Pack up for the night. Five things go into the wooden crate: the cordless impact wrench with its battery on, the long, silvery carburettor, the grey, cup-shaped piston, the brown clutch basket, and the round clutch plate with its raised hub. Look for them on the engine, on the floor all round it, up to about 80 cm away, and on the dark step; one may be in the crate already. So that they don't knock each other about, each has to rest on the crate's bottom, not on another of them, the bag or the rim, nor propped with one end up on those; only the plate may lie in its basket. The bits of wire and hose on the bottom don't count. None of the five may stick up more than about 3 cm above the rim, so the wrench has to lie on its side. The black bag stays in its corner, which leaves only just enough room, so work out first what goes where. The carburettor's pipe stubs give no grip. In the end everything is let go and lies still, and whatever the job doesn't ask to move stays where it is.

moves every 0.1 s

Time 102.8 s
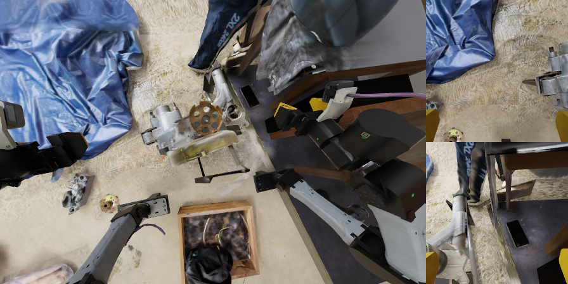C582 R572591288485552584599501517093 L422593263491585551599501515093

L506501502499501500460
L512501504499502499460
L526502509498506499460
L535502512497508499480
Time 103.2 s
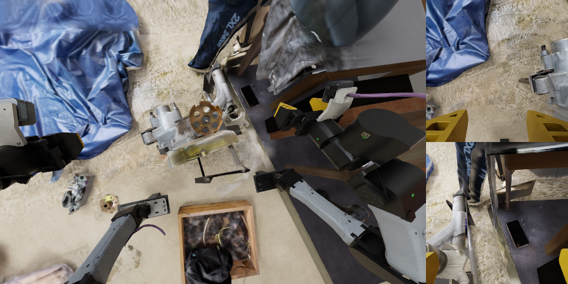C582 R572591288485552584599501517093 L428594265495586551600500509040

L538502513497508499490
L537500513497507500500
L536497512498507500500
L535495512499507501500
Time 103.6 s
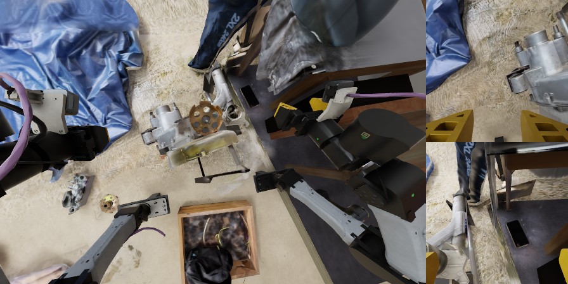C582 R572591288485552584599501517093 L442596270503588548600499495035

L535496511499506501500
L536497511498506501500
L536497511499506501500
L536497511499506501500
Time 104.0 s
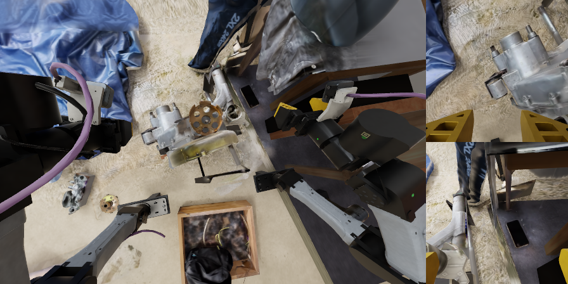C582 R572591288485552584599501517093 L455596273508589546599499485035

L536497510499506501500
L536496511500506501500
L536498511500506502500
L537499511500506502500
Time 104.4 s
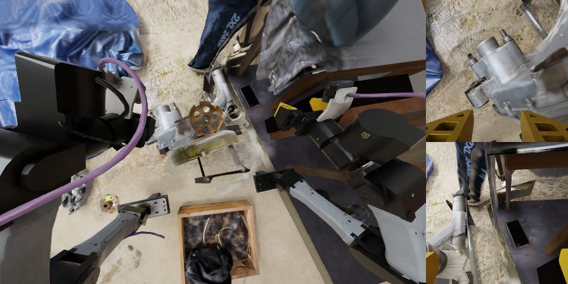C582 R572591288485552584599501517093 L470598277513590543596499473035

L536498512501505502500
L537498512502505501500
L537497511502505501500
L535496511503505501500
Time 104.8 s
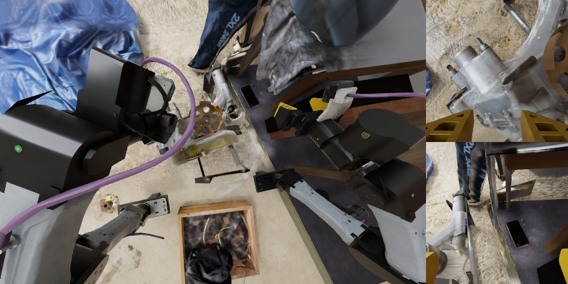C582 R572591288485552584599501517093 L483599279516590540593500464035

L525495510503503501500
L520496508503502501500
L517496507503502501500
L518496506503502501500
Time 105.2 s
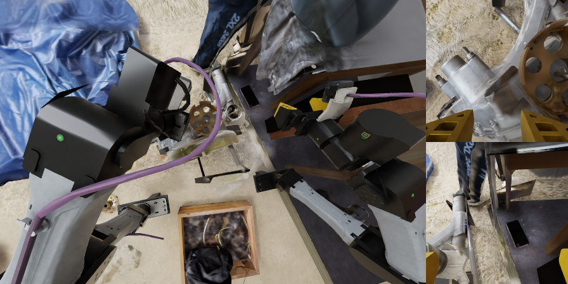C582 R572591288485552584599501517093 L490600280517590540591500459035

L517497505503502501500
L514497505503501501500
L511496505503501500500
L510495506503500500500
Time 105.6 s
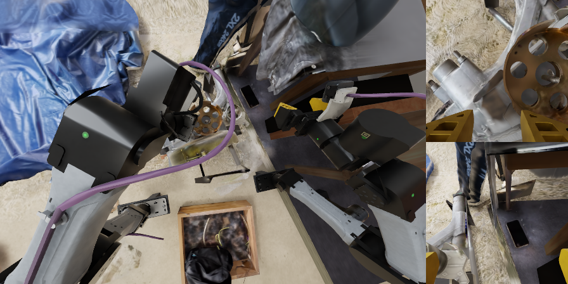C582 R572591288485552584599501517093 L495601280518590539590501456035

L510495506503500500500
L510495506503500500500
L509495505
L507495504503500500500
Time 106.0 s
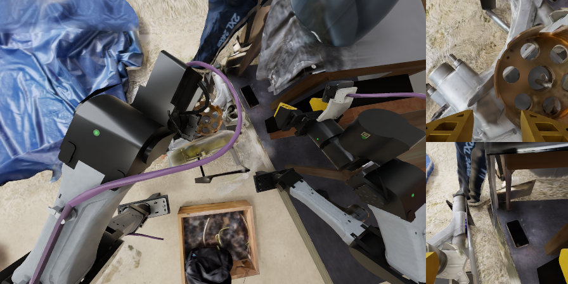C582 R572591288485552584599501517093 L497601281519590539589501454035

L505495504
L503495504
L502495504
L502495504
L502495504
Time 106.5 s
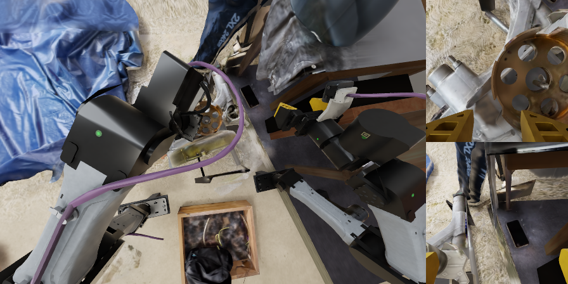C582 R572591288485552584599501517093 L498601281519590539589501454035

L502496504
L501497503
hold
hold
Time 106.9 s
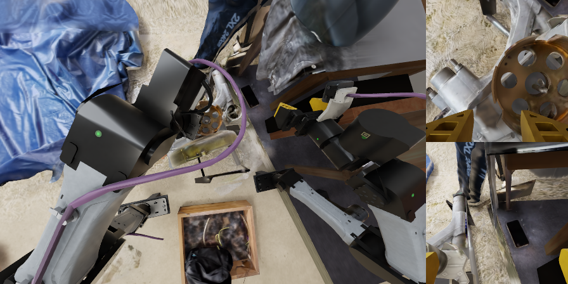C582 R572591288485552584599501517093 L498600282519589541589502454035

hold
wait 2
L502502502498502499500
L503504506497503498500
L503509511497502498500
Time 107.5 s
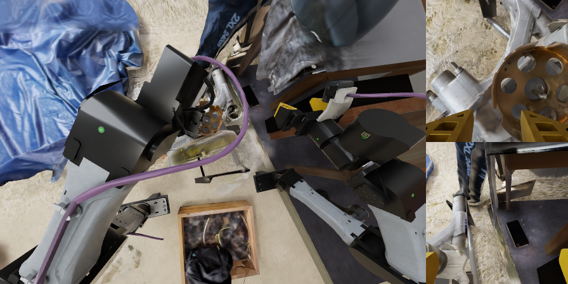C582 R572591288485552584599501517093 L499600283519589542589502455035

L502513512497502497500
L501510509498502497500
L501511508499502497500
L502514505498503498500
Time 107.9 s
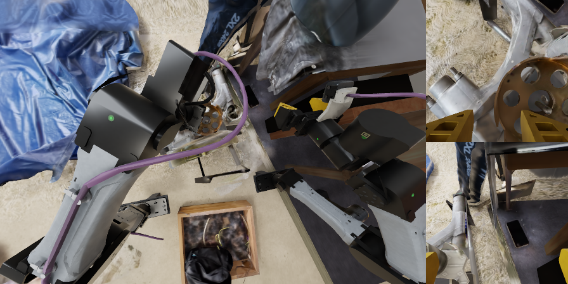C582 R572591288485552584599501517093 L500602287519589542590501456035

L503518504497503499500
L502518503497503499500
L501518502497503499500
L501519501496503499500
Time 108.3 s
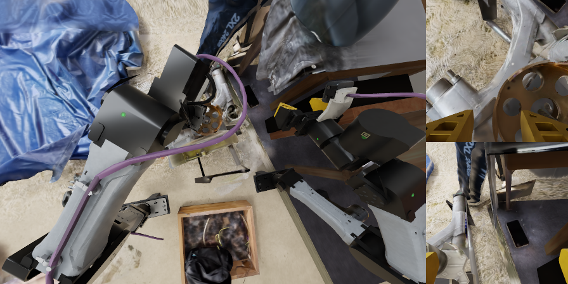C582 R572591288485552584599501517093 L501605288519589542590501456035

L500517501497503499500
L500514499497503499500
L499513498496503499500
L498509497496503499500
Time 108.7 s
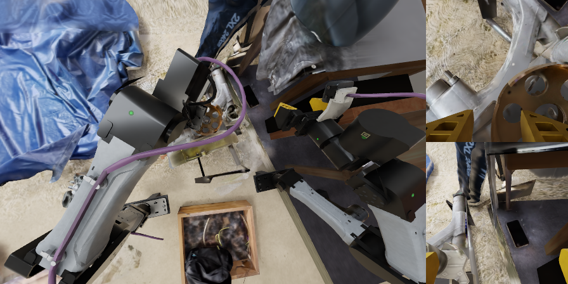C582 R572591288485552584599501517093 L501607288519589541590501456035

L498508497497503499500
L498508497497503499500
L498508497497503499500
L498508497496503499500
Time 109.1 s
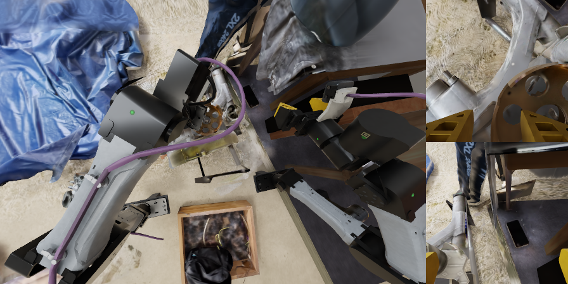C582 R572591288485552584599501517093 L501609288520589540589501455035

L498506497497503499500
L499502497
L500502497
L501499498
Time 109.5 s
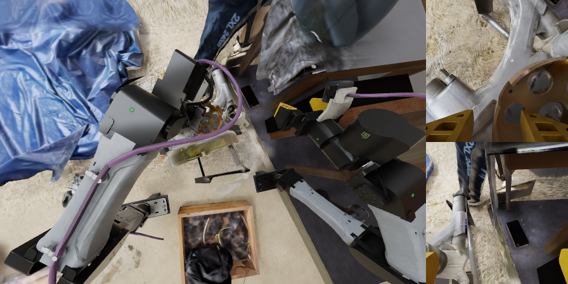C582 R572591288485552584599501517093 L501610288521590538588499453035

L500498499
L499498499
L499498499
L499498499
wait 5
L499498500500499500466
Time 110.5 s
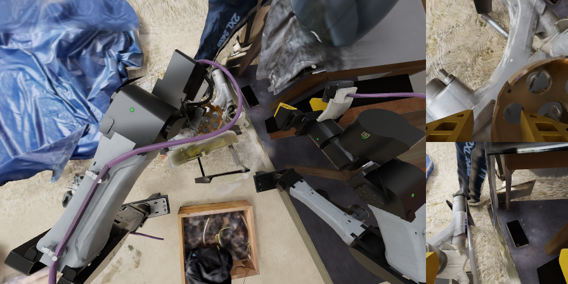C582 R572591288485552584599501517093 L501610288521590537588499453024

L499498500501500500466
L499498500501500500487
L500498499
L500498499
L500498499
L500493498
L500487497500500499497
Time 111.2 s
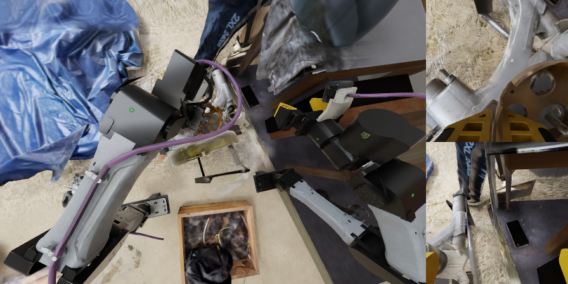C582 R572591288485552584599501517093 L501610288521590537588499453004

L501467499500500498497
L502447500501500496497
L507441507506499488497
L507455506505499483497
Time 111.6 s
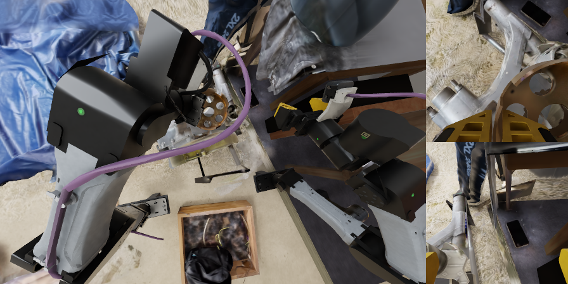C582 R572591288485552584599501517093 L501592289527585545588497453004

L504473498502500481497
L504468494504500478497
L508456478509503475497
L513443466514505473497
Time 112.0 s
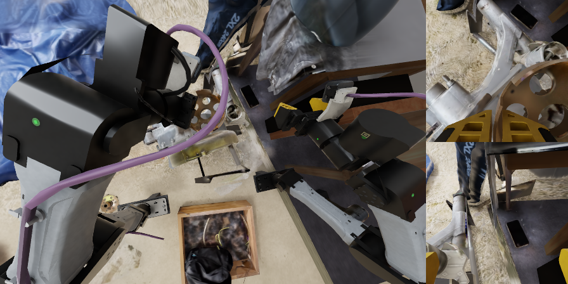C582 R572591288485552584599501517093 L499589285537582543587485453004

L519444460516508475497
L523450462515509478497
L526462469512510482497
L529474471509511485497
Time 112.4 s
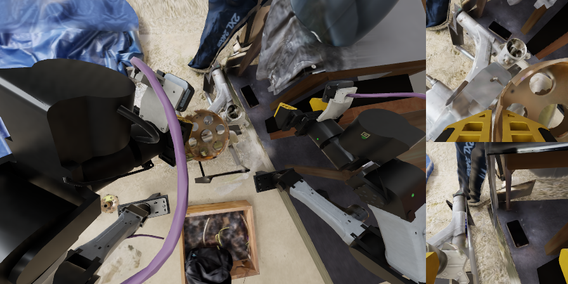C582 R572591288485552584599501517093 L500578269552571548581478445004

L528481470508511487497
L526481469508511487497
L526479466509512487497
L527479466510513487497
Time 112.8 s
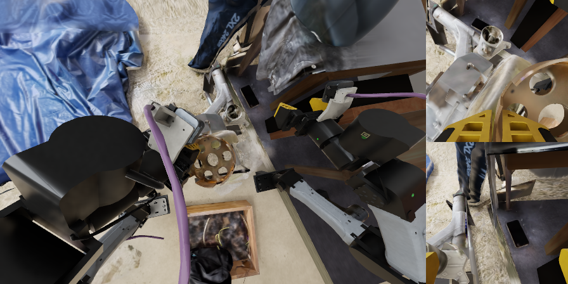C582 R572591288485552584599501517093 L503579258558568544574477437004

L527482468509513488497
L529488469507513489497
L530492470507514490497
L530494472506513490497
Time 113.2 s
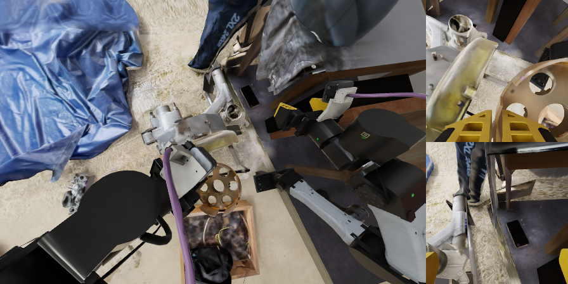C582 R572591288485552584599501517093 L509581243567565536562477425004

L530497474506513491497
L531498475506513491497
L531499477506512492497
L531502478506512493497
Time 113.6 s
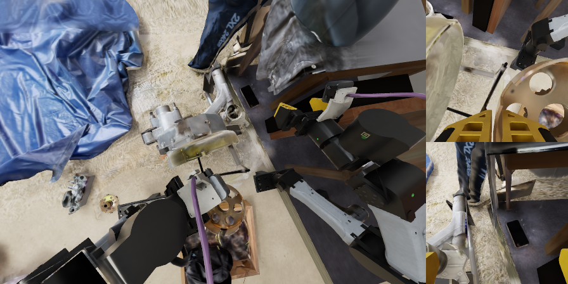C582 R572591288485552584599501517093 L515588232571566524550477416004

L531503479506511494497
L530503481506510494497
L530503480506510494497
L530504480506510494497
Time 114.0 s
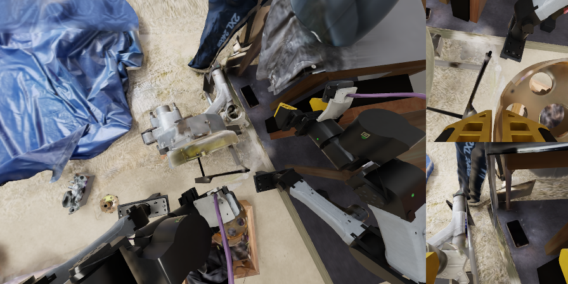C582 R572591288485552584599501517093 L520596222571569515539479410004

L530503480505509494497
L530504479505509494497
L531505478505509494497
L531507478505509495497
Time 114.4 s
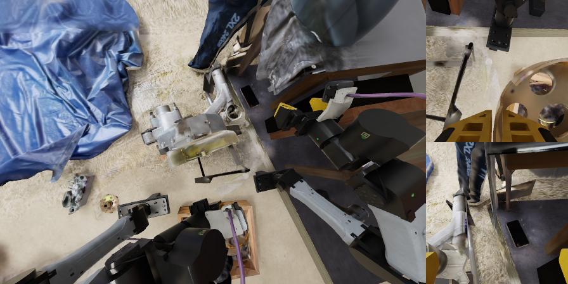C582 R572591288485552584599501517093 L525604212570571507528482406004

L531509477504509495497
L533511476504509496497
L534513477504508496497
L535514476504508496497
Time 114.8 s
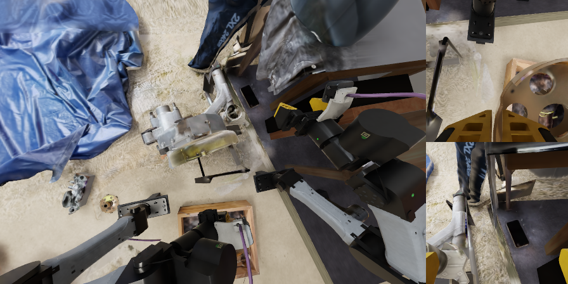C582 R572591288485552584599501517093 L529611202568573500516485403004

L536514475504507496497
L535512475503507496497
L536513474503507496497
L536514474502506496497
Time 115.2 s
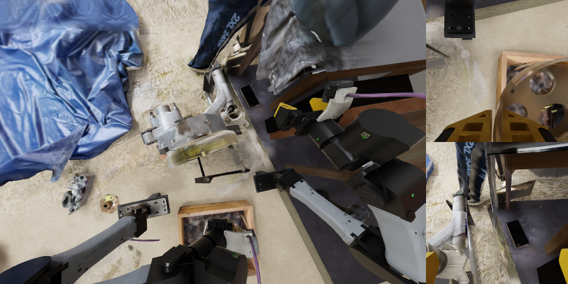C582 R572591288485552584599501517093 L534619192564576494506488401004

L536514474502506496497
L536516472502505496497
L536517471502505496497
L535517471502505496497
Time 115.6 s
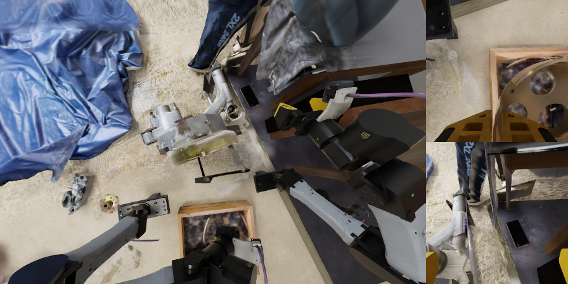C582 R572591288485552584599501517093 L539627183561579490496491401004

L535518471502504497497
L535518470502504497497
L534516470501504497497
L536514468501504496497
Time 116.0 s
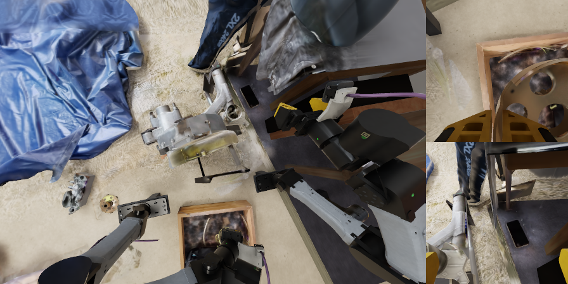C582 R572591288485552584599501517093 L543638174554583488489493401004

L538511467501504495497
L540507466501504494497
L541506464501504494497
L540507463501504495497
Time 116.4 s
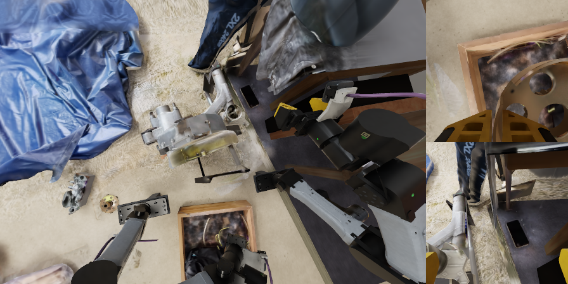C582 R572591288485552584599501517093 L547646164550586487481496402004

L539509464501504495497
L537512463501504496497
L536514463501504496497
L535513463501504496497
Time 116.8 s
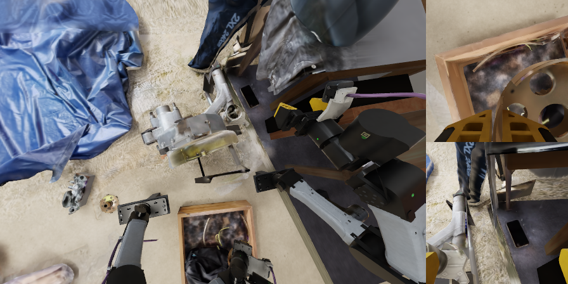C582 R572591288485552584599501517093 L553653154546588486474498403004

L534514462502505496497
L534515461502505496497
L533516462502505496497
L530519462502505497497
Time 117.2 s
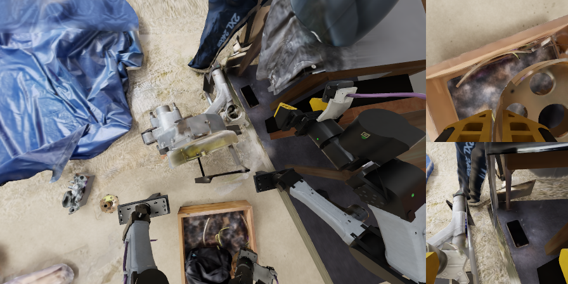C582 R572591288485552584599501517093 L558659145544589485469499405004

L528522462502505497497
L527522463503505498497
L523523466502504497497
L519522471502503497497
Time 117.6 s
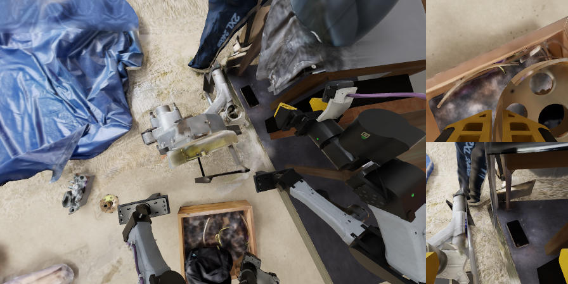C582 R572591288485552584599501517093 L564666134543589484464501407004

L516521477501502497497
L518517479501501496497
L519513481500501495497
L518509481499501494497
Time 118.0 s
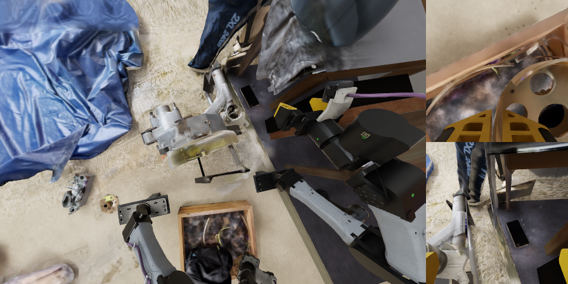C582 R572591288485552584599501517093 L564673130540590485462502408004

L516507483499500494497
L515507484499500495497
L515509485499500495497
L514510485499500496497
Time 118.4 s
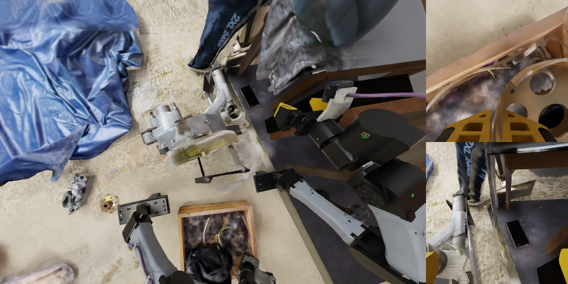C582 R572591288485552584599501517093 L564675129540590485461502408004

L513510485499500496497
L513507486499500496497
L513504487499500495497
L514502487499499495497
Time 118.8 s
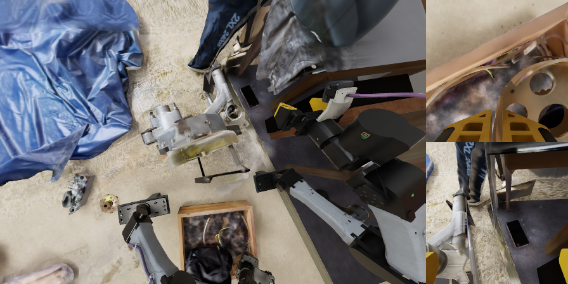C582 R572591288485552584599501517093 L564677128539591485460502408004

L514502488499499495497
L514502488499499495497
L513503489499500495497
L511502491499499496497
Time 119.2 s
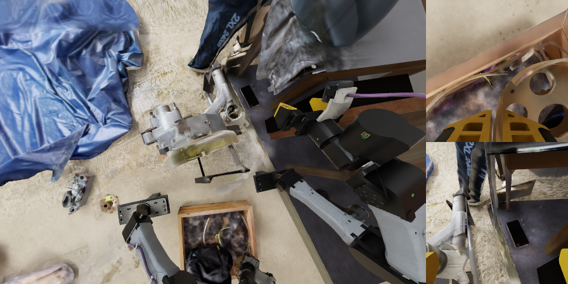C582 R572591288485552584599501517093 L566677127541590485460503408004

L507501494
L505499498
L503498499
hold
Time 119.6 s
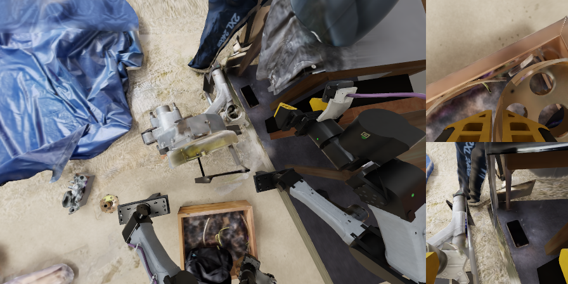C582 R572591288485552584599501517093 L567678125543589485460504408004

hold
hold
hold
L501502500
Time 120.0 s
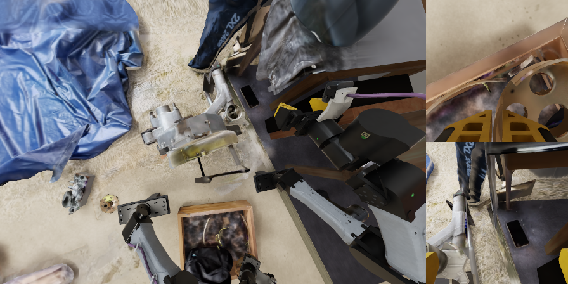C582 R572591288485552584599501517093 L567677125544589485461503408004

L503504499
L505510498500501499497
L506516497
L504522499
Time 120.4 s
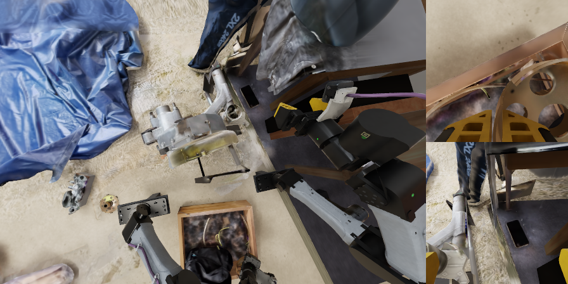C582 R572591288485552584599501517093 L569680124544588484461503408004

L503525500
L501524500
L501524500
L500525501
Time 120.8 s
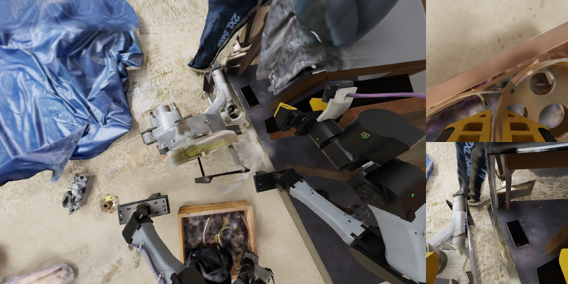C582 R572591288485552584599501517093 L570687124545588484461503408004

L499527502
L496528502
L495528503
L494527503
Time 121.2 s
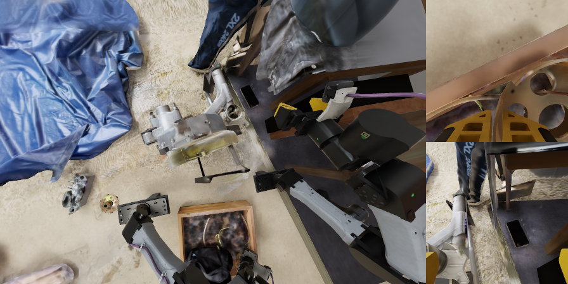C582 R572591288485552584599501517093 L571690123546588484461503408004

L494530502
L493533502
L493535501
L493537501
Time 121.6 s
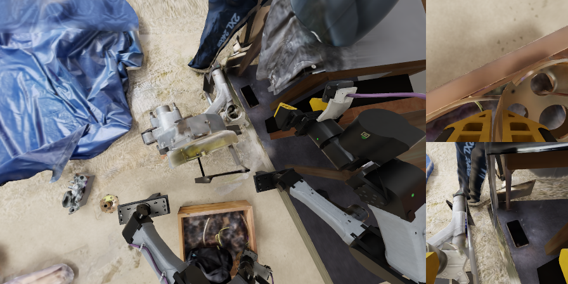C582 R572591288485552584599501517093 L571690123546587484461503408004

L493540500
L492542500
L492542499502501502497
L493529499
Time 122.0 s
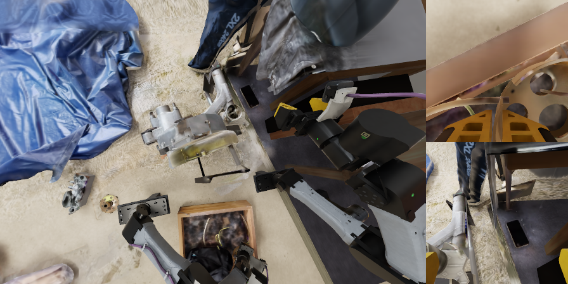C582 R572591288485552584599501517093 L569700124544588485461504408004

L497507499
L497504499
L496505500
L496505500
L496505500
L496505500
L496505500
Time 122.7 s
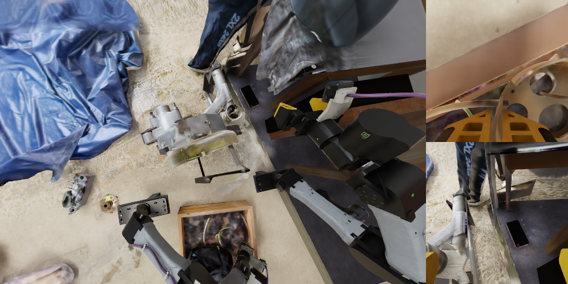C582 R572591288485552584599501517093 L570700123545588485461504408004

L496505500
L496505500
L496504500
L496504500
L496504500
L496504500
L496503499500500502524
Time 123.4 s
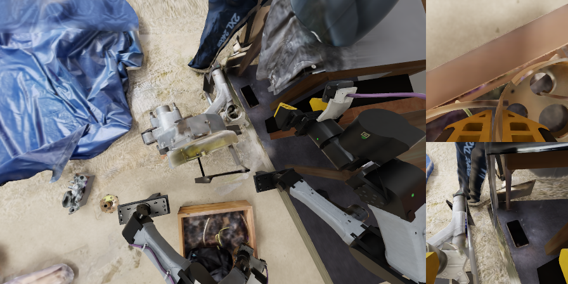C582 R572591288485552584599501517093 L570700123545588485461504408007

L497502498500500502524
L497502498500500502517
L496503502502500504500
L496504505502500504500
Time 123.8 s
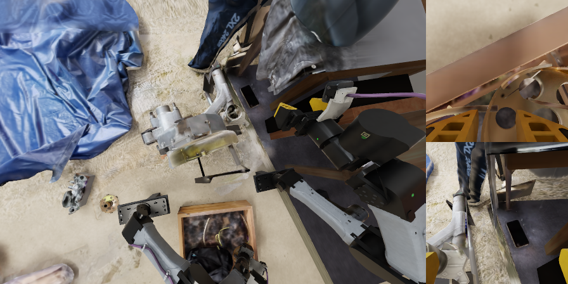C582 R572591288485552584599501517093 L570699121547587483461503408027

L496504506502500504500
L496504506502500504500
L496504506502500504500
L496504506502500504500
L496504506502500504500
L496504506502500504500
L496504506502500504500
L496504505502500503500
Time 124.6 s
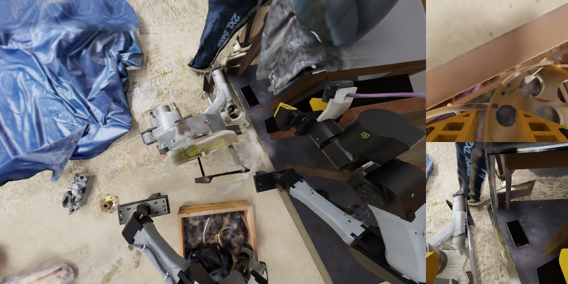C582 R572591288485552584599501517093 L570700121546588484461503408027

L497503503
L498501501
hold
hold
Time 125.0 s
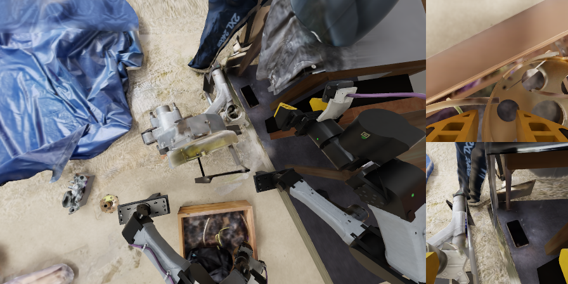C582 R572591288485552584599501517093 L569701122543589485460504408027

L502499500
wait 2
L498493501
L494487502
L484468506
L475449510500499501500
L472431517499497501500
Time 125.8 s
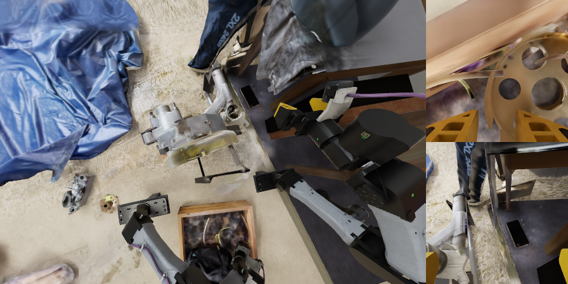C582 R572591288485552584599501517093 L563697125540590487460504408027

L474424523498495501500
L470431533498492503500
L464442540498491506500
L459451547499489508540
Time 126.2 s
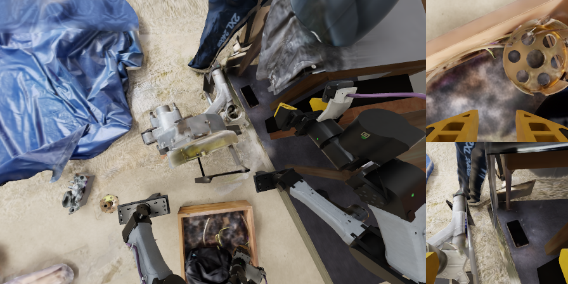C582 R572591288485552584599501517093 L555677133539591487465502406036

L456455549499489509540
L454455546498489508540
L452455544498489508527
L450456544498489507518
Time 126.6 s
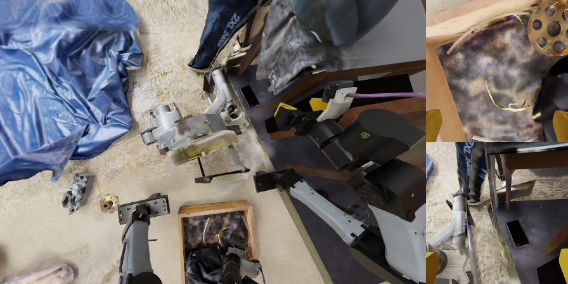C582 R572591288485552584599501517093 L544665147534594491474500403091

L449458545498489508500
L447460545499489508500
L446462545499489508500
L444463544499489508500
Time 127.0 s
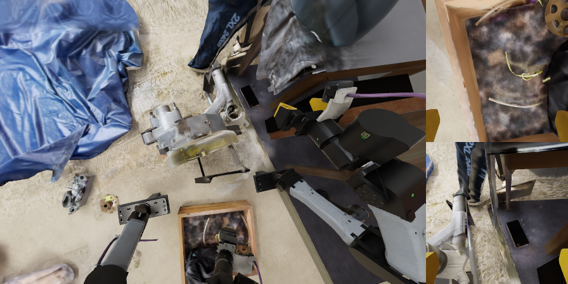C582 R572591288485552584599501517093 L533652161531595493485498401092

L443464544499489507500
L444464544499489507500
L443466544499488507500
L443467544499488506500
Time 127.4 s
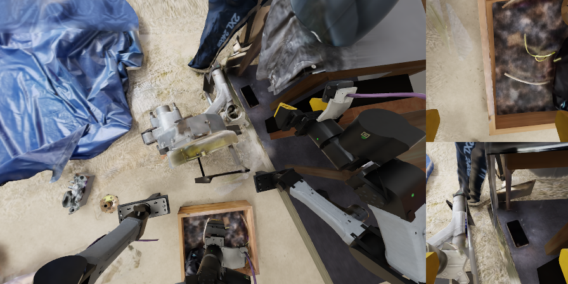C582 R572591288485552584599501517093 L522638175530595495497496400092

L442468543500488506500
L442469542500488505500
L444469541501488504500
L446468541501488502500
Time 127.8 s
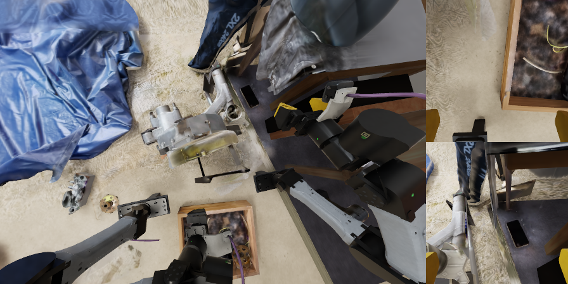C582 R572591288485552584599501517093 L509628190529596501515496401092

L449465540501488500500
L453467535502490499500
L456472530502492499500
L460479524502494500500
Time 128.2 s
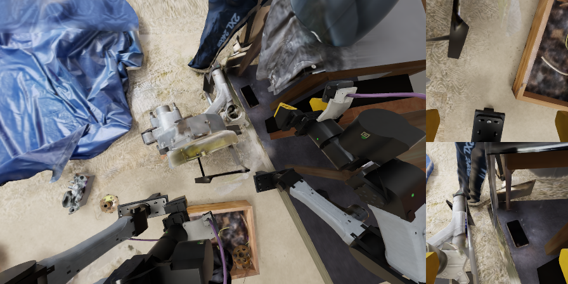C582 R572591288485552584599501517093 L498618204530595508531498405092

L461482524502493500500
L462483523502493499500
L463484522503494499500
L463487521503494499500
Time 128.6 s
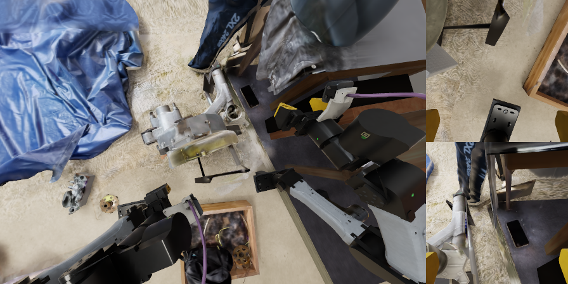C582 R572591288485552584599501517093 L488614216528595514544500410092

L463490521503494499500
L464492520503495499500
L463496518503496500500
L464499516503497500500
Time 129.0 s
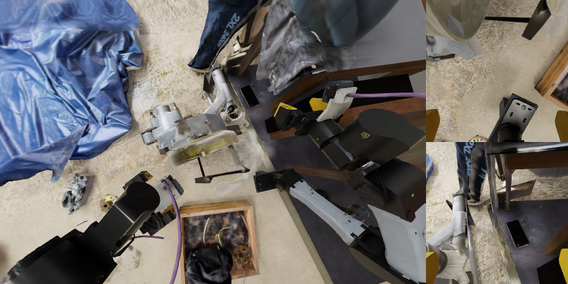C582 R572591288485552584599501517093 L477613226524595520557502418092

L464501514503497500500
L464506511502497501500
L464511508501498501500
L464515506499498501500
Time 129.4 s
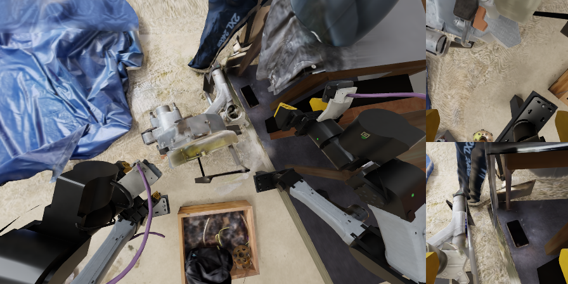C582 R572591288485552584599501517093 L464614234519595524567505426092

L464520503498499501500
L466521502498499501500
L467524502497500501500
L468525502498500501500
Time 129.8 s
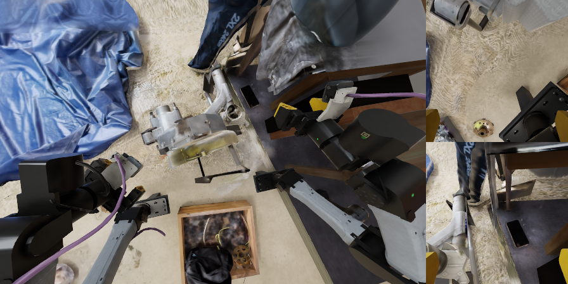C582 R572591288485552584599501517093 L450620236515597521574503433092

L467525502498499500500
L467525501499499500500
L467526499499499500500
L468527497498499500500
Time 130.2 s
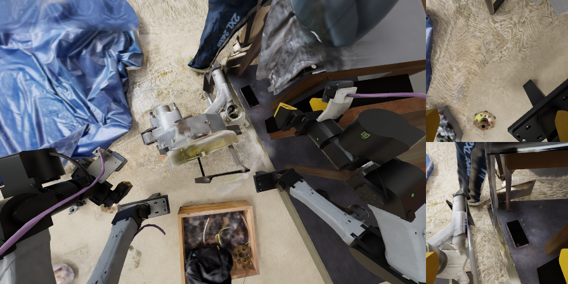C582 R572591288485552584599501517093 L439626237512598518579501439092

L468527496498499500500
L467528496498499500500
L467528494498499501500
L467528493498499501500
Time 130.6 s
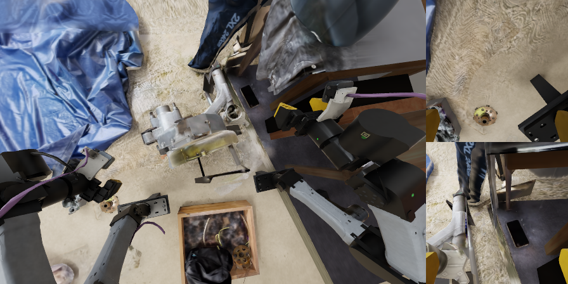C582 R572591288485552584599501517093 L425635237512598514584498446092

L466528492498499502500
L464528491497499503500
L464528490497498503500
L464528489497498503500
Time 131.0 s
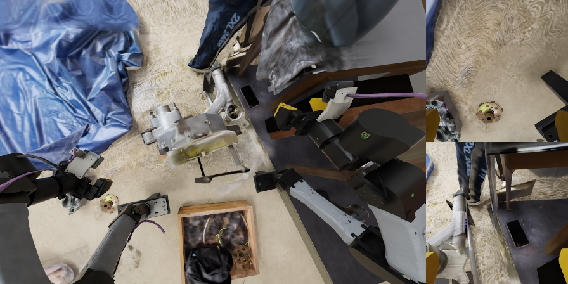C582 R572591288485552584599501517093 L413642236511599512587496451092

L464528488497498503500
L465527487497498503500
L465527486497499503500
L465527486497498503500
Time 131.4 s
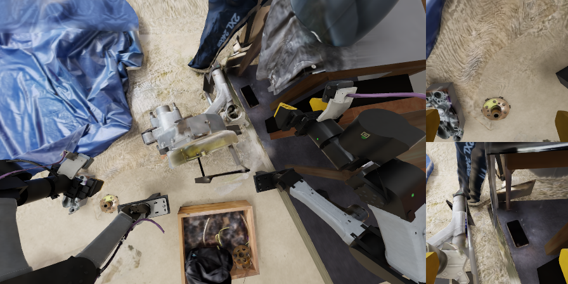C582 R572591288485552584599501517093 L402649234510599511590496456092

L465526486498498503500
L464524487498498503500
L462522487499498504500
L461519488500499505500
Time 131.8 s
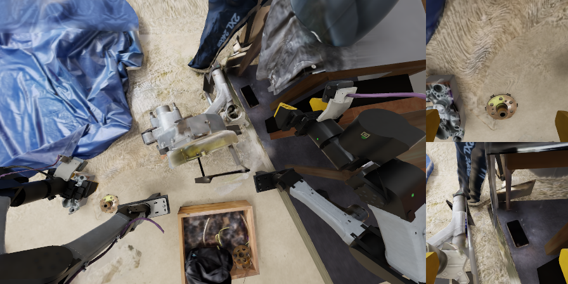C582 R572591288485552584599501517093 L392659230511599509592493461092

L459518489500498505500
L459518488500498505500
L460519488500498504500
L461519487500498504500
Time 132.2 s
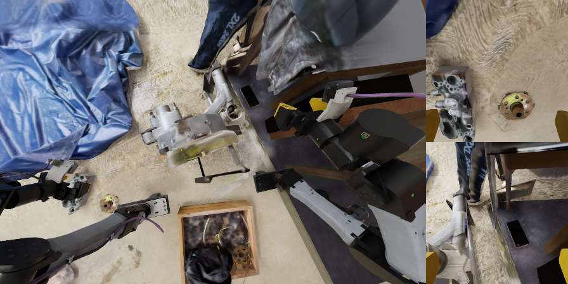C582 R572591288485552584599501517093 L378667227509599510594495467092

L461519487500498504500
L463519487500498504500
L463520487501498504500
L464520487501498503500
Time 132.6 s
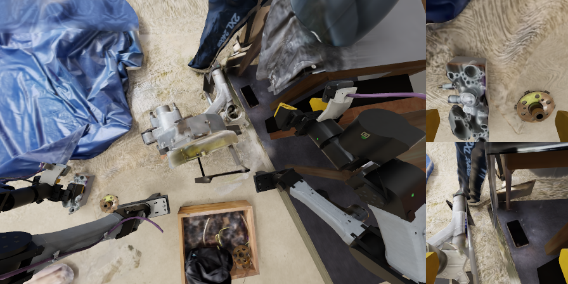C582 R572591288485552584599501517093 L365674224506599512596497471092

L464520488501498503500
L467523490501498503500
L472523491501498503500
L477522493501499503500
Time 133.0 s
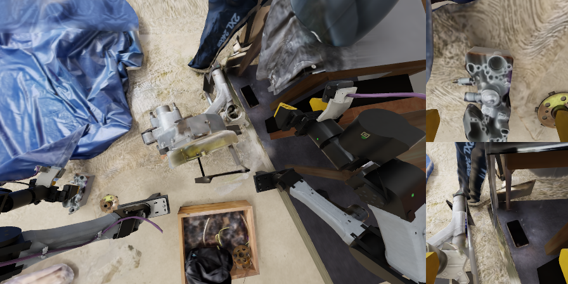C582 R572591288485552584599501517093 L355683221504599512597500475092

L481518494501499503500
L488515497
L494514498
L499513499
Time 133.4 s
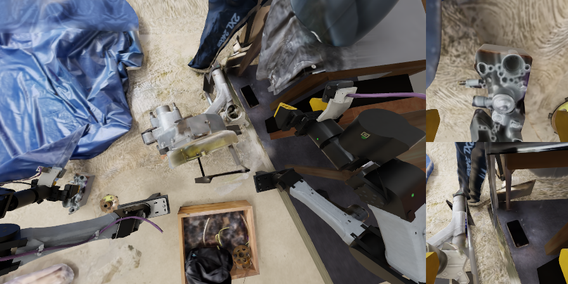C582 R572591288485552584599501517093 L351688220501599513597502476092

L501512499
L503511499
L506511499
L507511498
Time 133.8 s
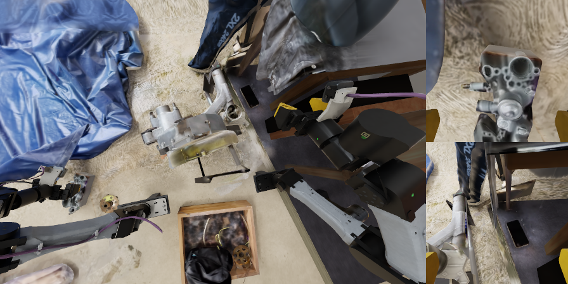C582 R572591288485552584599501517093 L349690221499599513597504476092

L510510498500501497500
L513511498499501495500
L514509497499501495500
L512506498500501496500
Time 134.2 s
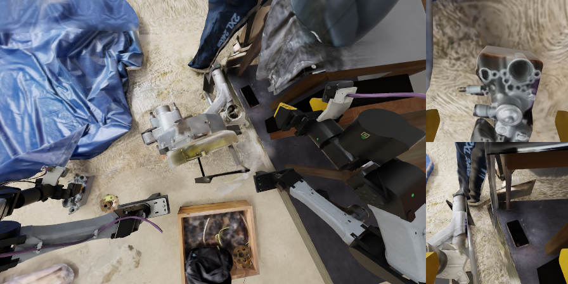C582 R572591288485552584599501517093 L350692221500599513597503476092

L511503498500501497500
L510502498500501497500
L510503498500501497500
L510503498500501497500
L510503498500501497500
L510502498
L508501499
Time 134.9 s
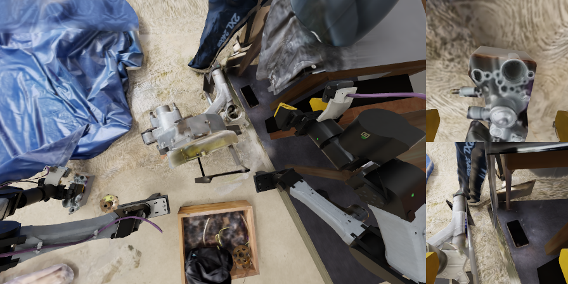C582 R572591288485552584599501517093 L352693220502599513597501476092

L504500499
L502499500
L502498500
L502498500
L501498500
L501498500
L500498500
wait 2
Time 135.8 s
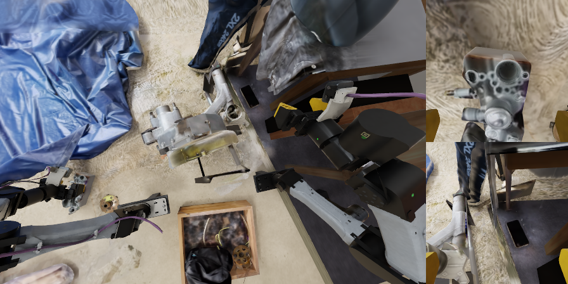C582 R572591288485552584599501517093 L353694220504599513597500475092

L499498500
L499498500
L498498500
L497502500
L495507500500499502500
L495515500
L495523500
L496529500
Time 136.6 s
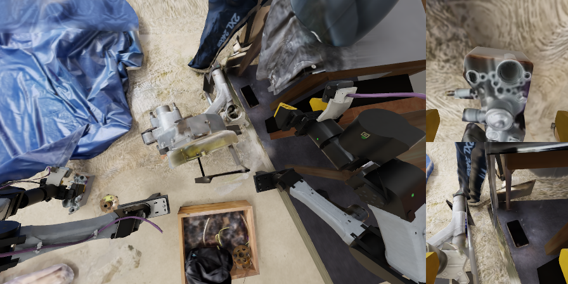C582 R572591288485552584599501517093 L352695220503599513597500476092

L498533500
L498526500
L497524501
L496522502
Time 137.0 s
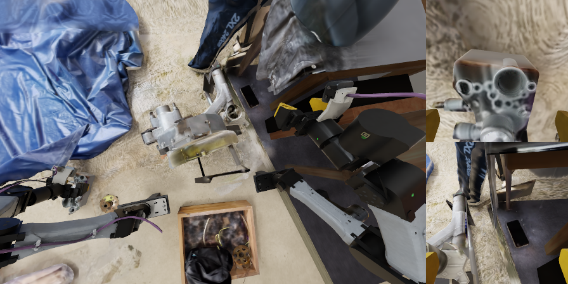C582 R572591288485552584599501517093 L352700220503599513597500476092

L497524502
L498521502
L499519502
L498518502500498501500
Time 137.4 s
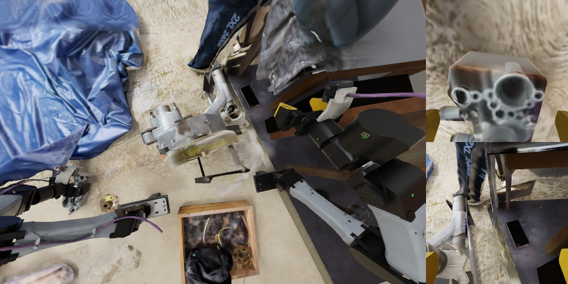C582 R572591288485552584599501517093 L352703220503599513597500476092

L499520503
L500521503
L500519503
L500516503
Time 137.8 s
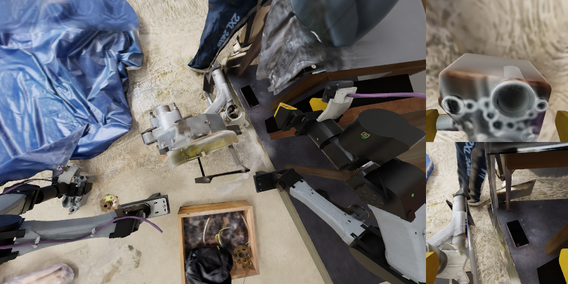C582 R572591288485552584599501517093 L353706220504599513597500476092

L499513503
L500513503
L500512503
L501512503
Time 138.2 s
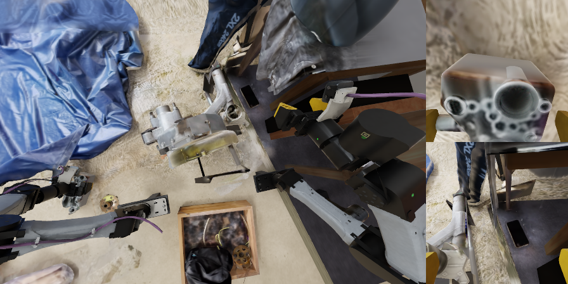C582 R572591288485552584599501517093 L352706220503599513597501476092

L501512503
L501511502
L500507501
L499502500
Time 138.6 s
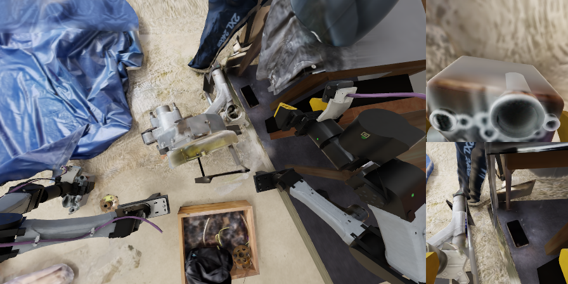C582 R572591288485552584599501517093 L353709220503599513597500478092

hold
hold
hold
hold
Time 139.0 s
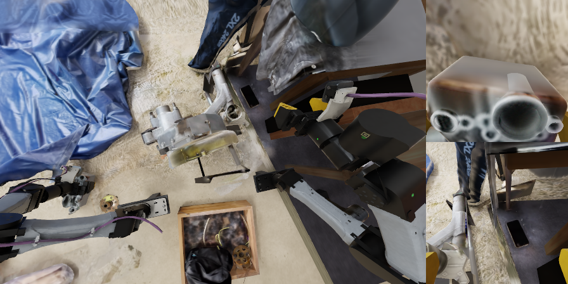C582 R572591288485552584599501517093 L353709220502599513598501478092

L500499500500501499460
L500499500500501499460
L500499500500501499460
L500499500500501499460
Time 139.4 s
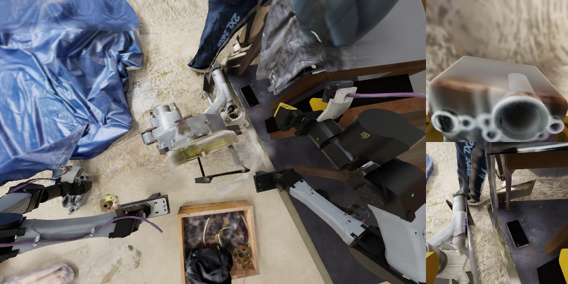C582 R572591288485552584599501517093 L353709220502599513598501478069

L500499500500501499460
L500499500500500499460
L498493500499500500490
L496487499
L495466499
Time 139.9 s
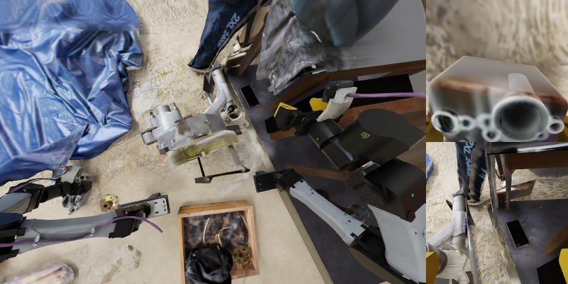C582 R572591288485552584599501517093 L353709220503599513598500478069

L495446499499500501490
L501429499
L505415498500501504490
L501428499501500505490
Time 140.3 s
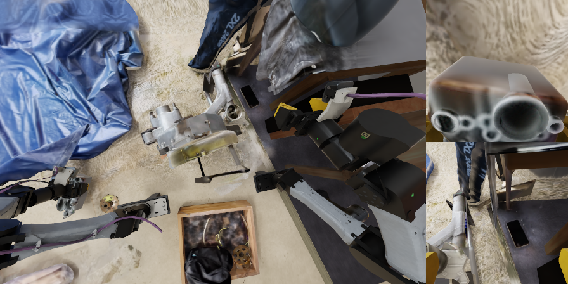C582 R572591288485552584599501517093 L356696219506599513598497478069

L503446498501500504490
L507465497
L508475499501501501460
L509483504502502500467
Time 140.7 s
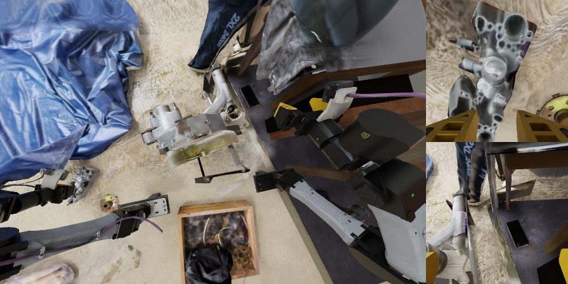C582 R572591288485552584599501517093 L355687218503599513598499479018

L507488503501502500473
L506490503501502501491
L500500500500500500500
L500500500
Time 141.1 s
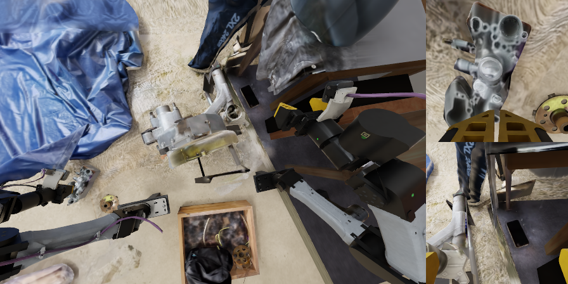C582 R572591288485552584599501517093 L357687218505599513598498479000

hold
L498499500
L497501500500502501540
L496502500499504502540
L496505501498507502540
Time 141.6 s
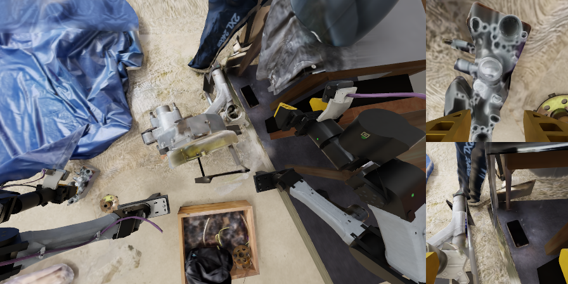C582 R572591288485552584599501517093 L357687218505599512598498478043

L495507501498509503540
L494510501497510503540
L493513500496511503522
L492515500496511504506
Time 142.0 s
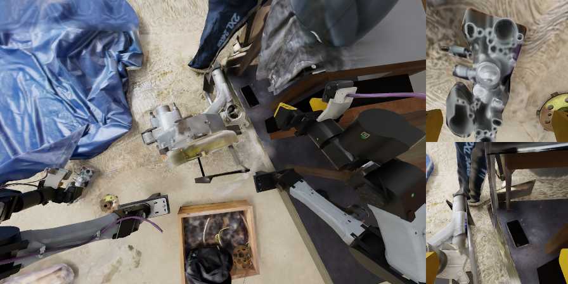C582 R572591288485552584599501517093 L357688219506599512596498471087

L490516499495511504500
L488514498495511505500
L488515498495511506500
L486516499495509506500
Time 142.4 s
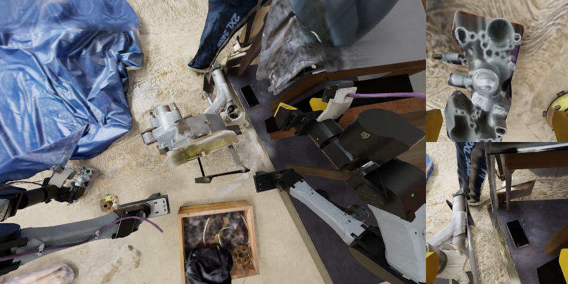C582 R572591288485552584599501517093 L357691219506599510593498462088

L486518499496507506500
L488523499496505505500
L489525498496503505500
L489526498496502505500
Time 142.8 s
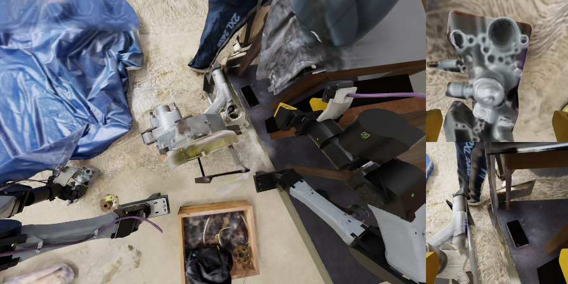C582 R572591288485552584599501517093 L356696219505599509591499459088

L490526498497502505500
L491526498497502504500
L492524497497502504500
L493522497497502504500
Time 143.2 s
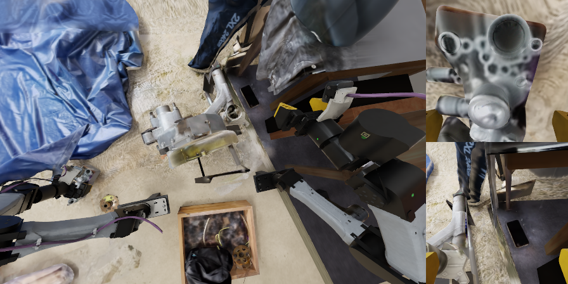C582 R572591288485552584599501517093 L356702220505599509591500459088

L493515497497502504500
L494514497497502503500
L496515497496502503500
L497517497496502502500
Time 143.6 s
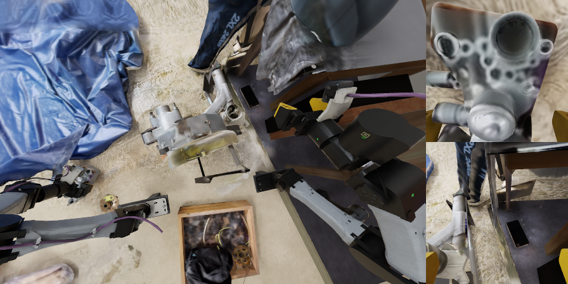C582 R572591288485552584599501517093 L355704220504599510591500459088

L497518497496501502500
L497515496496501502500
L496512496496501502500
L495509496497501503500
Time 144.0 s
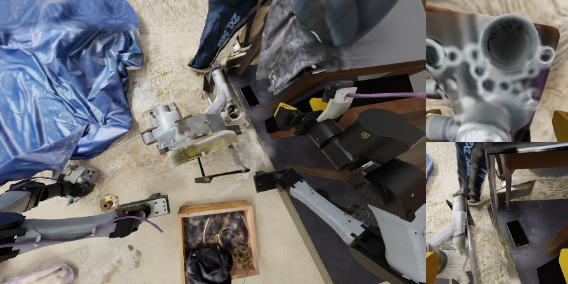C582 R572591288485552584599501517093 L356707220505599509591499459088

L494508496497501503500
L494508496497501503500
L495508496496501502500
L495508496496501502500
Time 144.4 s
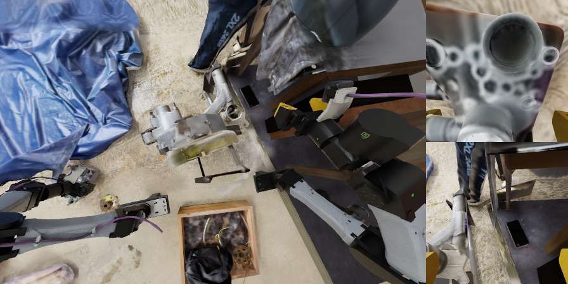C582 R572591288485552584599501517093 L356708220505599509591499458088

L496507497497501502500
L494503498498501503500
L494500500
L496499500
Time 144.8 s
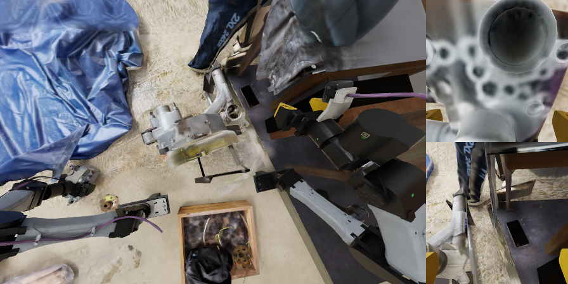C582 R572591288485552584599501517093 L355709219503600506591500458088

L498499501
hold
hold
L500499501501500500460
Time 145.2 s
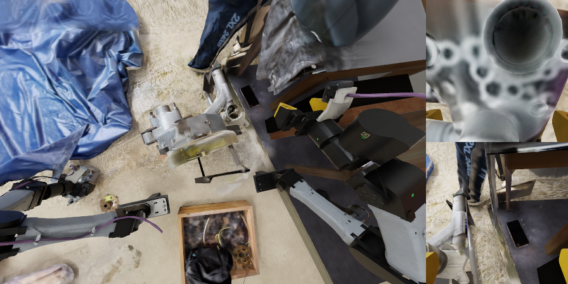C582 R572591288485552584599501517093 L355709219502600506591500458078

L500499500500500499460
L500499500500500500460
L501499500500500499460
L501499500500500499460
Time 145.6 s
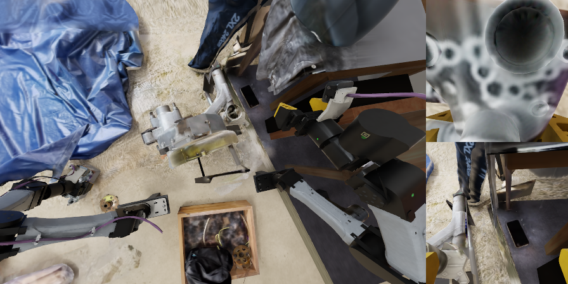C582 R572591288485552584599501517093 L355709219502600506591501458060

L501499500500500499460
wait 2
L500497500
L499496500500500500490
L496492501501500501490
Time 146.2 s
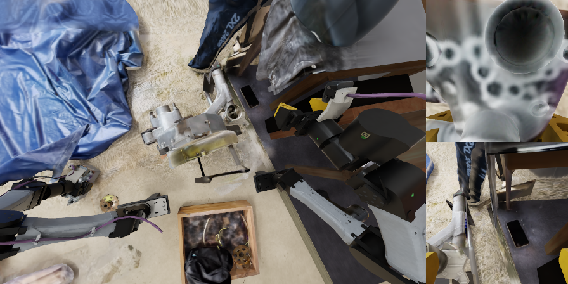C582 R572591288485552584599501517093 L355709219503600506590500457060

L494488502501500502490
L494482502
L493476502
L493468502
L493459502
L497445501501500503490
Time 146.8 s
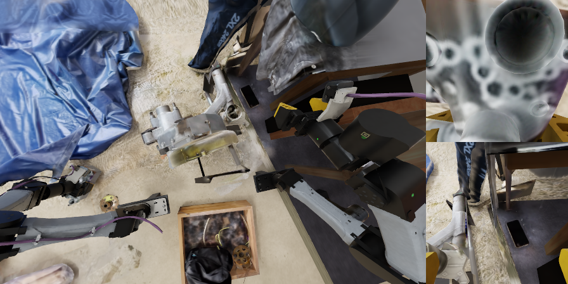C582 R572591288485552584599501517093 L357708218506600505590497457060

L500433500501500504490
L505432498501500504490
L515441496
L518460495
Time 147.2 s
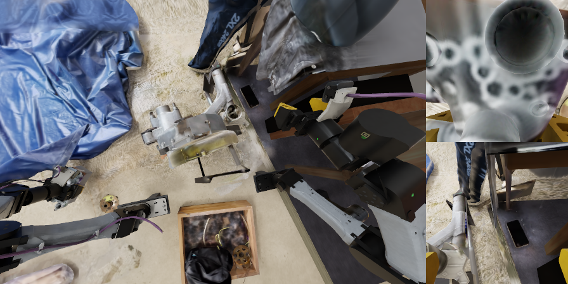C582 R572591288485552584599501517093 L356692219502600506590501457060

L517474495
L510482497
L505482498
L502482499
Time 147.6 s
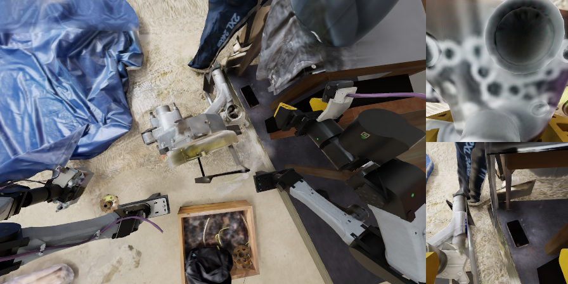C582 R572591288485552584599501517093 L359691218505600506590498457060

L502482499
L502482499
L501482499
L498485500
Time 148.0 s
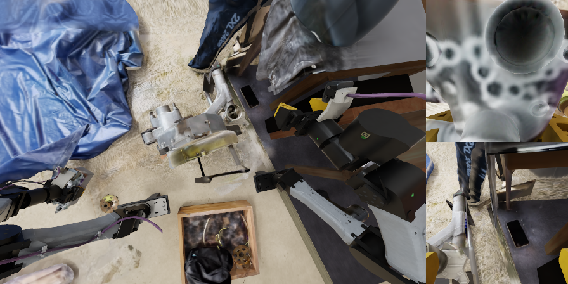C582 R572591288485552584599501517093 L360688217504600506590499457060

L497491500
L498498500
L501502499
L501502499
L500502499
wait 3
L511491505502501498490
L523481510504502496490
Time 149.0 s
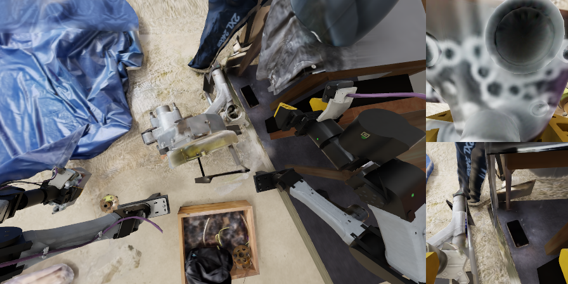C582 R572591288485552584599501517093 L361686217503600506590500457060

L537466516506503494490
L546454523509504493490
L550449528511505493490
L554451528511504492490
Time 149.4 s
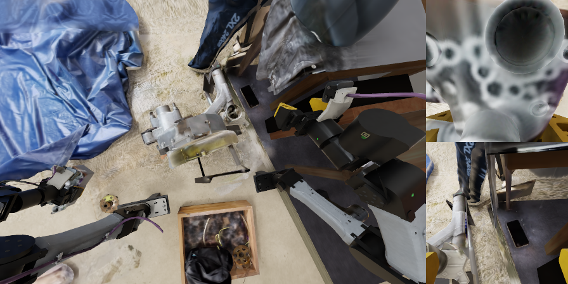C582 R572591288485552584599501517093 L372672222506599510587500451060

L557455526511504490490
L559457525510503489490
L559457525510503488490
L559456525511502488490
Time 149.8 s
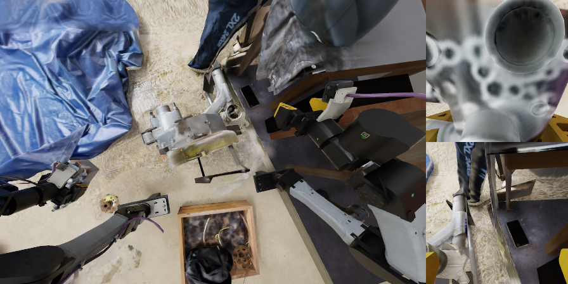C582 R572591288485552584599501517093 L385660227510598515584500445060

L559455525511502488490
L561455523511501488490
L561455523511501487490
L561455523512501487490
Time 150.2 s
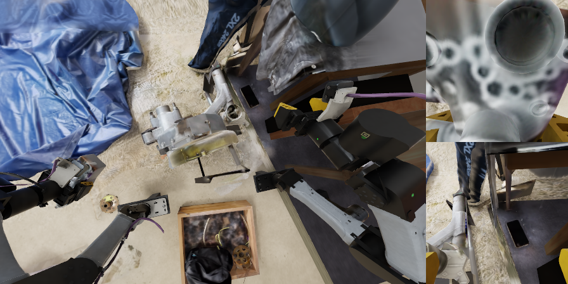C582 R572591288485552584599501517093 L403644233515596523579502439060

L559454523512501487490
L557451524513501487490
L555447525515501487490
L553444527516501488490
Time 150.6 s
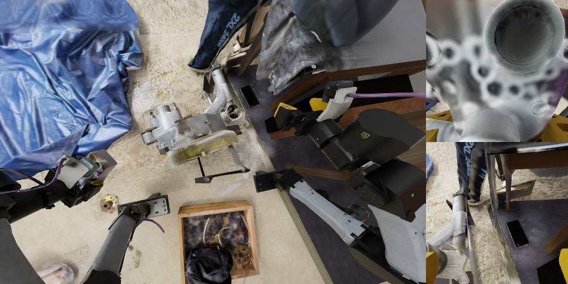C582 R572591288485552584599501517093 L419631237522593529575503433060

L554443527517502487490
L555443526517502486490
L554443525517503485490
L554442525517504485490
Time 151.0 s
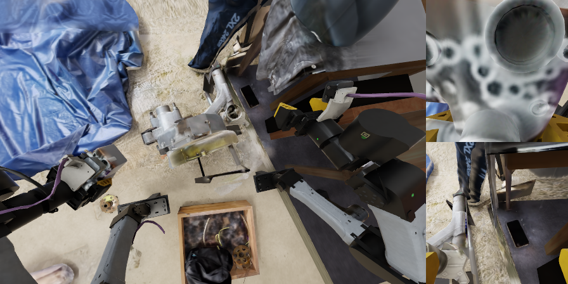C582 R572591288485552584599501517093 L434617241529589537569508428060

L555441524517505485490
L555440523516506485490
L557440519515508485490
L557440517514509486490
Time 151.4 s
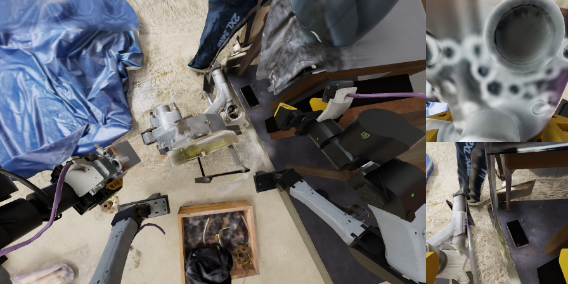C582 R572591288485552584599501517093 L450603243538583540561511421060

L559443511513511486490
L560444507512512487490
L555450502510511487490
L550456499509510489490
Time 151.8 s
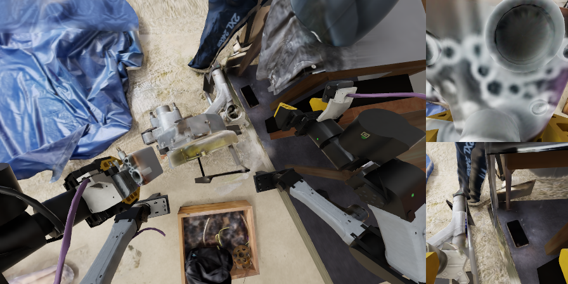C582 R572591288485552584599501517093 L466592240548579538548513413060

L542462500508508490490
L541467498507510492490
L541468496508511493490
L541470496508512493490
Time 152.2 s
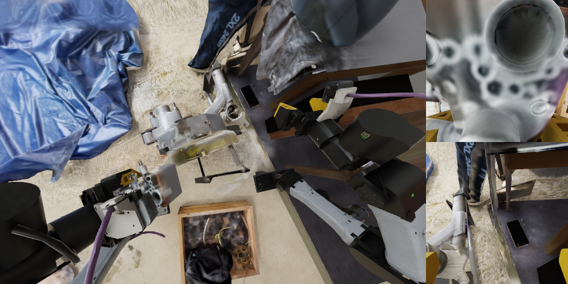C582 R572591288485552584599501517093 L478586231555579528531512406060

L541475494507512494490
L541478494506513495490
L543483493505514496490
L545487492505515496490
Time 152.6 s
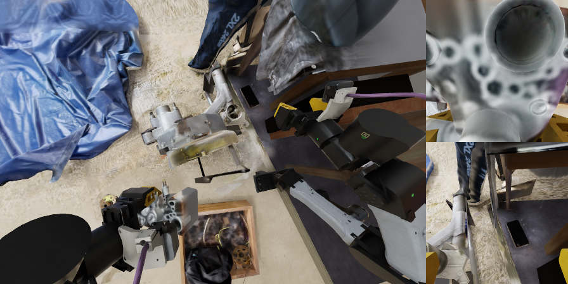C582 R572591288485552584599501517093 L487585221556581516511512401060

L545492492505515496490
L546495491504516497490
L548500492504515497490
L550506491503516498490
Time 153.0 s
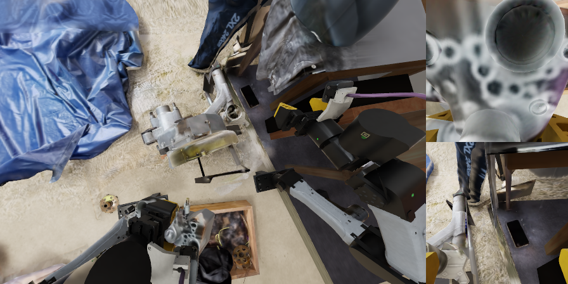C582 R572591288485552584599501517093 L494588211552586503487512402060

L551510491503515499490
L553512491503515498490
L555514490504515498490
L556515489504515497490
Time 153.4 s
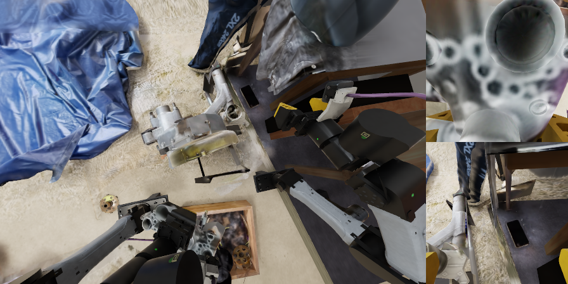C582 R572591288485552584599501517093 L500596203541591493466508407060

L556517487504515497490
L556519486503515497490
L556521484503515497490
L555522482503516497490
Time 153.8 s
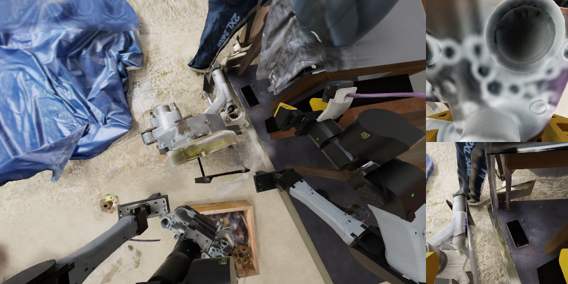C582 R572591288485552584599501517093 L507604196531594488449505414060

L554523481503516497490
L553525480503516497490
L553527479503516497490
L552529477503516497490
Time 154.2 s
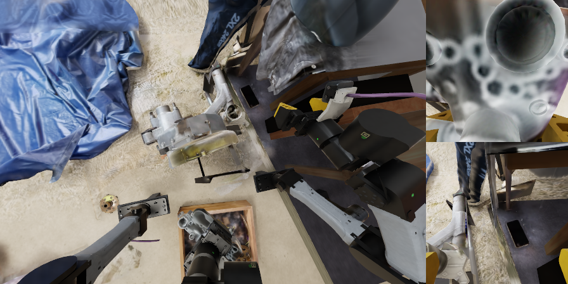C582 R572591288485552584599501517093 L514612189522596486436503423060

L551529476503516497490
L550530476502516497490
L549531475502515497490
L548530475502515497490
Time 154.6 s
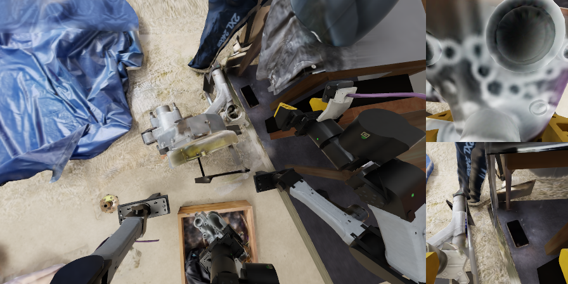C582 R572591288485552584599501517093 L522623181512598486423500436060

L548529474502515496490
L549527473502516495490
L550524473502515494490
L551523472502515493490
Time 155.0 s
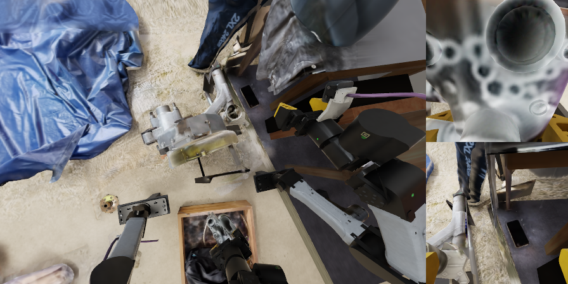C582 R572591288485552584599501517093 L529634174505599488414498449060

L549525472501515493490
L547527472501515494490
L545529472501516495490
L545530471502516495490
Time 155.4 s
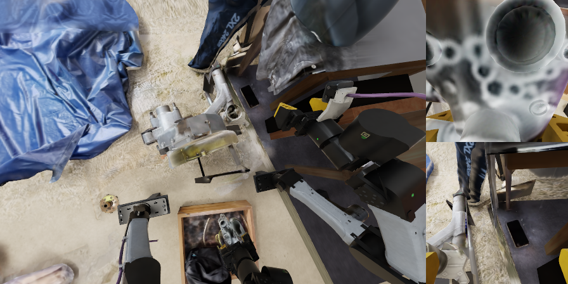C582 R572591288485552584599501517093 L537643167501599490407497463060

L543530470502516494490
L541531470502516494490
L539532470501517494490
L538532471501516495490
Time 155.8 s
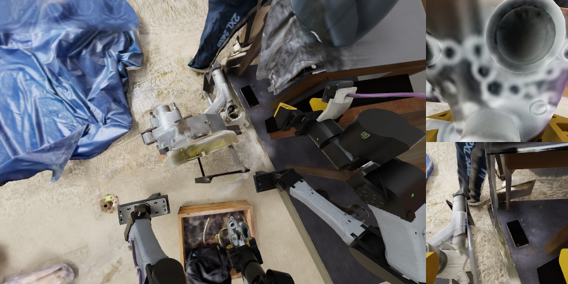C582 R572591288485552584599501517093 L544653159499600493402497478060

L537534470501516494490
L535535470501516494490
L532534471501515494490
L528526477500511495490
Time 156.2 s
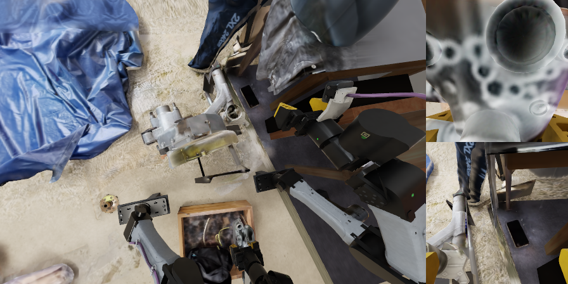C582 R572591288485552584599501517093 L550663151498600495400498493060

L525524484500507495490
L523521489499504495490
L522521491499503495490
L521522491499502495490
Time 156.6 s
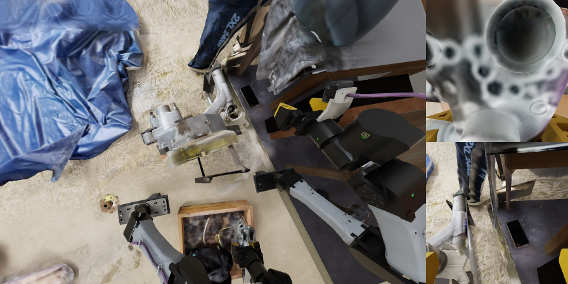C582 R572591288485552584599501517093 L552668150498600496400498498060

L520520491499502495490
L519518491499501495490
L519516491498501495490
L519515491498501494490
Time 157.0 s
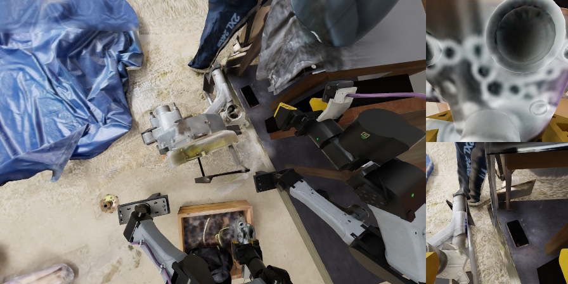C582 R572591288485552584599501517093 L553672149498600496400498498060

L518513491498501495490
L516513492499501495490
L514514493499501497490
L513513493499501497490
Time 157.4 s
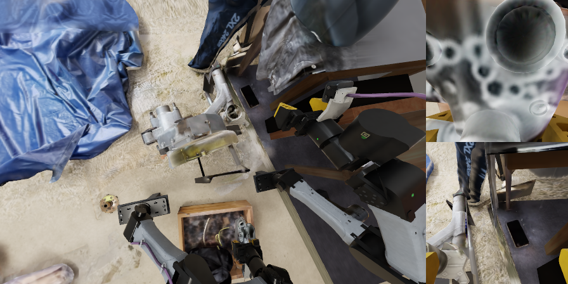C582 R572591288485552584599501517093 L554673149499600496400498498060

L513511493499501497490
L513509493499501496490
L514507493499501496490
L514507493499501496490
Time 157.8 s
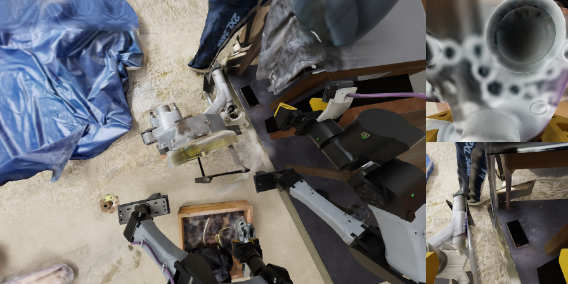C582 R572591288485552584599501517093 L555675149499600496400499499060

L512507494499501496490
L507505495
L503502497
L501500498
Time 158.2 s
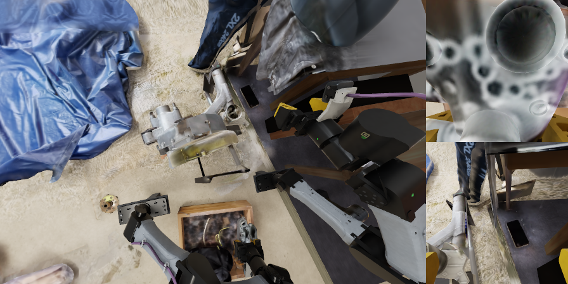C582 R572591288485552584599501517093 L557676147501600495400501500060

hold
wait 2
L500502500500497499490
L501504499499495498490
L498509499500493499490
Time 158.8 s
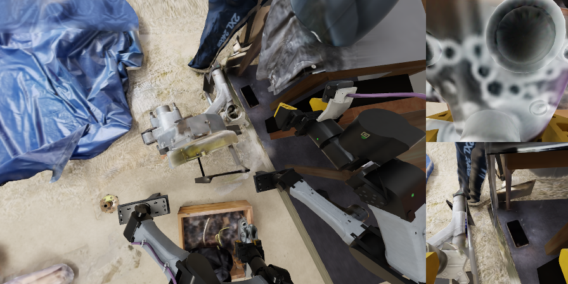C582 R572591288485552584599501517093 L558676147503600494400503500060

L493513499500492500490
L491519500500493501490
L492522501500495501490
L495522501500496500490
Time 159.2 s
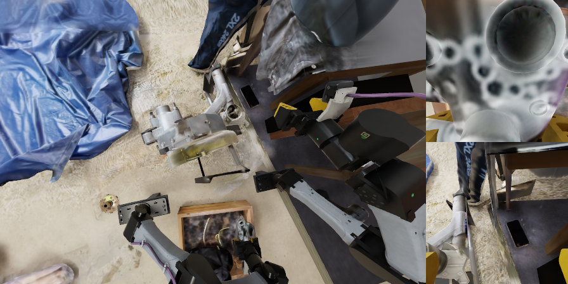C582 R572591288485552584599501517093 L557681146504600495400503496060

L498524501500496500490
L497528501500496501490
L495532502500496502490
L492532503501496502490
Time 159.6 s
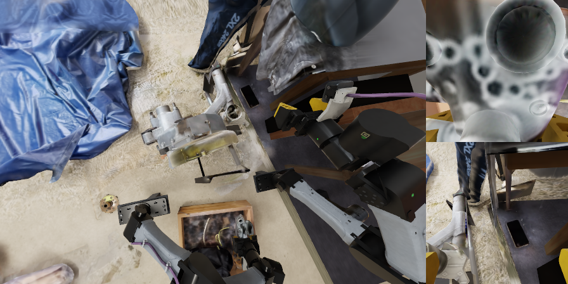C582 R572591288485552584599501517093 L558687146505600494400505496060

L492530503501497502490
L493522503500497502490
L495519502500497501490
L494517502500497502490
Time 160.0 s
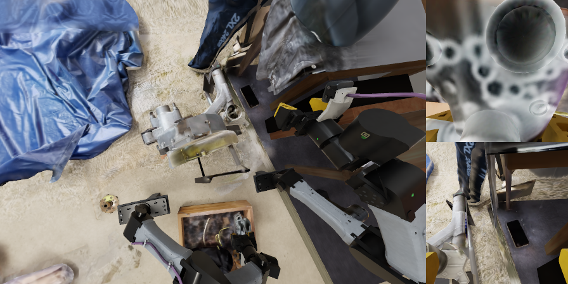C582 R572591288485552584599501517093 L558693146505600494400505496060

L494516503501497502490
L492517503501497503490
L493517503501497502490
L494516503500497502490
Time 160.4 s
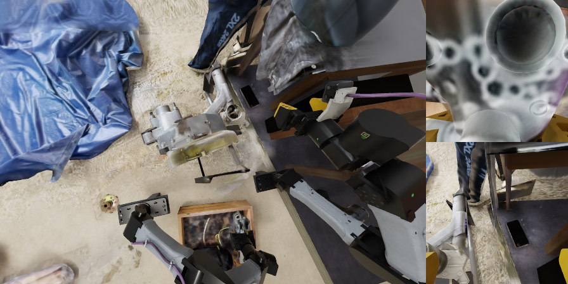C582 R572591288485552584599501517093 L557696146504600495400504496060

L494512503500497502490
L493512503500497502490
L492513504501497503490
L492512504501497503490
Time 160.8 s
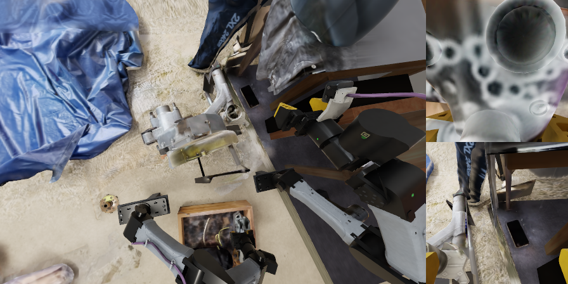C582 R572591288485552584599501517093 L558698146505600494400504496060

L491511504501497503490
L492508504501497503490
L493505503500497502490
L493505503500497502490
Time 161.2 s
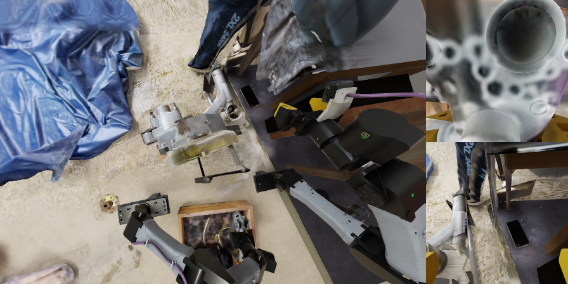C582 R572591288485552584599501517093 L557699146504600495400504496060

L493505503500497502490
L493504503501497502490
L495502503
L498500502
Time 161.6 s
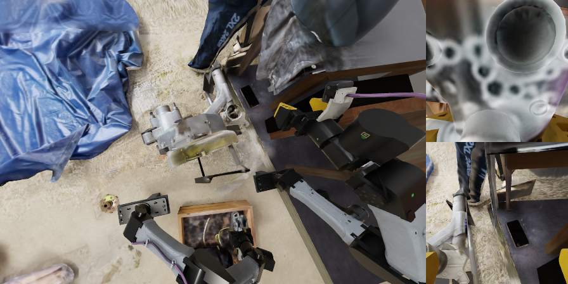C582 R572591288485552584599501517093 L556701147503600495400502493060

hold
hold
hold
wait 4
L498499500500500500514
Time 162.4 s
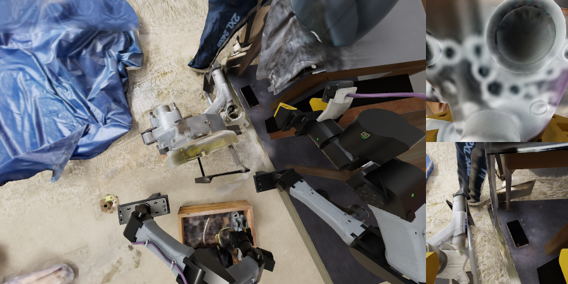C582 R572591288485552584599501517093 L556701147503600495400502493060

L498499500500500500508
L498499500500500500507
L499498499
L500497499
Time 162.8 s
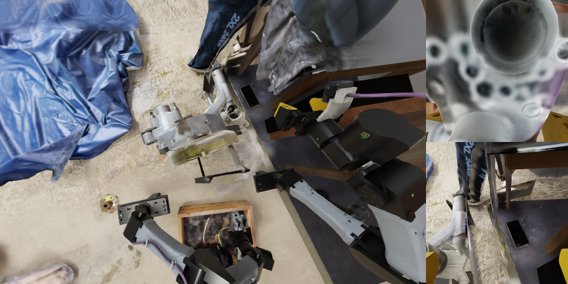C582 R572591288485552584599501517093 L555701147502600496400502492068

L501497499
L501496499
L501497499
L500498499
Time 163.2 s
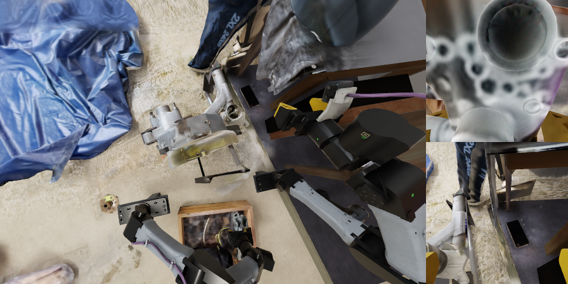C582 R572591288485552584599501517093 L555700147503600495400503492068

hold
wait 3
L498496500500500501500
L497491501500500502500
L497481501
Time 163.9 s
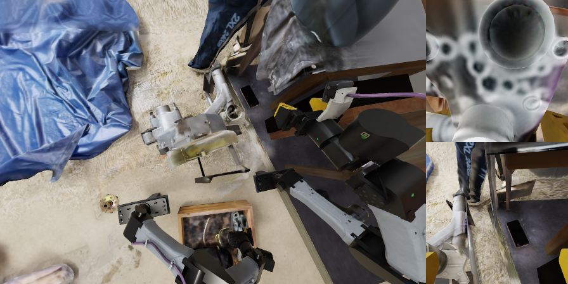C582 R572591288485552584599501517093 L555699147503600495400503492068

L496472501
L495458502501500503500
L495448502501500503500
L492442507500495503500
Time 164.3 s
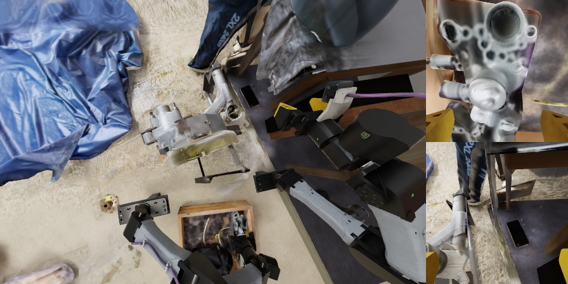C582 R572591288485552584599501517093 L555688147503600495400502492068

L490439513499489502500
L478443524498481504500
L466450533497476507500
L456460542497472510490
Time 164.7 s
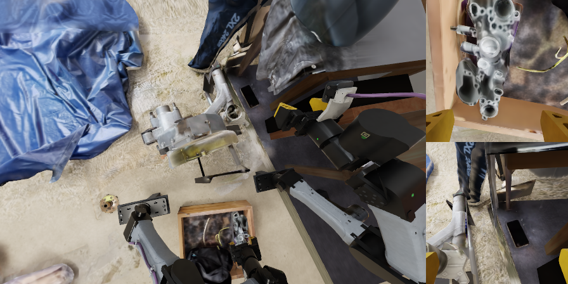C582 R572591288485552584599501517093 L552670151506600494402505481068

L454465543496471511490
L453466538495471510495
L452465533495471509500
L452464532494471508500
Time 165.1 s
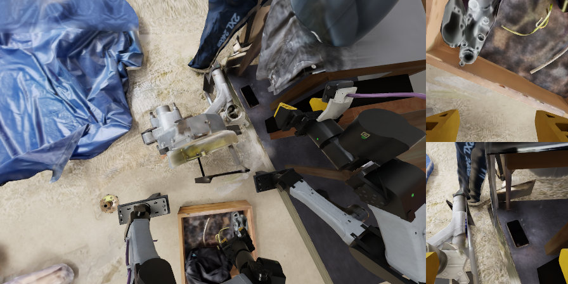C582 R572591288485552584599501517093 L538655166503600493413499452059

L452464531494471507500
L452464532494470506500
L451465531494470506500
L455470527494473505500
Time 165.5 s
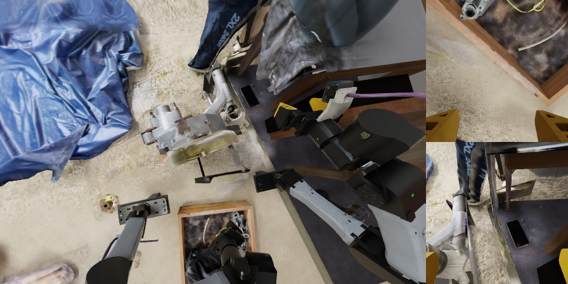C582 R572591288485552584599501517093 L526642178507599491430498429059

L460475523494475505500
L463480520494477505500
L465481519494478505500
L465481519494477504500
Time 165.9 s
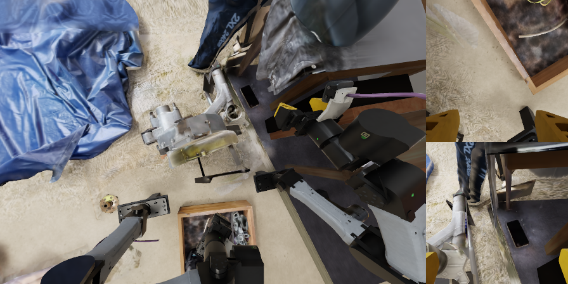C582 R572591288485552584599501517093 L518634185510599490446497416059

L465480519494477503500
L465481519494476502500
L466481519494476501500
L467482519495475500500
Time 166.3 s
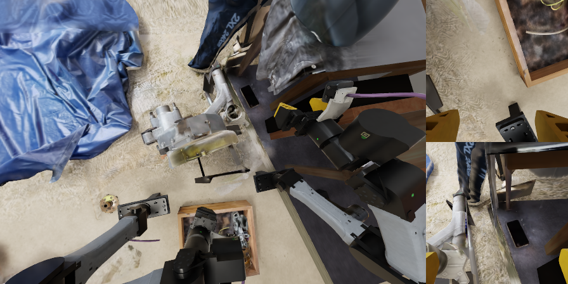C582 R572591288485552584599501517093 L508624195519598492470498405059

L468483519495475500500
L469485518494475500500
L470486518494475499500
L472488517494475499500
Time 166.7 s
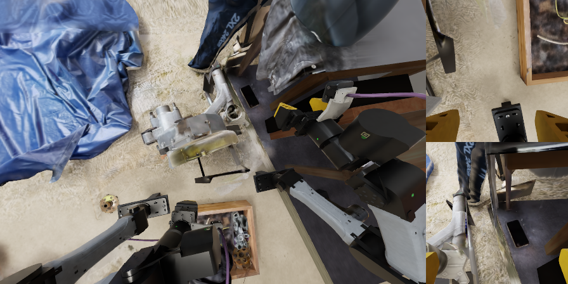C582 R572591288485552584599501517093 L500618202525597496492498400059

L473489516495475498500
L476490516495475498500
L477491516495475498500
L479493516495474498500
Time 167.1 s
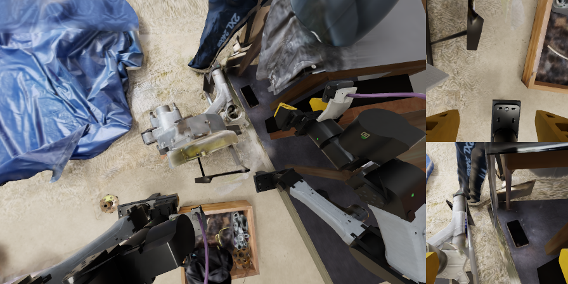C582 R572591288485552584599501517093 L491613211531595505523497403059

L480493516495475497500
L482493516495475497500
L483494516495475497500
L484495516495475497500
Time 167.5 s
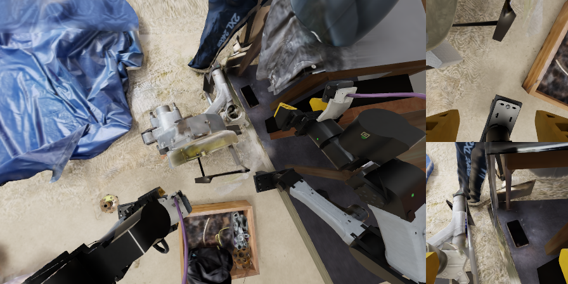C582 R572591288485552584599501517093 L484611217532594512545496411059

L484495517495475496500
L484496517495475496500
L485498517495475496500
L485500516494475497500
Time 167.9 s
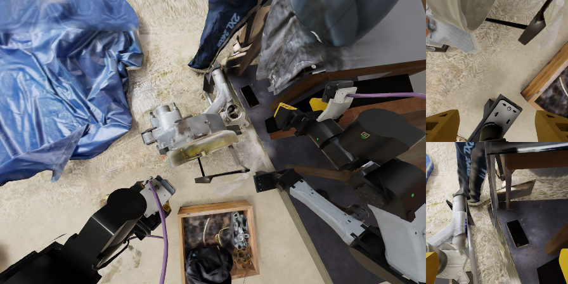C582 R572591288485552584599501517093 L476610224529593520571493429059

L485502516494475497500
L484504515493475497500
L483506514492475498500
L482509513491475498500
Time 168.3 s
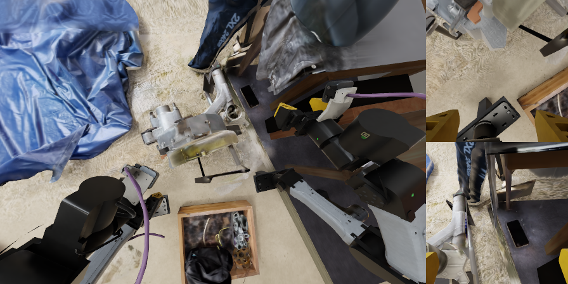C582 R572591288485552584599501517093 L469610230524594525587491452059

L482511512491475498500
L482513511490475498500
L482514511489475498500
L481515511489475497500
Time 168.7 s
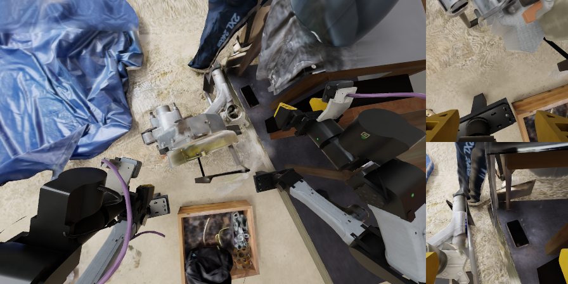C582 R572591288485552584599501517093 L461613233518595526597488477059

L480515510489475497500
L480516508488475497500
L481516507489476497500
L481516505489476497500
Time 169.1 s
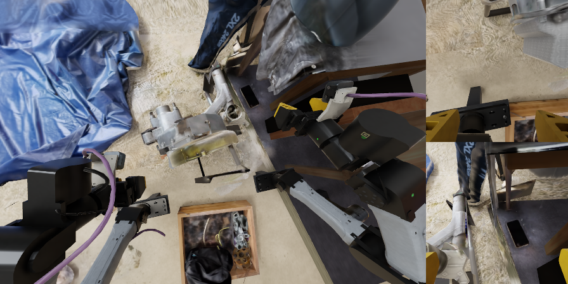C582 R572591288485552584599501517093 L453617235512597521599487505059

L480516504489475497500
L479515504489475497500
L478516503489475497500
L478516501489475497500
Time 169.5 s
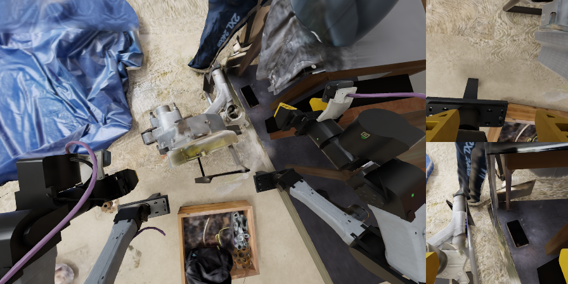C582 R572591288485552584599501517093 L445622235508598515594487531059

L477516500489474498500
L477515499490474498500
L476516498490474498500
L475515498490474498500
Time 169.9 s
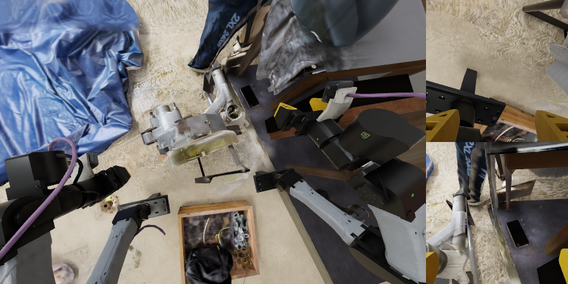C582 R572591288485552584599501517093 L439625234507599510584488553059

L474515498490474499500
L472515497490474500500
L471516496491474500500
L470516495491474500500
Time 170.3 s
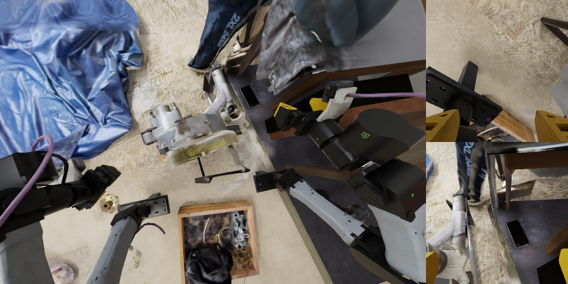C582 R572591288485552584599501517093 L430629232507600504564493576059

L470516495491474500500
L470516494491474500500
L469516493492474500500
L469517491492474500500
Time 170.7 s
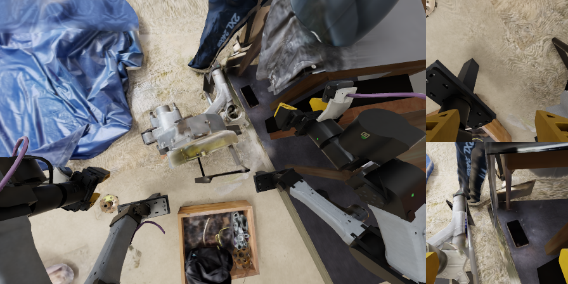C582 R572591288485552584599501517093 L423632229507600500544497590059

L469518490492474500500
L468519489492474500500
L468520488493473499500
L467521487493473499500
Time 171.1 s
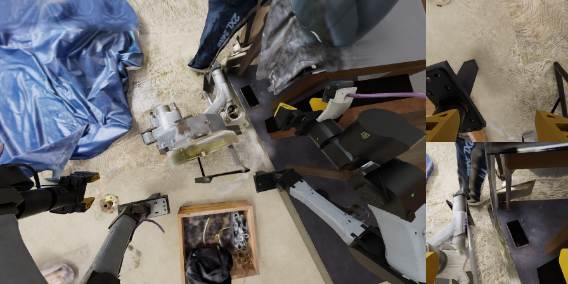C582 R572591288485552584599501517093 L413637225508600497515502599059

L468523486494473499500
L470523486494475499500
L473522487495478499500
L476520489495481499500
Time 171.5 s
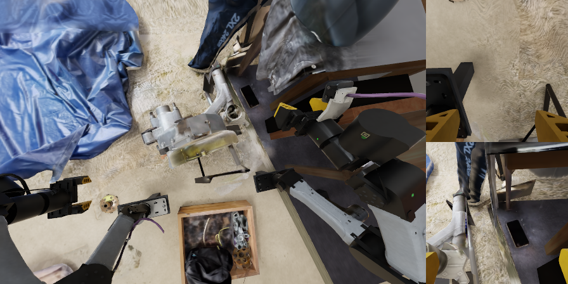C582 R572591288485552584599501517093 L404642221509599496490505599059

L483515492496488499500
L486514492496490499500
L488513492497490499500
L488514491496490498500
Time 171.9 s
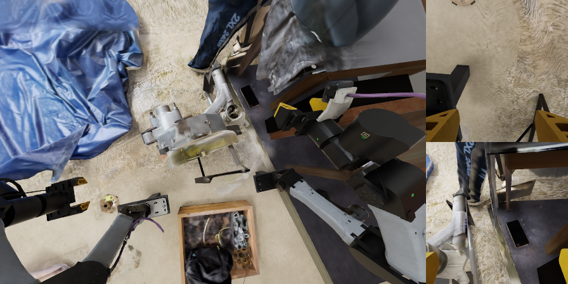C582 R572591288485552584599501517093 L401644220508600497481505598059

L489514491496491497500
L490514492496492497500
L491514491496492498500
L491514491496492498500
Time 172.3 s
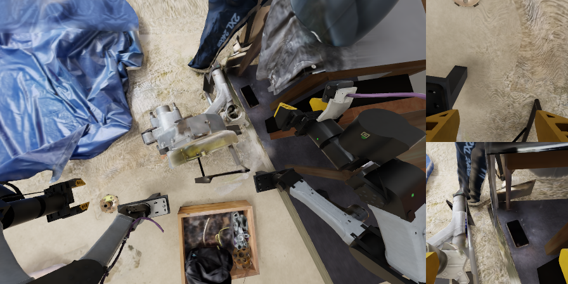C582 R572591288485552584599501517093 L399646218509600497473505596059

L492512492496493497500
L493511494497495497500
L495509495497496497500
L497508495497497497500
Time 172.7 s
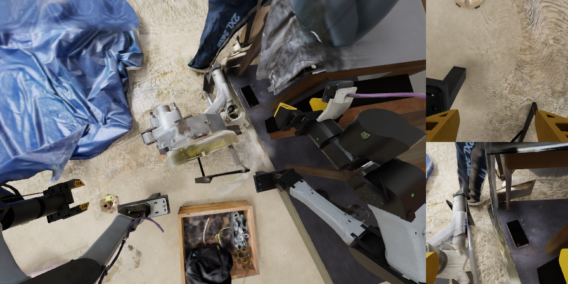C582 R572591288485552584599501517093 L397647217509600497470506595059

L498508495497497497500
L498508495497498497500
L498506496497498498500
L499504497
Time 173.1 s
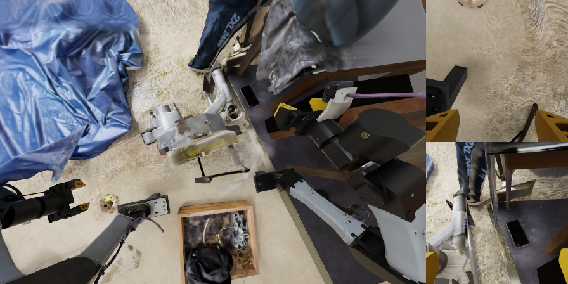C582 R572591288485552584599501517093 L397649216511599496468508594059

L499501498
L500501499
hold
L493509493500492499500
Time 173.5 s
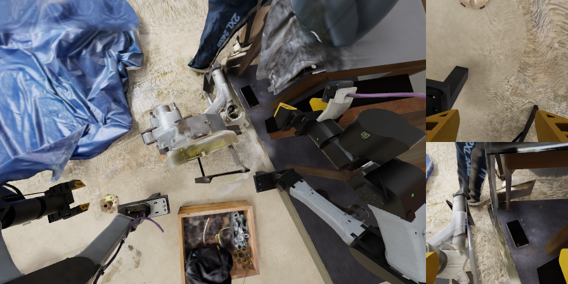C582 R572591288485552584599501517093 L397649216511599494467509594059

L485517487500484500500
L480524482500478500500
L477526483500476501500
L476526484501476503500
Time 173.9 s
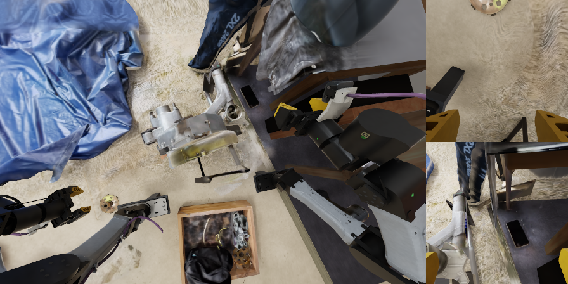C582 R572591288485552584599501517093 L391657208514599495447512584059

L476527484502475504500
L478528483502475505500
L478529484503475505500
L479529485503475505500
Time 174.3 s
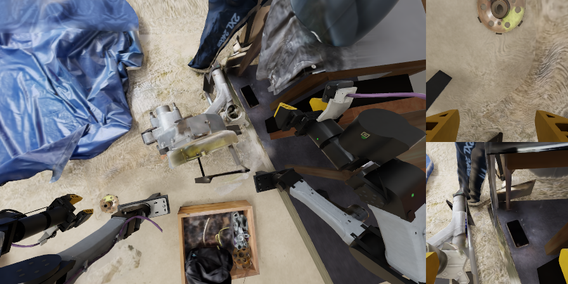C582 R572591288485552584599501517093 L386666200513599498426512566059

L478529485504474506500
L479529486504474507500
L480529486504474507500
L481529486505474507500
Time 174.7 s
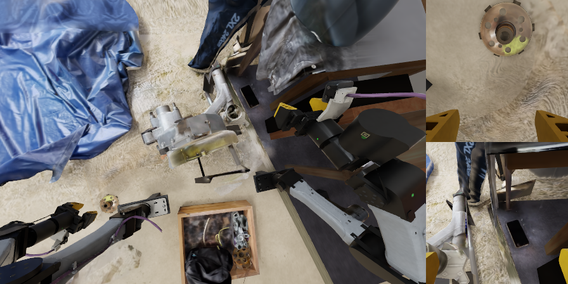C582 R572591288485552584599501517093 L383675193511599499412510546059

L482529486505474508500
L483528486505474508500
L484527486505475509500
L484528491505480508500
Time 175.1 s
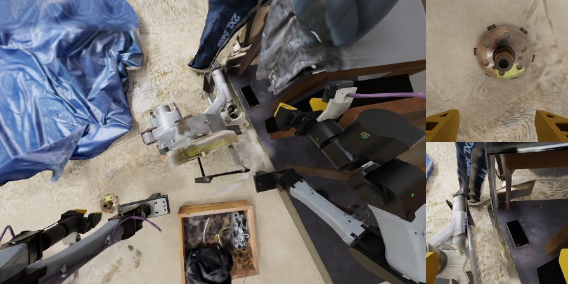C582 R572591288485552584599501517093 L381685185507600502402506520059

L486527496504486507500
L487524501504492507500
L488520503504494506500
L489516502504495506500
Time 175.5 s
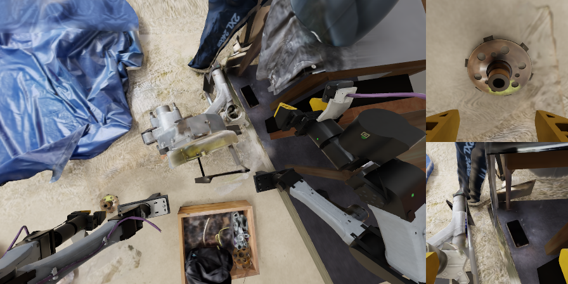C582 R572591288485552584599501517093 L380693183503600503400503508059

L490510503504497505500
L494508505504498503500
L496507507504500502500
L500508508505500500500
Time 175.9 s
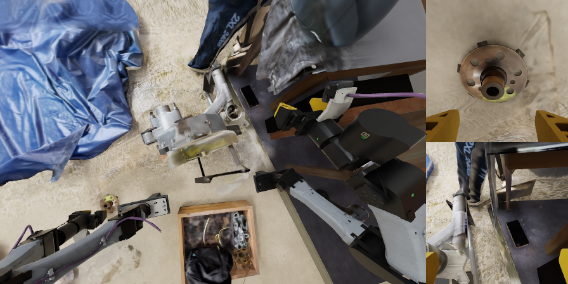C582 R572591288485552584599501517093 L379696182501600503400501505059

L502508509505500500500
L502508509505500499500
L502507509504501500500
L499505508504501500500
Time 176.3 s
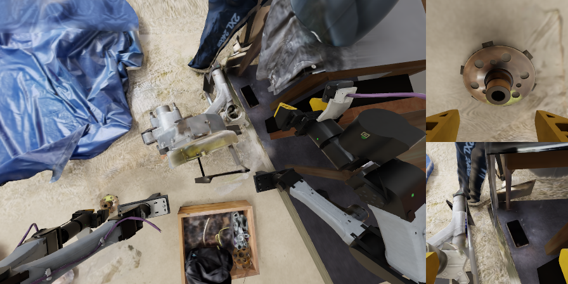C582 R572591288485552584599501517093 L380699182503600504400503505059

L498502508504501501500
L497501508504501501500
L497500508504501501500
L497500508504501501500
L497500508504501501500
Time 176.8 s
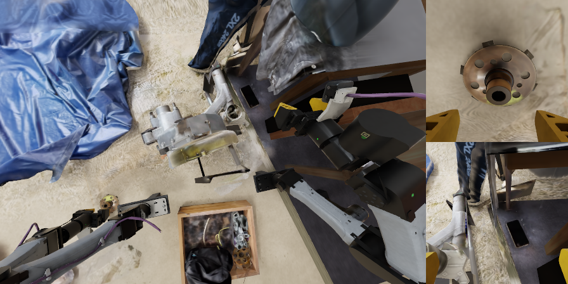C582 R572591288485552584599501517093 L380699183503600504400503505059

L497500507504501501500
L498500504
L498500502
L498500501
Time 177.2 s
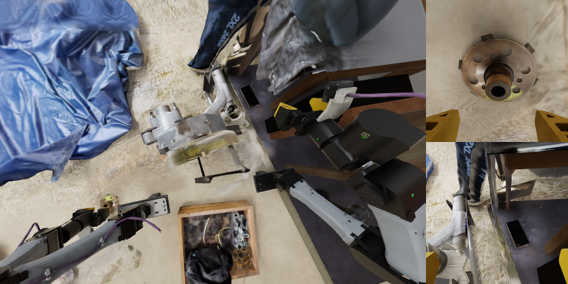C582 R572591288485552584599501517093 L380699184502600508400502505059

L498500500
hold
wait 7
L496504499499500502500
L493508499499500503500
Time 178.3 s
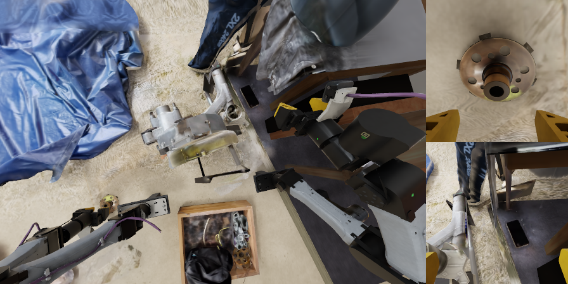C582 R572591288485552584599501517093 L380700184502600508400501505059

L494516499499499503500
L496520499
L497522500
L497519501
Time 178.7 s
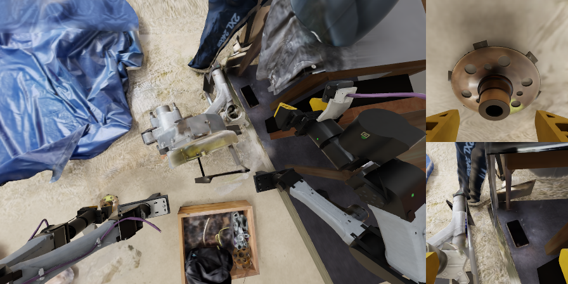C582 R572591288485552584599501517093 L380706184501600508400501505059

L497513500
L497510501
L497509501
L499510502
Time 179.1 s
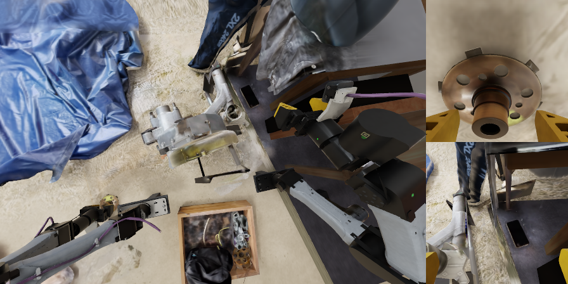C582 R572591288485552584599501517093 L379710184500600508400499505059

L500510502
L500508503500499500500
L501508503500499499500
L501506503
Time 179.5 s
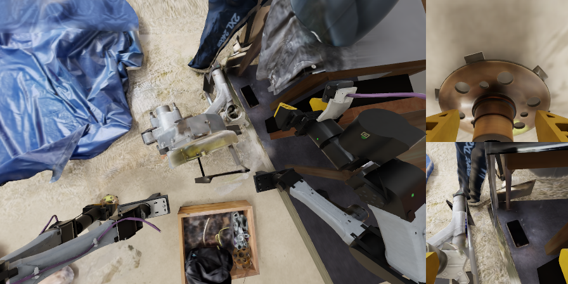C582 R572591288485552584599501517093 L380713184500600508400500505059

L501504502
L500501502
hold
hold
hold
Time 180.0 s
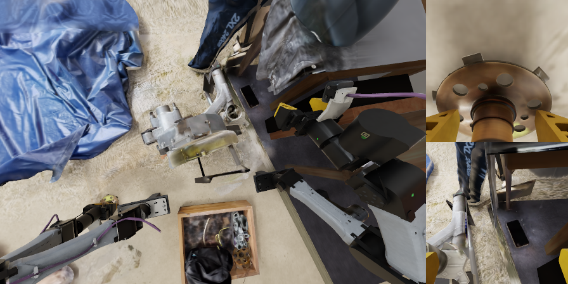C582 R572591288485552584599501517093 L380714185501600508400500505059

hold
hold
hold
hold
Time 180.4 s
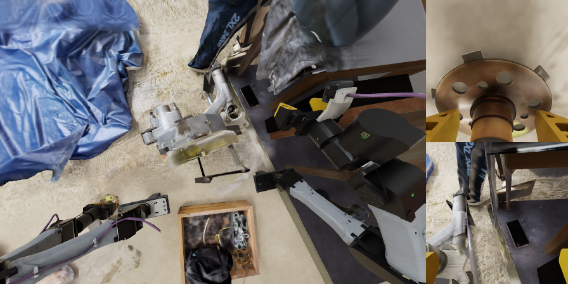C582 R572591288485552584599501517093 L380714185501600508400500504059

hold
L501500500500500500460
L501500500500501500460
L501500500500501500461
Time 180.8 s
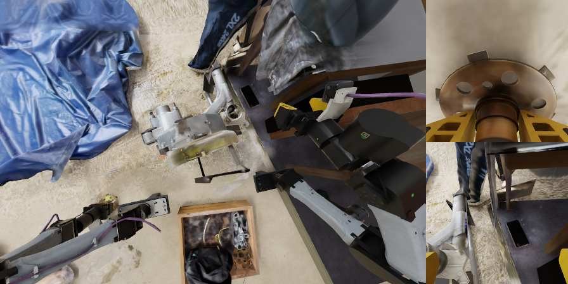C582 R572591288485552584599501517093 L380714185501600508400501504031

L500500500500501500470
L500500500500501500470
L500500500500501500470
L503495500500500499490
L505491501500500498490
L508472505501503497490
L510453510502506496490
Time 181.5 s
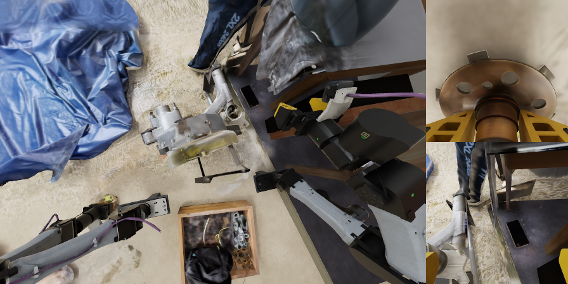C582 R572591288485552584599501517093 L380711186502600508400502505031

L514439523504513496490
L518437534506520495490
L531443542507524492490
L542447545508526489490
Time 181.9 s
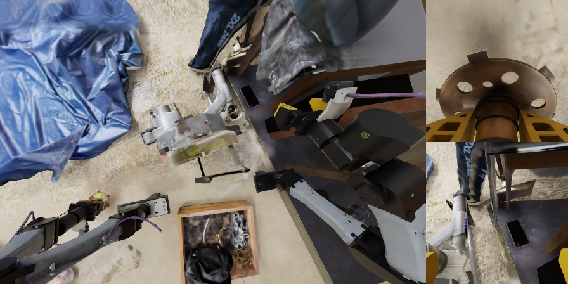C582 R572591288485552584599501517093 L378695193500600509402498520031

L548447542508526489490
L547445540508526491490
L548444538508526492490
L549445536508526492490
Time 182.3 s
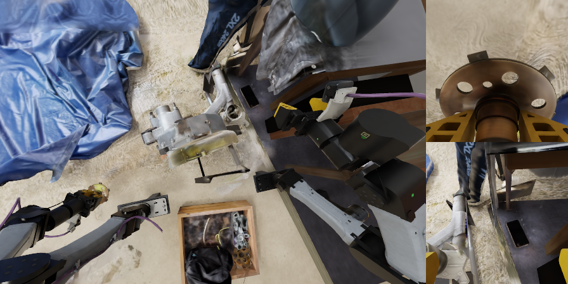C582 R572591288485552584599501517093 L388678209506599514413499549031

L551445534508526492490
L550445532508526493490
L549442530509525495490
L547441529509524497490
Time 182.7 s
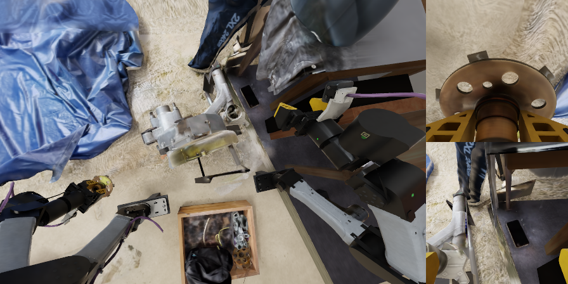C582 R572591288485552584599501517093 L400664220512598517430496571031

L550441526510524497490
L553442524510524496490
L555443520510524495490
L556443518510523495490
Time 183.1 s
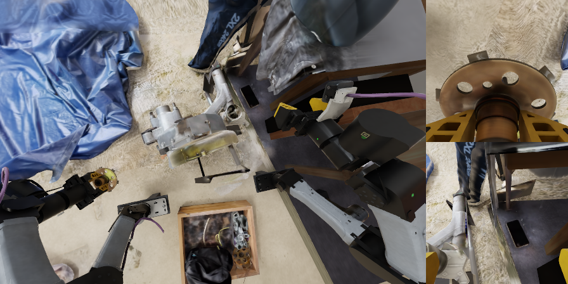C582 R572591288485552584599501517093 L411651229515597521448490585031

L557443515511523495490
L558443514511523496490
L557443512512524496490
L557443510513524496490
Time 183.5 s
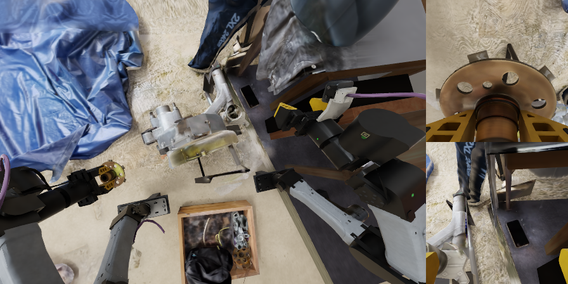C582 R572591288485552584599501517093 L427634237522594526476480595031

L550448507512520496490
L545452505511517496490
L540456503511515496490
L537456503511514497490
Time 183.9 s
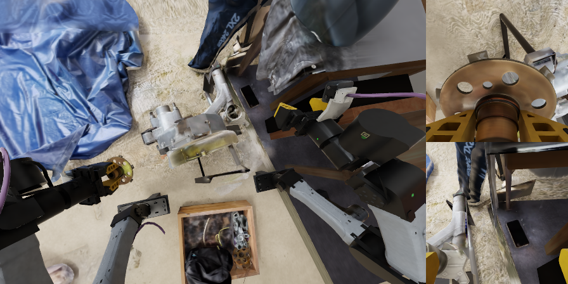C582 R572591288485552584599501517093 L438623240528592529496471596031

L537456503511514497490
L537455503512515497490
L537456501512515497490
L537457499512515498490
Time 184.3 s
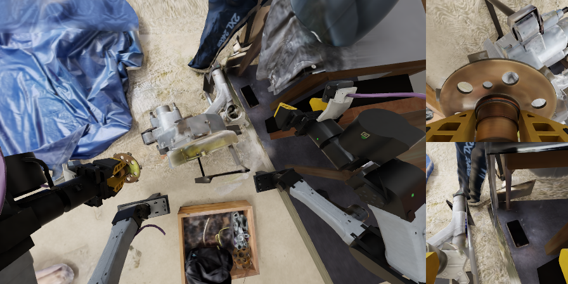C582 R572591288485552584599501517093 L450610244533589532517461591031

L537459497511515498490
L537460496511515498490
L536463493510515499490
L535465491510515499490
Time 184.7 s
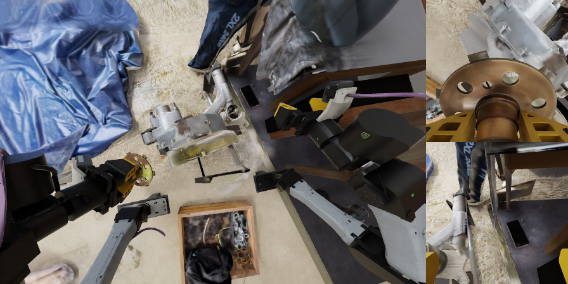C582 R572591288485552584599501517093 L463600243540586532535454581031

L533468488509515501490
L531470485509514502490
L530475481509515503490
L528479478508515503490
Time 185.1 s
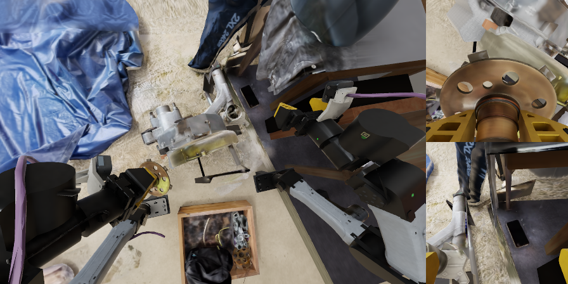C582 R572591288485552584599501517093 L475594238545585528551450570031

L526485475507516503490
L524488474507516503490
L522494473506516504490
L521498472506516504490
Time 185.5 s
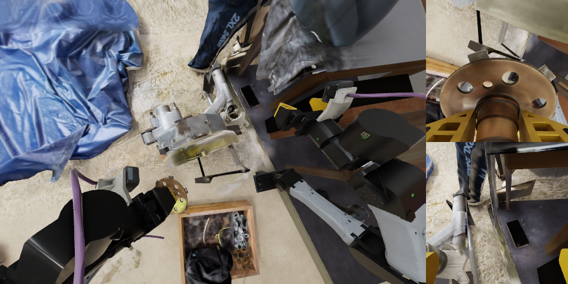C582 R572591288485552584599501517093 L487593226546587517571452551031

L519504473506515505490
L517509474505514505490
L516516477504513506490
L517520479504513505490
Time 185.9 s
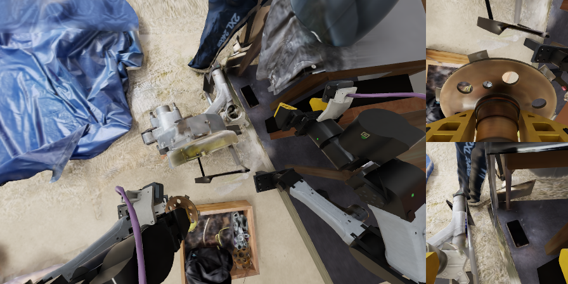C582 R572591288485552584599501517093 L493599214541591507585460533031

L518521481504513504490
L520522482504512503490
L521523483504511503490
L522524483504511503490
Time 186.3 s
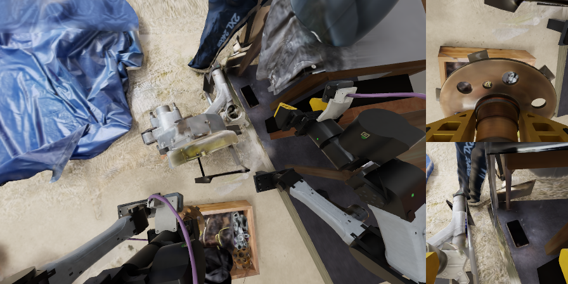C582 R572591288485552584599501517093 L497607205532595500593468518031

L521524483504511502490
L521525482504511501490
L520526482504511501490
L520526481503510501490
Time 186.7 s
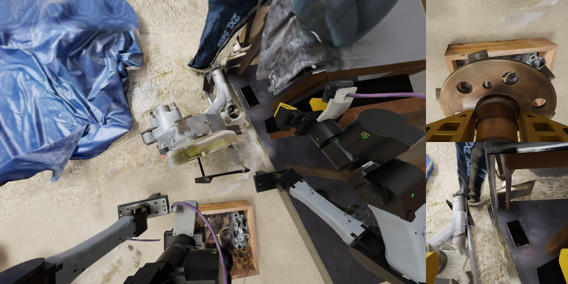C582 R572591288485552584599501517093 L502619195522597495598478500031

L520527481503510501490
L520528481503510501490
L519528481503510501490
L518528480503510501490
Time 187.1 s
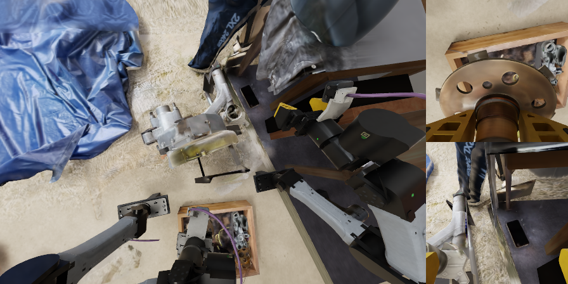C582 R572591288485552584599501517093 L507630187514599493598485486031

L518529479502510500490
L517529479502510500490
L517530479502511500490
L517530478502511500490
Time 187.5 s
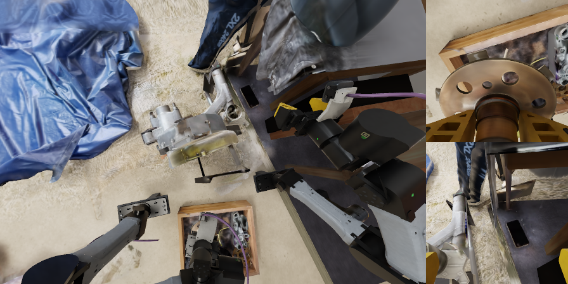C582 R572591288485552584599501517093 L510641178507599492596491474031

L517529477501512500490
L516529477501513500490
L516530476501513500490
L514530476501514500490
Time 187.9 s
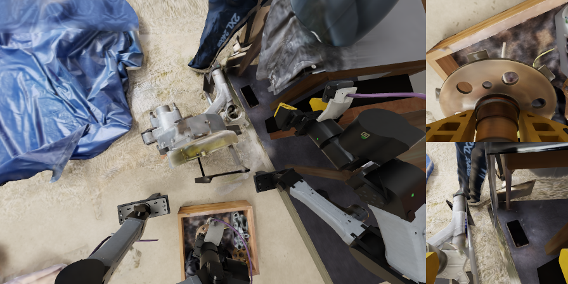C582 R572591288485552584599501517093 L514650171503600492593495464031

L514531475501514500490
L514530475500514500490
L515529475500514500490
L516527474499514499490
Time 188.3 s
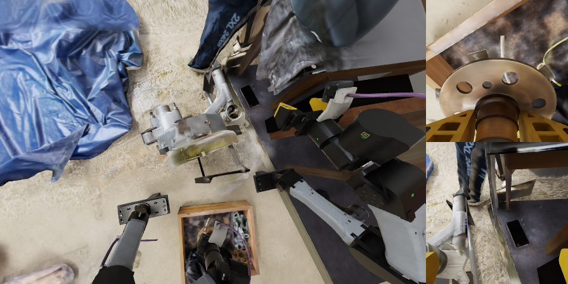C582 R572591288485552584599501517093 L516665162495600495587502450031

L518525472499514498490
L520523471498514496490
L518522474498512496490
L516520479497509496490
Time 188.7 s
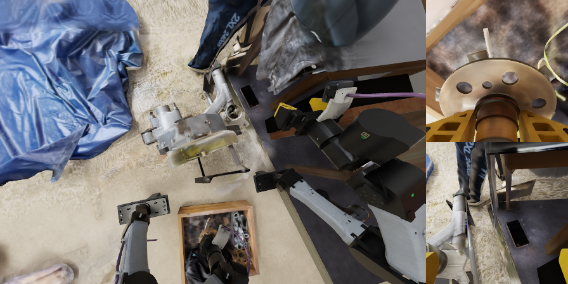C582 R572591288485552584599501517093 L518674155493600496580503441031

L514517484498506496490
L514512486498504496490
L513508487498504496490
L512505488498503496490
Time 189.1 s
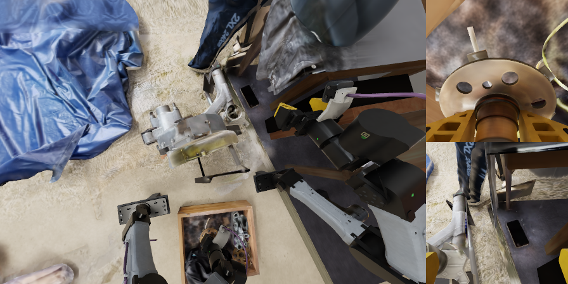C582 R572591288485552584599501517093 L519682152493600496578503437031

L511501491498503497490
L508501494498502497490
L506501495499502498490
L504502495
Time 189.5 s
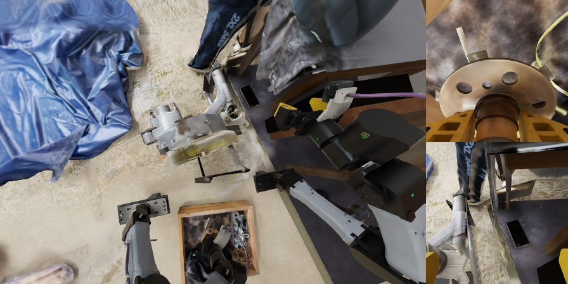C582 R572591288485552584599501517093 L520684150495600495577501436031

L501505496500502500490
L500505497
L501502498
L502499499
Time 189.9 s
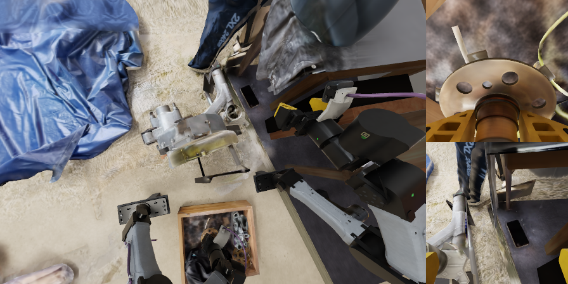C582 R572591288485552584599501517093 L520686149494600496577502436031

L501498499
L501498500
hold
hold
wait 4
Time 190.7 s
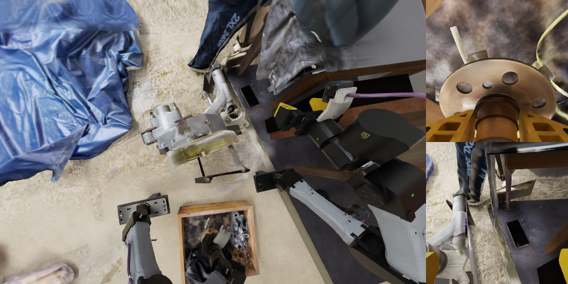C582 R572591288485552584599501517093 L520686149494600495576501436031

hold
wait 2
L502502499
L504506499
L505515499499500499490
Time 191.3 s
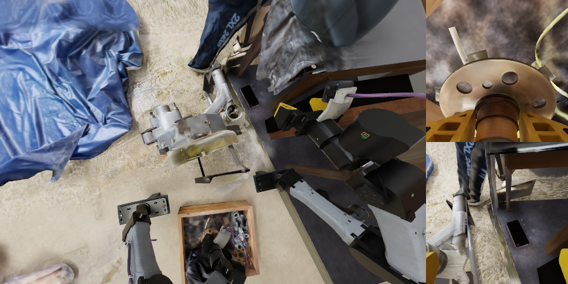C582 R572591288485552584599501517093 L521686149494600495576501435031

L505523499
L505529499
L504532499
L503524500
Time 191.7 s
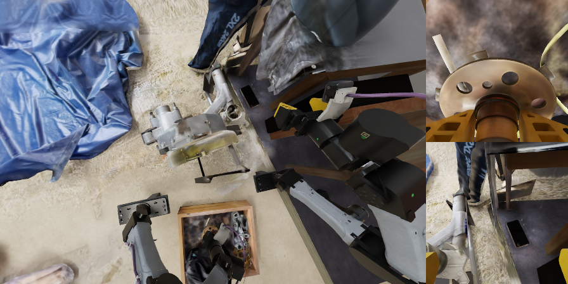C582 R572591288485552584599501517093 L521694148494600496576502435031

L501522500
L500520501
L497521502
L495522504
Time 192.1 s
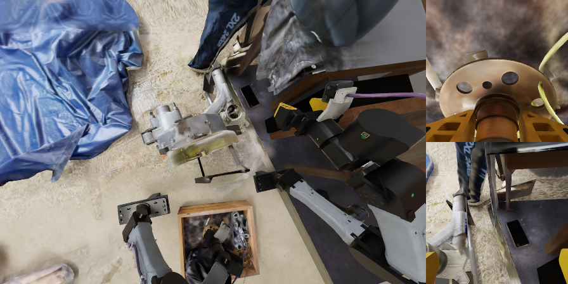C582 R572591288485552584599501517093 L522698148496600495576500434031

L494519504
L495517503500499501490
L494516503
L494517504
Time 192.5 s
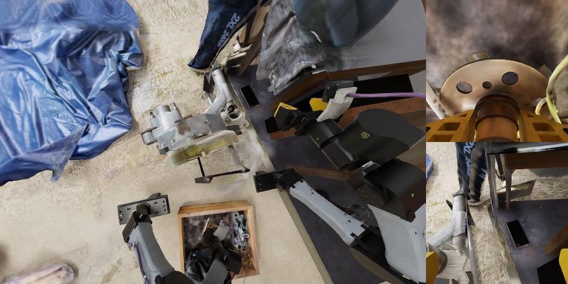C582 R572591288485552584599501517093 L522701148496600495575500434031

L494516504501499502490
L493514504
L493511504
L496508503
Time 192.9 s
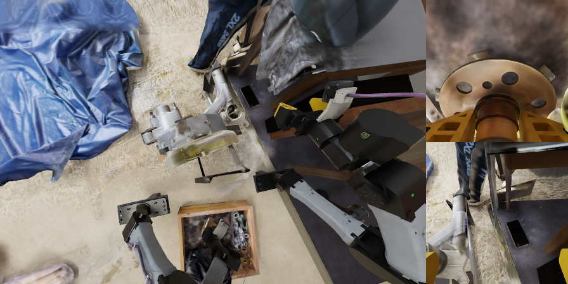C582 R572591288485552584599501517093 L521704148494600495575501434031

L497507503
L496507503
L496507503
L496507504
L495506504
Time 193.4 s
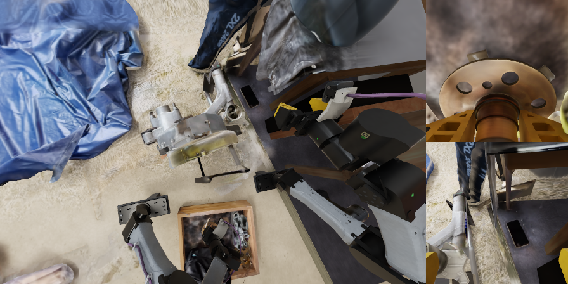C582 R572591288485552584599501517093 L522704148495600495575501434031

L495505503
L496502502
L497502502
L497502502
L497502501
L497502501
L497502501
L497502502
L497502502
L497502502
L497502501
L497501501500500501516
L498500501500500501516
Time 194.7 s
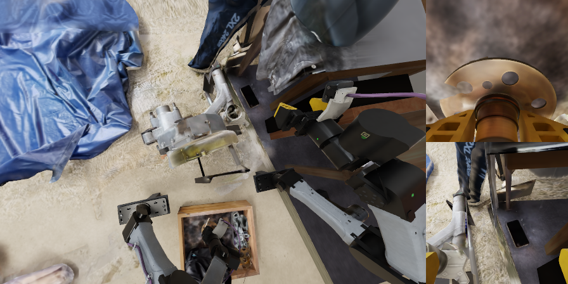C582 R572591288485552584599501517093 L521705149494600495575501434039

L498499501500500501515
L500498499
L500498499
L500498499
L500498499
L500498499
L500498499
L500498499
hold
L500498499
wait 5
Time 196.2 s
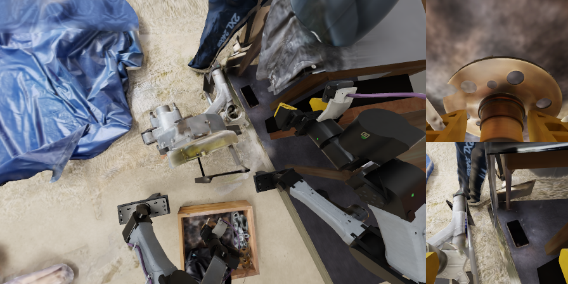C582 R572591288485552584599501517093 L520705149494600495575502434046

L501498500
L502498499
L502499499
L503498499
R507499495496501496500 L501494500500500500500
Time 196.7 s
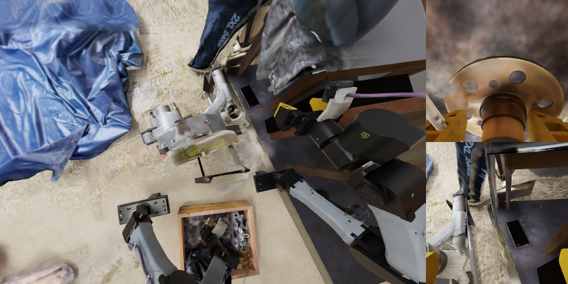C582 R572591288485552584599501517093 L520705149493600496575502434046

R514499491491503491500 L499490500501500501500
R523487488489505488500 L499484500
R531477487489507486500 L501478500
R537475486488508484500 L502473500
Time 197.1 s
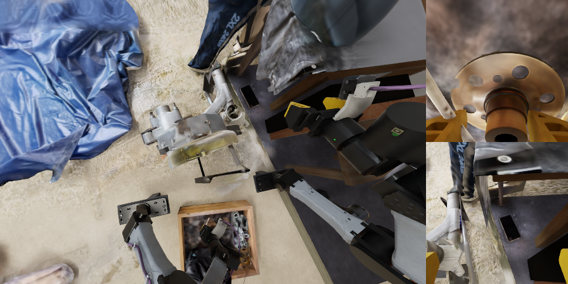C582 R577583286491557581599497513093 L519703149491600497575505434046

R546476486486511483500 L501457501
R553475487485514482500 L501444501
R556481489486516485500 L499441508501500499500
R553488490488515488500 L497445514502500498500
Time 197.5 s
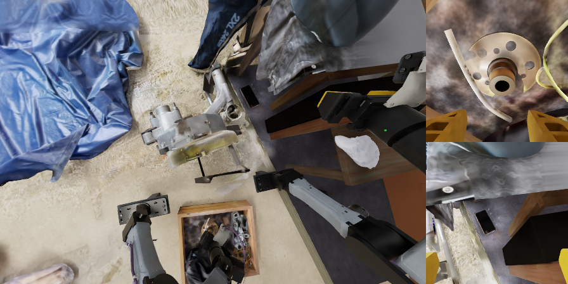C582 R589571286508563578599488500093 L520690149493600496575503434046

R547498491488513490500 L493455520504500499500
R544496490491512494500 L489462528505500500500
R542495492493512497500 L486465533506500500500
R539496494494511499500 L483467537507500499500
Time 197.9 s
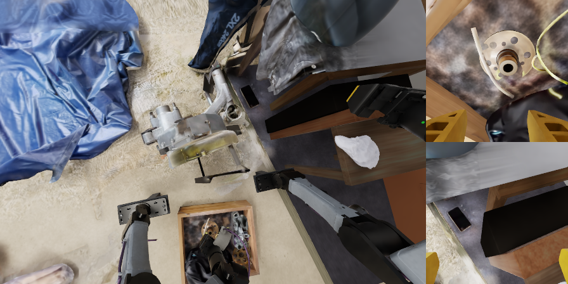C582 R608568284528566569596482479093 L519675154495600495577501436046

R537498492494511500500 L481467540508501499500
R536500490495510502500 L481468540509501498500
R536500489496510503500 L482469540509501498500
R535501485497510503500 L481470540509501498500
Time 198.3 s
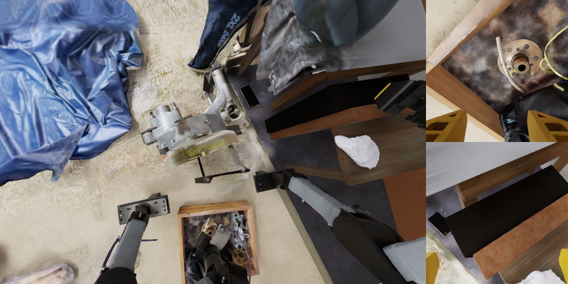C582 R622566280539568562591483461093 L516663163498600498578500438046

R533502484497509503500 L480470541509501498500
R531503482497509503500 L480471540509501498500
R530503479498509503500 L480470540509501498500
R528504477498509503500 L480470539509501498500
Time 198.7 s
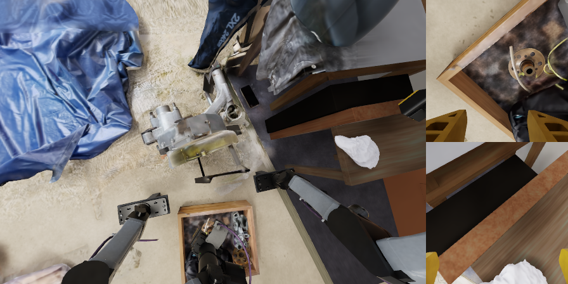C582 R635566273549568554583484446093 L512652172502600501580499439046

R528506476498509503500 L479471539509501498500
R525507473497508503500 L479471538509501497500
R523509471497508503500 L480470538510501497500
R521510471497508503500 L481470537510501497500
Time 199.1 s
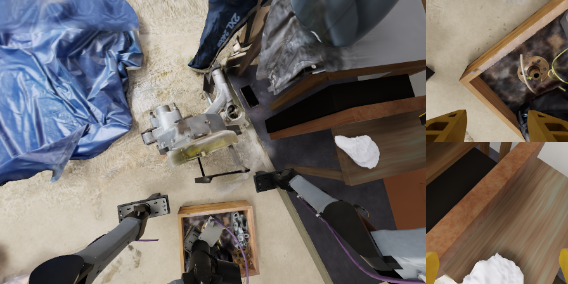C582 R647566263557569545572485432093 L507642181506600505581498441046

R519512469496508504500 L482469537510501496500
R517512468496507504500 L484466537510501495500
R516513468496507504500 L486464536509501493500
R515515467496506505500 L486463536510501493500
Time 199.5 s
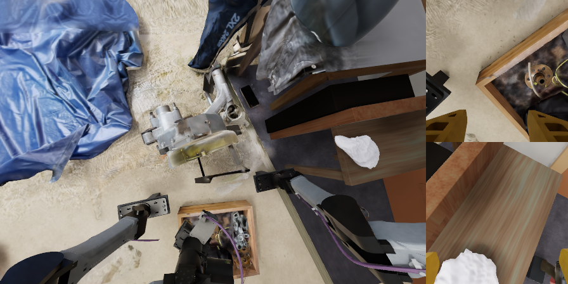C582 R655568250562571533561484422093 L502633190510599509582497443046

R514516467496506505500 L486464536510501494500
R513515468497505505500 L486465535510501494500
R512517469497504506500 L486466535510501494500
R512518468497504506500 L485466535511501493500
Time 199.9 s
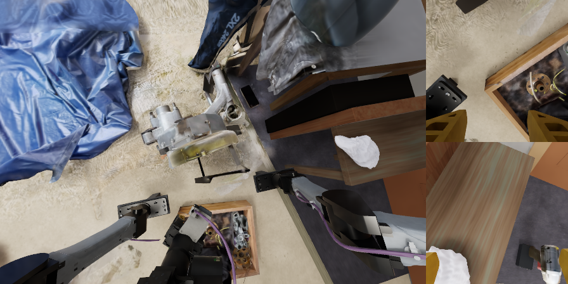C582 R661570237565573523550482415093 L498622199516598514583494445046

R513519469497504507500 L486466534511501493500
R514522470498503508500 L486466535511501493500
R514524469499502509500 L486466535510500493500
R513525469500502509500 L486467535510500493500
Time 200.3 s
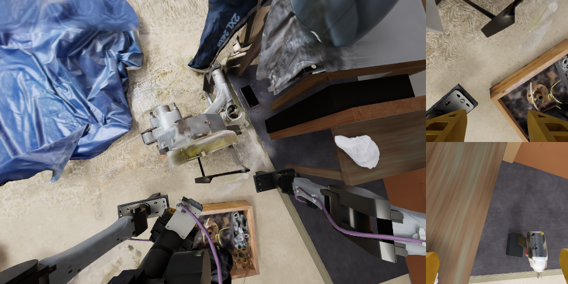C582 R665574223563576513541481411093 L494612209523595520585491448046

R513527470500501510500 L486467535511500493500
R512529472500500510500 L485468534511501493500
R512531472501500511500 L486468534510501493500
R512534473501500511500 L484470533510500493500
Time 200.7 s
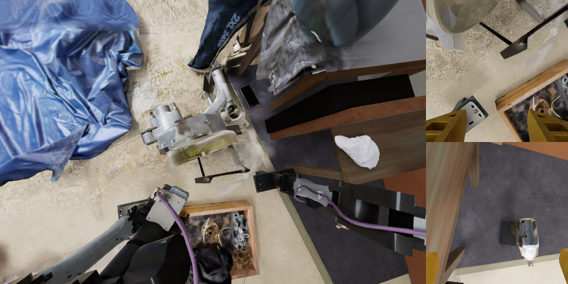C582 R668580213558581508536483408093 L489604219526593527587490452046

R512535474501499511500 L484472532509500494500
R513536476501499511500 L484474531509500494500
R514537476501499511500 L482476532509499495500
R514539477501499511500 L481478532509498496500
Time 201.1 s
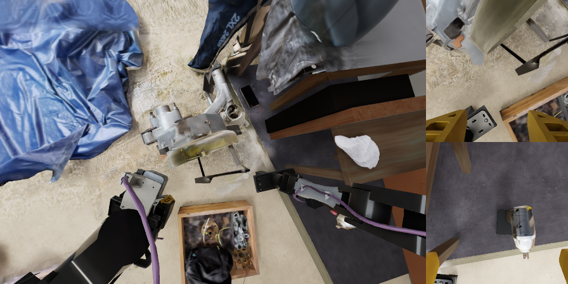C582 R671590203549587505534486407093 L481596230527590535591489460046

R512541477501499512500 L480481532509498497500
R511542477500499512500 L478484532509497498500
R511544476499499513500 L475488533508496500500
R510545476498499513500 L474490533508496500500
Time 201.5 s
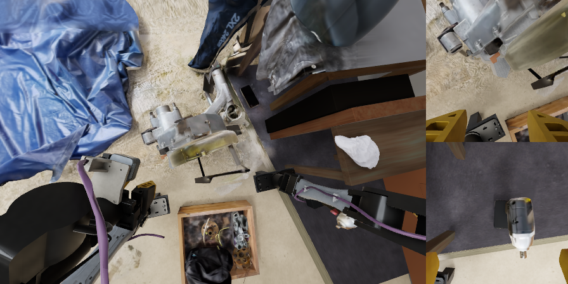C582 R676603195538592505535491407093 L469592240522588542595490472046

R509546476498500513500 L472491531507495501500
R507547477498500513500 L470493530507495502500
R506546477498500513500 L469493530507494503500
R506547477499500513500 L467494529507494504500
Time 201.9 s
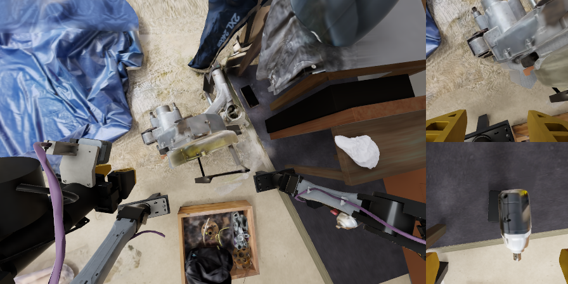C582 R679615189528596503534492406093 L457593247514589544598492484046

R505549477499499513500 L465494529508493504500
R504549478499499513500 L464494529508493504500
R502550478499499513500 L462493531509493504500
R502550479499500512500 L461492533509493505500
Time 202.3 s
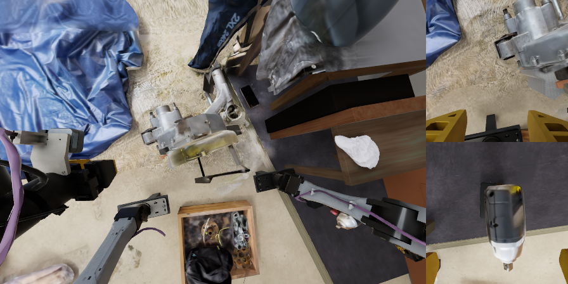C582 R682626183520598501535494406093 L446594250506590544600495496046

R500550479500500512500 L460491534510493505500
R498547485501500510500 L462490533511494505500
R497542491501499508500 L465490530511496505500
R495537497502499507500 L470490528511497505500
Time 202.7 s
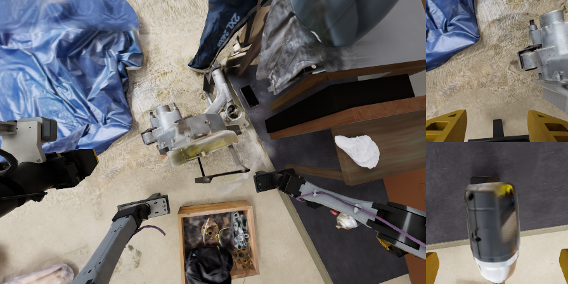C582 R684639178514599500534495406093 L433595255498590544600498509046

R495531498502499506500 L474489526511499505500
R495529499502499506500 L478489525510499505500
R493527500502499506500 L480489524510499505500
R492523501502499506500 L485489522510500505500
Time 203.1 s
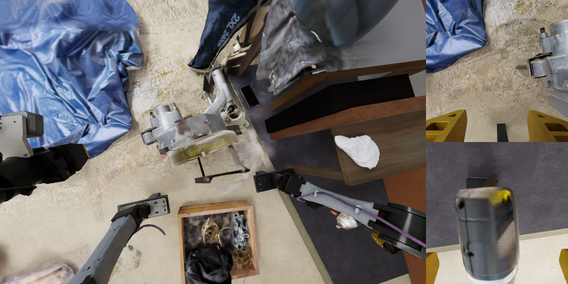C582 R685644177514599499534495406093 L428595258496589545599499512046

R490520502503499507500 L485490520509500504500
R489518503503499507500 L485490519509500504500
R487518504503499508500 L483491519508499504500
R486518504504499508500 L483491519508499504500
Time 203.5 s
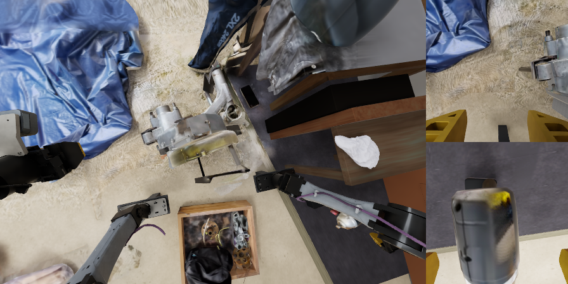C582 R685645177514599499534495406093 L425595258494589545599499514046

R486517505504499508500 L484491519508499504500
R487516505504499508500 L487491518509500504500
R487516504504499508500 L490490518509501504500
R487515504504499508500 L491490517509502504500
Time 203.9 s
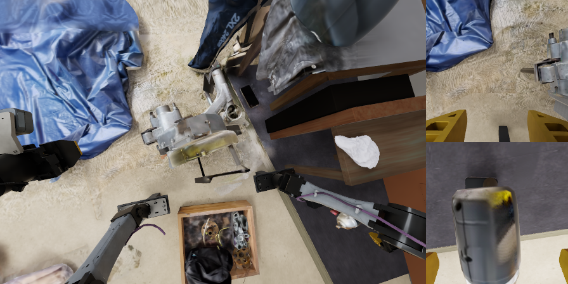C582 R685645177513599499534495406093 L424595259493589545599499516046

R488515504504499507500 L492491517508502504500
R489513504503499506500 L492491517508501504500
R490508503502499505500 L493491515508501504500
R494503502501500503500 L494492513506501503500
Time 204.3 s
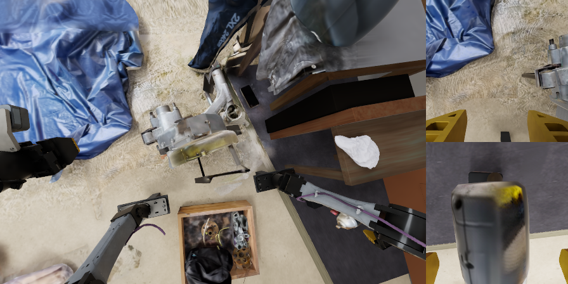C582 R683649177509600501535498406093 L423594261492587548599501515046

R495500501 L496494509505501502500
R496500501 L498497505503500501500
R497500501 L499499502
R498500501
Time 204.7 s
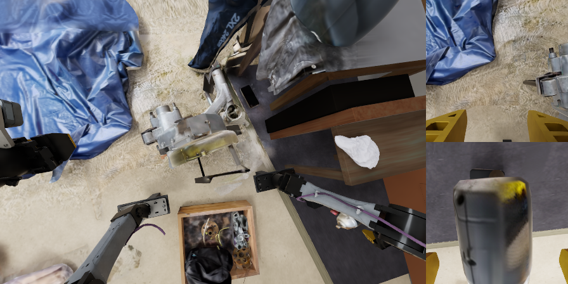C582 R682649177508600502535499406093 L422592263491585552599502514046

L501501499
L501502498
L501502498
L501502498
L501502498
L501501498
L501502498
L501502498
R501502500 L501502498
R501504499500499499500 L501501498
R501508499 L500501499
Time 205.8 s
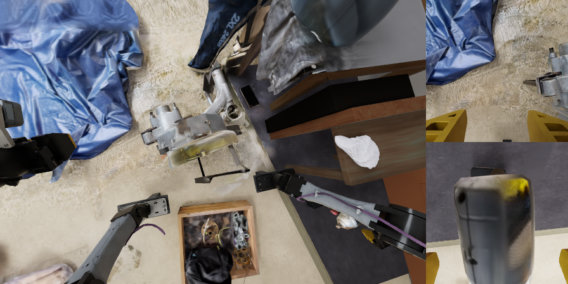C582 R682650178507600503535500406093 L422592263491585552599502514046

R501512499 L501501499
R504515497499499497500 L501501499
R507516496498499496500 L500501499
R510511495498499495500
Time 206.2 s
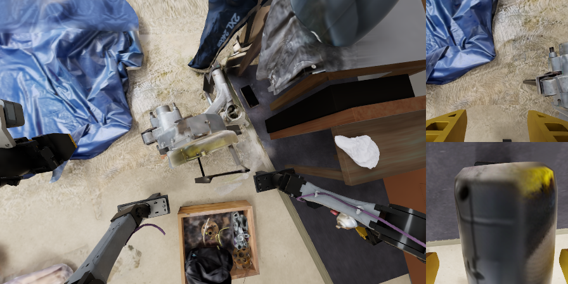C582 R680654179505600504535502406093 L422593263491585551599501514046

R511510494498499495500
R511509495498499495500
R509510496498499496500
R509510496498499497500
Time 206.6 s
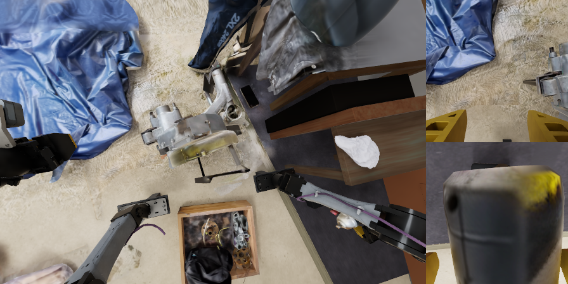C582 R680657179505600503535501406093 L422593263491585551599501514046

R508509497499499497500
R507509497499499497500
R506507498499499497500
R507505498499499497500
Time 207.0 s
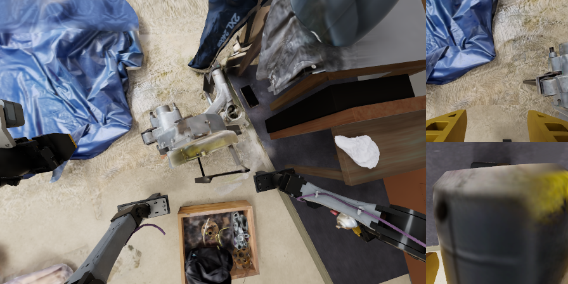C582 R680659179505600503535502406093 L422593263491585551599501514046

R508502497499499497500
R508501497499499497500
R508501497499499497500
R508500497498499497500
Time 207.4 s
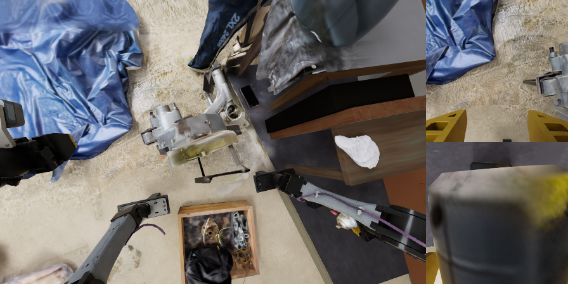C582 R680660179505600503535502406093 L422593263491585551599502514046

R507500497498499497500
R506499498
R504499499
hold
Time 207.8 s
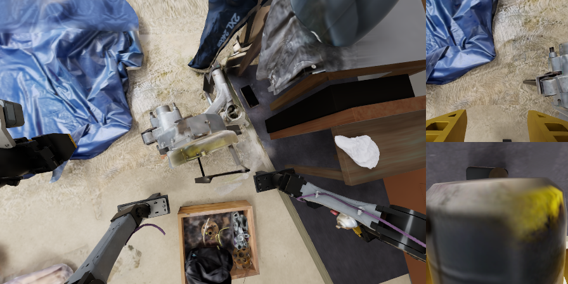C582 R682660178507600502535499406093 L422593263491585551599502514046

hold
hold
hold
R500500500500500500460
R500500500500500500460
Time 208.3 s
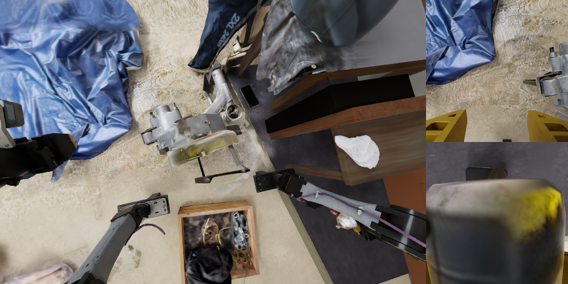C582 R682660178507600502535499406071 L422593263491585551599502514046

R500500500500500500460
R500500500500500500460
R500500499500500500460
R500500499500500500460
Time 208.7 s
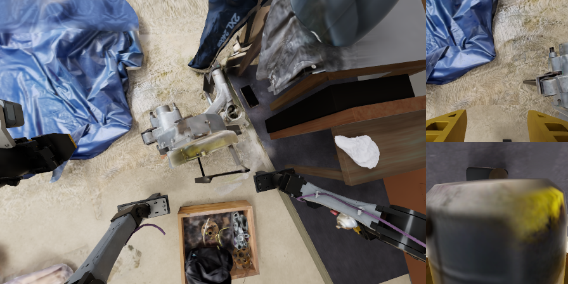C582 R682660178507600502535500406069 L422593263491585551599502514046

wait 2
R504493500500500497490
R508487499500500495490
R511467499499500492490
R514448499498500489490
R514437499498503490490
R514426499498507490490
R515430498498507489490
R520436498498514489490
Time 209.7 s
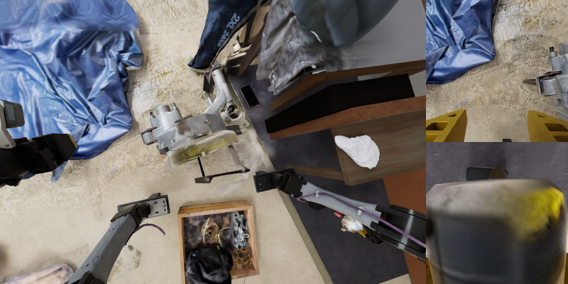C582 R681655177505600502533501406069 L422593263491585551599501514046

R523443499498520489490
R524446502499526492490
R525450504499529493490
R524452506500530493490
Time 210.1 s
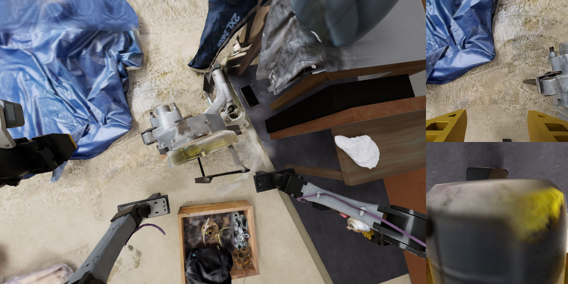C582 R685652177503600500515500401069 L422593263491585551599501514046

R522452507499531493490
R520451506499532493490
R519450506498532494490
R520450505497532493490
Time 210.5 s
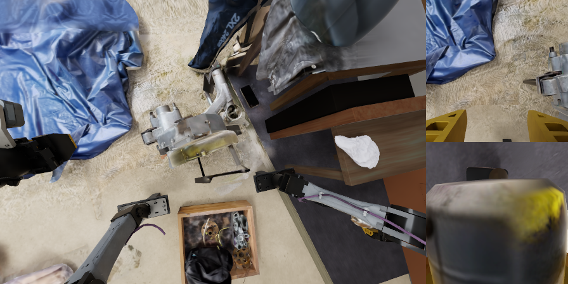C582 R690652178499600500489500401069 L422593263491585551599501514046

R521451505497532493490
R522453505497532492490
R522454504497533492490
R521454504496533492490
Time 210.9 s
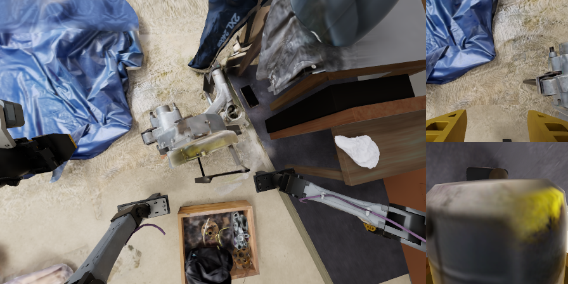C582 R697653180496600499459497409069 L422593263491585551599501514046

R520454504496533492490
R518453504495531491490
R516452504495529491490
R513450504495525491490
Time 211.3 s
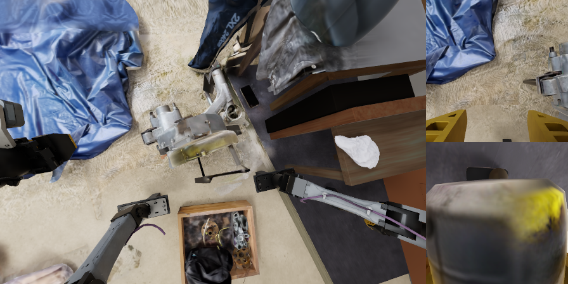C582 R702655181495600497436495423069 L422593263491585551599501514046

R511449503496520491490
R509449502495517491490
R509448501495516491490
R509448501495514490490
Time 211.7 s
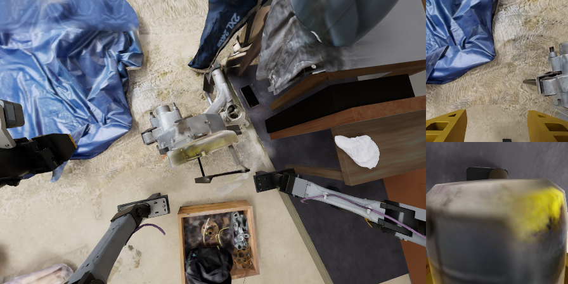C582 R705656182494600497426493433069 L422593263491585551599501514046

R509448501495510490490
R508447500495507490490
R507446500495504490490
R506445499495503489490
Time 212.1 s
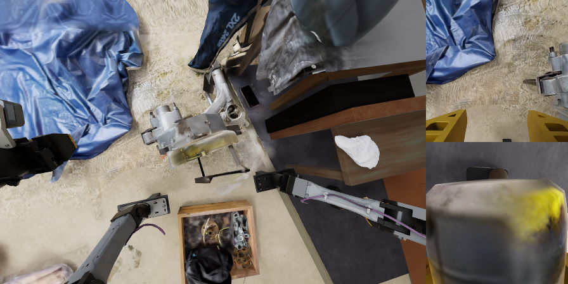C582 R706657182493600497423493437069 L422593263491585551599501514046

R504444499495503490490
R504444498495503490490
R504444498495503490490
R504447498496502490490
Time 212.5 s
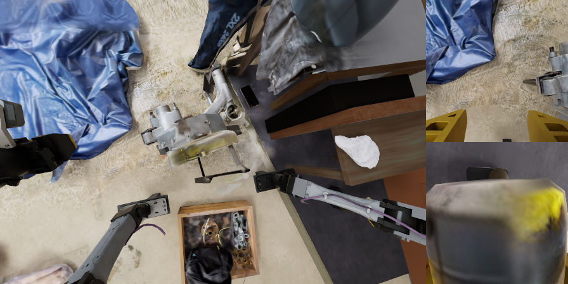C582 R706654182494600496422493438069 L422593263491585551599501514046

R503454499496501490490
R502460499497501491490
R501464500497500492490
R501465500497500492490
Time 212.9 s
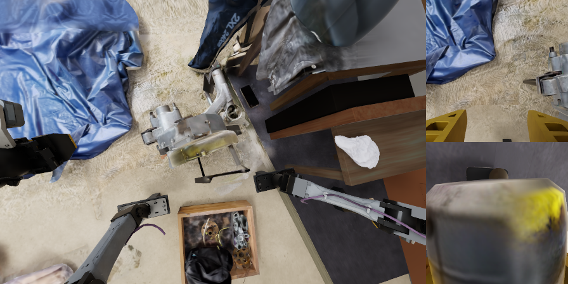C582 R706651182495600495421493439069 L422593263491585551599501514046

R503468499497500492490
R504474499498500492490
R505484498498500494490
R506496498499500496490
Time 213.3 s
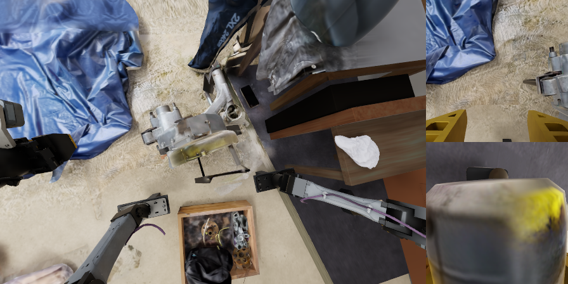C582 R706642183501600493421496439069 L422593263491585551599501514046

R506505498
R506509498
R506509498
R505509498
R504509498
R504509498
R504509498
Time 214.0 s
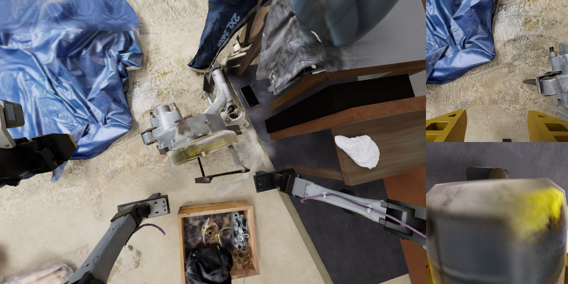C582 R706641183502600493421497439069 L422593263491585551599501514046

R503508499
R501508499
R500508500
R499508500
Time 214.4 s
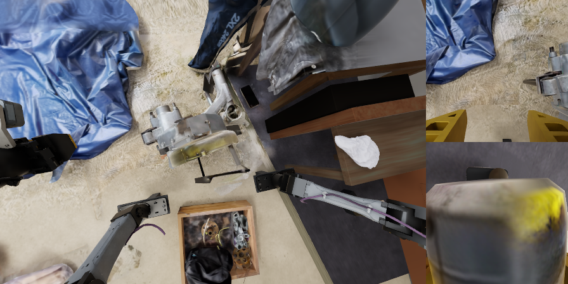C582 R707641182503600492421498439069 L422593263491585551599501514046

R499508500
R499508500
R499508501
R499507501
R499506501
R499504500
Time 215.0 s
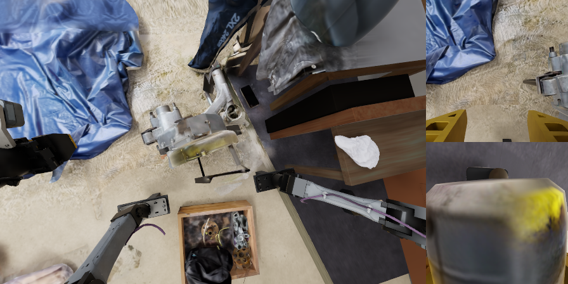C582 R707643182502600493421497439069 L422593263491585551599501514046

hold
hold
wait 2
R502504500500500499490
R506509499499500498490
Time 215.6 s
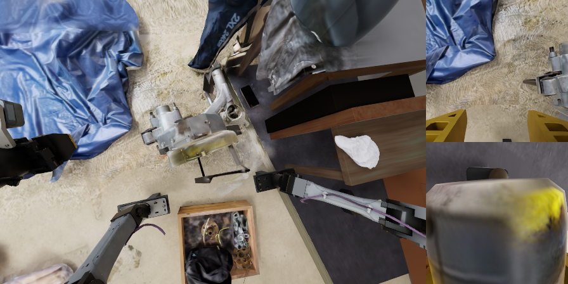C582 R707644182502600493421497439069 L422593263491585551599501514046

R505521499
R504525499
R503524498
R503513499499500496490
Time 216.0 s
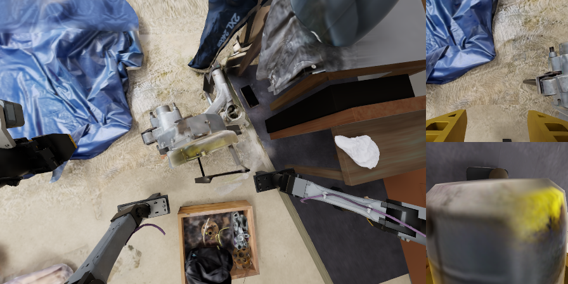C582 R706655182499600494421495439069 L422593263491585551599501514046

R504504498499500496490
R505497498499500495490
R506495498499500495490
R506498499499500495490
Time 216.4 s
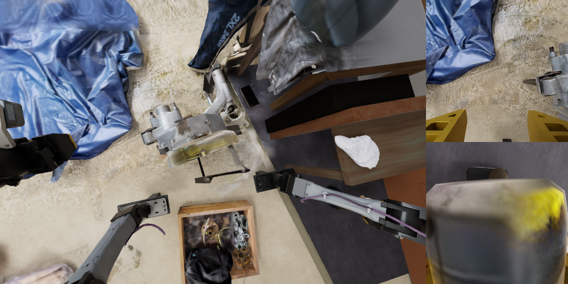C582 R705659183498600494421495439069 L422593263491585551599501514046

R506500499499500495490
R505503499499500495490
R505505499499500496490
R506508499499500496490
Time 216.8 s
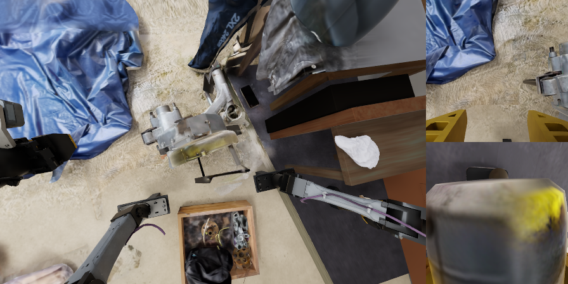C582 R705659183499600494421495439069 L422593263491585551599501514046

R506508499499500497490
R505508499
R505508499
R505508498
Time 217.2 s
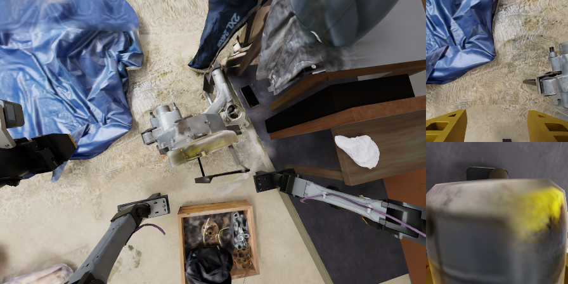C582 R705659183499600494421495439069 L422593263491585551599501514046

R505508498
R505508498
R505508499
R506508498
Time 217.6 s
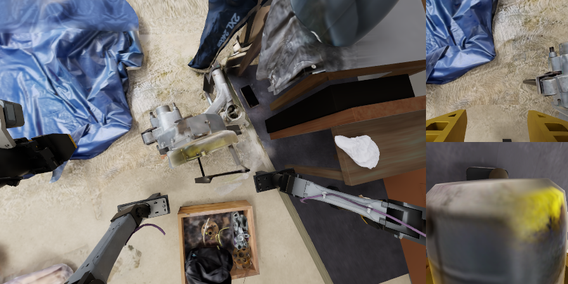C582 R705659183500600493421496439069 L422593263491585551599501514046

R506507498
R506507498
R506507498
R506507498
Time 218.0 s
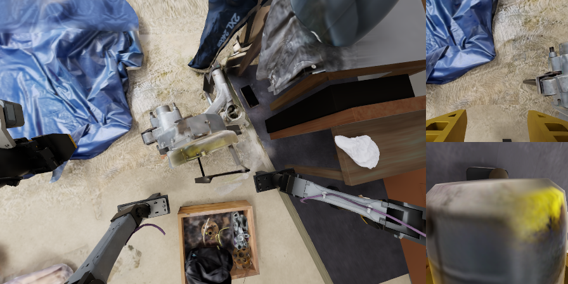C582 R705660183500600493421496439069 L422593263491585551599501514046

R506507498
R506507498
R506507498
R504504499500500498524
R502502499500500498524
R501500499500500499521
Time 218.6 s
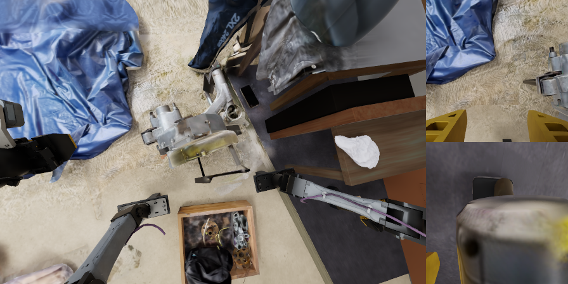C582 R707660182504600491421498439092 L422593263491585551599501514046

R491499505502500503500
R488498507503499505500
R486499508504499506500
R486499509504499506500
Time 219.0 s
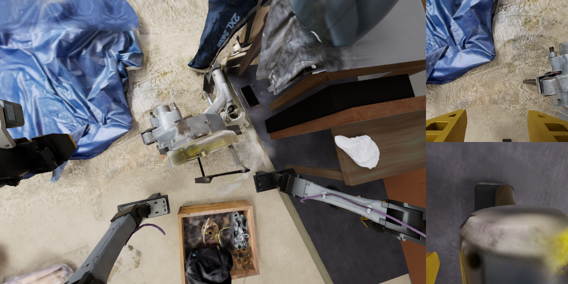C582 R708660180507599489420499439093 L422593263491585551599501515046

R486499509504499506500
R486499509504499506500
R486499509504499506500
R486499509504499506500
R486499508503500506500
R486500508503500506500
R487500507503500506500
R488502506503500506500
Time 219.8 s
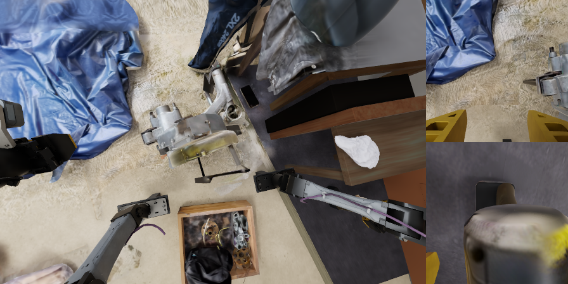C582 R708658181507599490421500439093 L422593263491585551599501515046

R489505504502500506500
R491505503501500505500
R494505500500500503500
R497505499
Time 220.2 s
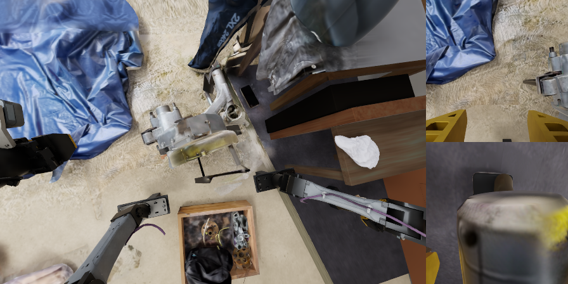C582 R706658183504600493421499439093 L422593263491585551599501515046

R498504499
R498504498
R498504499
R498504499
R498504499
R499504498
R499503498
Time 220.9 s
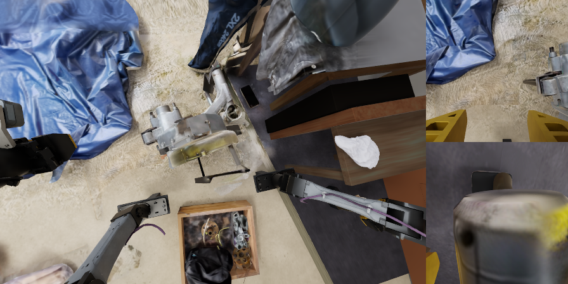C582 R705659183503600493421498439093 L422593263491585551599501515046

R500502498
R500502498
R500502498
R500502498
R500502498
R500502499
R500502499
R500502499
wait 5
R498497500500500501500
R495492500501500502500
R493475499
R492457498501499502500
R498448495500495495500
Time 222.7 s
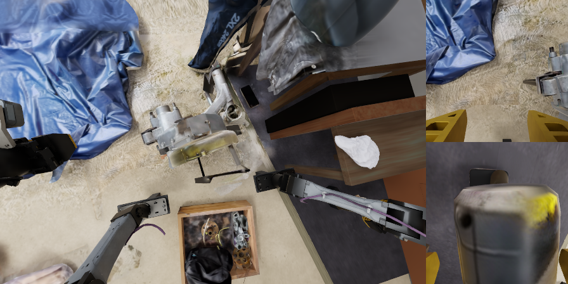C582 R705656183501600493421497439093 L422593263491585551599501515046

R501448491499491489500
R490458488499487486500
R484459486498484481500
R482465485498482477500
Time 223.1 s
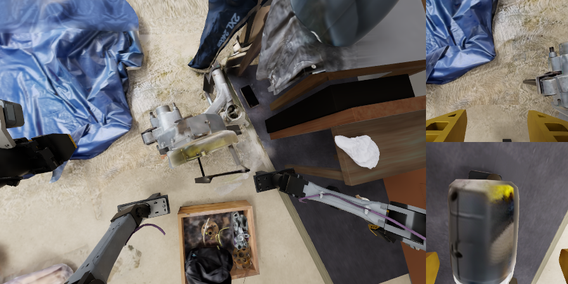C582 R699646179509599492428501430093 L422593263491585551599501515046

R487469484496480473500
R492476484495479472500
R494481484493478472500
R497484484492477472500
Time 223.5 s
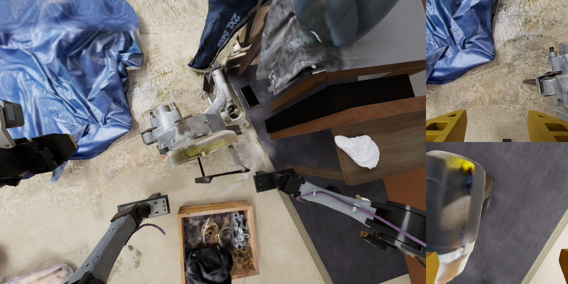C582 R688646174526596492441509420093 L422593263491585551599501515046

R499485484490477471500
R502488485488477471500
R504491487487477470500
R507494489486476470492
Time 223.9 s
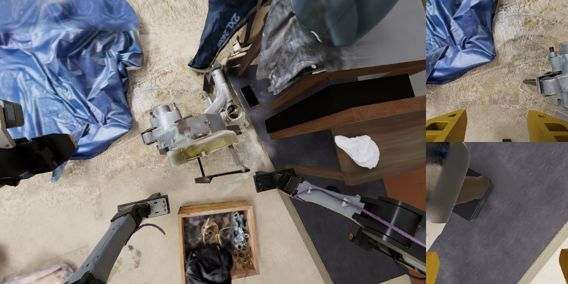C582 R681650171541591492455512411093 L422593263491585551599501515046

R510495490484476470492
R514495493483477470500
R518494495482477470500
R523492498481478469500
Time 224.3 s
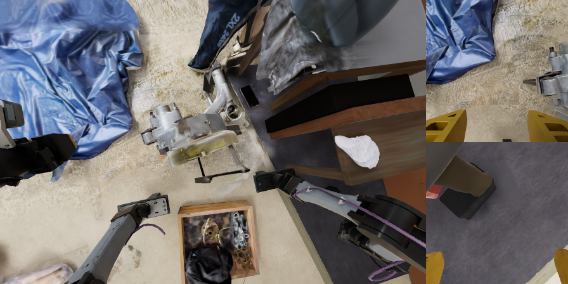C582 R677660171556583494474510404085 L422593263491585551599501515046

R527490499481478468500
R531491503482478468500
R533494506483478469500
R533497510486478470500
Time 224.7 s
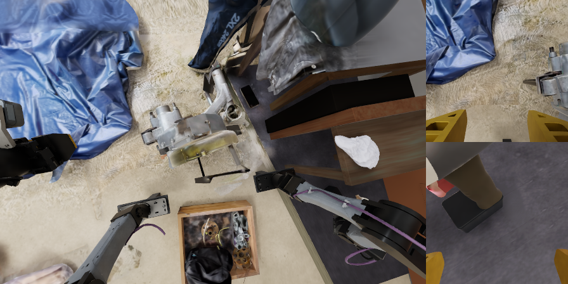C582 R681667173573568496494500400085 L422593263491585551599501515046

R533496513487478470500
R534491513489477469500
R533488513491477469500
R530485511493477469500
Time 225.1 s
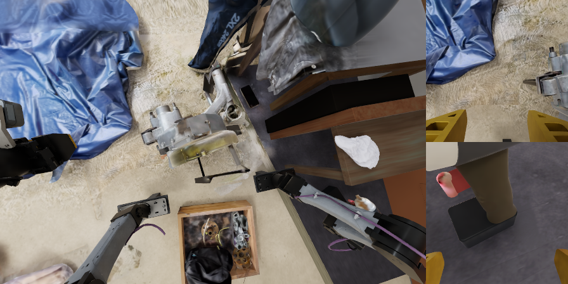C582 R687674177584554505509496401085 L422593263491585551599501515046

R527484511495476469500
R526482506496476469500
R526479498496476469500
R523477494495475469500
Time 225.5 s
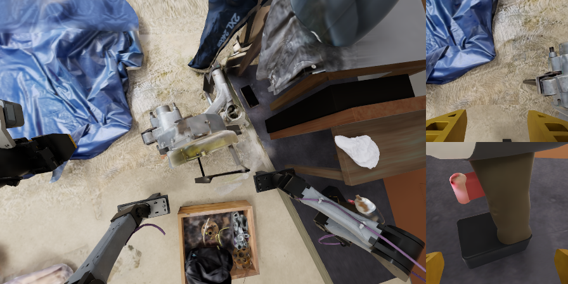C582 R693677178591536521525494403085 L422593263491585551599501515046

R518479495496475471500
R511481499496479477500
R506485501497482482500
R503487502497485485500
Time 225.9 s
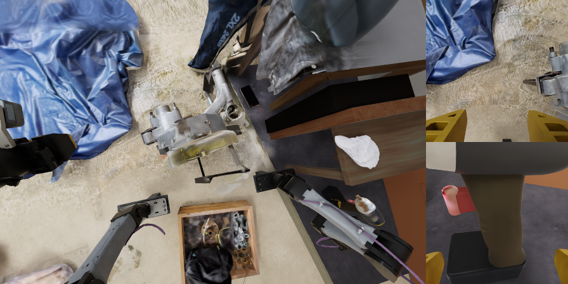C582 R696676176592522532535488407085 L422593263491585551599501515046

R503491498497486487500
R501494497498487488500
R500494498498489490500
R500495498498491491500
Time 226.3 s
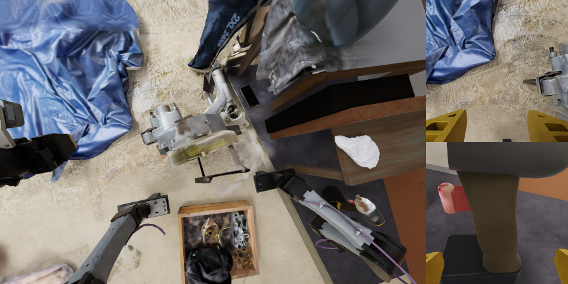C582 R698676175591515539541485410085 L422593263491585551599501515046

R500496498498493493500
R500495498498494494500
R500494498499495495500
R499494499499495495500
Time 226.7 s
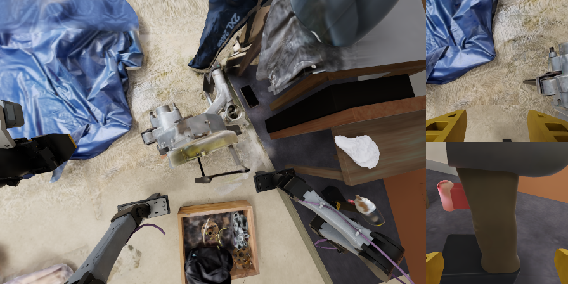C582 R698676174590514540542484411085 L422593263491585551599501515046

R500494500499495495500
R499494500499495495500
R499495500499495495500
R499495500499496496500
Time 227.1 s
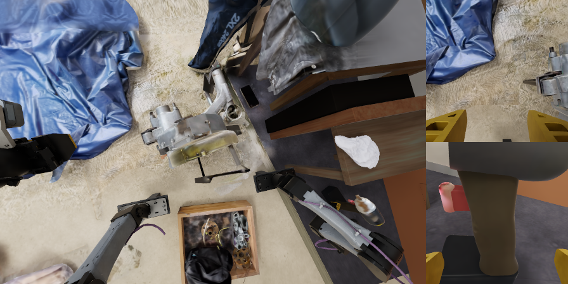C582 R698675174590511542544481412085 L422593263491585551599501515046

R499497501500497498500
R499498501
hold
hold
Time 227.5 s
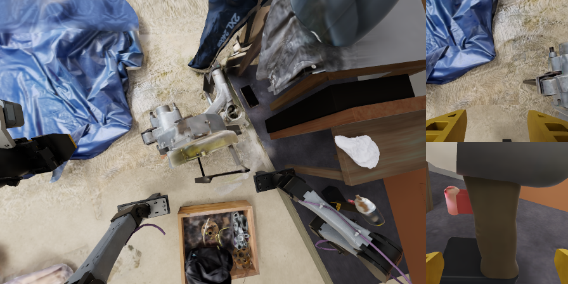C582 R698675174589510545546480413085 L422593263491585551599501515046

hold
hold
R503498502501499499500
R506496504502496497500
R511497508502493495500
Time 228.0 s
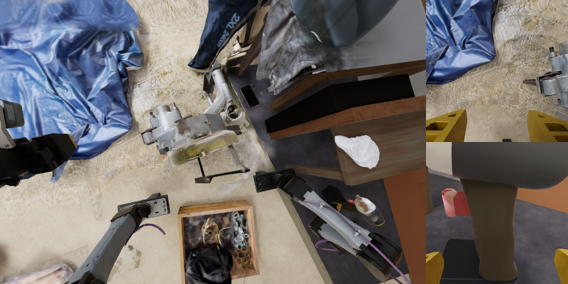C582 R699674174589508546546480414085 L422593263491585551599501515046

R515498512502490494500
R516500513502492495500
R518500516501494497500
R512499514501496498500
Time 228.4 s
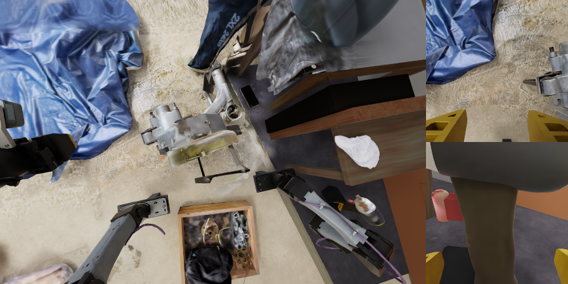C582 R703675175586503551551480416085 L422593263491585551599501515046

R511498512
R511499510
R512501510
R510501509
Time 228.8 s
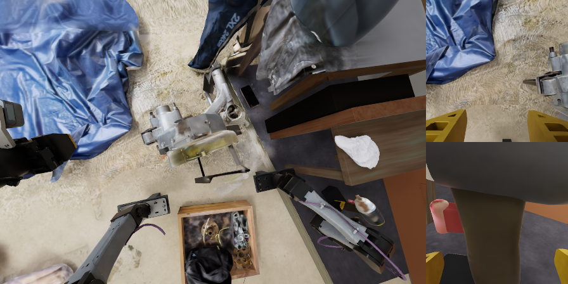C582 R705674178584502554553480418085 L422593263491585551599501515046

R510502507
R510502506
R511502507
R511502506
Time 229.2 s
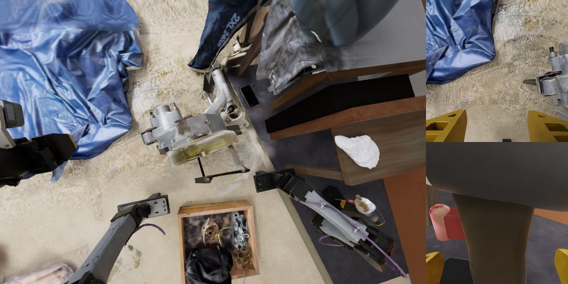C582 R707674180583502556555480419085 L422593263491585551599501515046

R510502505
R509502503499503500500
R507502502499503500500
R507502501499503500500
R507502501499503500500
R507502501499503500500
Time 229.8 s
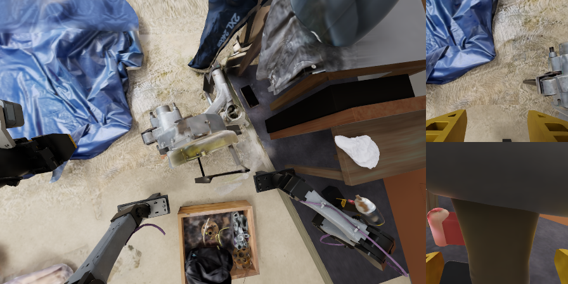C582 R708674181583502556555480419085 L422593263491585551599501515046

R506502501499503500500
R505502501
R503502500
R501502499
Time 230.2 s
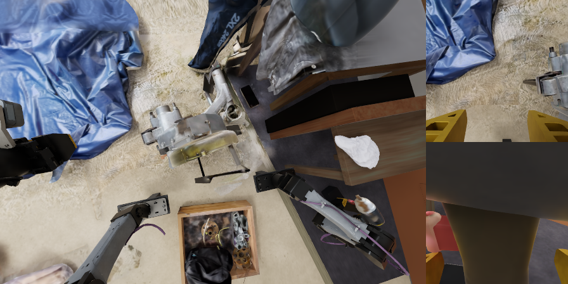C582 R709674181584502554553479418085 L422593263491585551599501515046

hold
hold
hold
hold
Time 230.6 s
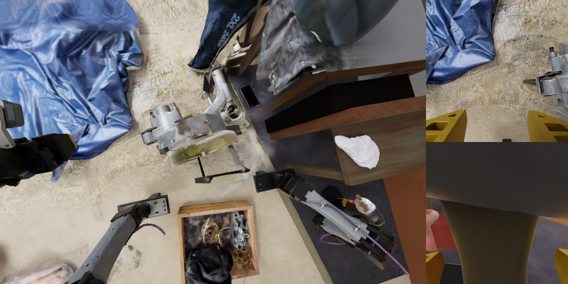C582 R709675181585502553553479418085 L422593263491585551599501515046

hold
R500501501501500501460
R500501501501500501460
R500501501501500501460
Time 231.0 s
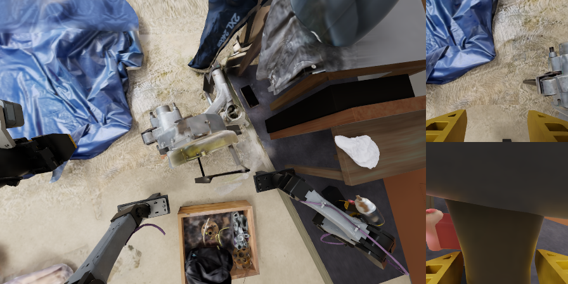C582 R709675181584502554553479418053 L422593263491585551599501515046

R500500500500500500460
R500500499500500500460
R500500499500501500460
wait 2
R501495499499500499490
R502490498498500497490
R504480497495499494490
R506471496493499491490
R508455494491499488490
R509439493488498485490
R508419494487498484490
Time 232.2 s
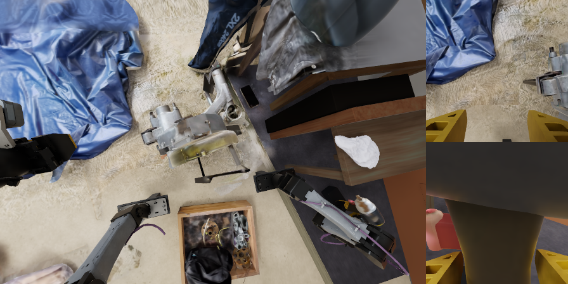C582 R709675181584502554553479418053 L422593263491585551599501515046

R508420494487498484490
R507421494487498483490
R507423495485496480490
R506424495483495478490
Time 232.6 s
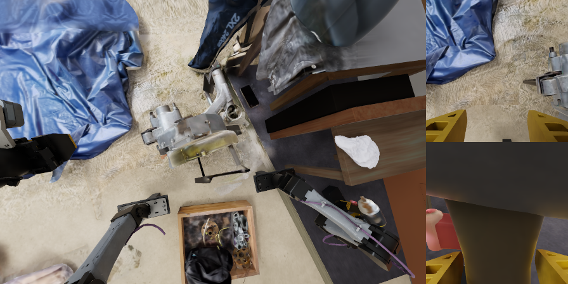C582 R710674181586505551552485416053 L422593263491585551599501515046

R506424496483495478490
R506424496483495478490
R506425497483495478490
R507426496483495477490
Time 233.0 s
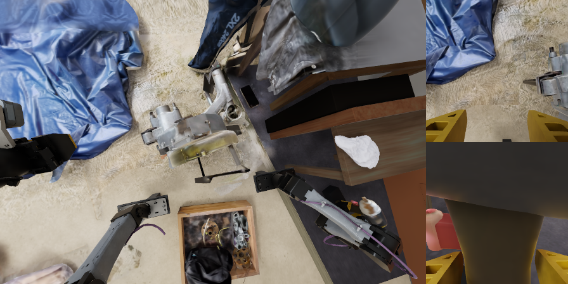C582 R710672180586506552552486416053 L422593263491585551599501515046

R507429497482495477490
R505414498480495476490
R504423498481497477490
R504416497484499480490
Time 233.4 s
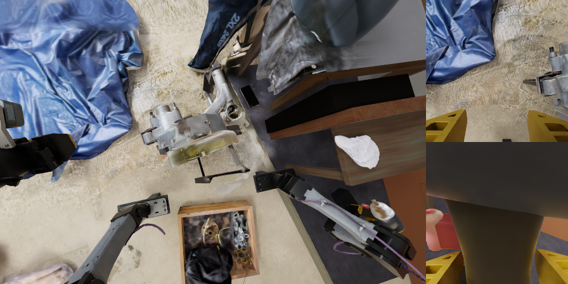C582 R711658181583501556555476420053 L422593263491585551599501515046

R503417496488500485490
R501417495493502490490
R501414494495503493490
R500414494497505495490
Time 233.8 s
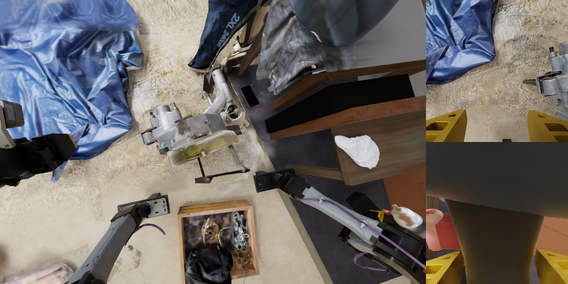C582 R710639182579499561558469424053 L422593263491585551599501515046

R499416494499506496490
R496420494501507499490
R495423494503507500490
R494424495504507502490
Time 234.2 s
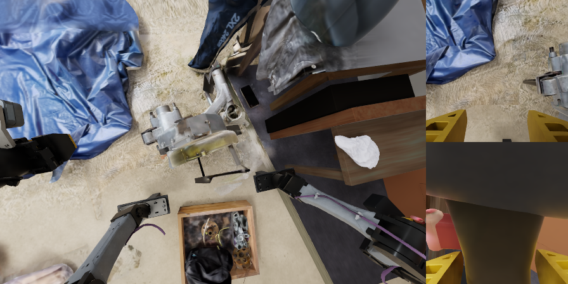C582 R706615186576498564561472426053 L422593263491585551599501515046

R494423496504508502490
R493420498504508502490
R492416500503507501490
R490413504502506501490
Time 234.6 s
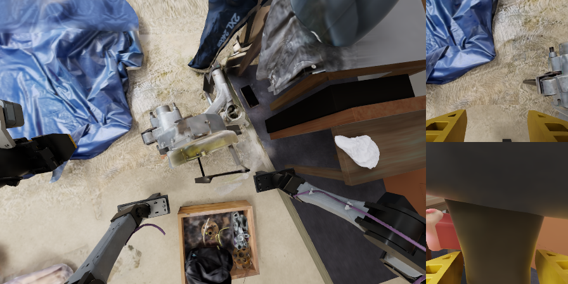C582 R702601189576499565564482425053 L422593263491585551599501515046

R488412508501505500490
R485414514501504501490
R484417519502503502490
R483422524503502504490
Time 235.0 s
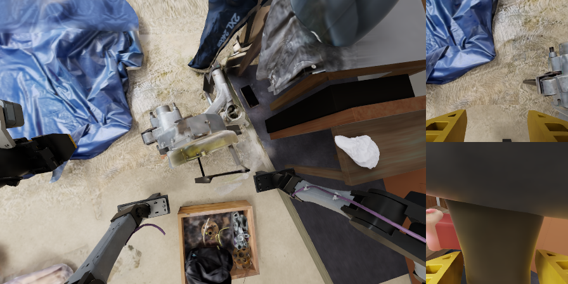C582 R695578195575500566566490425053 L422593263491585551599501515046

R482426528504501505490
R481431534504499505490
R479434539504498506490
R480439536502498503490
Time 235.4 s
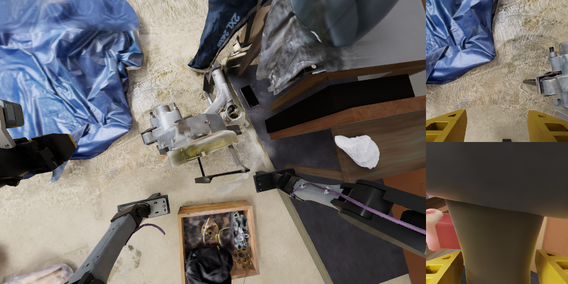C582 R689561206571502570570501429053 L422593263491585551599501515046

R481444533500498501490
R488459519
R495473508498502498490
R501484499497504497490
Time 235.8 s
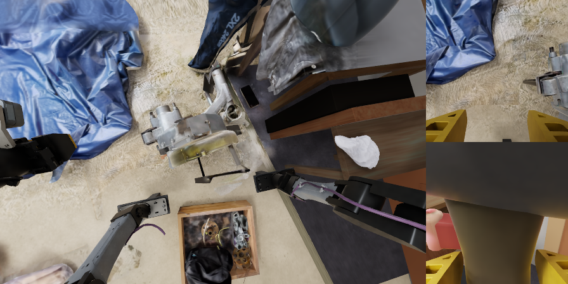C582 R684552214568502573573504432053 L422593263491585551599501515046

R505488496497504497490
R506488495496504496490
R506486495496504495490
R506486496495503494490
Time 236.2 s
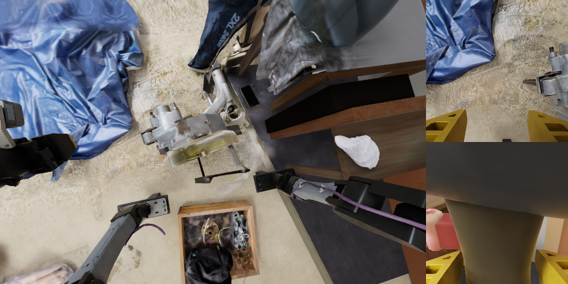C582 R684551214570503571571505430053 L422593263491585551599501515046

R505489496496502494490
R505494497497501496490
R506500496
R506502496
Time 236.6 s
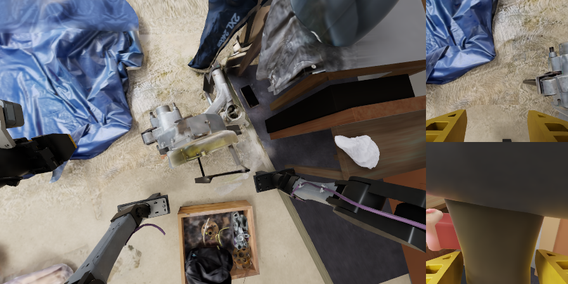C582 R684549213571502571571501429053 L422593263491585551599501515046

R505502497
R503501498
hold
R499498501
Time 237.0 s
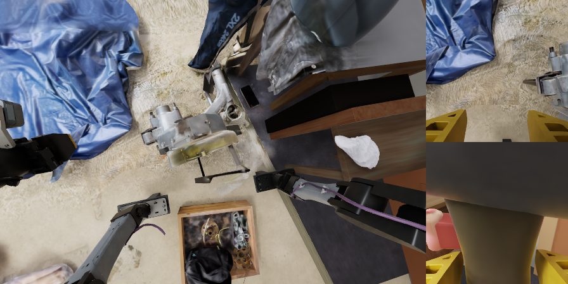C582 R686549212571502570570501429053 L422593263491585551599501515046

R499498501
R499499501
R499499501
hold
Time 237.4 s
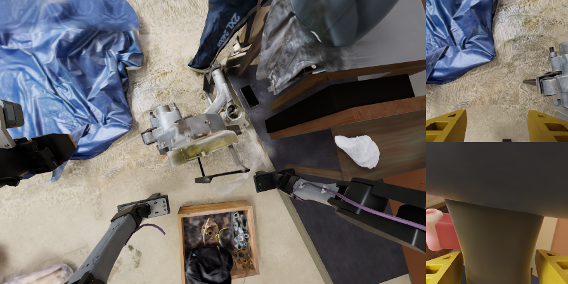C582 R686549212571502570570500429053 L422593263491585551599501515046

R499499501
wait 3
R496497506501499502490
R493494512502498504490
R483483527503494505490
R475475540504491507490
R470476545505490508490
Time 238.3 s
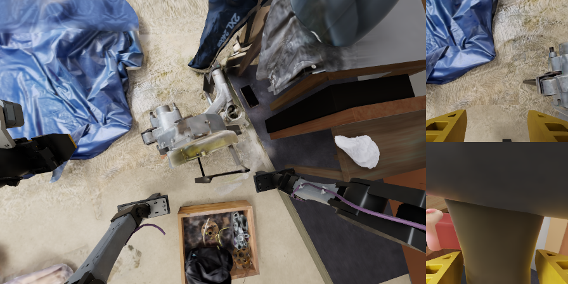C582 R683542220567503574574500433053 L422593263491585551599501515046

R468480544504490509490
R469487538505491510490
R467491536505491511490
R468494536504491510490
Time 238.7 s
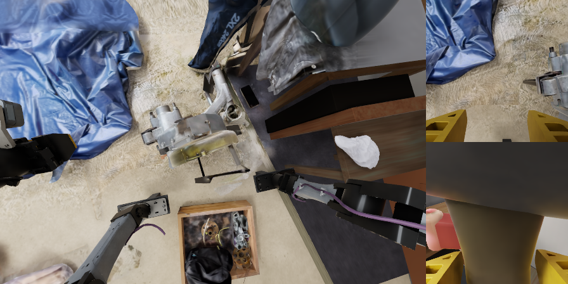C582 R675535233558503581581502441053 L422593263491585551599501515046

R467495536503490510490
R463495536502489509490
R460496536502488508490
R462499535502487508490
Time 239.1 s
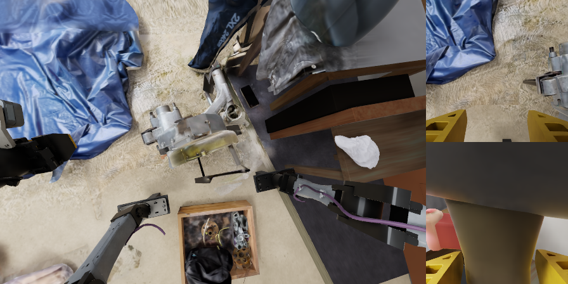C582 R667530243551505586586502449053 L422593263491585551599501515046

R464504533503486510490
R464505531502486510490
R464505529501486509490
R461505528501485508490
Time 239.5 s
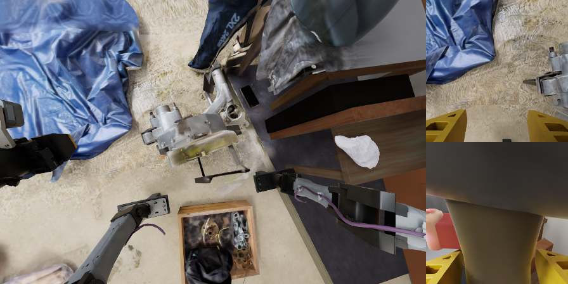C582 R655528256537506593593503463053 L422593263491585551599501515046

R458506528501483508490
R459508526501482509490
R457509524500481508490
R456509522500481508490
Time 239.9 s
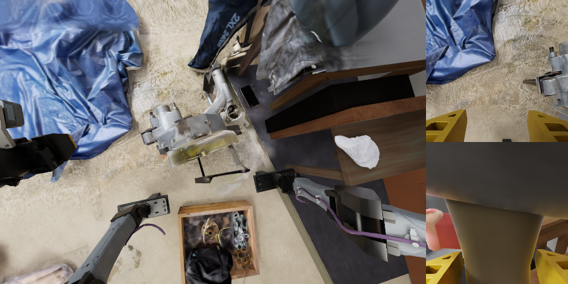C582 R644527264523507597597503477053 L422593263491585551599501515046

R457510521500480508490
R456512519500479509490
R456512517500478509490
R457513514499478509490
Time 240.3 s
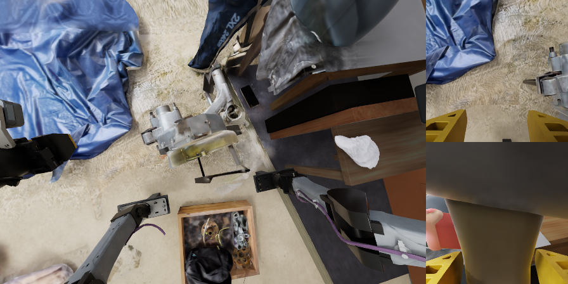C582 R628528272503509600600501497053 L422593263491585551599501515046

R457514513499477509490
R458516511498476510490
R458516510498475510490
R458518507497474511490
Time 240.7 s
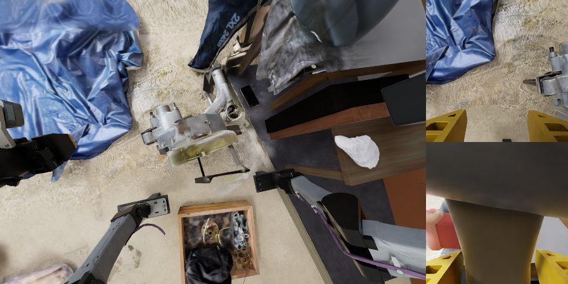C582 R613528275482510598598498518053 L422593263491585551599501515046

R459519506497474512490
R460522504495474513490
R461522504494473514490
R462521502494472513490
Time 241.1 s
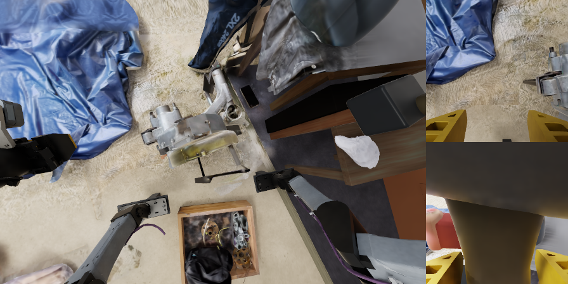C582 R597531275459511591591499541053 L422593263491585551599501515046

R463522501493472513490
R464523499492472512490
R464523497492472512490
R463524494491471512490
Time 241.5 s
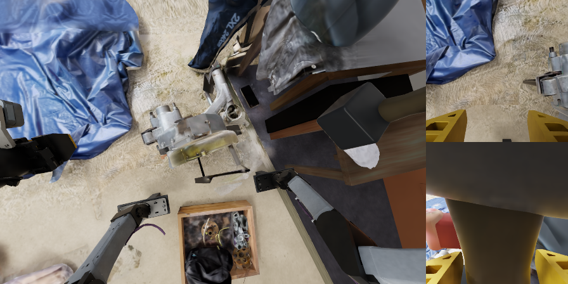C582 R585534274441512580580501559053 L422593263491585551599501515046

R462525492489471511490
R462523489489470510490
R463523487489470509490
R463527484486471509490
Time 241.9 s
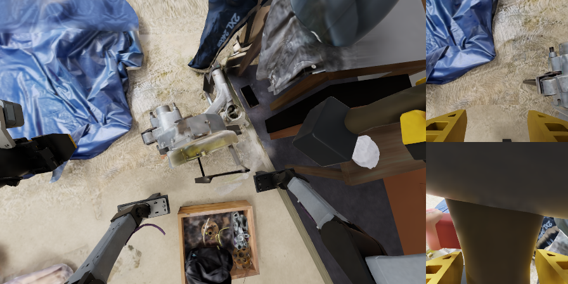C582 R570540270421515559561504579053 L422593263491585551599501515046

R464529482483471509490
R464529478482472507490
R464528476482472506490
R465529473481472505490
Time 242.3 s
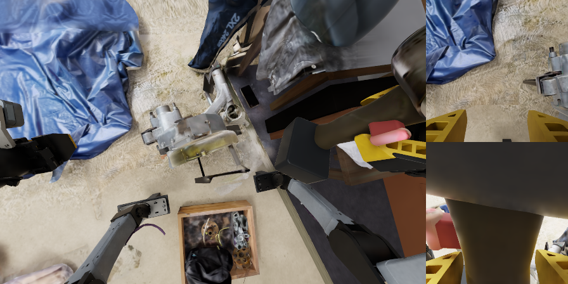C582 R559547264410522538541510591053 L422593263491585551599501515046

R466529470480472503490
R468528468480473501490
R469529467480473500490
R471531467480474498490
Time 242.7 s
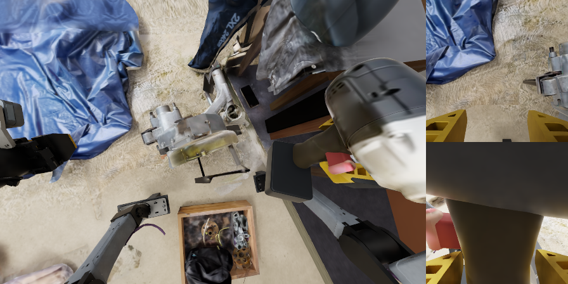C582 R549554255406531516522516596053 L422593263491585551599501515046

R472533467479475496490
R474534467480477494490
R474534466480477492490
R475534465480479490490
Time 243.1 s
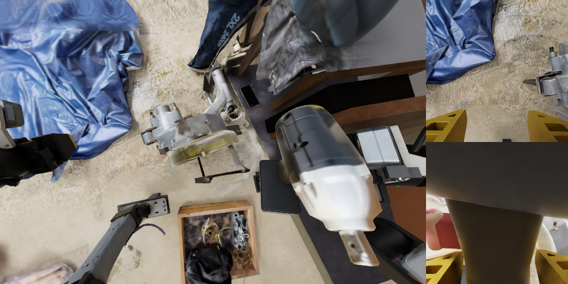C582 R542563245410543497506519598053 L422593263491585551599501515046

R476535465481481488490
R476537465481482487490
R477538466483484486490
R477538467485486485490
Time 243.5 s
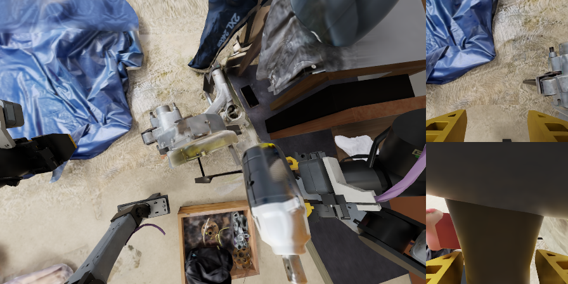C582 R538571236418555482494523597053 L422593263491585551599501515046

R476538468487487484490
R476537467490488485490
R475537467492490485490
R476536467493491486490
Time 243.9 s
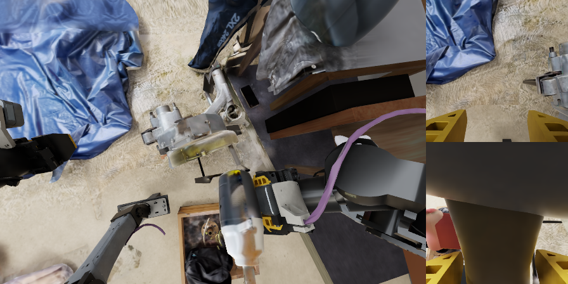C582 R533583224435571472486525596053 L422593263491585551599501515046

R476536467495492486490
R476536467496493487490
R476536467497494487490
R478537466498495487490
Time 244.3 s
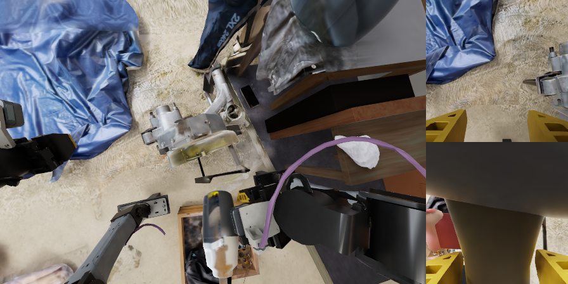C582 R529592215449580469481524595053 L422593263491585551599501515046

R480538465499496487490
R482539465500496487490
R484540465501497487490
R486541465503497486490
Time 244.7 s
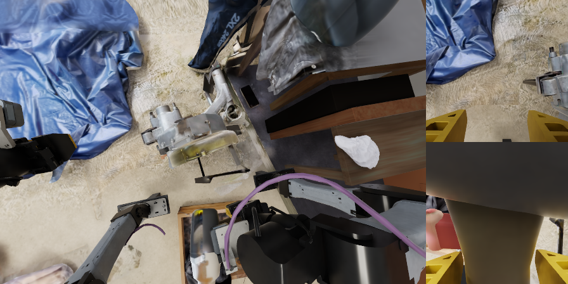C582 R524601204461587471476521595053 L422593263491585551599501515046

R488541467504498486490
R491542467505499486490
R493542468506500486490
R495540470506500487490
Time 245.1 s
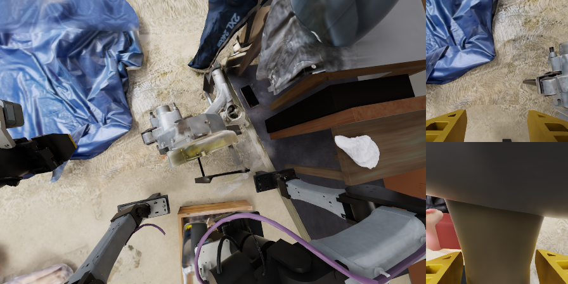C582 R519611192472593475473517595053 L422593263491585551599501515046

R497540471507500487490
R498538473508501487490
R499536474509501487490
R500533475510502488490
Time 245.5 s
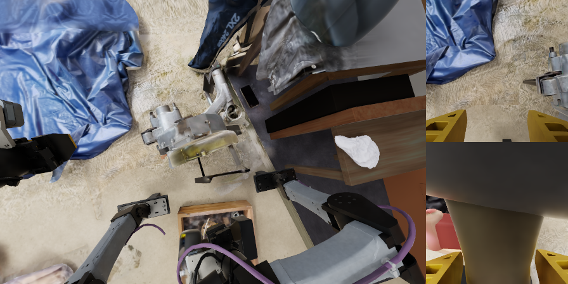C582 R516624181483597481472513595053 L422593263491585551599501515046

R501530477511502489490
R503529480511502489490
R506531482512502489490
R509534486514503488490
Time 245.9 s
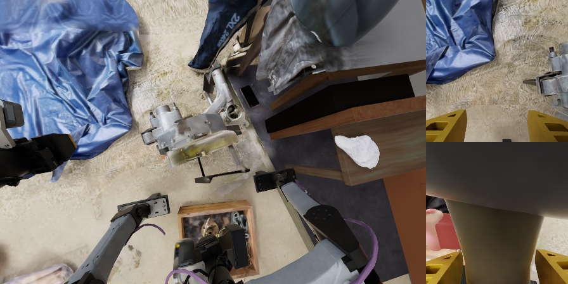C582 R511633169488598486471509595053 L422593263491585551599501515046

R511534489515503488490
R513535491516503488490
R514534493516502488490
R516534500513502490490
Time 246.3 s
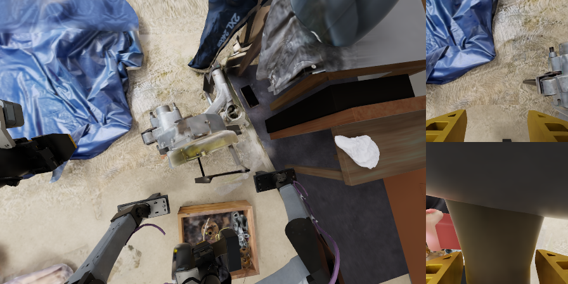C582 R508645159492599492471505596053 L422593263491585551599501515046

R517531508511502491490
R519527516510502492490
R521525521510502491490
R524528523511502489490
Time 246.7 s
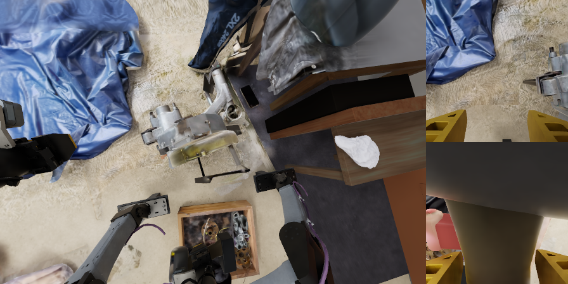C582 R505650154488599490471507596053 L422593263491585551599501515046

R527528525512501488490
R530528528513501487490
R532525530513501487490
R533523531513501486490
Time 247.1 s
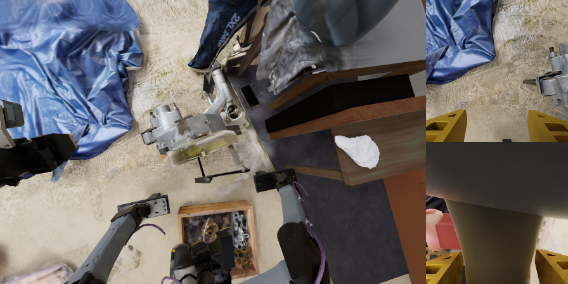C582 R505654154489599490471506596053 L422593263491585551599501515046

R533522531513501486490
R533521531513501486490
R533521531513501487490
R532519531513501487490
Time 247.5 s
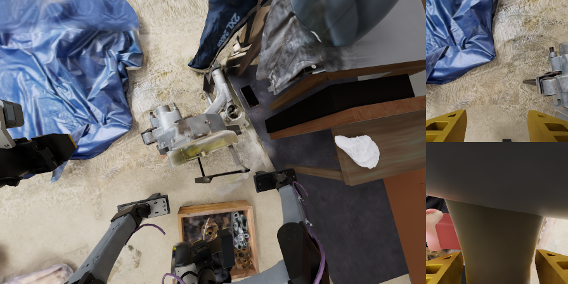C582 R505656154490599491471506596053 L422593263491585551599501515046

R532517530513501487490
R532514530513501487490
R531514530513501487490
R532514530513501487490
R532514530513501487490
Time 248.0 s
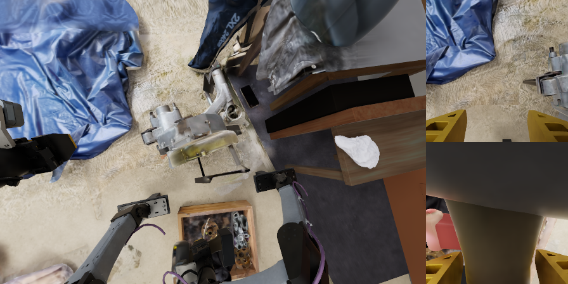C582 R506658155491599491472506596053 L422593263491585551599501515046

R531512529512501487490
R527507526511501489490
R522501521509501490490
R519498517507500492490
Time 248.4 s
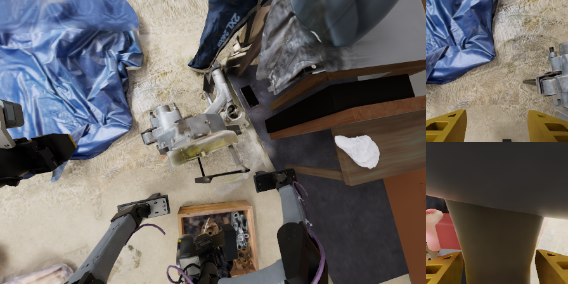C582 R510661158496600497472502596053 L422593263491585551599501515046

R517498514506500493490
R515498511505500494490
R513498510505500494490
R511497509504500495490
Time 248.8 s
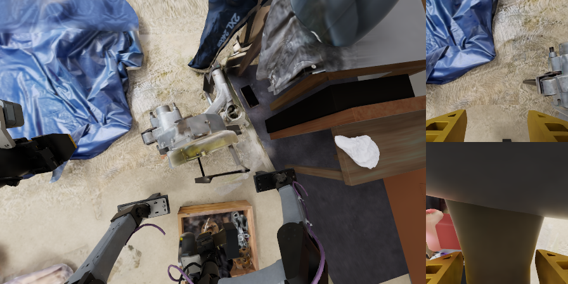C582 R512661160499600499472500596053 L422593263491585551599501515046

R509497507503500496490
R505497504
R502497502
R500497500
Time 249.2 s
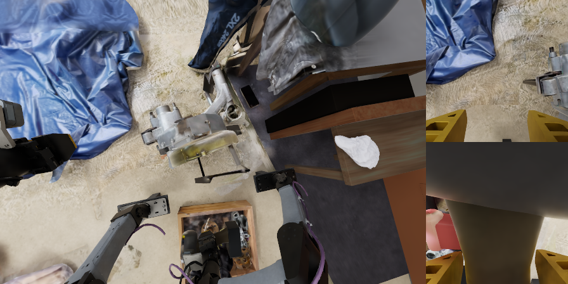C582 R514661161502600502472499596053 L422593263491585551599501515046

R499497499
R499497499
R499497499
R499497499
R499497499
R498497499
R498497499
R498497498
R496502497
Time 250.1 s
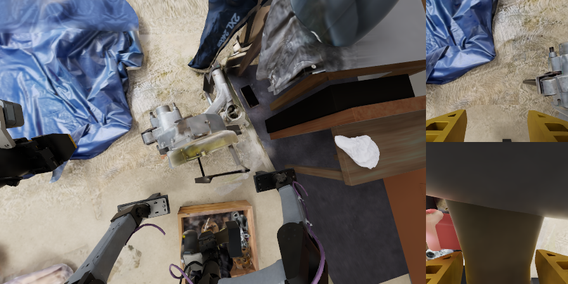C582 R514660162502600502472499596053 L422593263491585551599501515046

R494507496498500502490
R493516497
R492525496
R492533495499500501490
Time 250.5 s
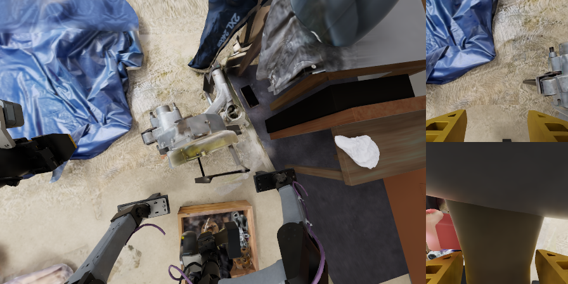C582 R513660161501600501472499596053 L422593263491585551599501515046

R492541496
R496549499
R499555501502500497490
R502556503502500497490
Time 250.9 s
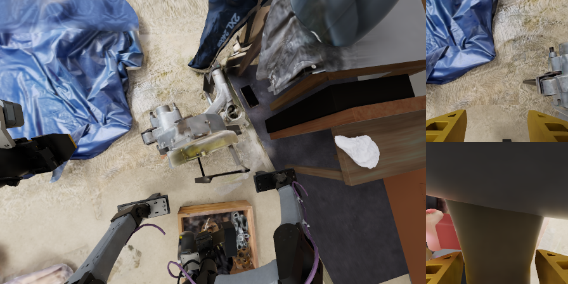C582 R510665159498600499473500596053 L422593263491585551599501515046

R503554504502500497490
R502552503
R502550503
R503548503
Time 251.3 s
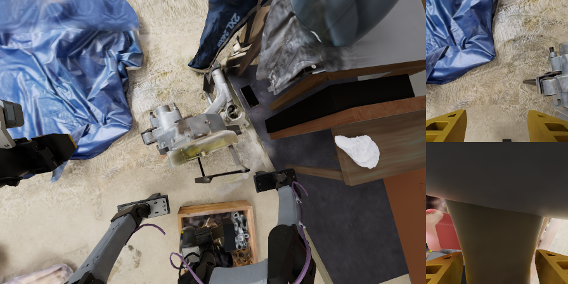C582 R511674159500600500473500596053 L422593263491585551599501515046

R505546504
R507544505
R509543506502500497490
R511543506502500496490
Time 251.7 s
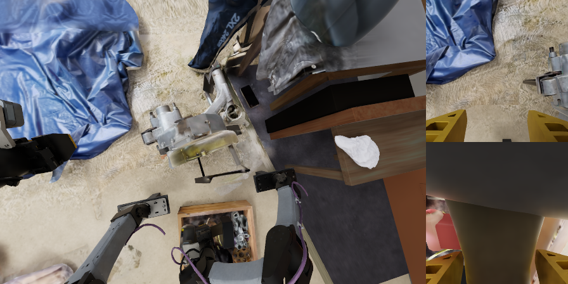C582 R511679159499600500473500596053 L422593263491585551599501515046

R512544506502500496490
R514543507503500494490
R515541508503500492490
R515539508503500490490
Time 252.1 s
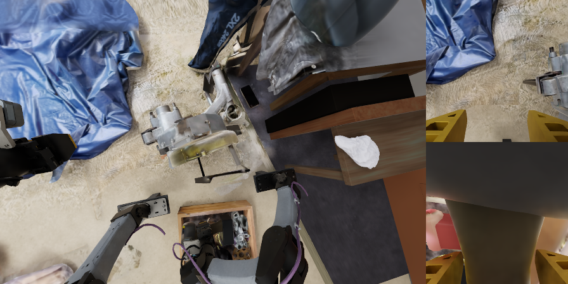C582 R512684160501600501472499596053 L422593263491585551599501515046

R515537507502500489490
R515534505501500489490
R513531504500500489490
R511527503500500490490
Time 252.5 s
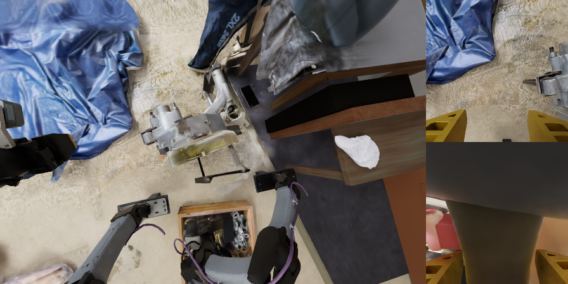C582 R513690160505600503473499596053 L422593263491585551599501515046

R509526503500500491490
R511525505500500491490
R513527507500500491490
R514529508500500491490
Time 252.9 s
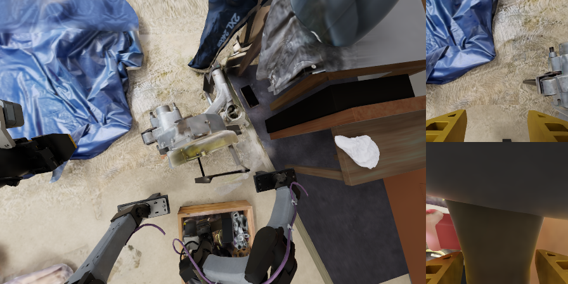C582 R512691159506600502473500596053 L422593263491585551599501515046

R514529508501500491490
R514528508501500491490
R513525507501500492490
R512522505500500493490
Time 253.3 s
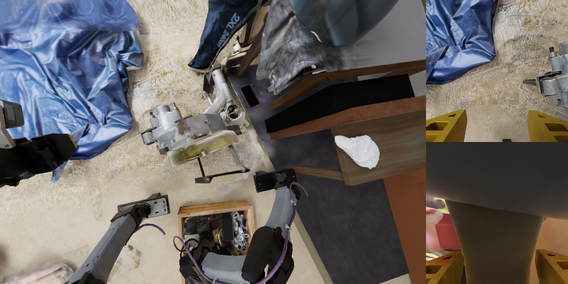C582 R513693160508600503473499596053 L422593263491585551599501515046

R512520505500499493490
R512519505500499493490
R511518505500499494490
R510513504500500495490
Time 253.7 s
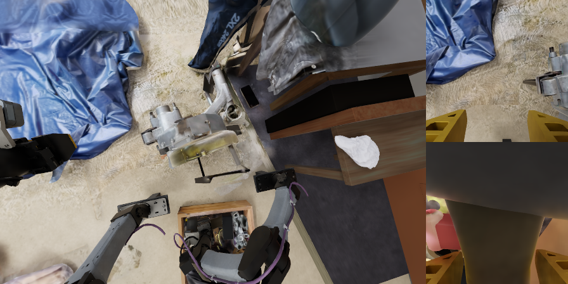C582 R514696161511599502474501596053 L422593263491585551599501515046

R509508503500499496490
R508507502501499497490
R508507503501499497490
R508506503
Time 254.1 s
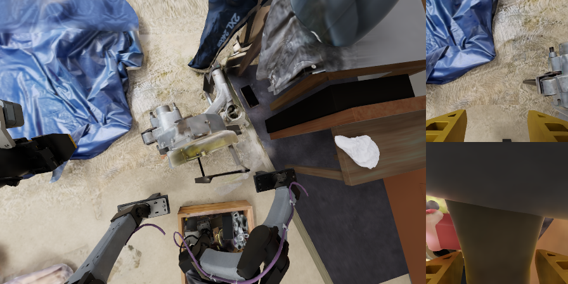C582 R514696161512599501474503596053 L422593263491585551599501515046

R507506504
R507505504
R507505504
R506505504
R506505504
R506505504
R506505504
R506505504
R506505504
R506505504
R506504504
R506504504
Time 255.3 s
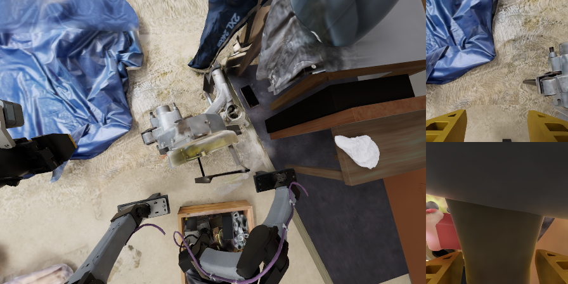C582 R514697161512599500474503596053 L422593263491585551599501515046

R506504504
R506503504
R506503503
R506502503
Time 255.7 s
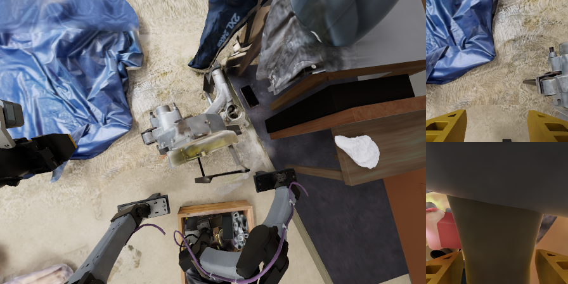C582 R514697161512599500474503596053 L422593263491585551599501515046

R505501503
R505501503
R505501503
R505501503
R505501503
R505501503
R505501503
R505501503
R505501503
R504501503
R503500502502500499514
R502499501502500499509
R501499501502500499508
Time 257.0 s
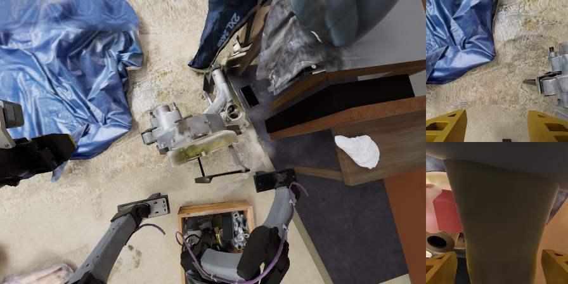C582 R517697162517599502473502596063 L422593263491585551599501515046

R488499498499501504500
R474502495496502509500
R472502494495503510500
R472502494495503510500
R472502495495503509500
R473502493495502509500
R474502492495502509500
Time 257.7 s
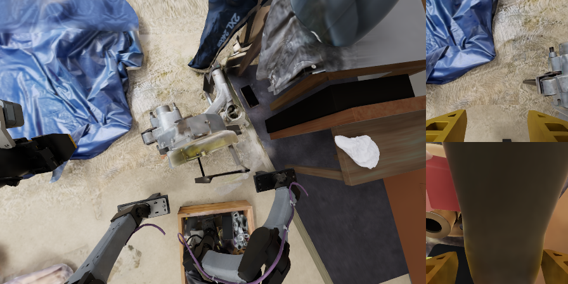C582 R521696162522597506471500596062 L422593263491585551599501515046

R474502492495502509500
R476501492496502509500
R479501493496501508500
R485500494498500507500
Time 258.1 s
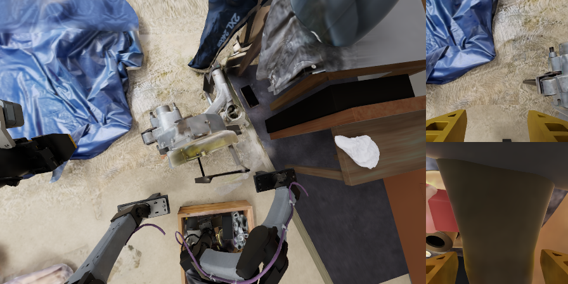C582 R517697162517598503474502597062 L422593263491585551599501515046

R490500494498499505500
R495500495499499503500
R499499496
R501499497
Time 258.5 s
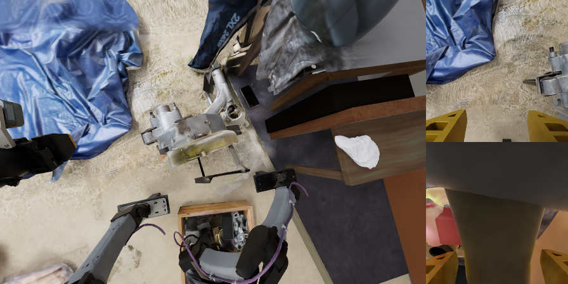C582 R514697161514599502474502597062 L422593263491585551599501515046

R502499497
R503499498
R502499498
R502499499
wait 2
R502494501
R503489502501500498500
R502473503
R501457503501499497500
R498440504501499499500
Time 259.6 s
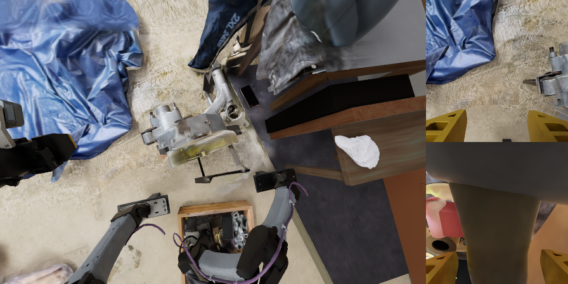C582 R515695161515599503474501596062 L422593263491585551599501515046

R495426505
R500421519499501503500
R506425534499502503500
R517434550501504502500
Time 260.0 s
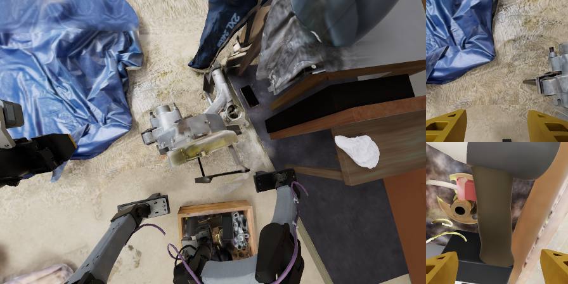C582 R512677163512599500474503596062 L422593263491585551599501515046

R525444557503504501500
R529450557504503501463
R530450555503503502463
R528450555502503503481
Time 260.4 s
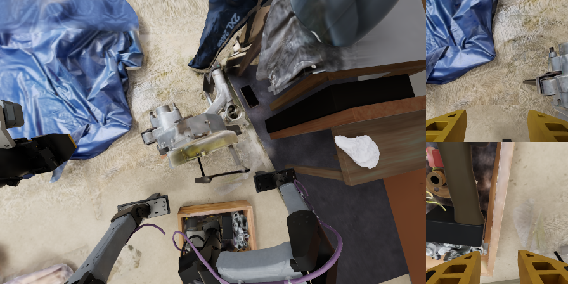C582 R519660180509600501480501598025 L422593263491585551599501515046

R529450556502503504500
R530452556502503504500
R532455556503503504500
R534457555503503504500
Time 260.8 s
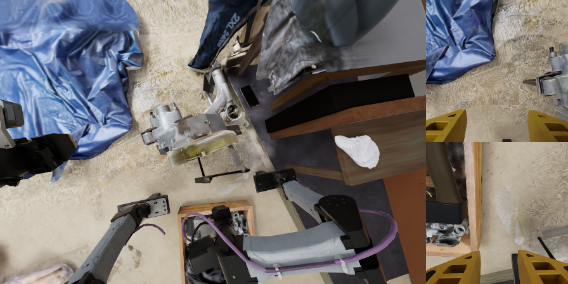C582 R524646194502600500485501599025 L422593263491585551599501515046

R535459555503503504500
R537460554503503505500
R539460553503503506500
R540461551504503507500
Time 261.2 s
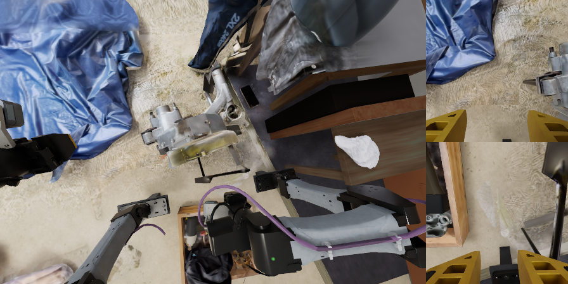C582 R531631212491600501493499600025 L422593263491585551599501515046

R541462549504502508500
R540465548504502508500
R539466548504503508500
R536467548505504509500
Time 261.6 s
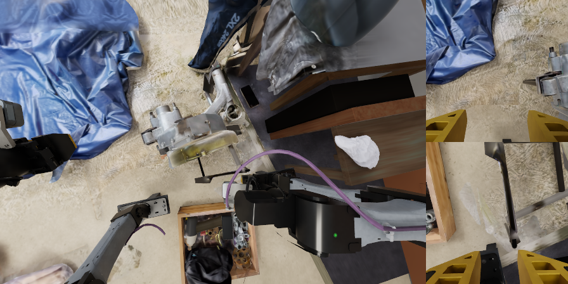C582 R541619229481598505501495600025 L422593263491585551599501515046

R533465547505503510500
R525466542504503510500
R519470538504502509500
R514477530502500507500
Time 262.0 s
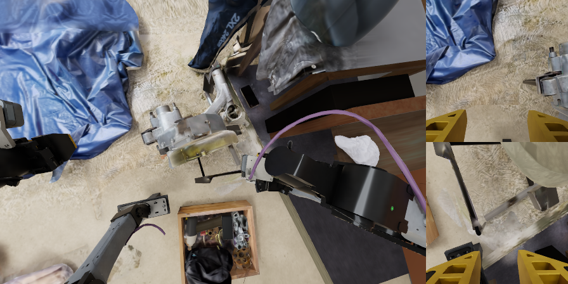C582 R548611244475596513512490599025 L422593263491585551599501515046

R509481530501501506500
R505484532500502505500
R501487533499502504500
R497491535498503504500
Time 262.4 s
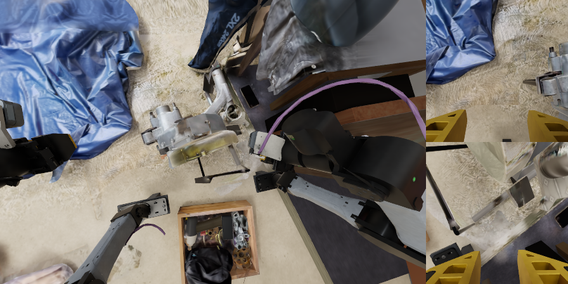C582 R552606259475595516521489597025 L422593263491585551599501515046

R494492535498503505500
R492493535498504505500
R488495536498504506500
R484497537499505507500
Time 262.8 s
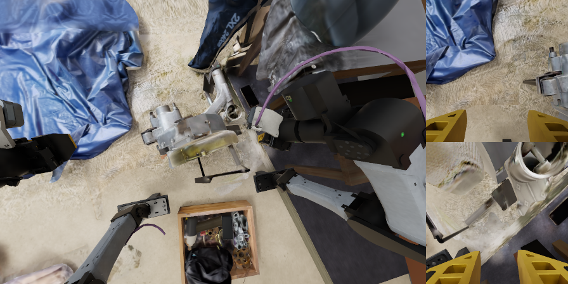C582 R551607271477596514529493595025 L422593263491585551599501515046

R481498538499505508500
R477498538500505509500
R475497537501505509500
R476497532501505509500
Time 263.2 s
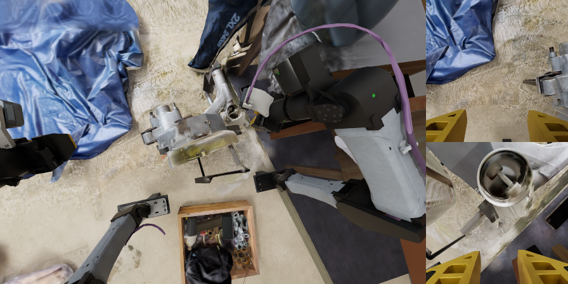C582 R547609283476596513534496594025 L422593263491585551599501515046

R479496527501505509500
R484494519501505509500
R486494516501505508500
R486494514501504508500
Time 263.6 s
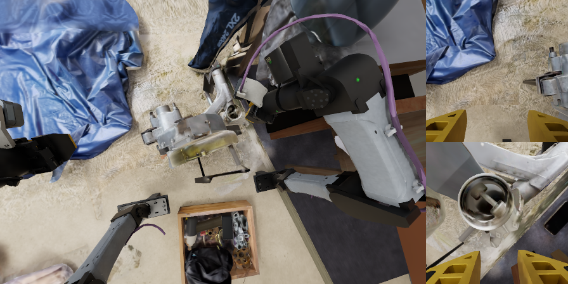C582 R544610288475596513537497593025 L422593263491585551599501515046

R486495514501504508500
R487496513501504507500
R488495512501504507500
R488494512501504507500
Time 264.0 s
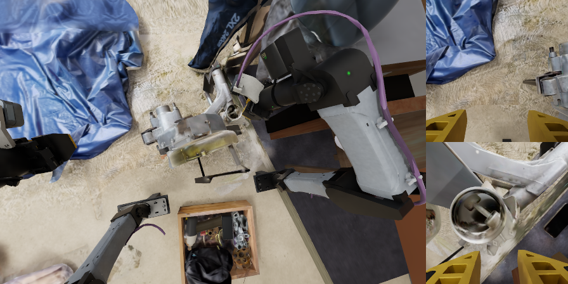C582 R542611291475596513539497592025 L422593263491585551599501515046

R489494512501503507500
R490495510501503507500
R491495509501502506500
R491494507501502506500
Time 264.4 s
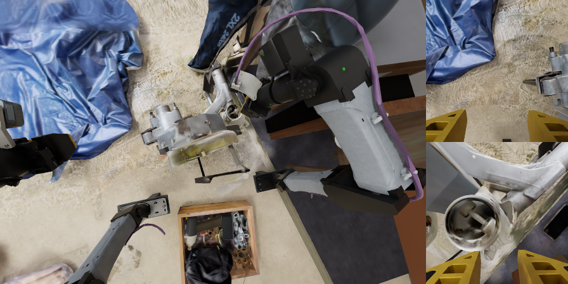C582 R541612293474596513540498592025 L422593263491585551599501515046

R492494506501502506500
R493493505501502506500
R493493504501502506500
R493493504501502506500
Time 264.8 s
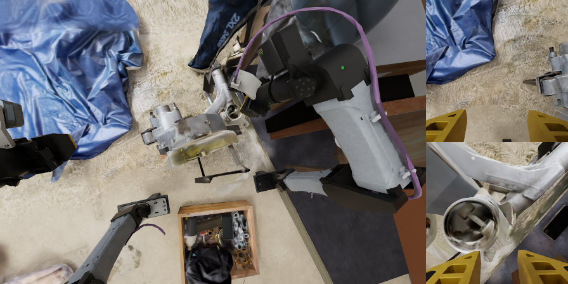C582 R540612293474596513540498592025 L422593263491585551599501515046

R494493504501502506500
R495494504501501505500
R496495503501501504500
R497497501
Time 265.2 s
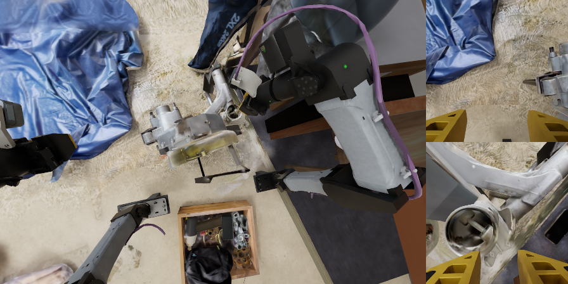C582 R539611294471595514541499591025 L422593263491585551599501515046

R498498500
hold
hold
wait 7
R498502502503500500500
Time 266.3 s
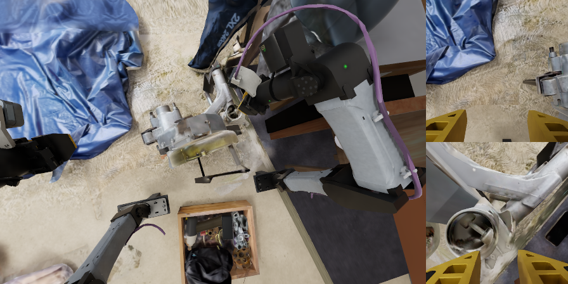C582 R539611294469594515542499591025 L422593263491585551599501515046

R496505505505500501500
R494511505504500500500
R495516503503501499500
R494516502
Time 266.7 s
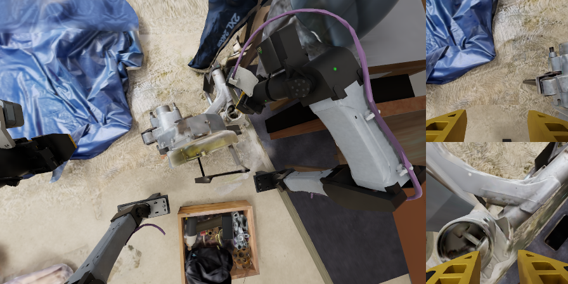C582 R537614296468593516542499591025 L422593263491585551599501515046

R494516502
R496510501503500499500
R498509502503500499500
R500510501
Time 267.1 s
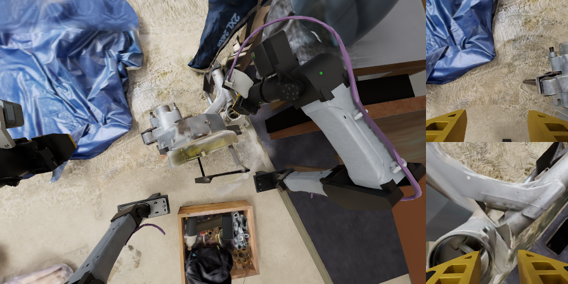C582 R535617297468593517542498591025 L422593263491585551599501515046

R501509499
R501509499
R500508499
R500508499
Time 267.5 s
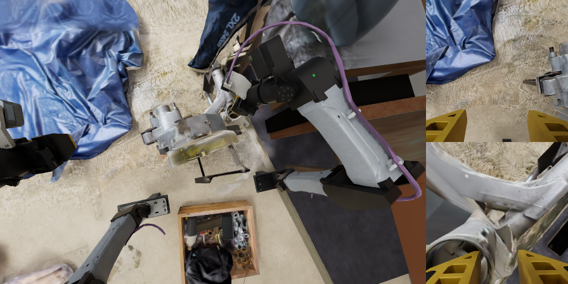C582 R535620297468593516542499591025 L422593263491585551599501515046

R501508498
R502507498502500498500
R502504498
R502502498
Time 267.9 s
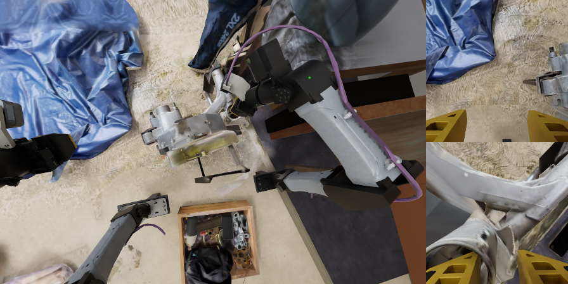C582 R535622297468593516542499591025 L422593263491585551599501515046

R502502498
R502502498
R502502498
R502501498
R502500499
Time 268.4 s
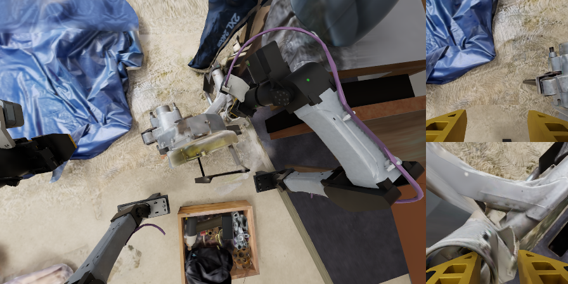C582 R535622296469593517541497591025 L422593263491585551599501515046

R502500499
hold
hold
hold
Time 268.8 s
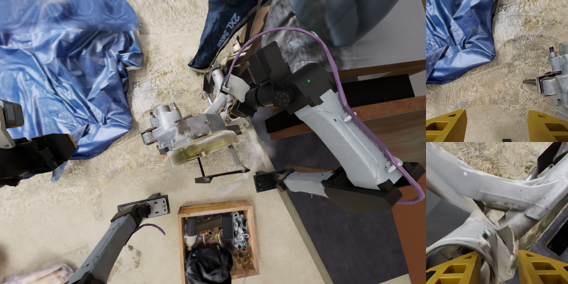C582 R535622296469593518542497591025 L422593263491585551599501515046

hold
R501501499499500500475
R501501500499500500475
R501501500499500499491
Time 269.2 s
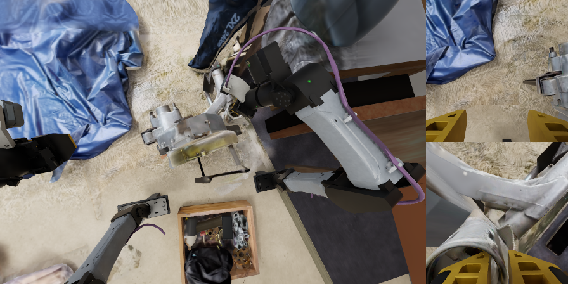C582 R535622296469593518542496591009 L422593263491585551599501515046

R500501500499500500491
R500502500499500500491
R498496501500500502491
R495490502502500504491
R495480502503500505491
R494469502504500506491
R493463504505500507491
R492459505506500507491
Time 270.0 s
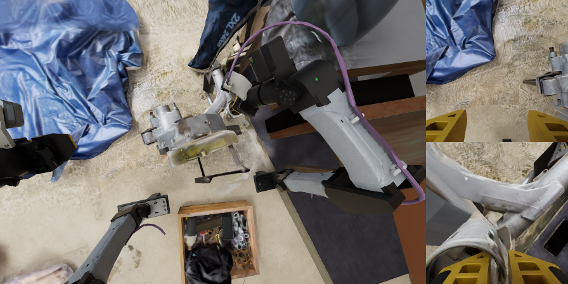C582 R535617297467592520542495591009 L422593263491585551599501515046

R493469503504500506491
R496480500502500504491
R496487499500500503491
R496489500500499503491
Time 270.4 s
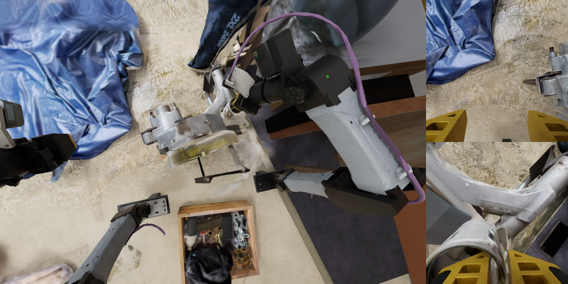C582 R534614297466592522542494590009 L422593263491585551599501515046

R495488501501499504491
R494488502502499504491
R495490502501499504491
R495493501500499503491
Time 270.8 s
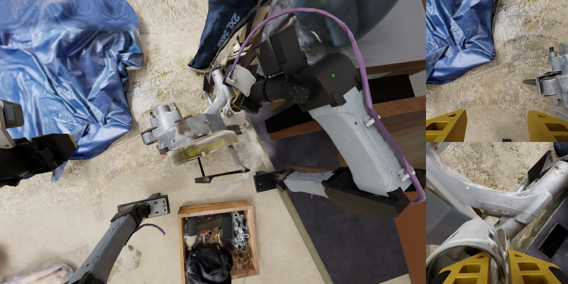C582 R534611298465591523542493590009 L422593263491585551599501515046

R496497500
R498500499
R499503499
R500503500
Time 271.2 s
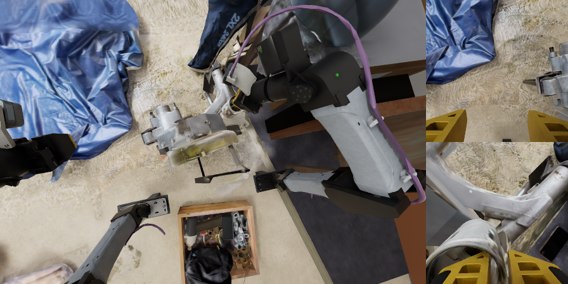C582 R533610298463590523542494591009 L422593263491585551599501515046

R500503500
R500503501
R500503500
R500503501
R500503501
R500503501
R500503500
hold
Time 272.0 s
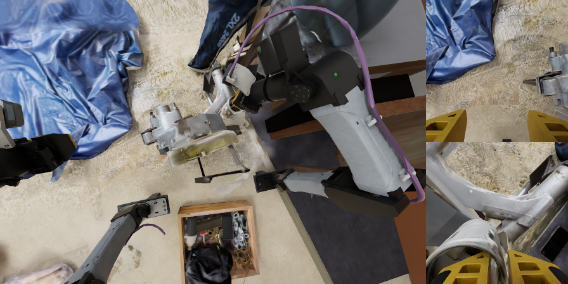C582 R533610298463590522541495591009 L422593263491585551599501515046

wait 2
R513501491501498495491
R525500483502495491491
R527500482502495491491
R534495474504494489491
R538489469506493490491
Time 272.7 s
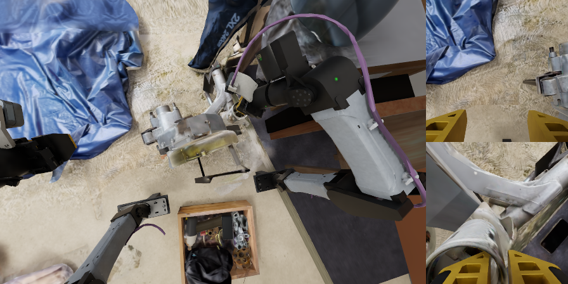C582 R538612293468593519536494593009 L422593263491585551599501515046

R542488465506493489491
R542489462506492489491
R539492460505492488491
R537495459505492488491
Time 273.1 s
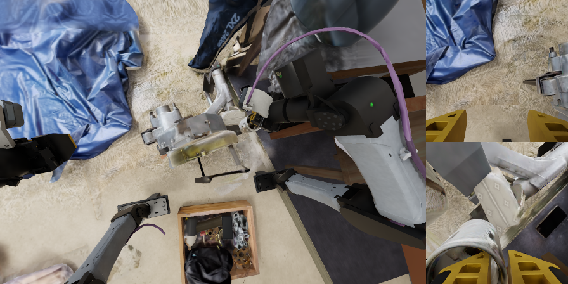C582 R547609282474594520529488595009 L422593263491585551599501515046

R532497456504491489491
R529498454504491490491
R527499455504492491491
R522502454503492492491
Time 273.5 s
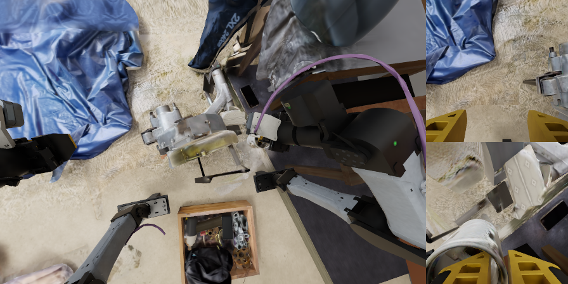C582 R552608268476595520518484597009 L422593263491585551599501515046

R519504454503492493491
R517506456502493494491
R514508457501493495491
R510509458500493495491
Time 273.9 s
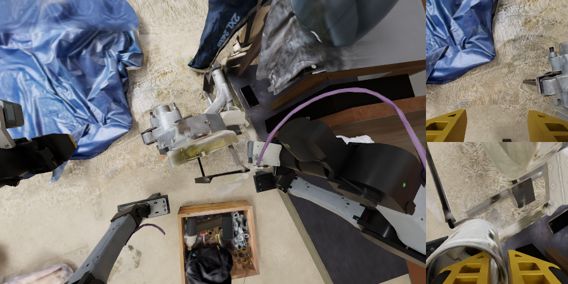C582 R552609253476596516504484599009 L422593263491585551599501515046

R507510459500493495491
R505511460499492495491
R504512461499492494491
R503512463499492494491
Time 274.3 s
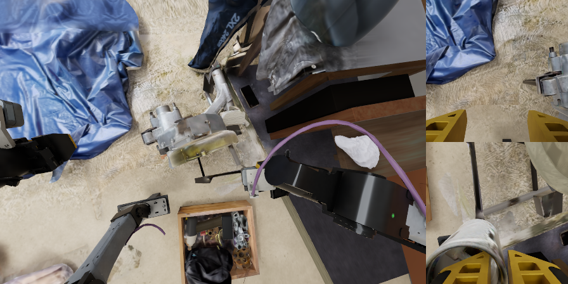C582 R549612238477597509488488599009 L422593263491585551599501515046

R502512464500492494491
R501514465500492494491
R500515466500492493491
R498517466500491493491
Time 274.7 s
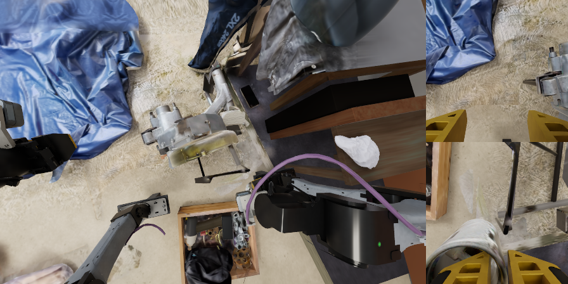C582 R547615224480598502472492596009 L422593263491585551599501515046

R496518466500491493491
R495517466500491494491
R492517465500491496491
R491518464499491498491
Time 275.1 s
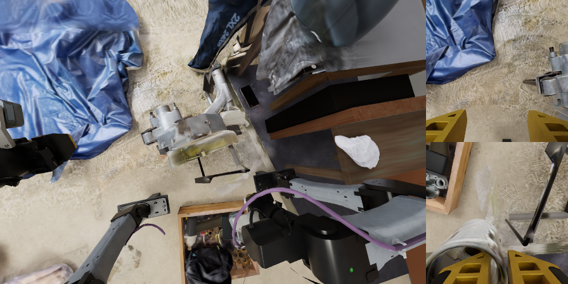C582 R545620211487599498458496590009 L422593263491585551599501515046

R491518463499491499491
R491519462498492499491
R491519461498492500491
R491520461498492500491
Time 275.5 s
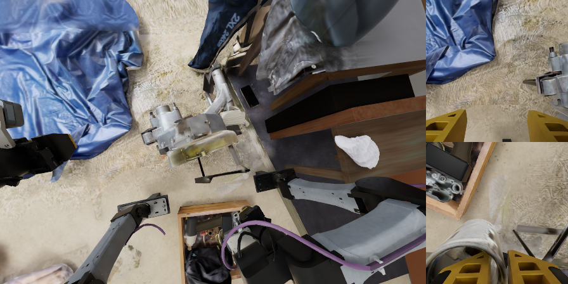C582 R542624200488599495448498585009 L422593263491585551599501515046

R492521461498492501491
R492521461498493502491
R493522461498493503491
R493522461497493503491
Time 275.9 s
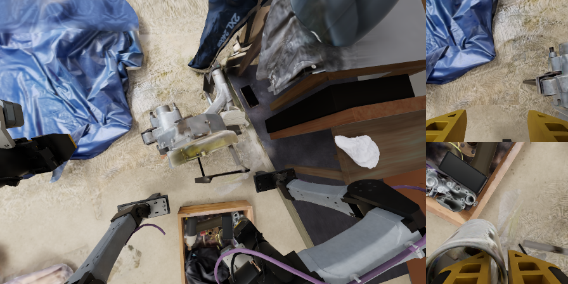C582 R539631185489599492437499578009 L422593263491585551599501515046

R493523460497494504491
R492523461497494504491
R493523460497494505491
R492523460497494506491
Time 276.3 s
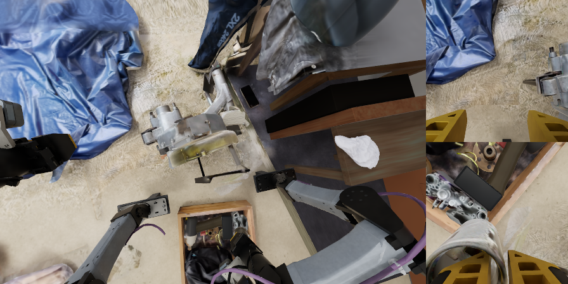C582 R537637172487598488430500571009 L422593263491585551599501515046

R493523460497494506491
R492523460497494506491
R491523461497494507491
R490523462497494508491
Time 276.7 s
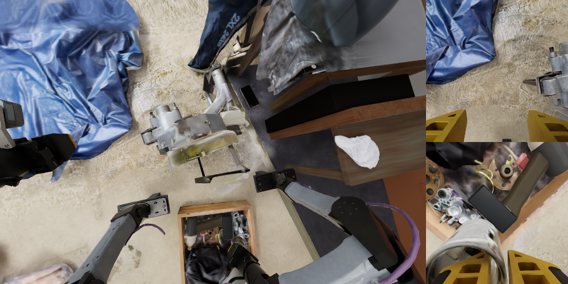C582 R536645159486598483424500565009 L422593263491585551599501515046

R489522461496495509491
R489522460496495509491
R489521460496495509491
R489523461496495510491
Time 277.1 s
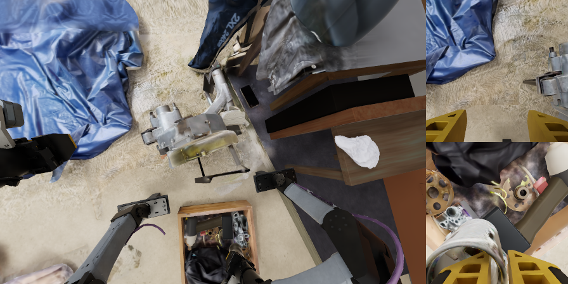C582 R536652149484597479419499559009 L422593263491585551599501515046

R488520464495496510491
R487516468495497511492
R487512474496499510492
R489512484498500508492
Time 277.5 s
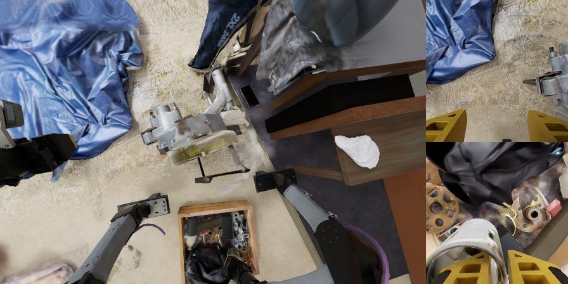C582 R535659139482595475416498554009 L422593263491585551599501515046

R491513492499501506492
R492512497500501506492
R494512501501501505492
R496514503502501504492
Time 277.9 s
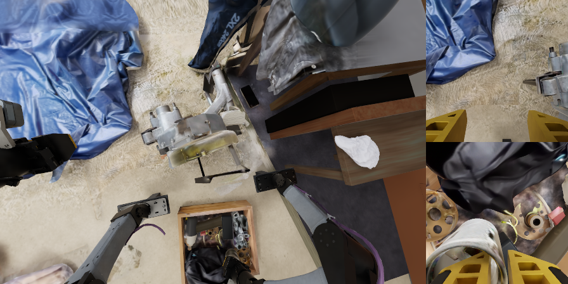C582 R534662137480594473416498554009 L422593263491585551599501515046

R496514503502501504492
R496514503502501504492
R497514503502501504492
R497511503502501504492
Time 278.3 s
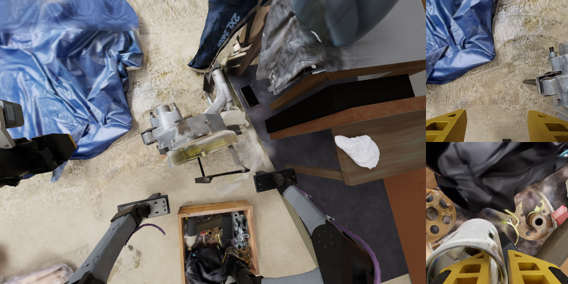C582 R534665137481595474416498554009 L422593263491585551599501515046

R496509503502501504492
R496506503502501504492
R496505503502501504492
R497505503502501504492
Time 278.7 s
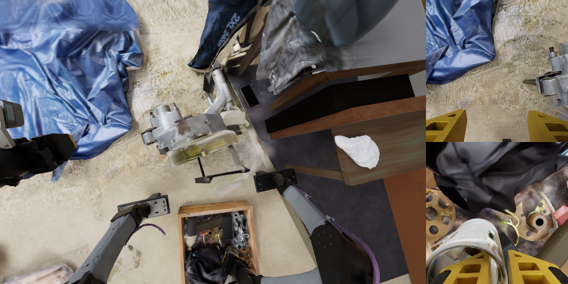C582 R534666137480594474416498554009 L422593263491585551599501515046

R496505503502501504492
R497505503502501503492
R498503502
hold
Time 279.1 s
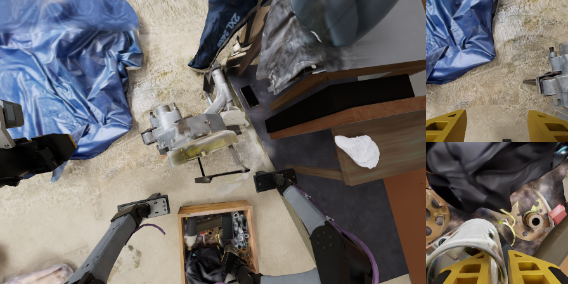C582 R534667138478594476416494554009 L422593263491585551599501515046

hold
hold
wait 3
R500502499
R500504497499500500492
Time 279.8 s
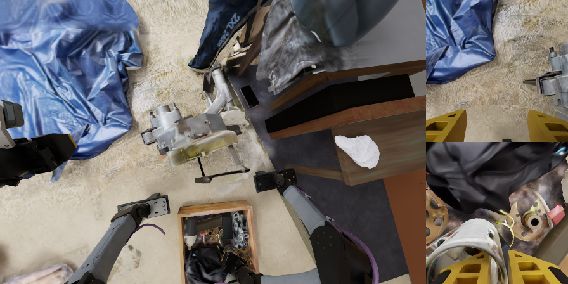C582 R533667138477594476416494554009 L422593263491585551599501515046

R500511496
R500516496498500501492
R500521497
R499522497
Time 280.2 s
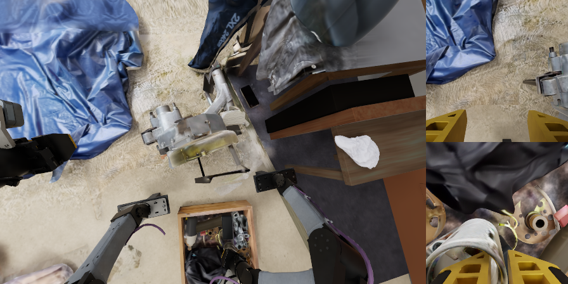C582 R534673138477594476416494554009 L422593263491585551599501515046

R497522495
R497521495
R497521495
R497521495
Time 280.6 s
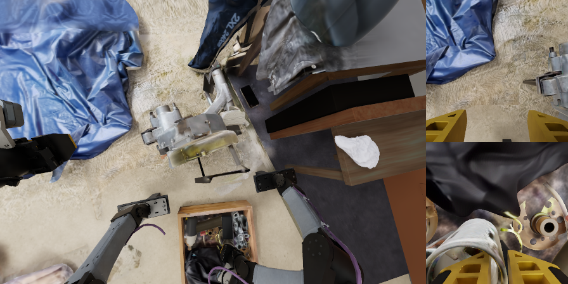C582 R534681138477594476416494554009 L422593263491585551599501515046

R497521495
R498520496
R498514496
R498512497
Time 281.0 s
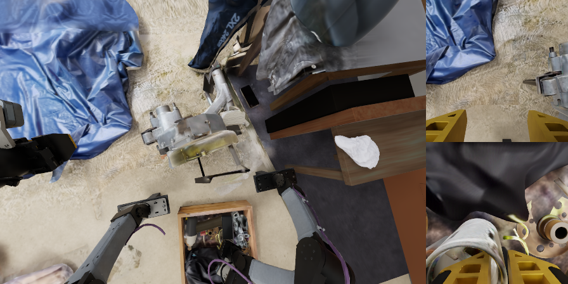C582 R534687138477594476416494554009 L422593263491585551599501515046

R498510496499501501492
R498509497
R499509499
R498508499
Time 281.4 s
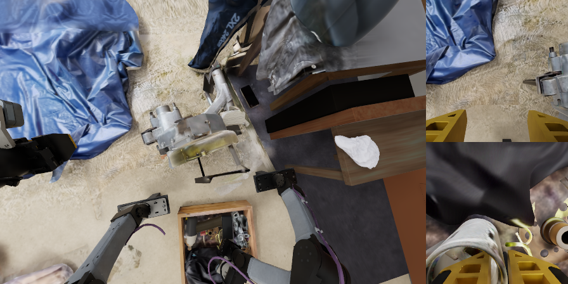C582 R534690138477594475416493554009 L422593263491585551599501515046

R498508498
R499508499
R500508501
R500508502500501499492
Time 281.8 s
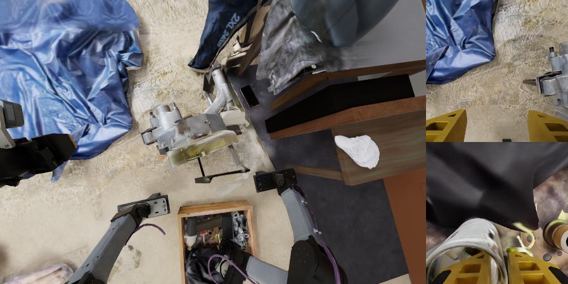C582 R534692137477594475416493554009 L422593263491585551599501515046

R500506501
R500505501
R500505501
R500505501
R500505501
R500505501
R500505501
R500505501
R500505501
R500505500
R500505500
R500505500
R500505500
R500503501500501499514
R499502501500500499509
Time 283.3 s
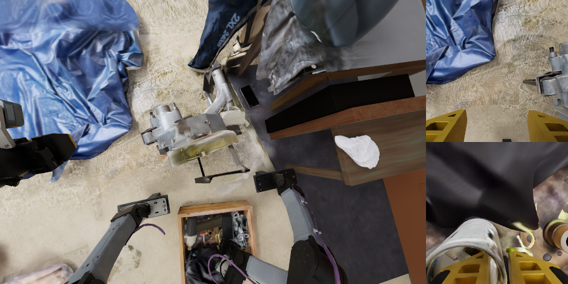C582 R534692137476594475416493554014 L422593263491585551599501515046

R499502501500500499507
R501499502
R502498502
R502498502
R502498502
R502498502
R502498502
R502498502
R501498502
R501498502
R501498501
R501498501
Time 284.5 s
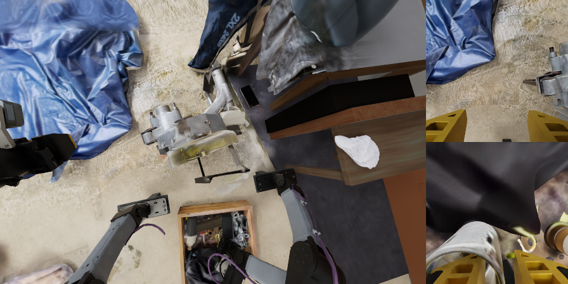C582 R534693137476594475416493554018 L422593263491585551599501515046

R501498501
R500498501
R500498500
R500498500
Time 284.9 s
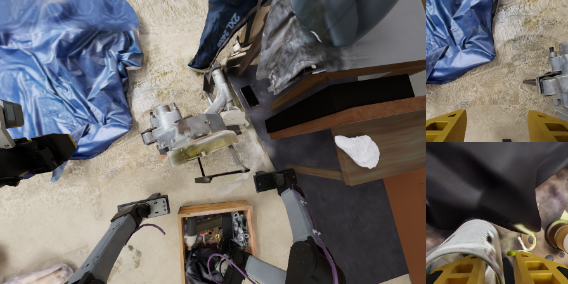C582 R534693137477594475416494554018 L422593263491585551599501515046

R501492501501500499500
R502486504502500499500
R502467503
R501448503
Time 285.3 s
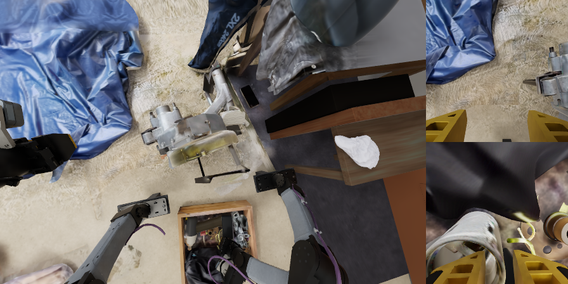C582 R536690139480596479416494553018 L422593263491585551599501515046

R499433499
R496427496
R495436494498501502500
R497448496498501501500
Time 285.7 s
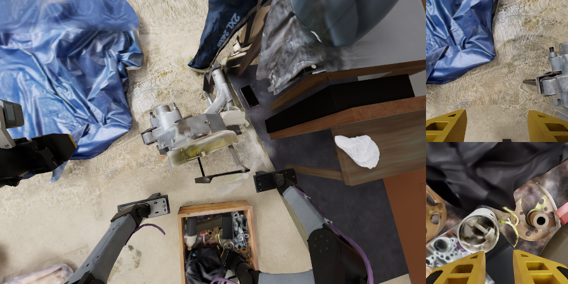C582 R535672138479595477416494554018 L422593263491585551599501515046

R498467498499501501500
R498479498498501502500
R497485496497501502500
R495486494496501503500
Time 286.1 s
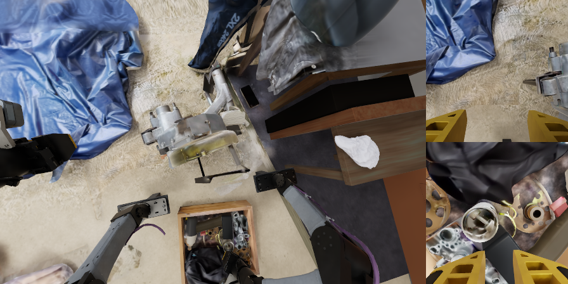C582 R536667139480596480416494553018 L422593263491585551599501515046

R493486492495501504500
R493485491495501504500
R493485491495501504500
R492485490494501504500
R493486491495501504500
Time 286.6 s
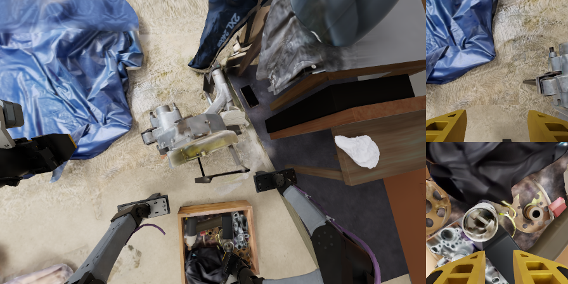C582 R535665139480596479416494553018 L422593263491585551599501515046

R494490492496501503500
R495494494497501502500
R496498496
R497500497
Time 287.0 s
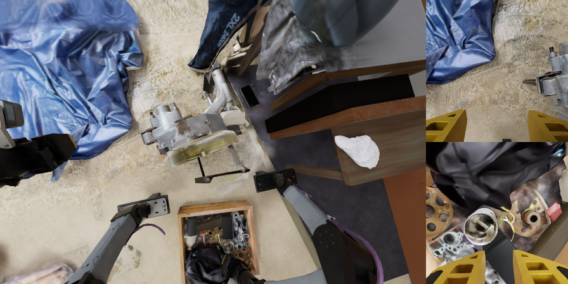C582 R534663138478595477416494554018 L422593263491585551599501515046

R498500498
R498500499
hold
hold
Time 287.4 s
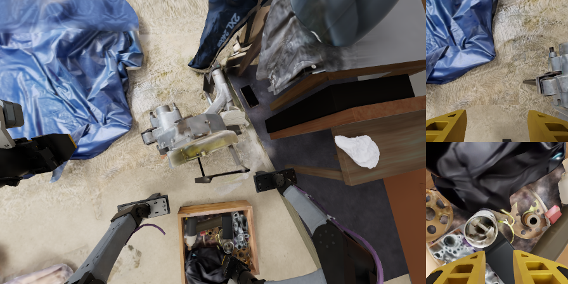C582 R534663137478594476416494554018 L422593263491585551599501515046

hold
hold
hold
hold
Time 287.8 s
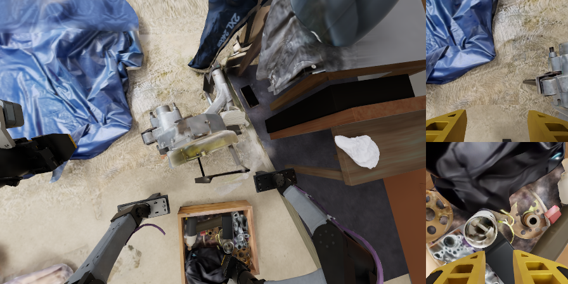C582 R534663137477594476416494554018 L422593263491585551599501515046

hold
hold
hold
hold
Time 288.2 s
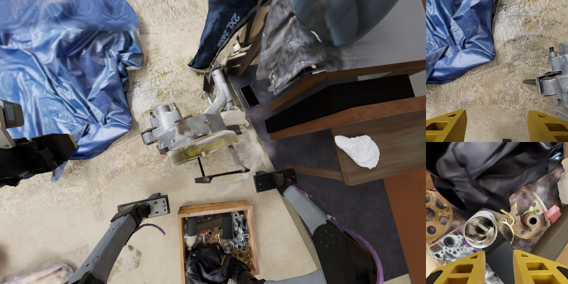C582 R534663137477594476416494554018 L422593263491585551599501515046

hold
hold
hold
hold
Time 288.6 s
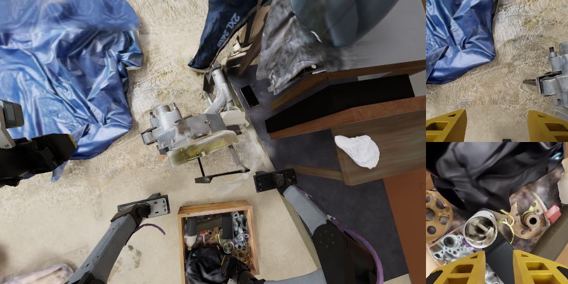C582 R534663137477594476416494554018 L422593263491585551599501515046

done
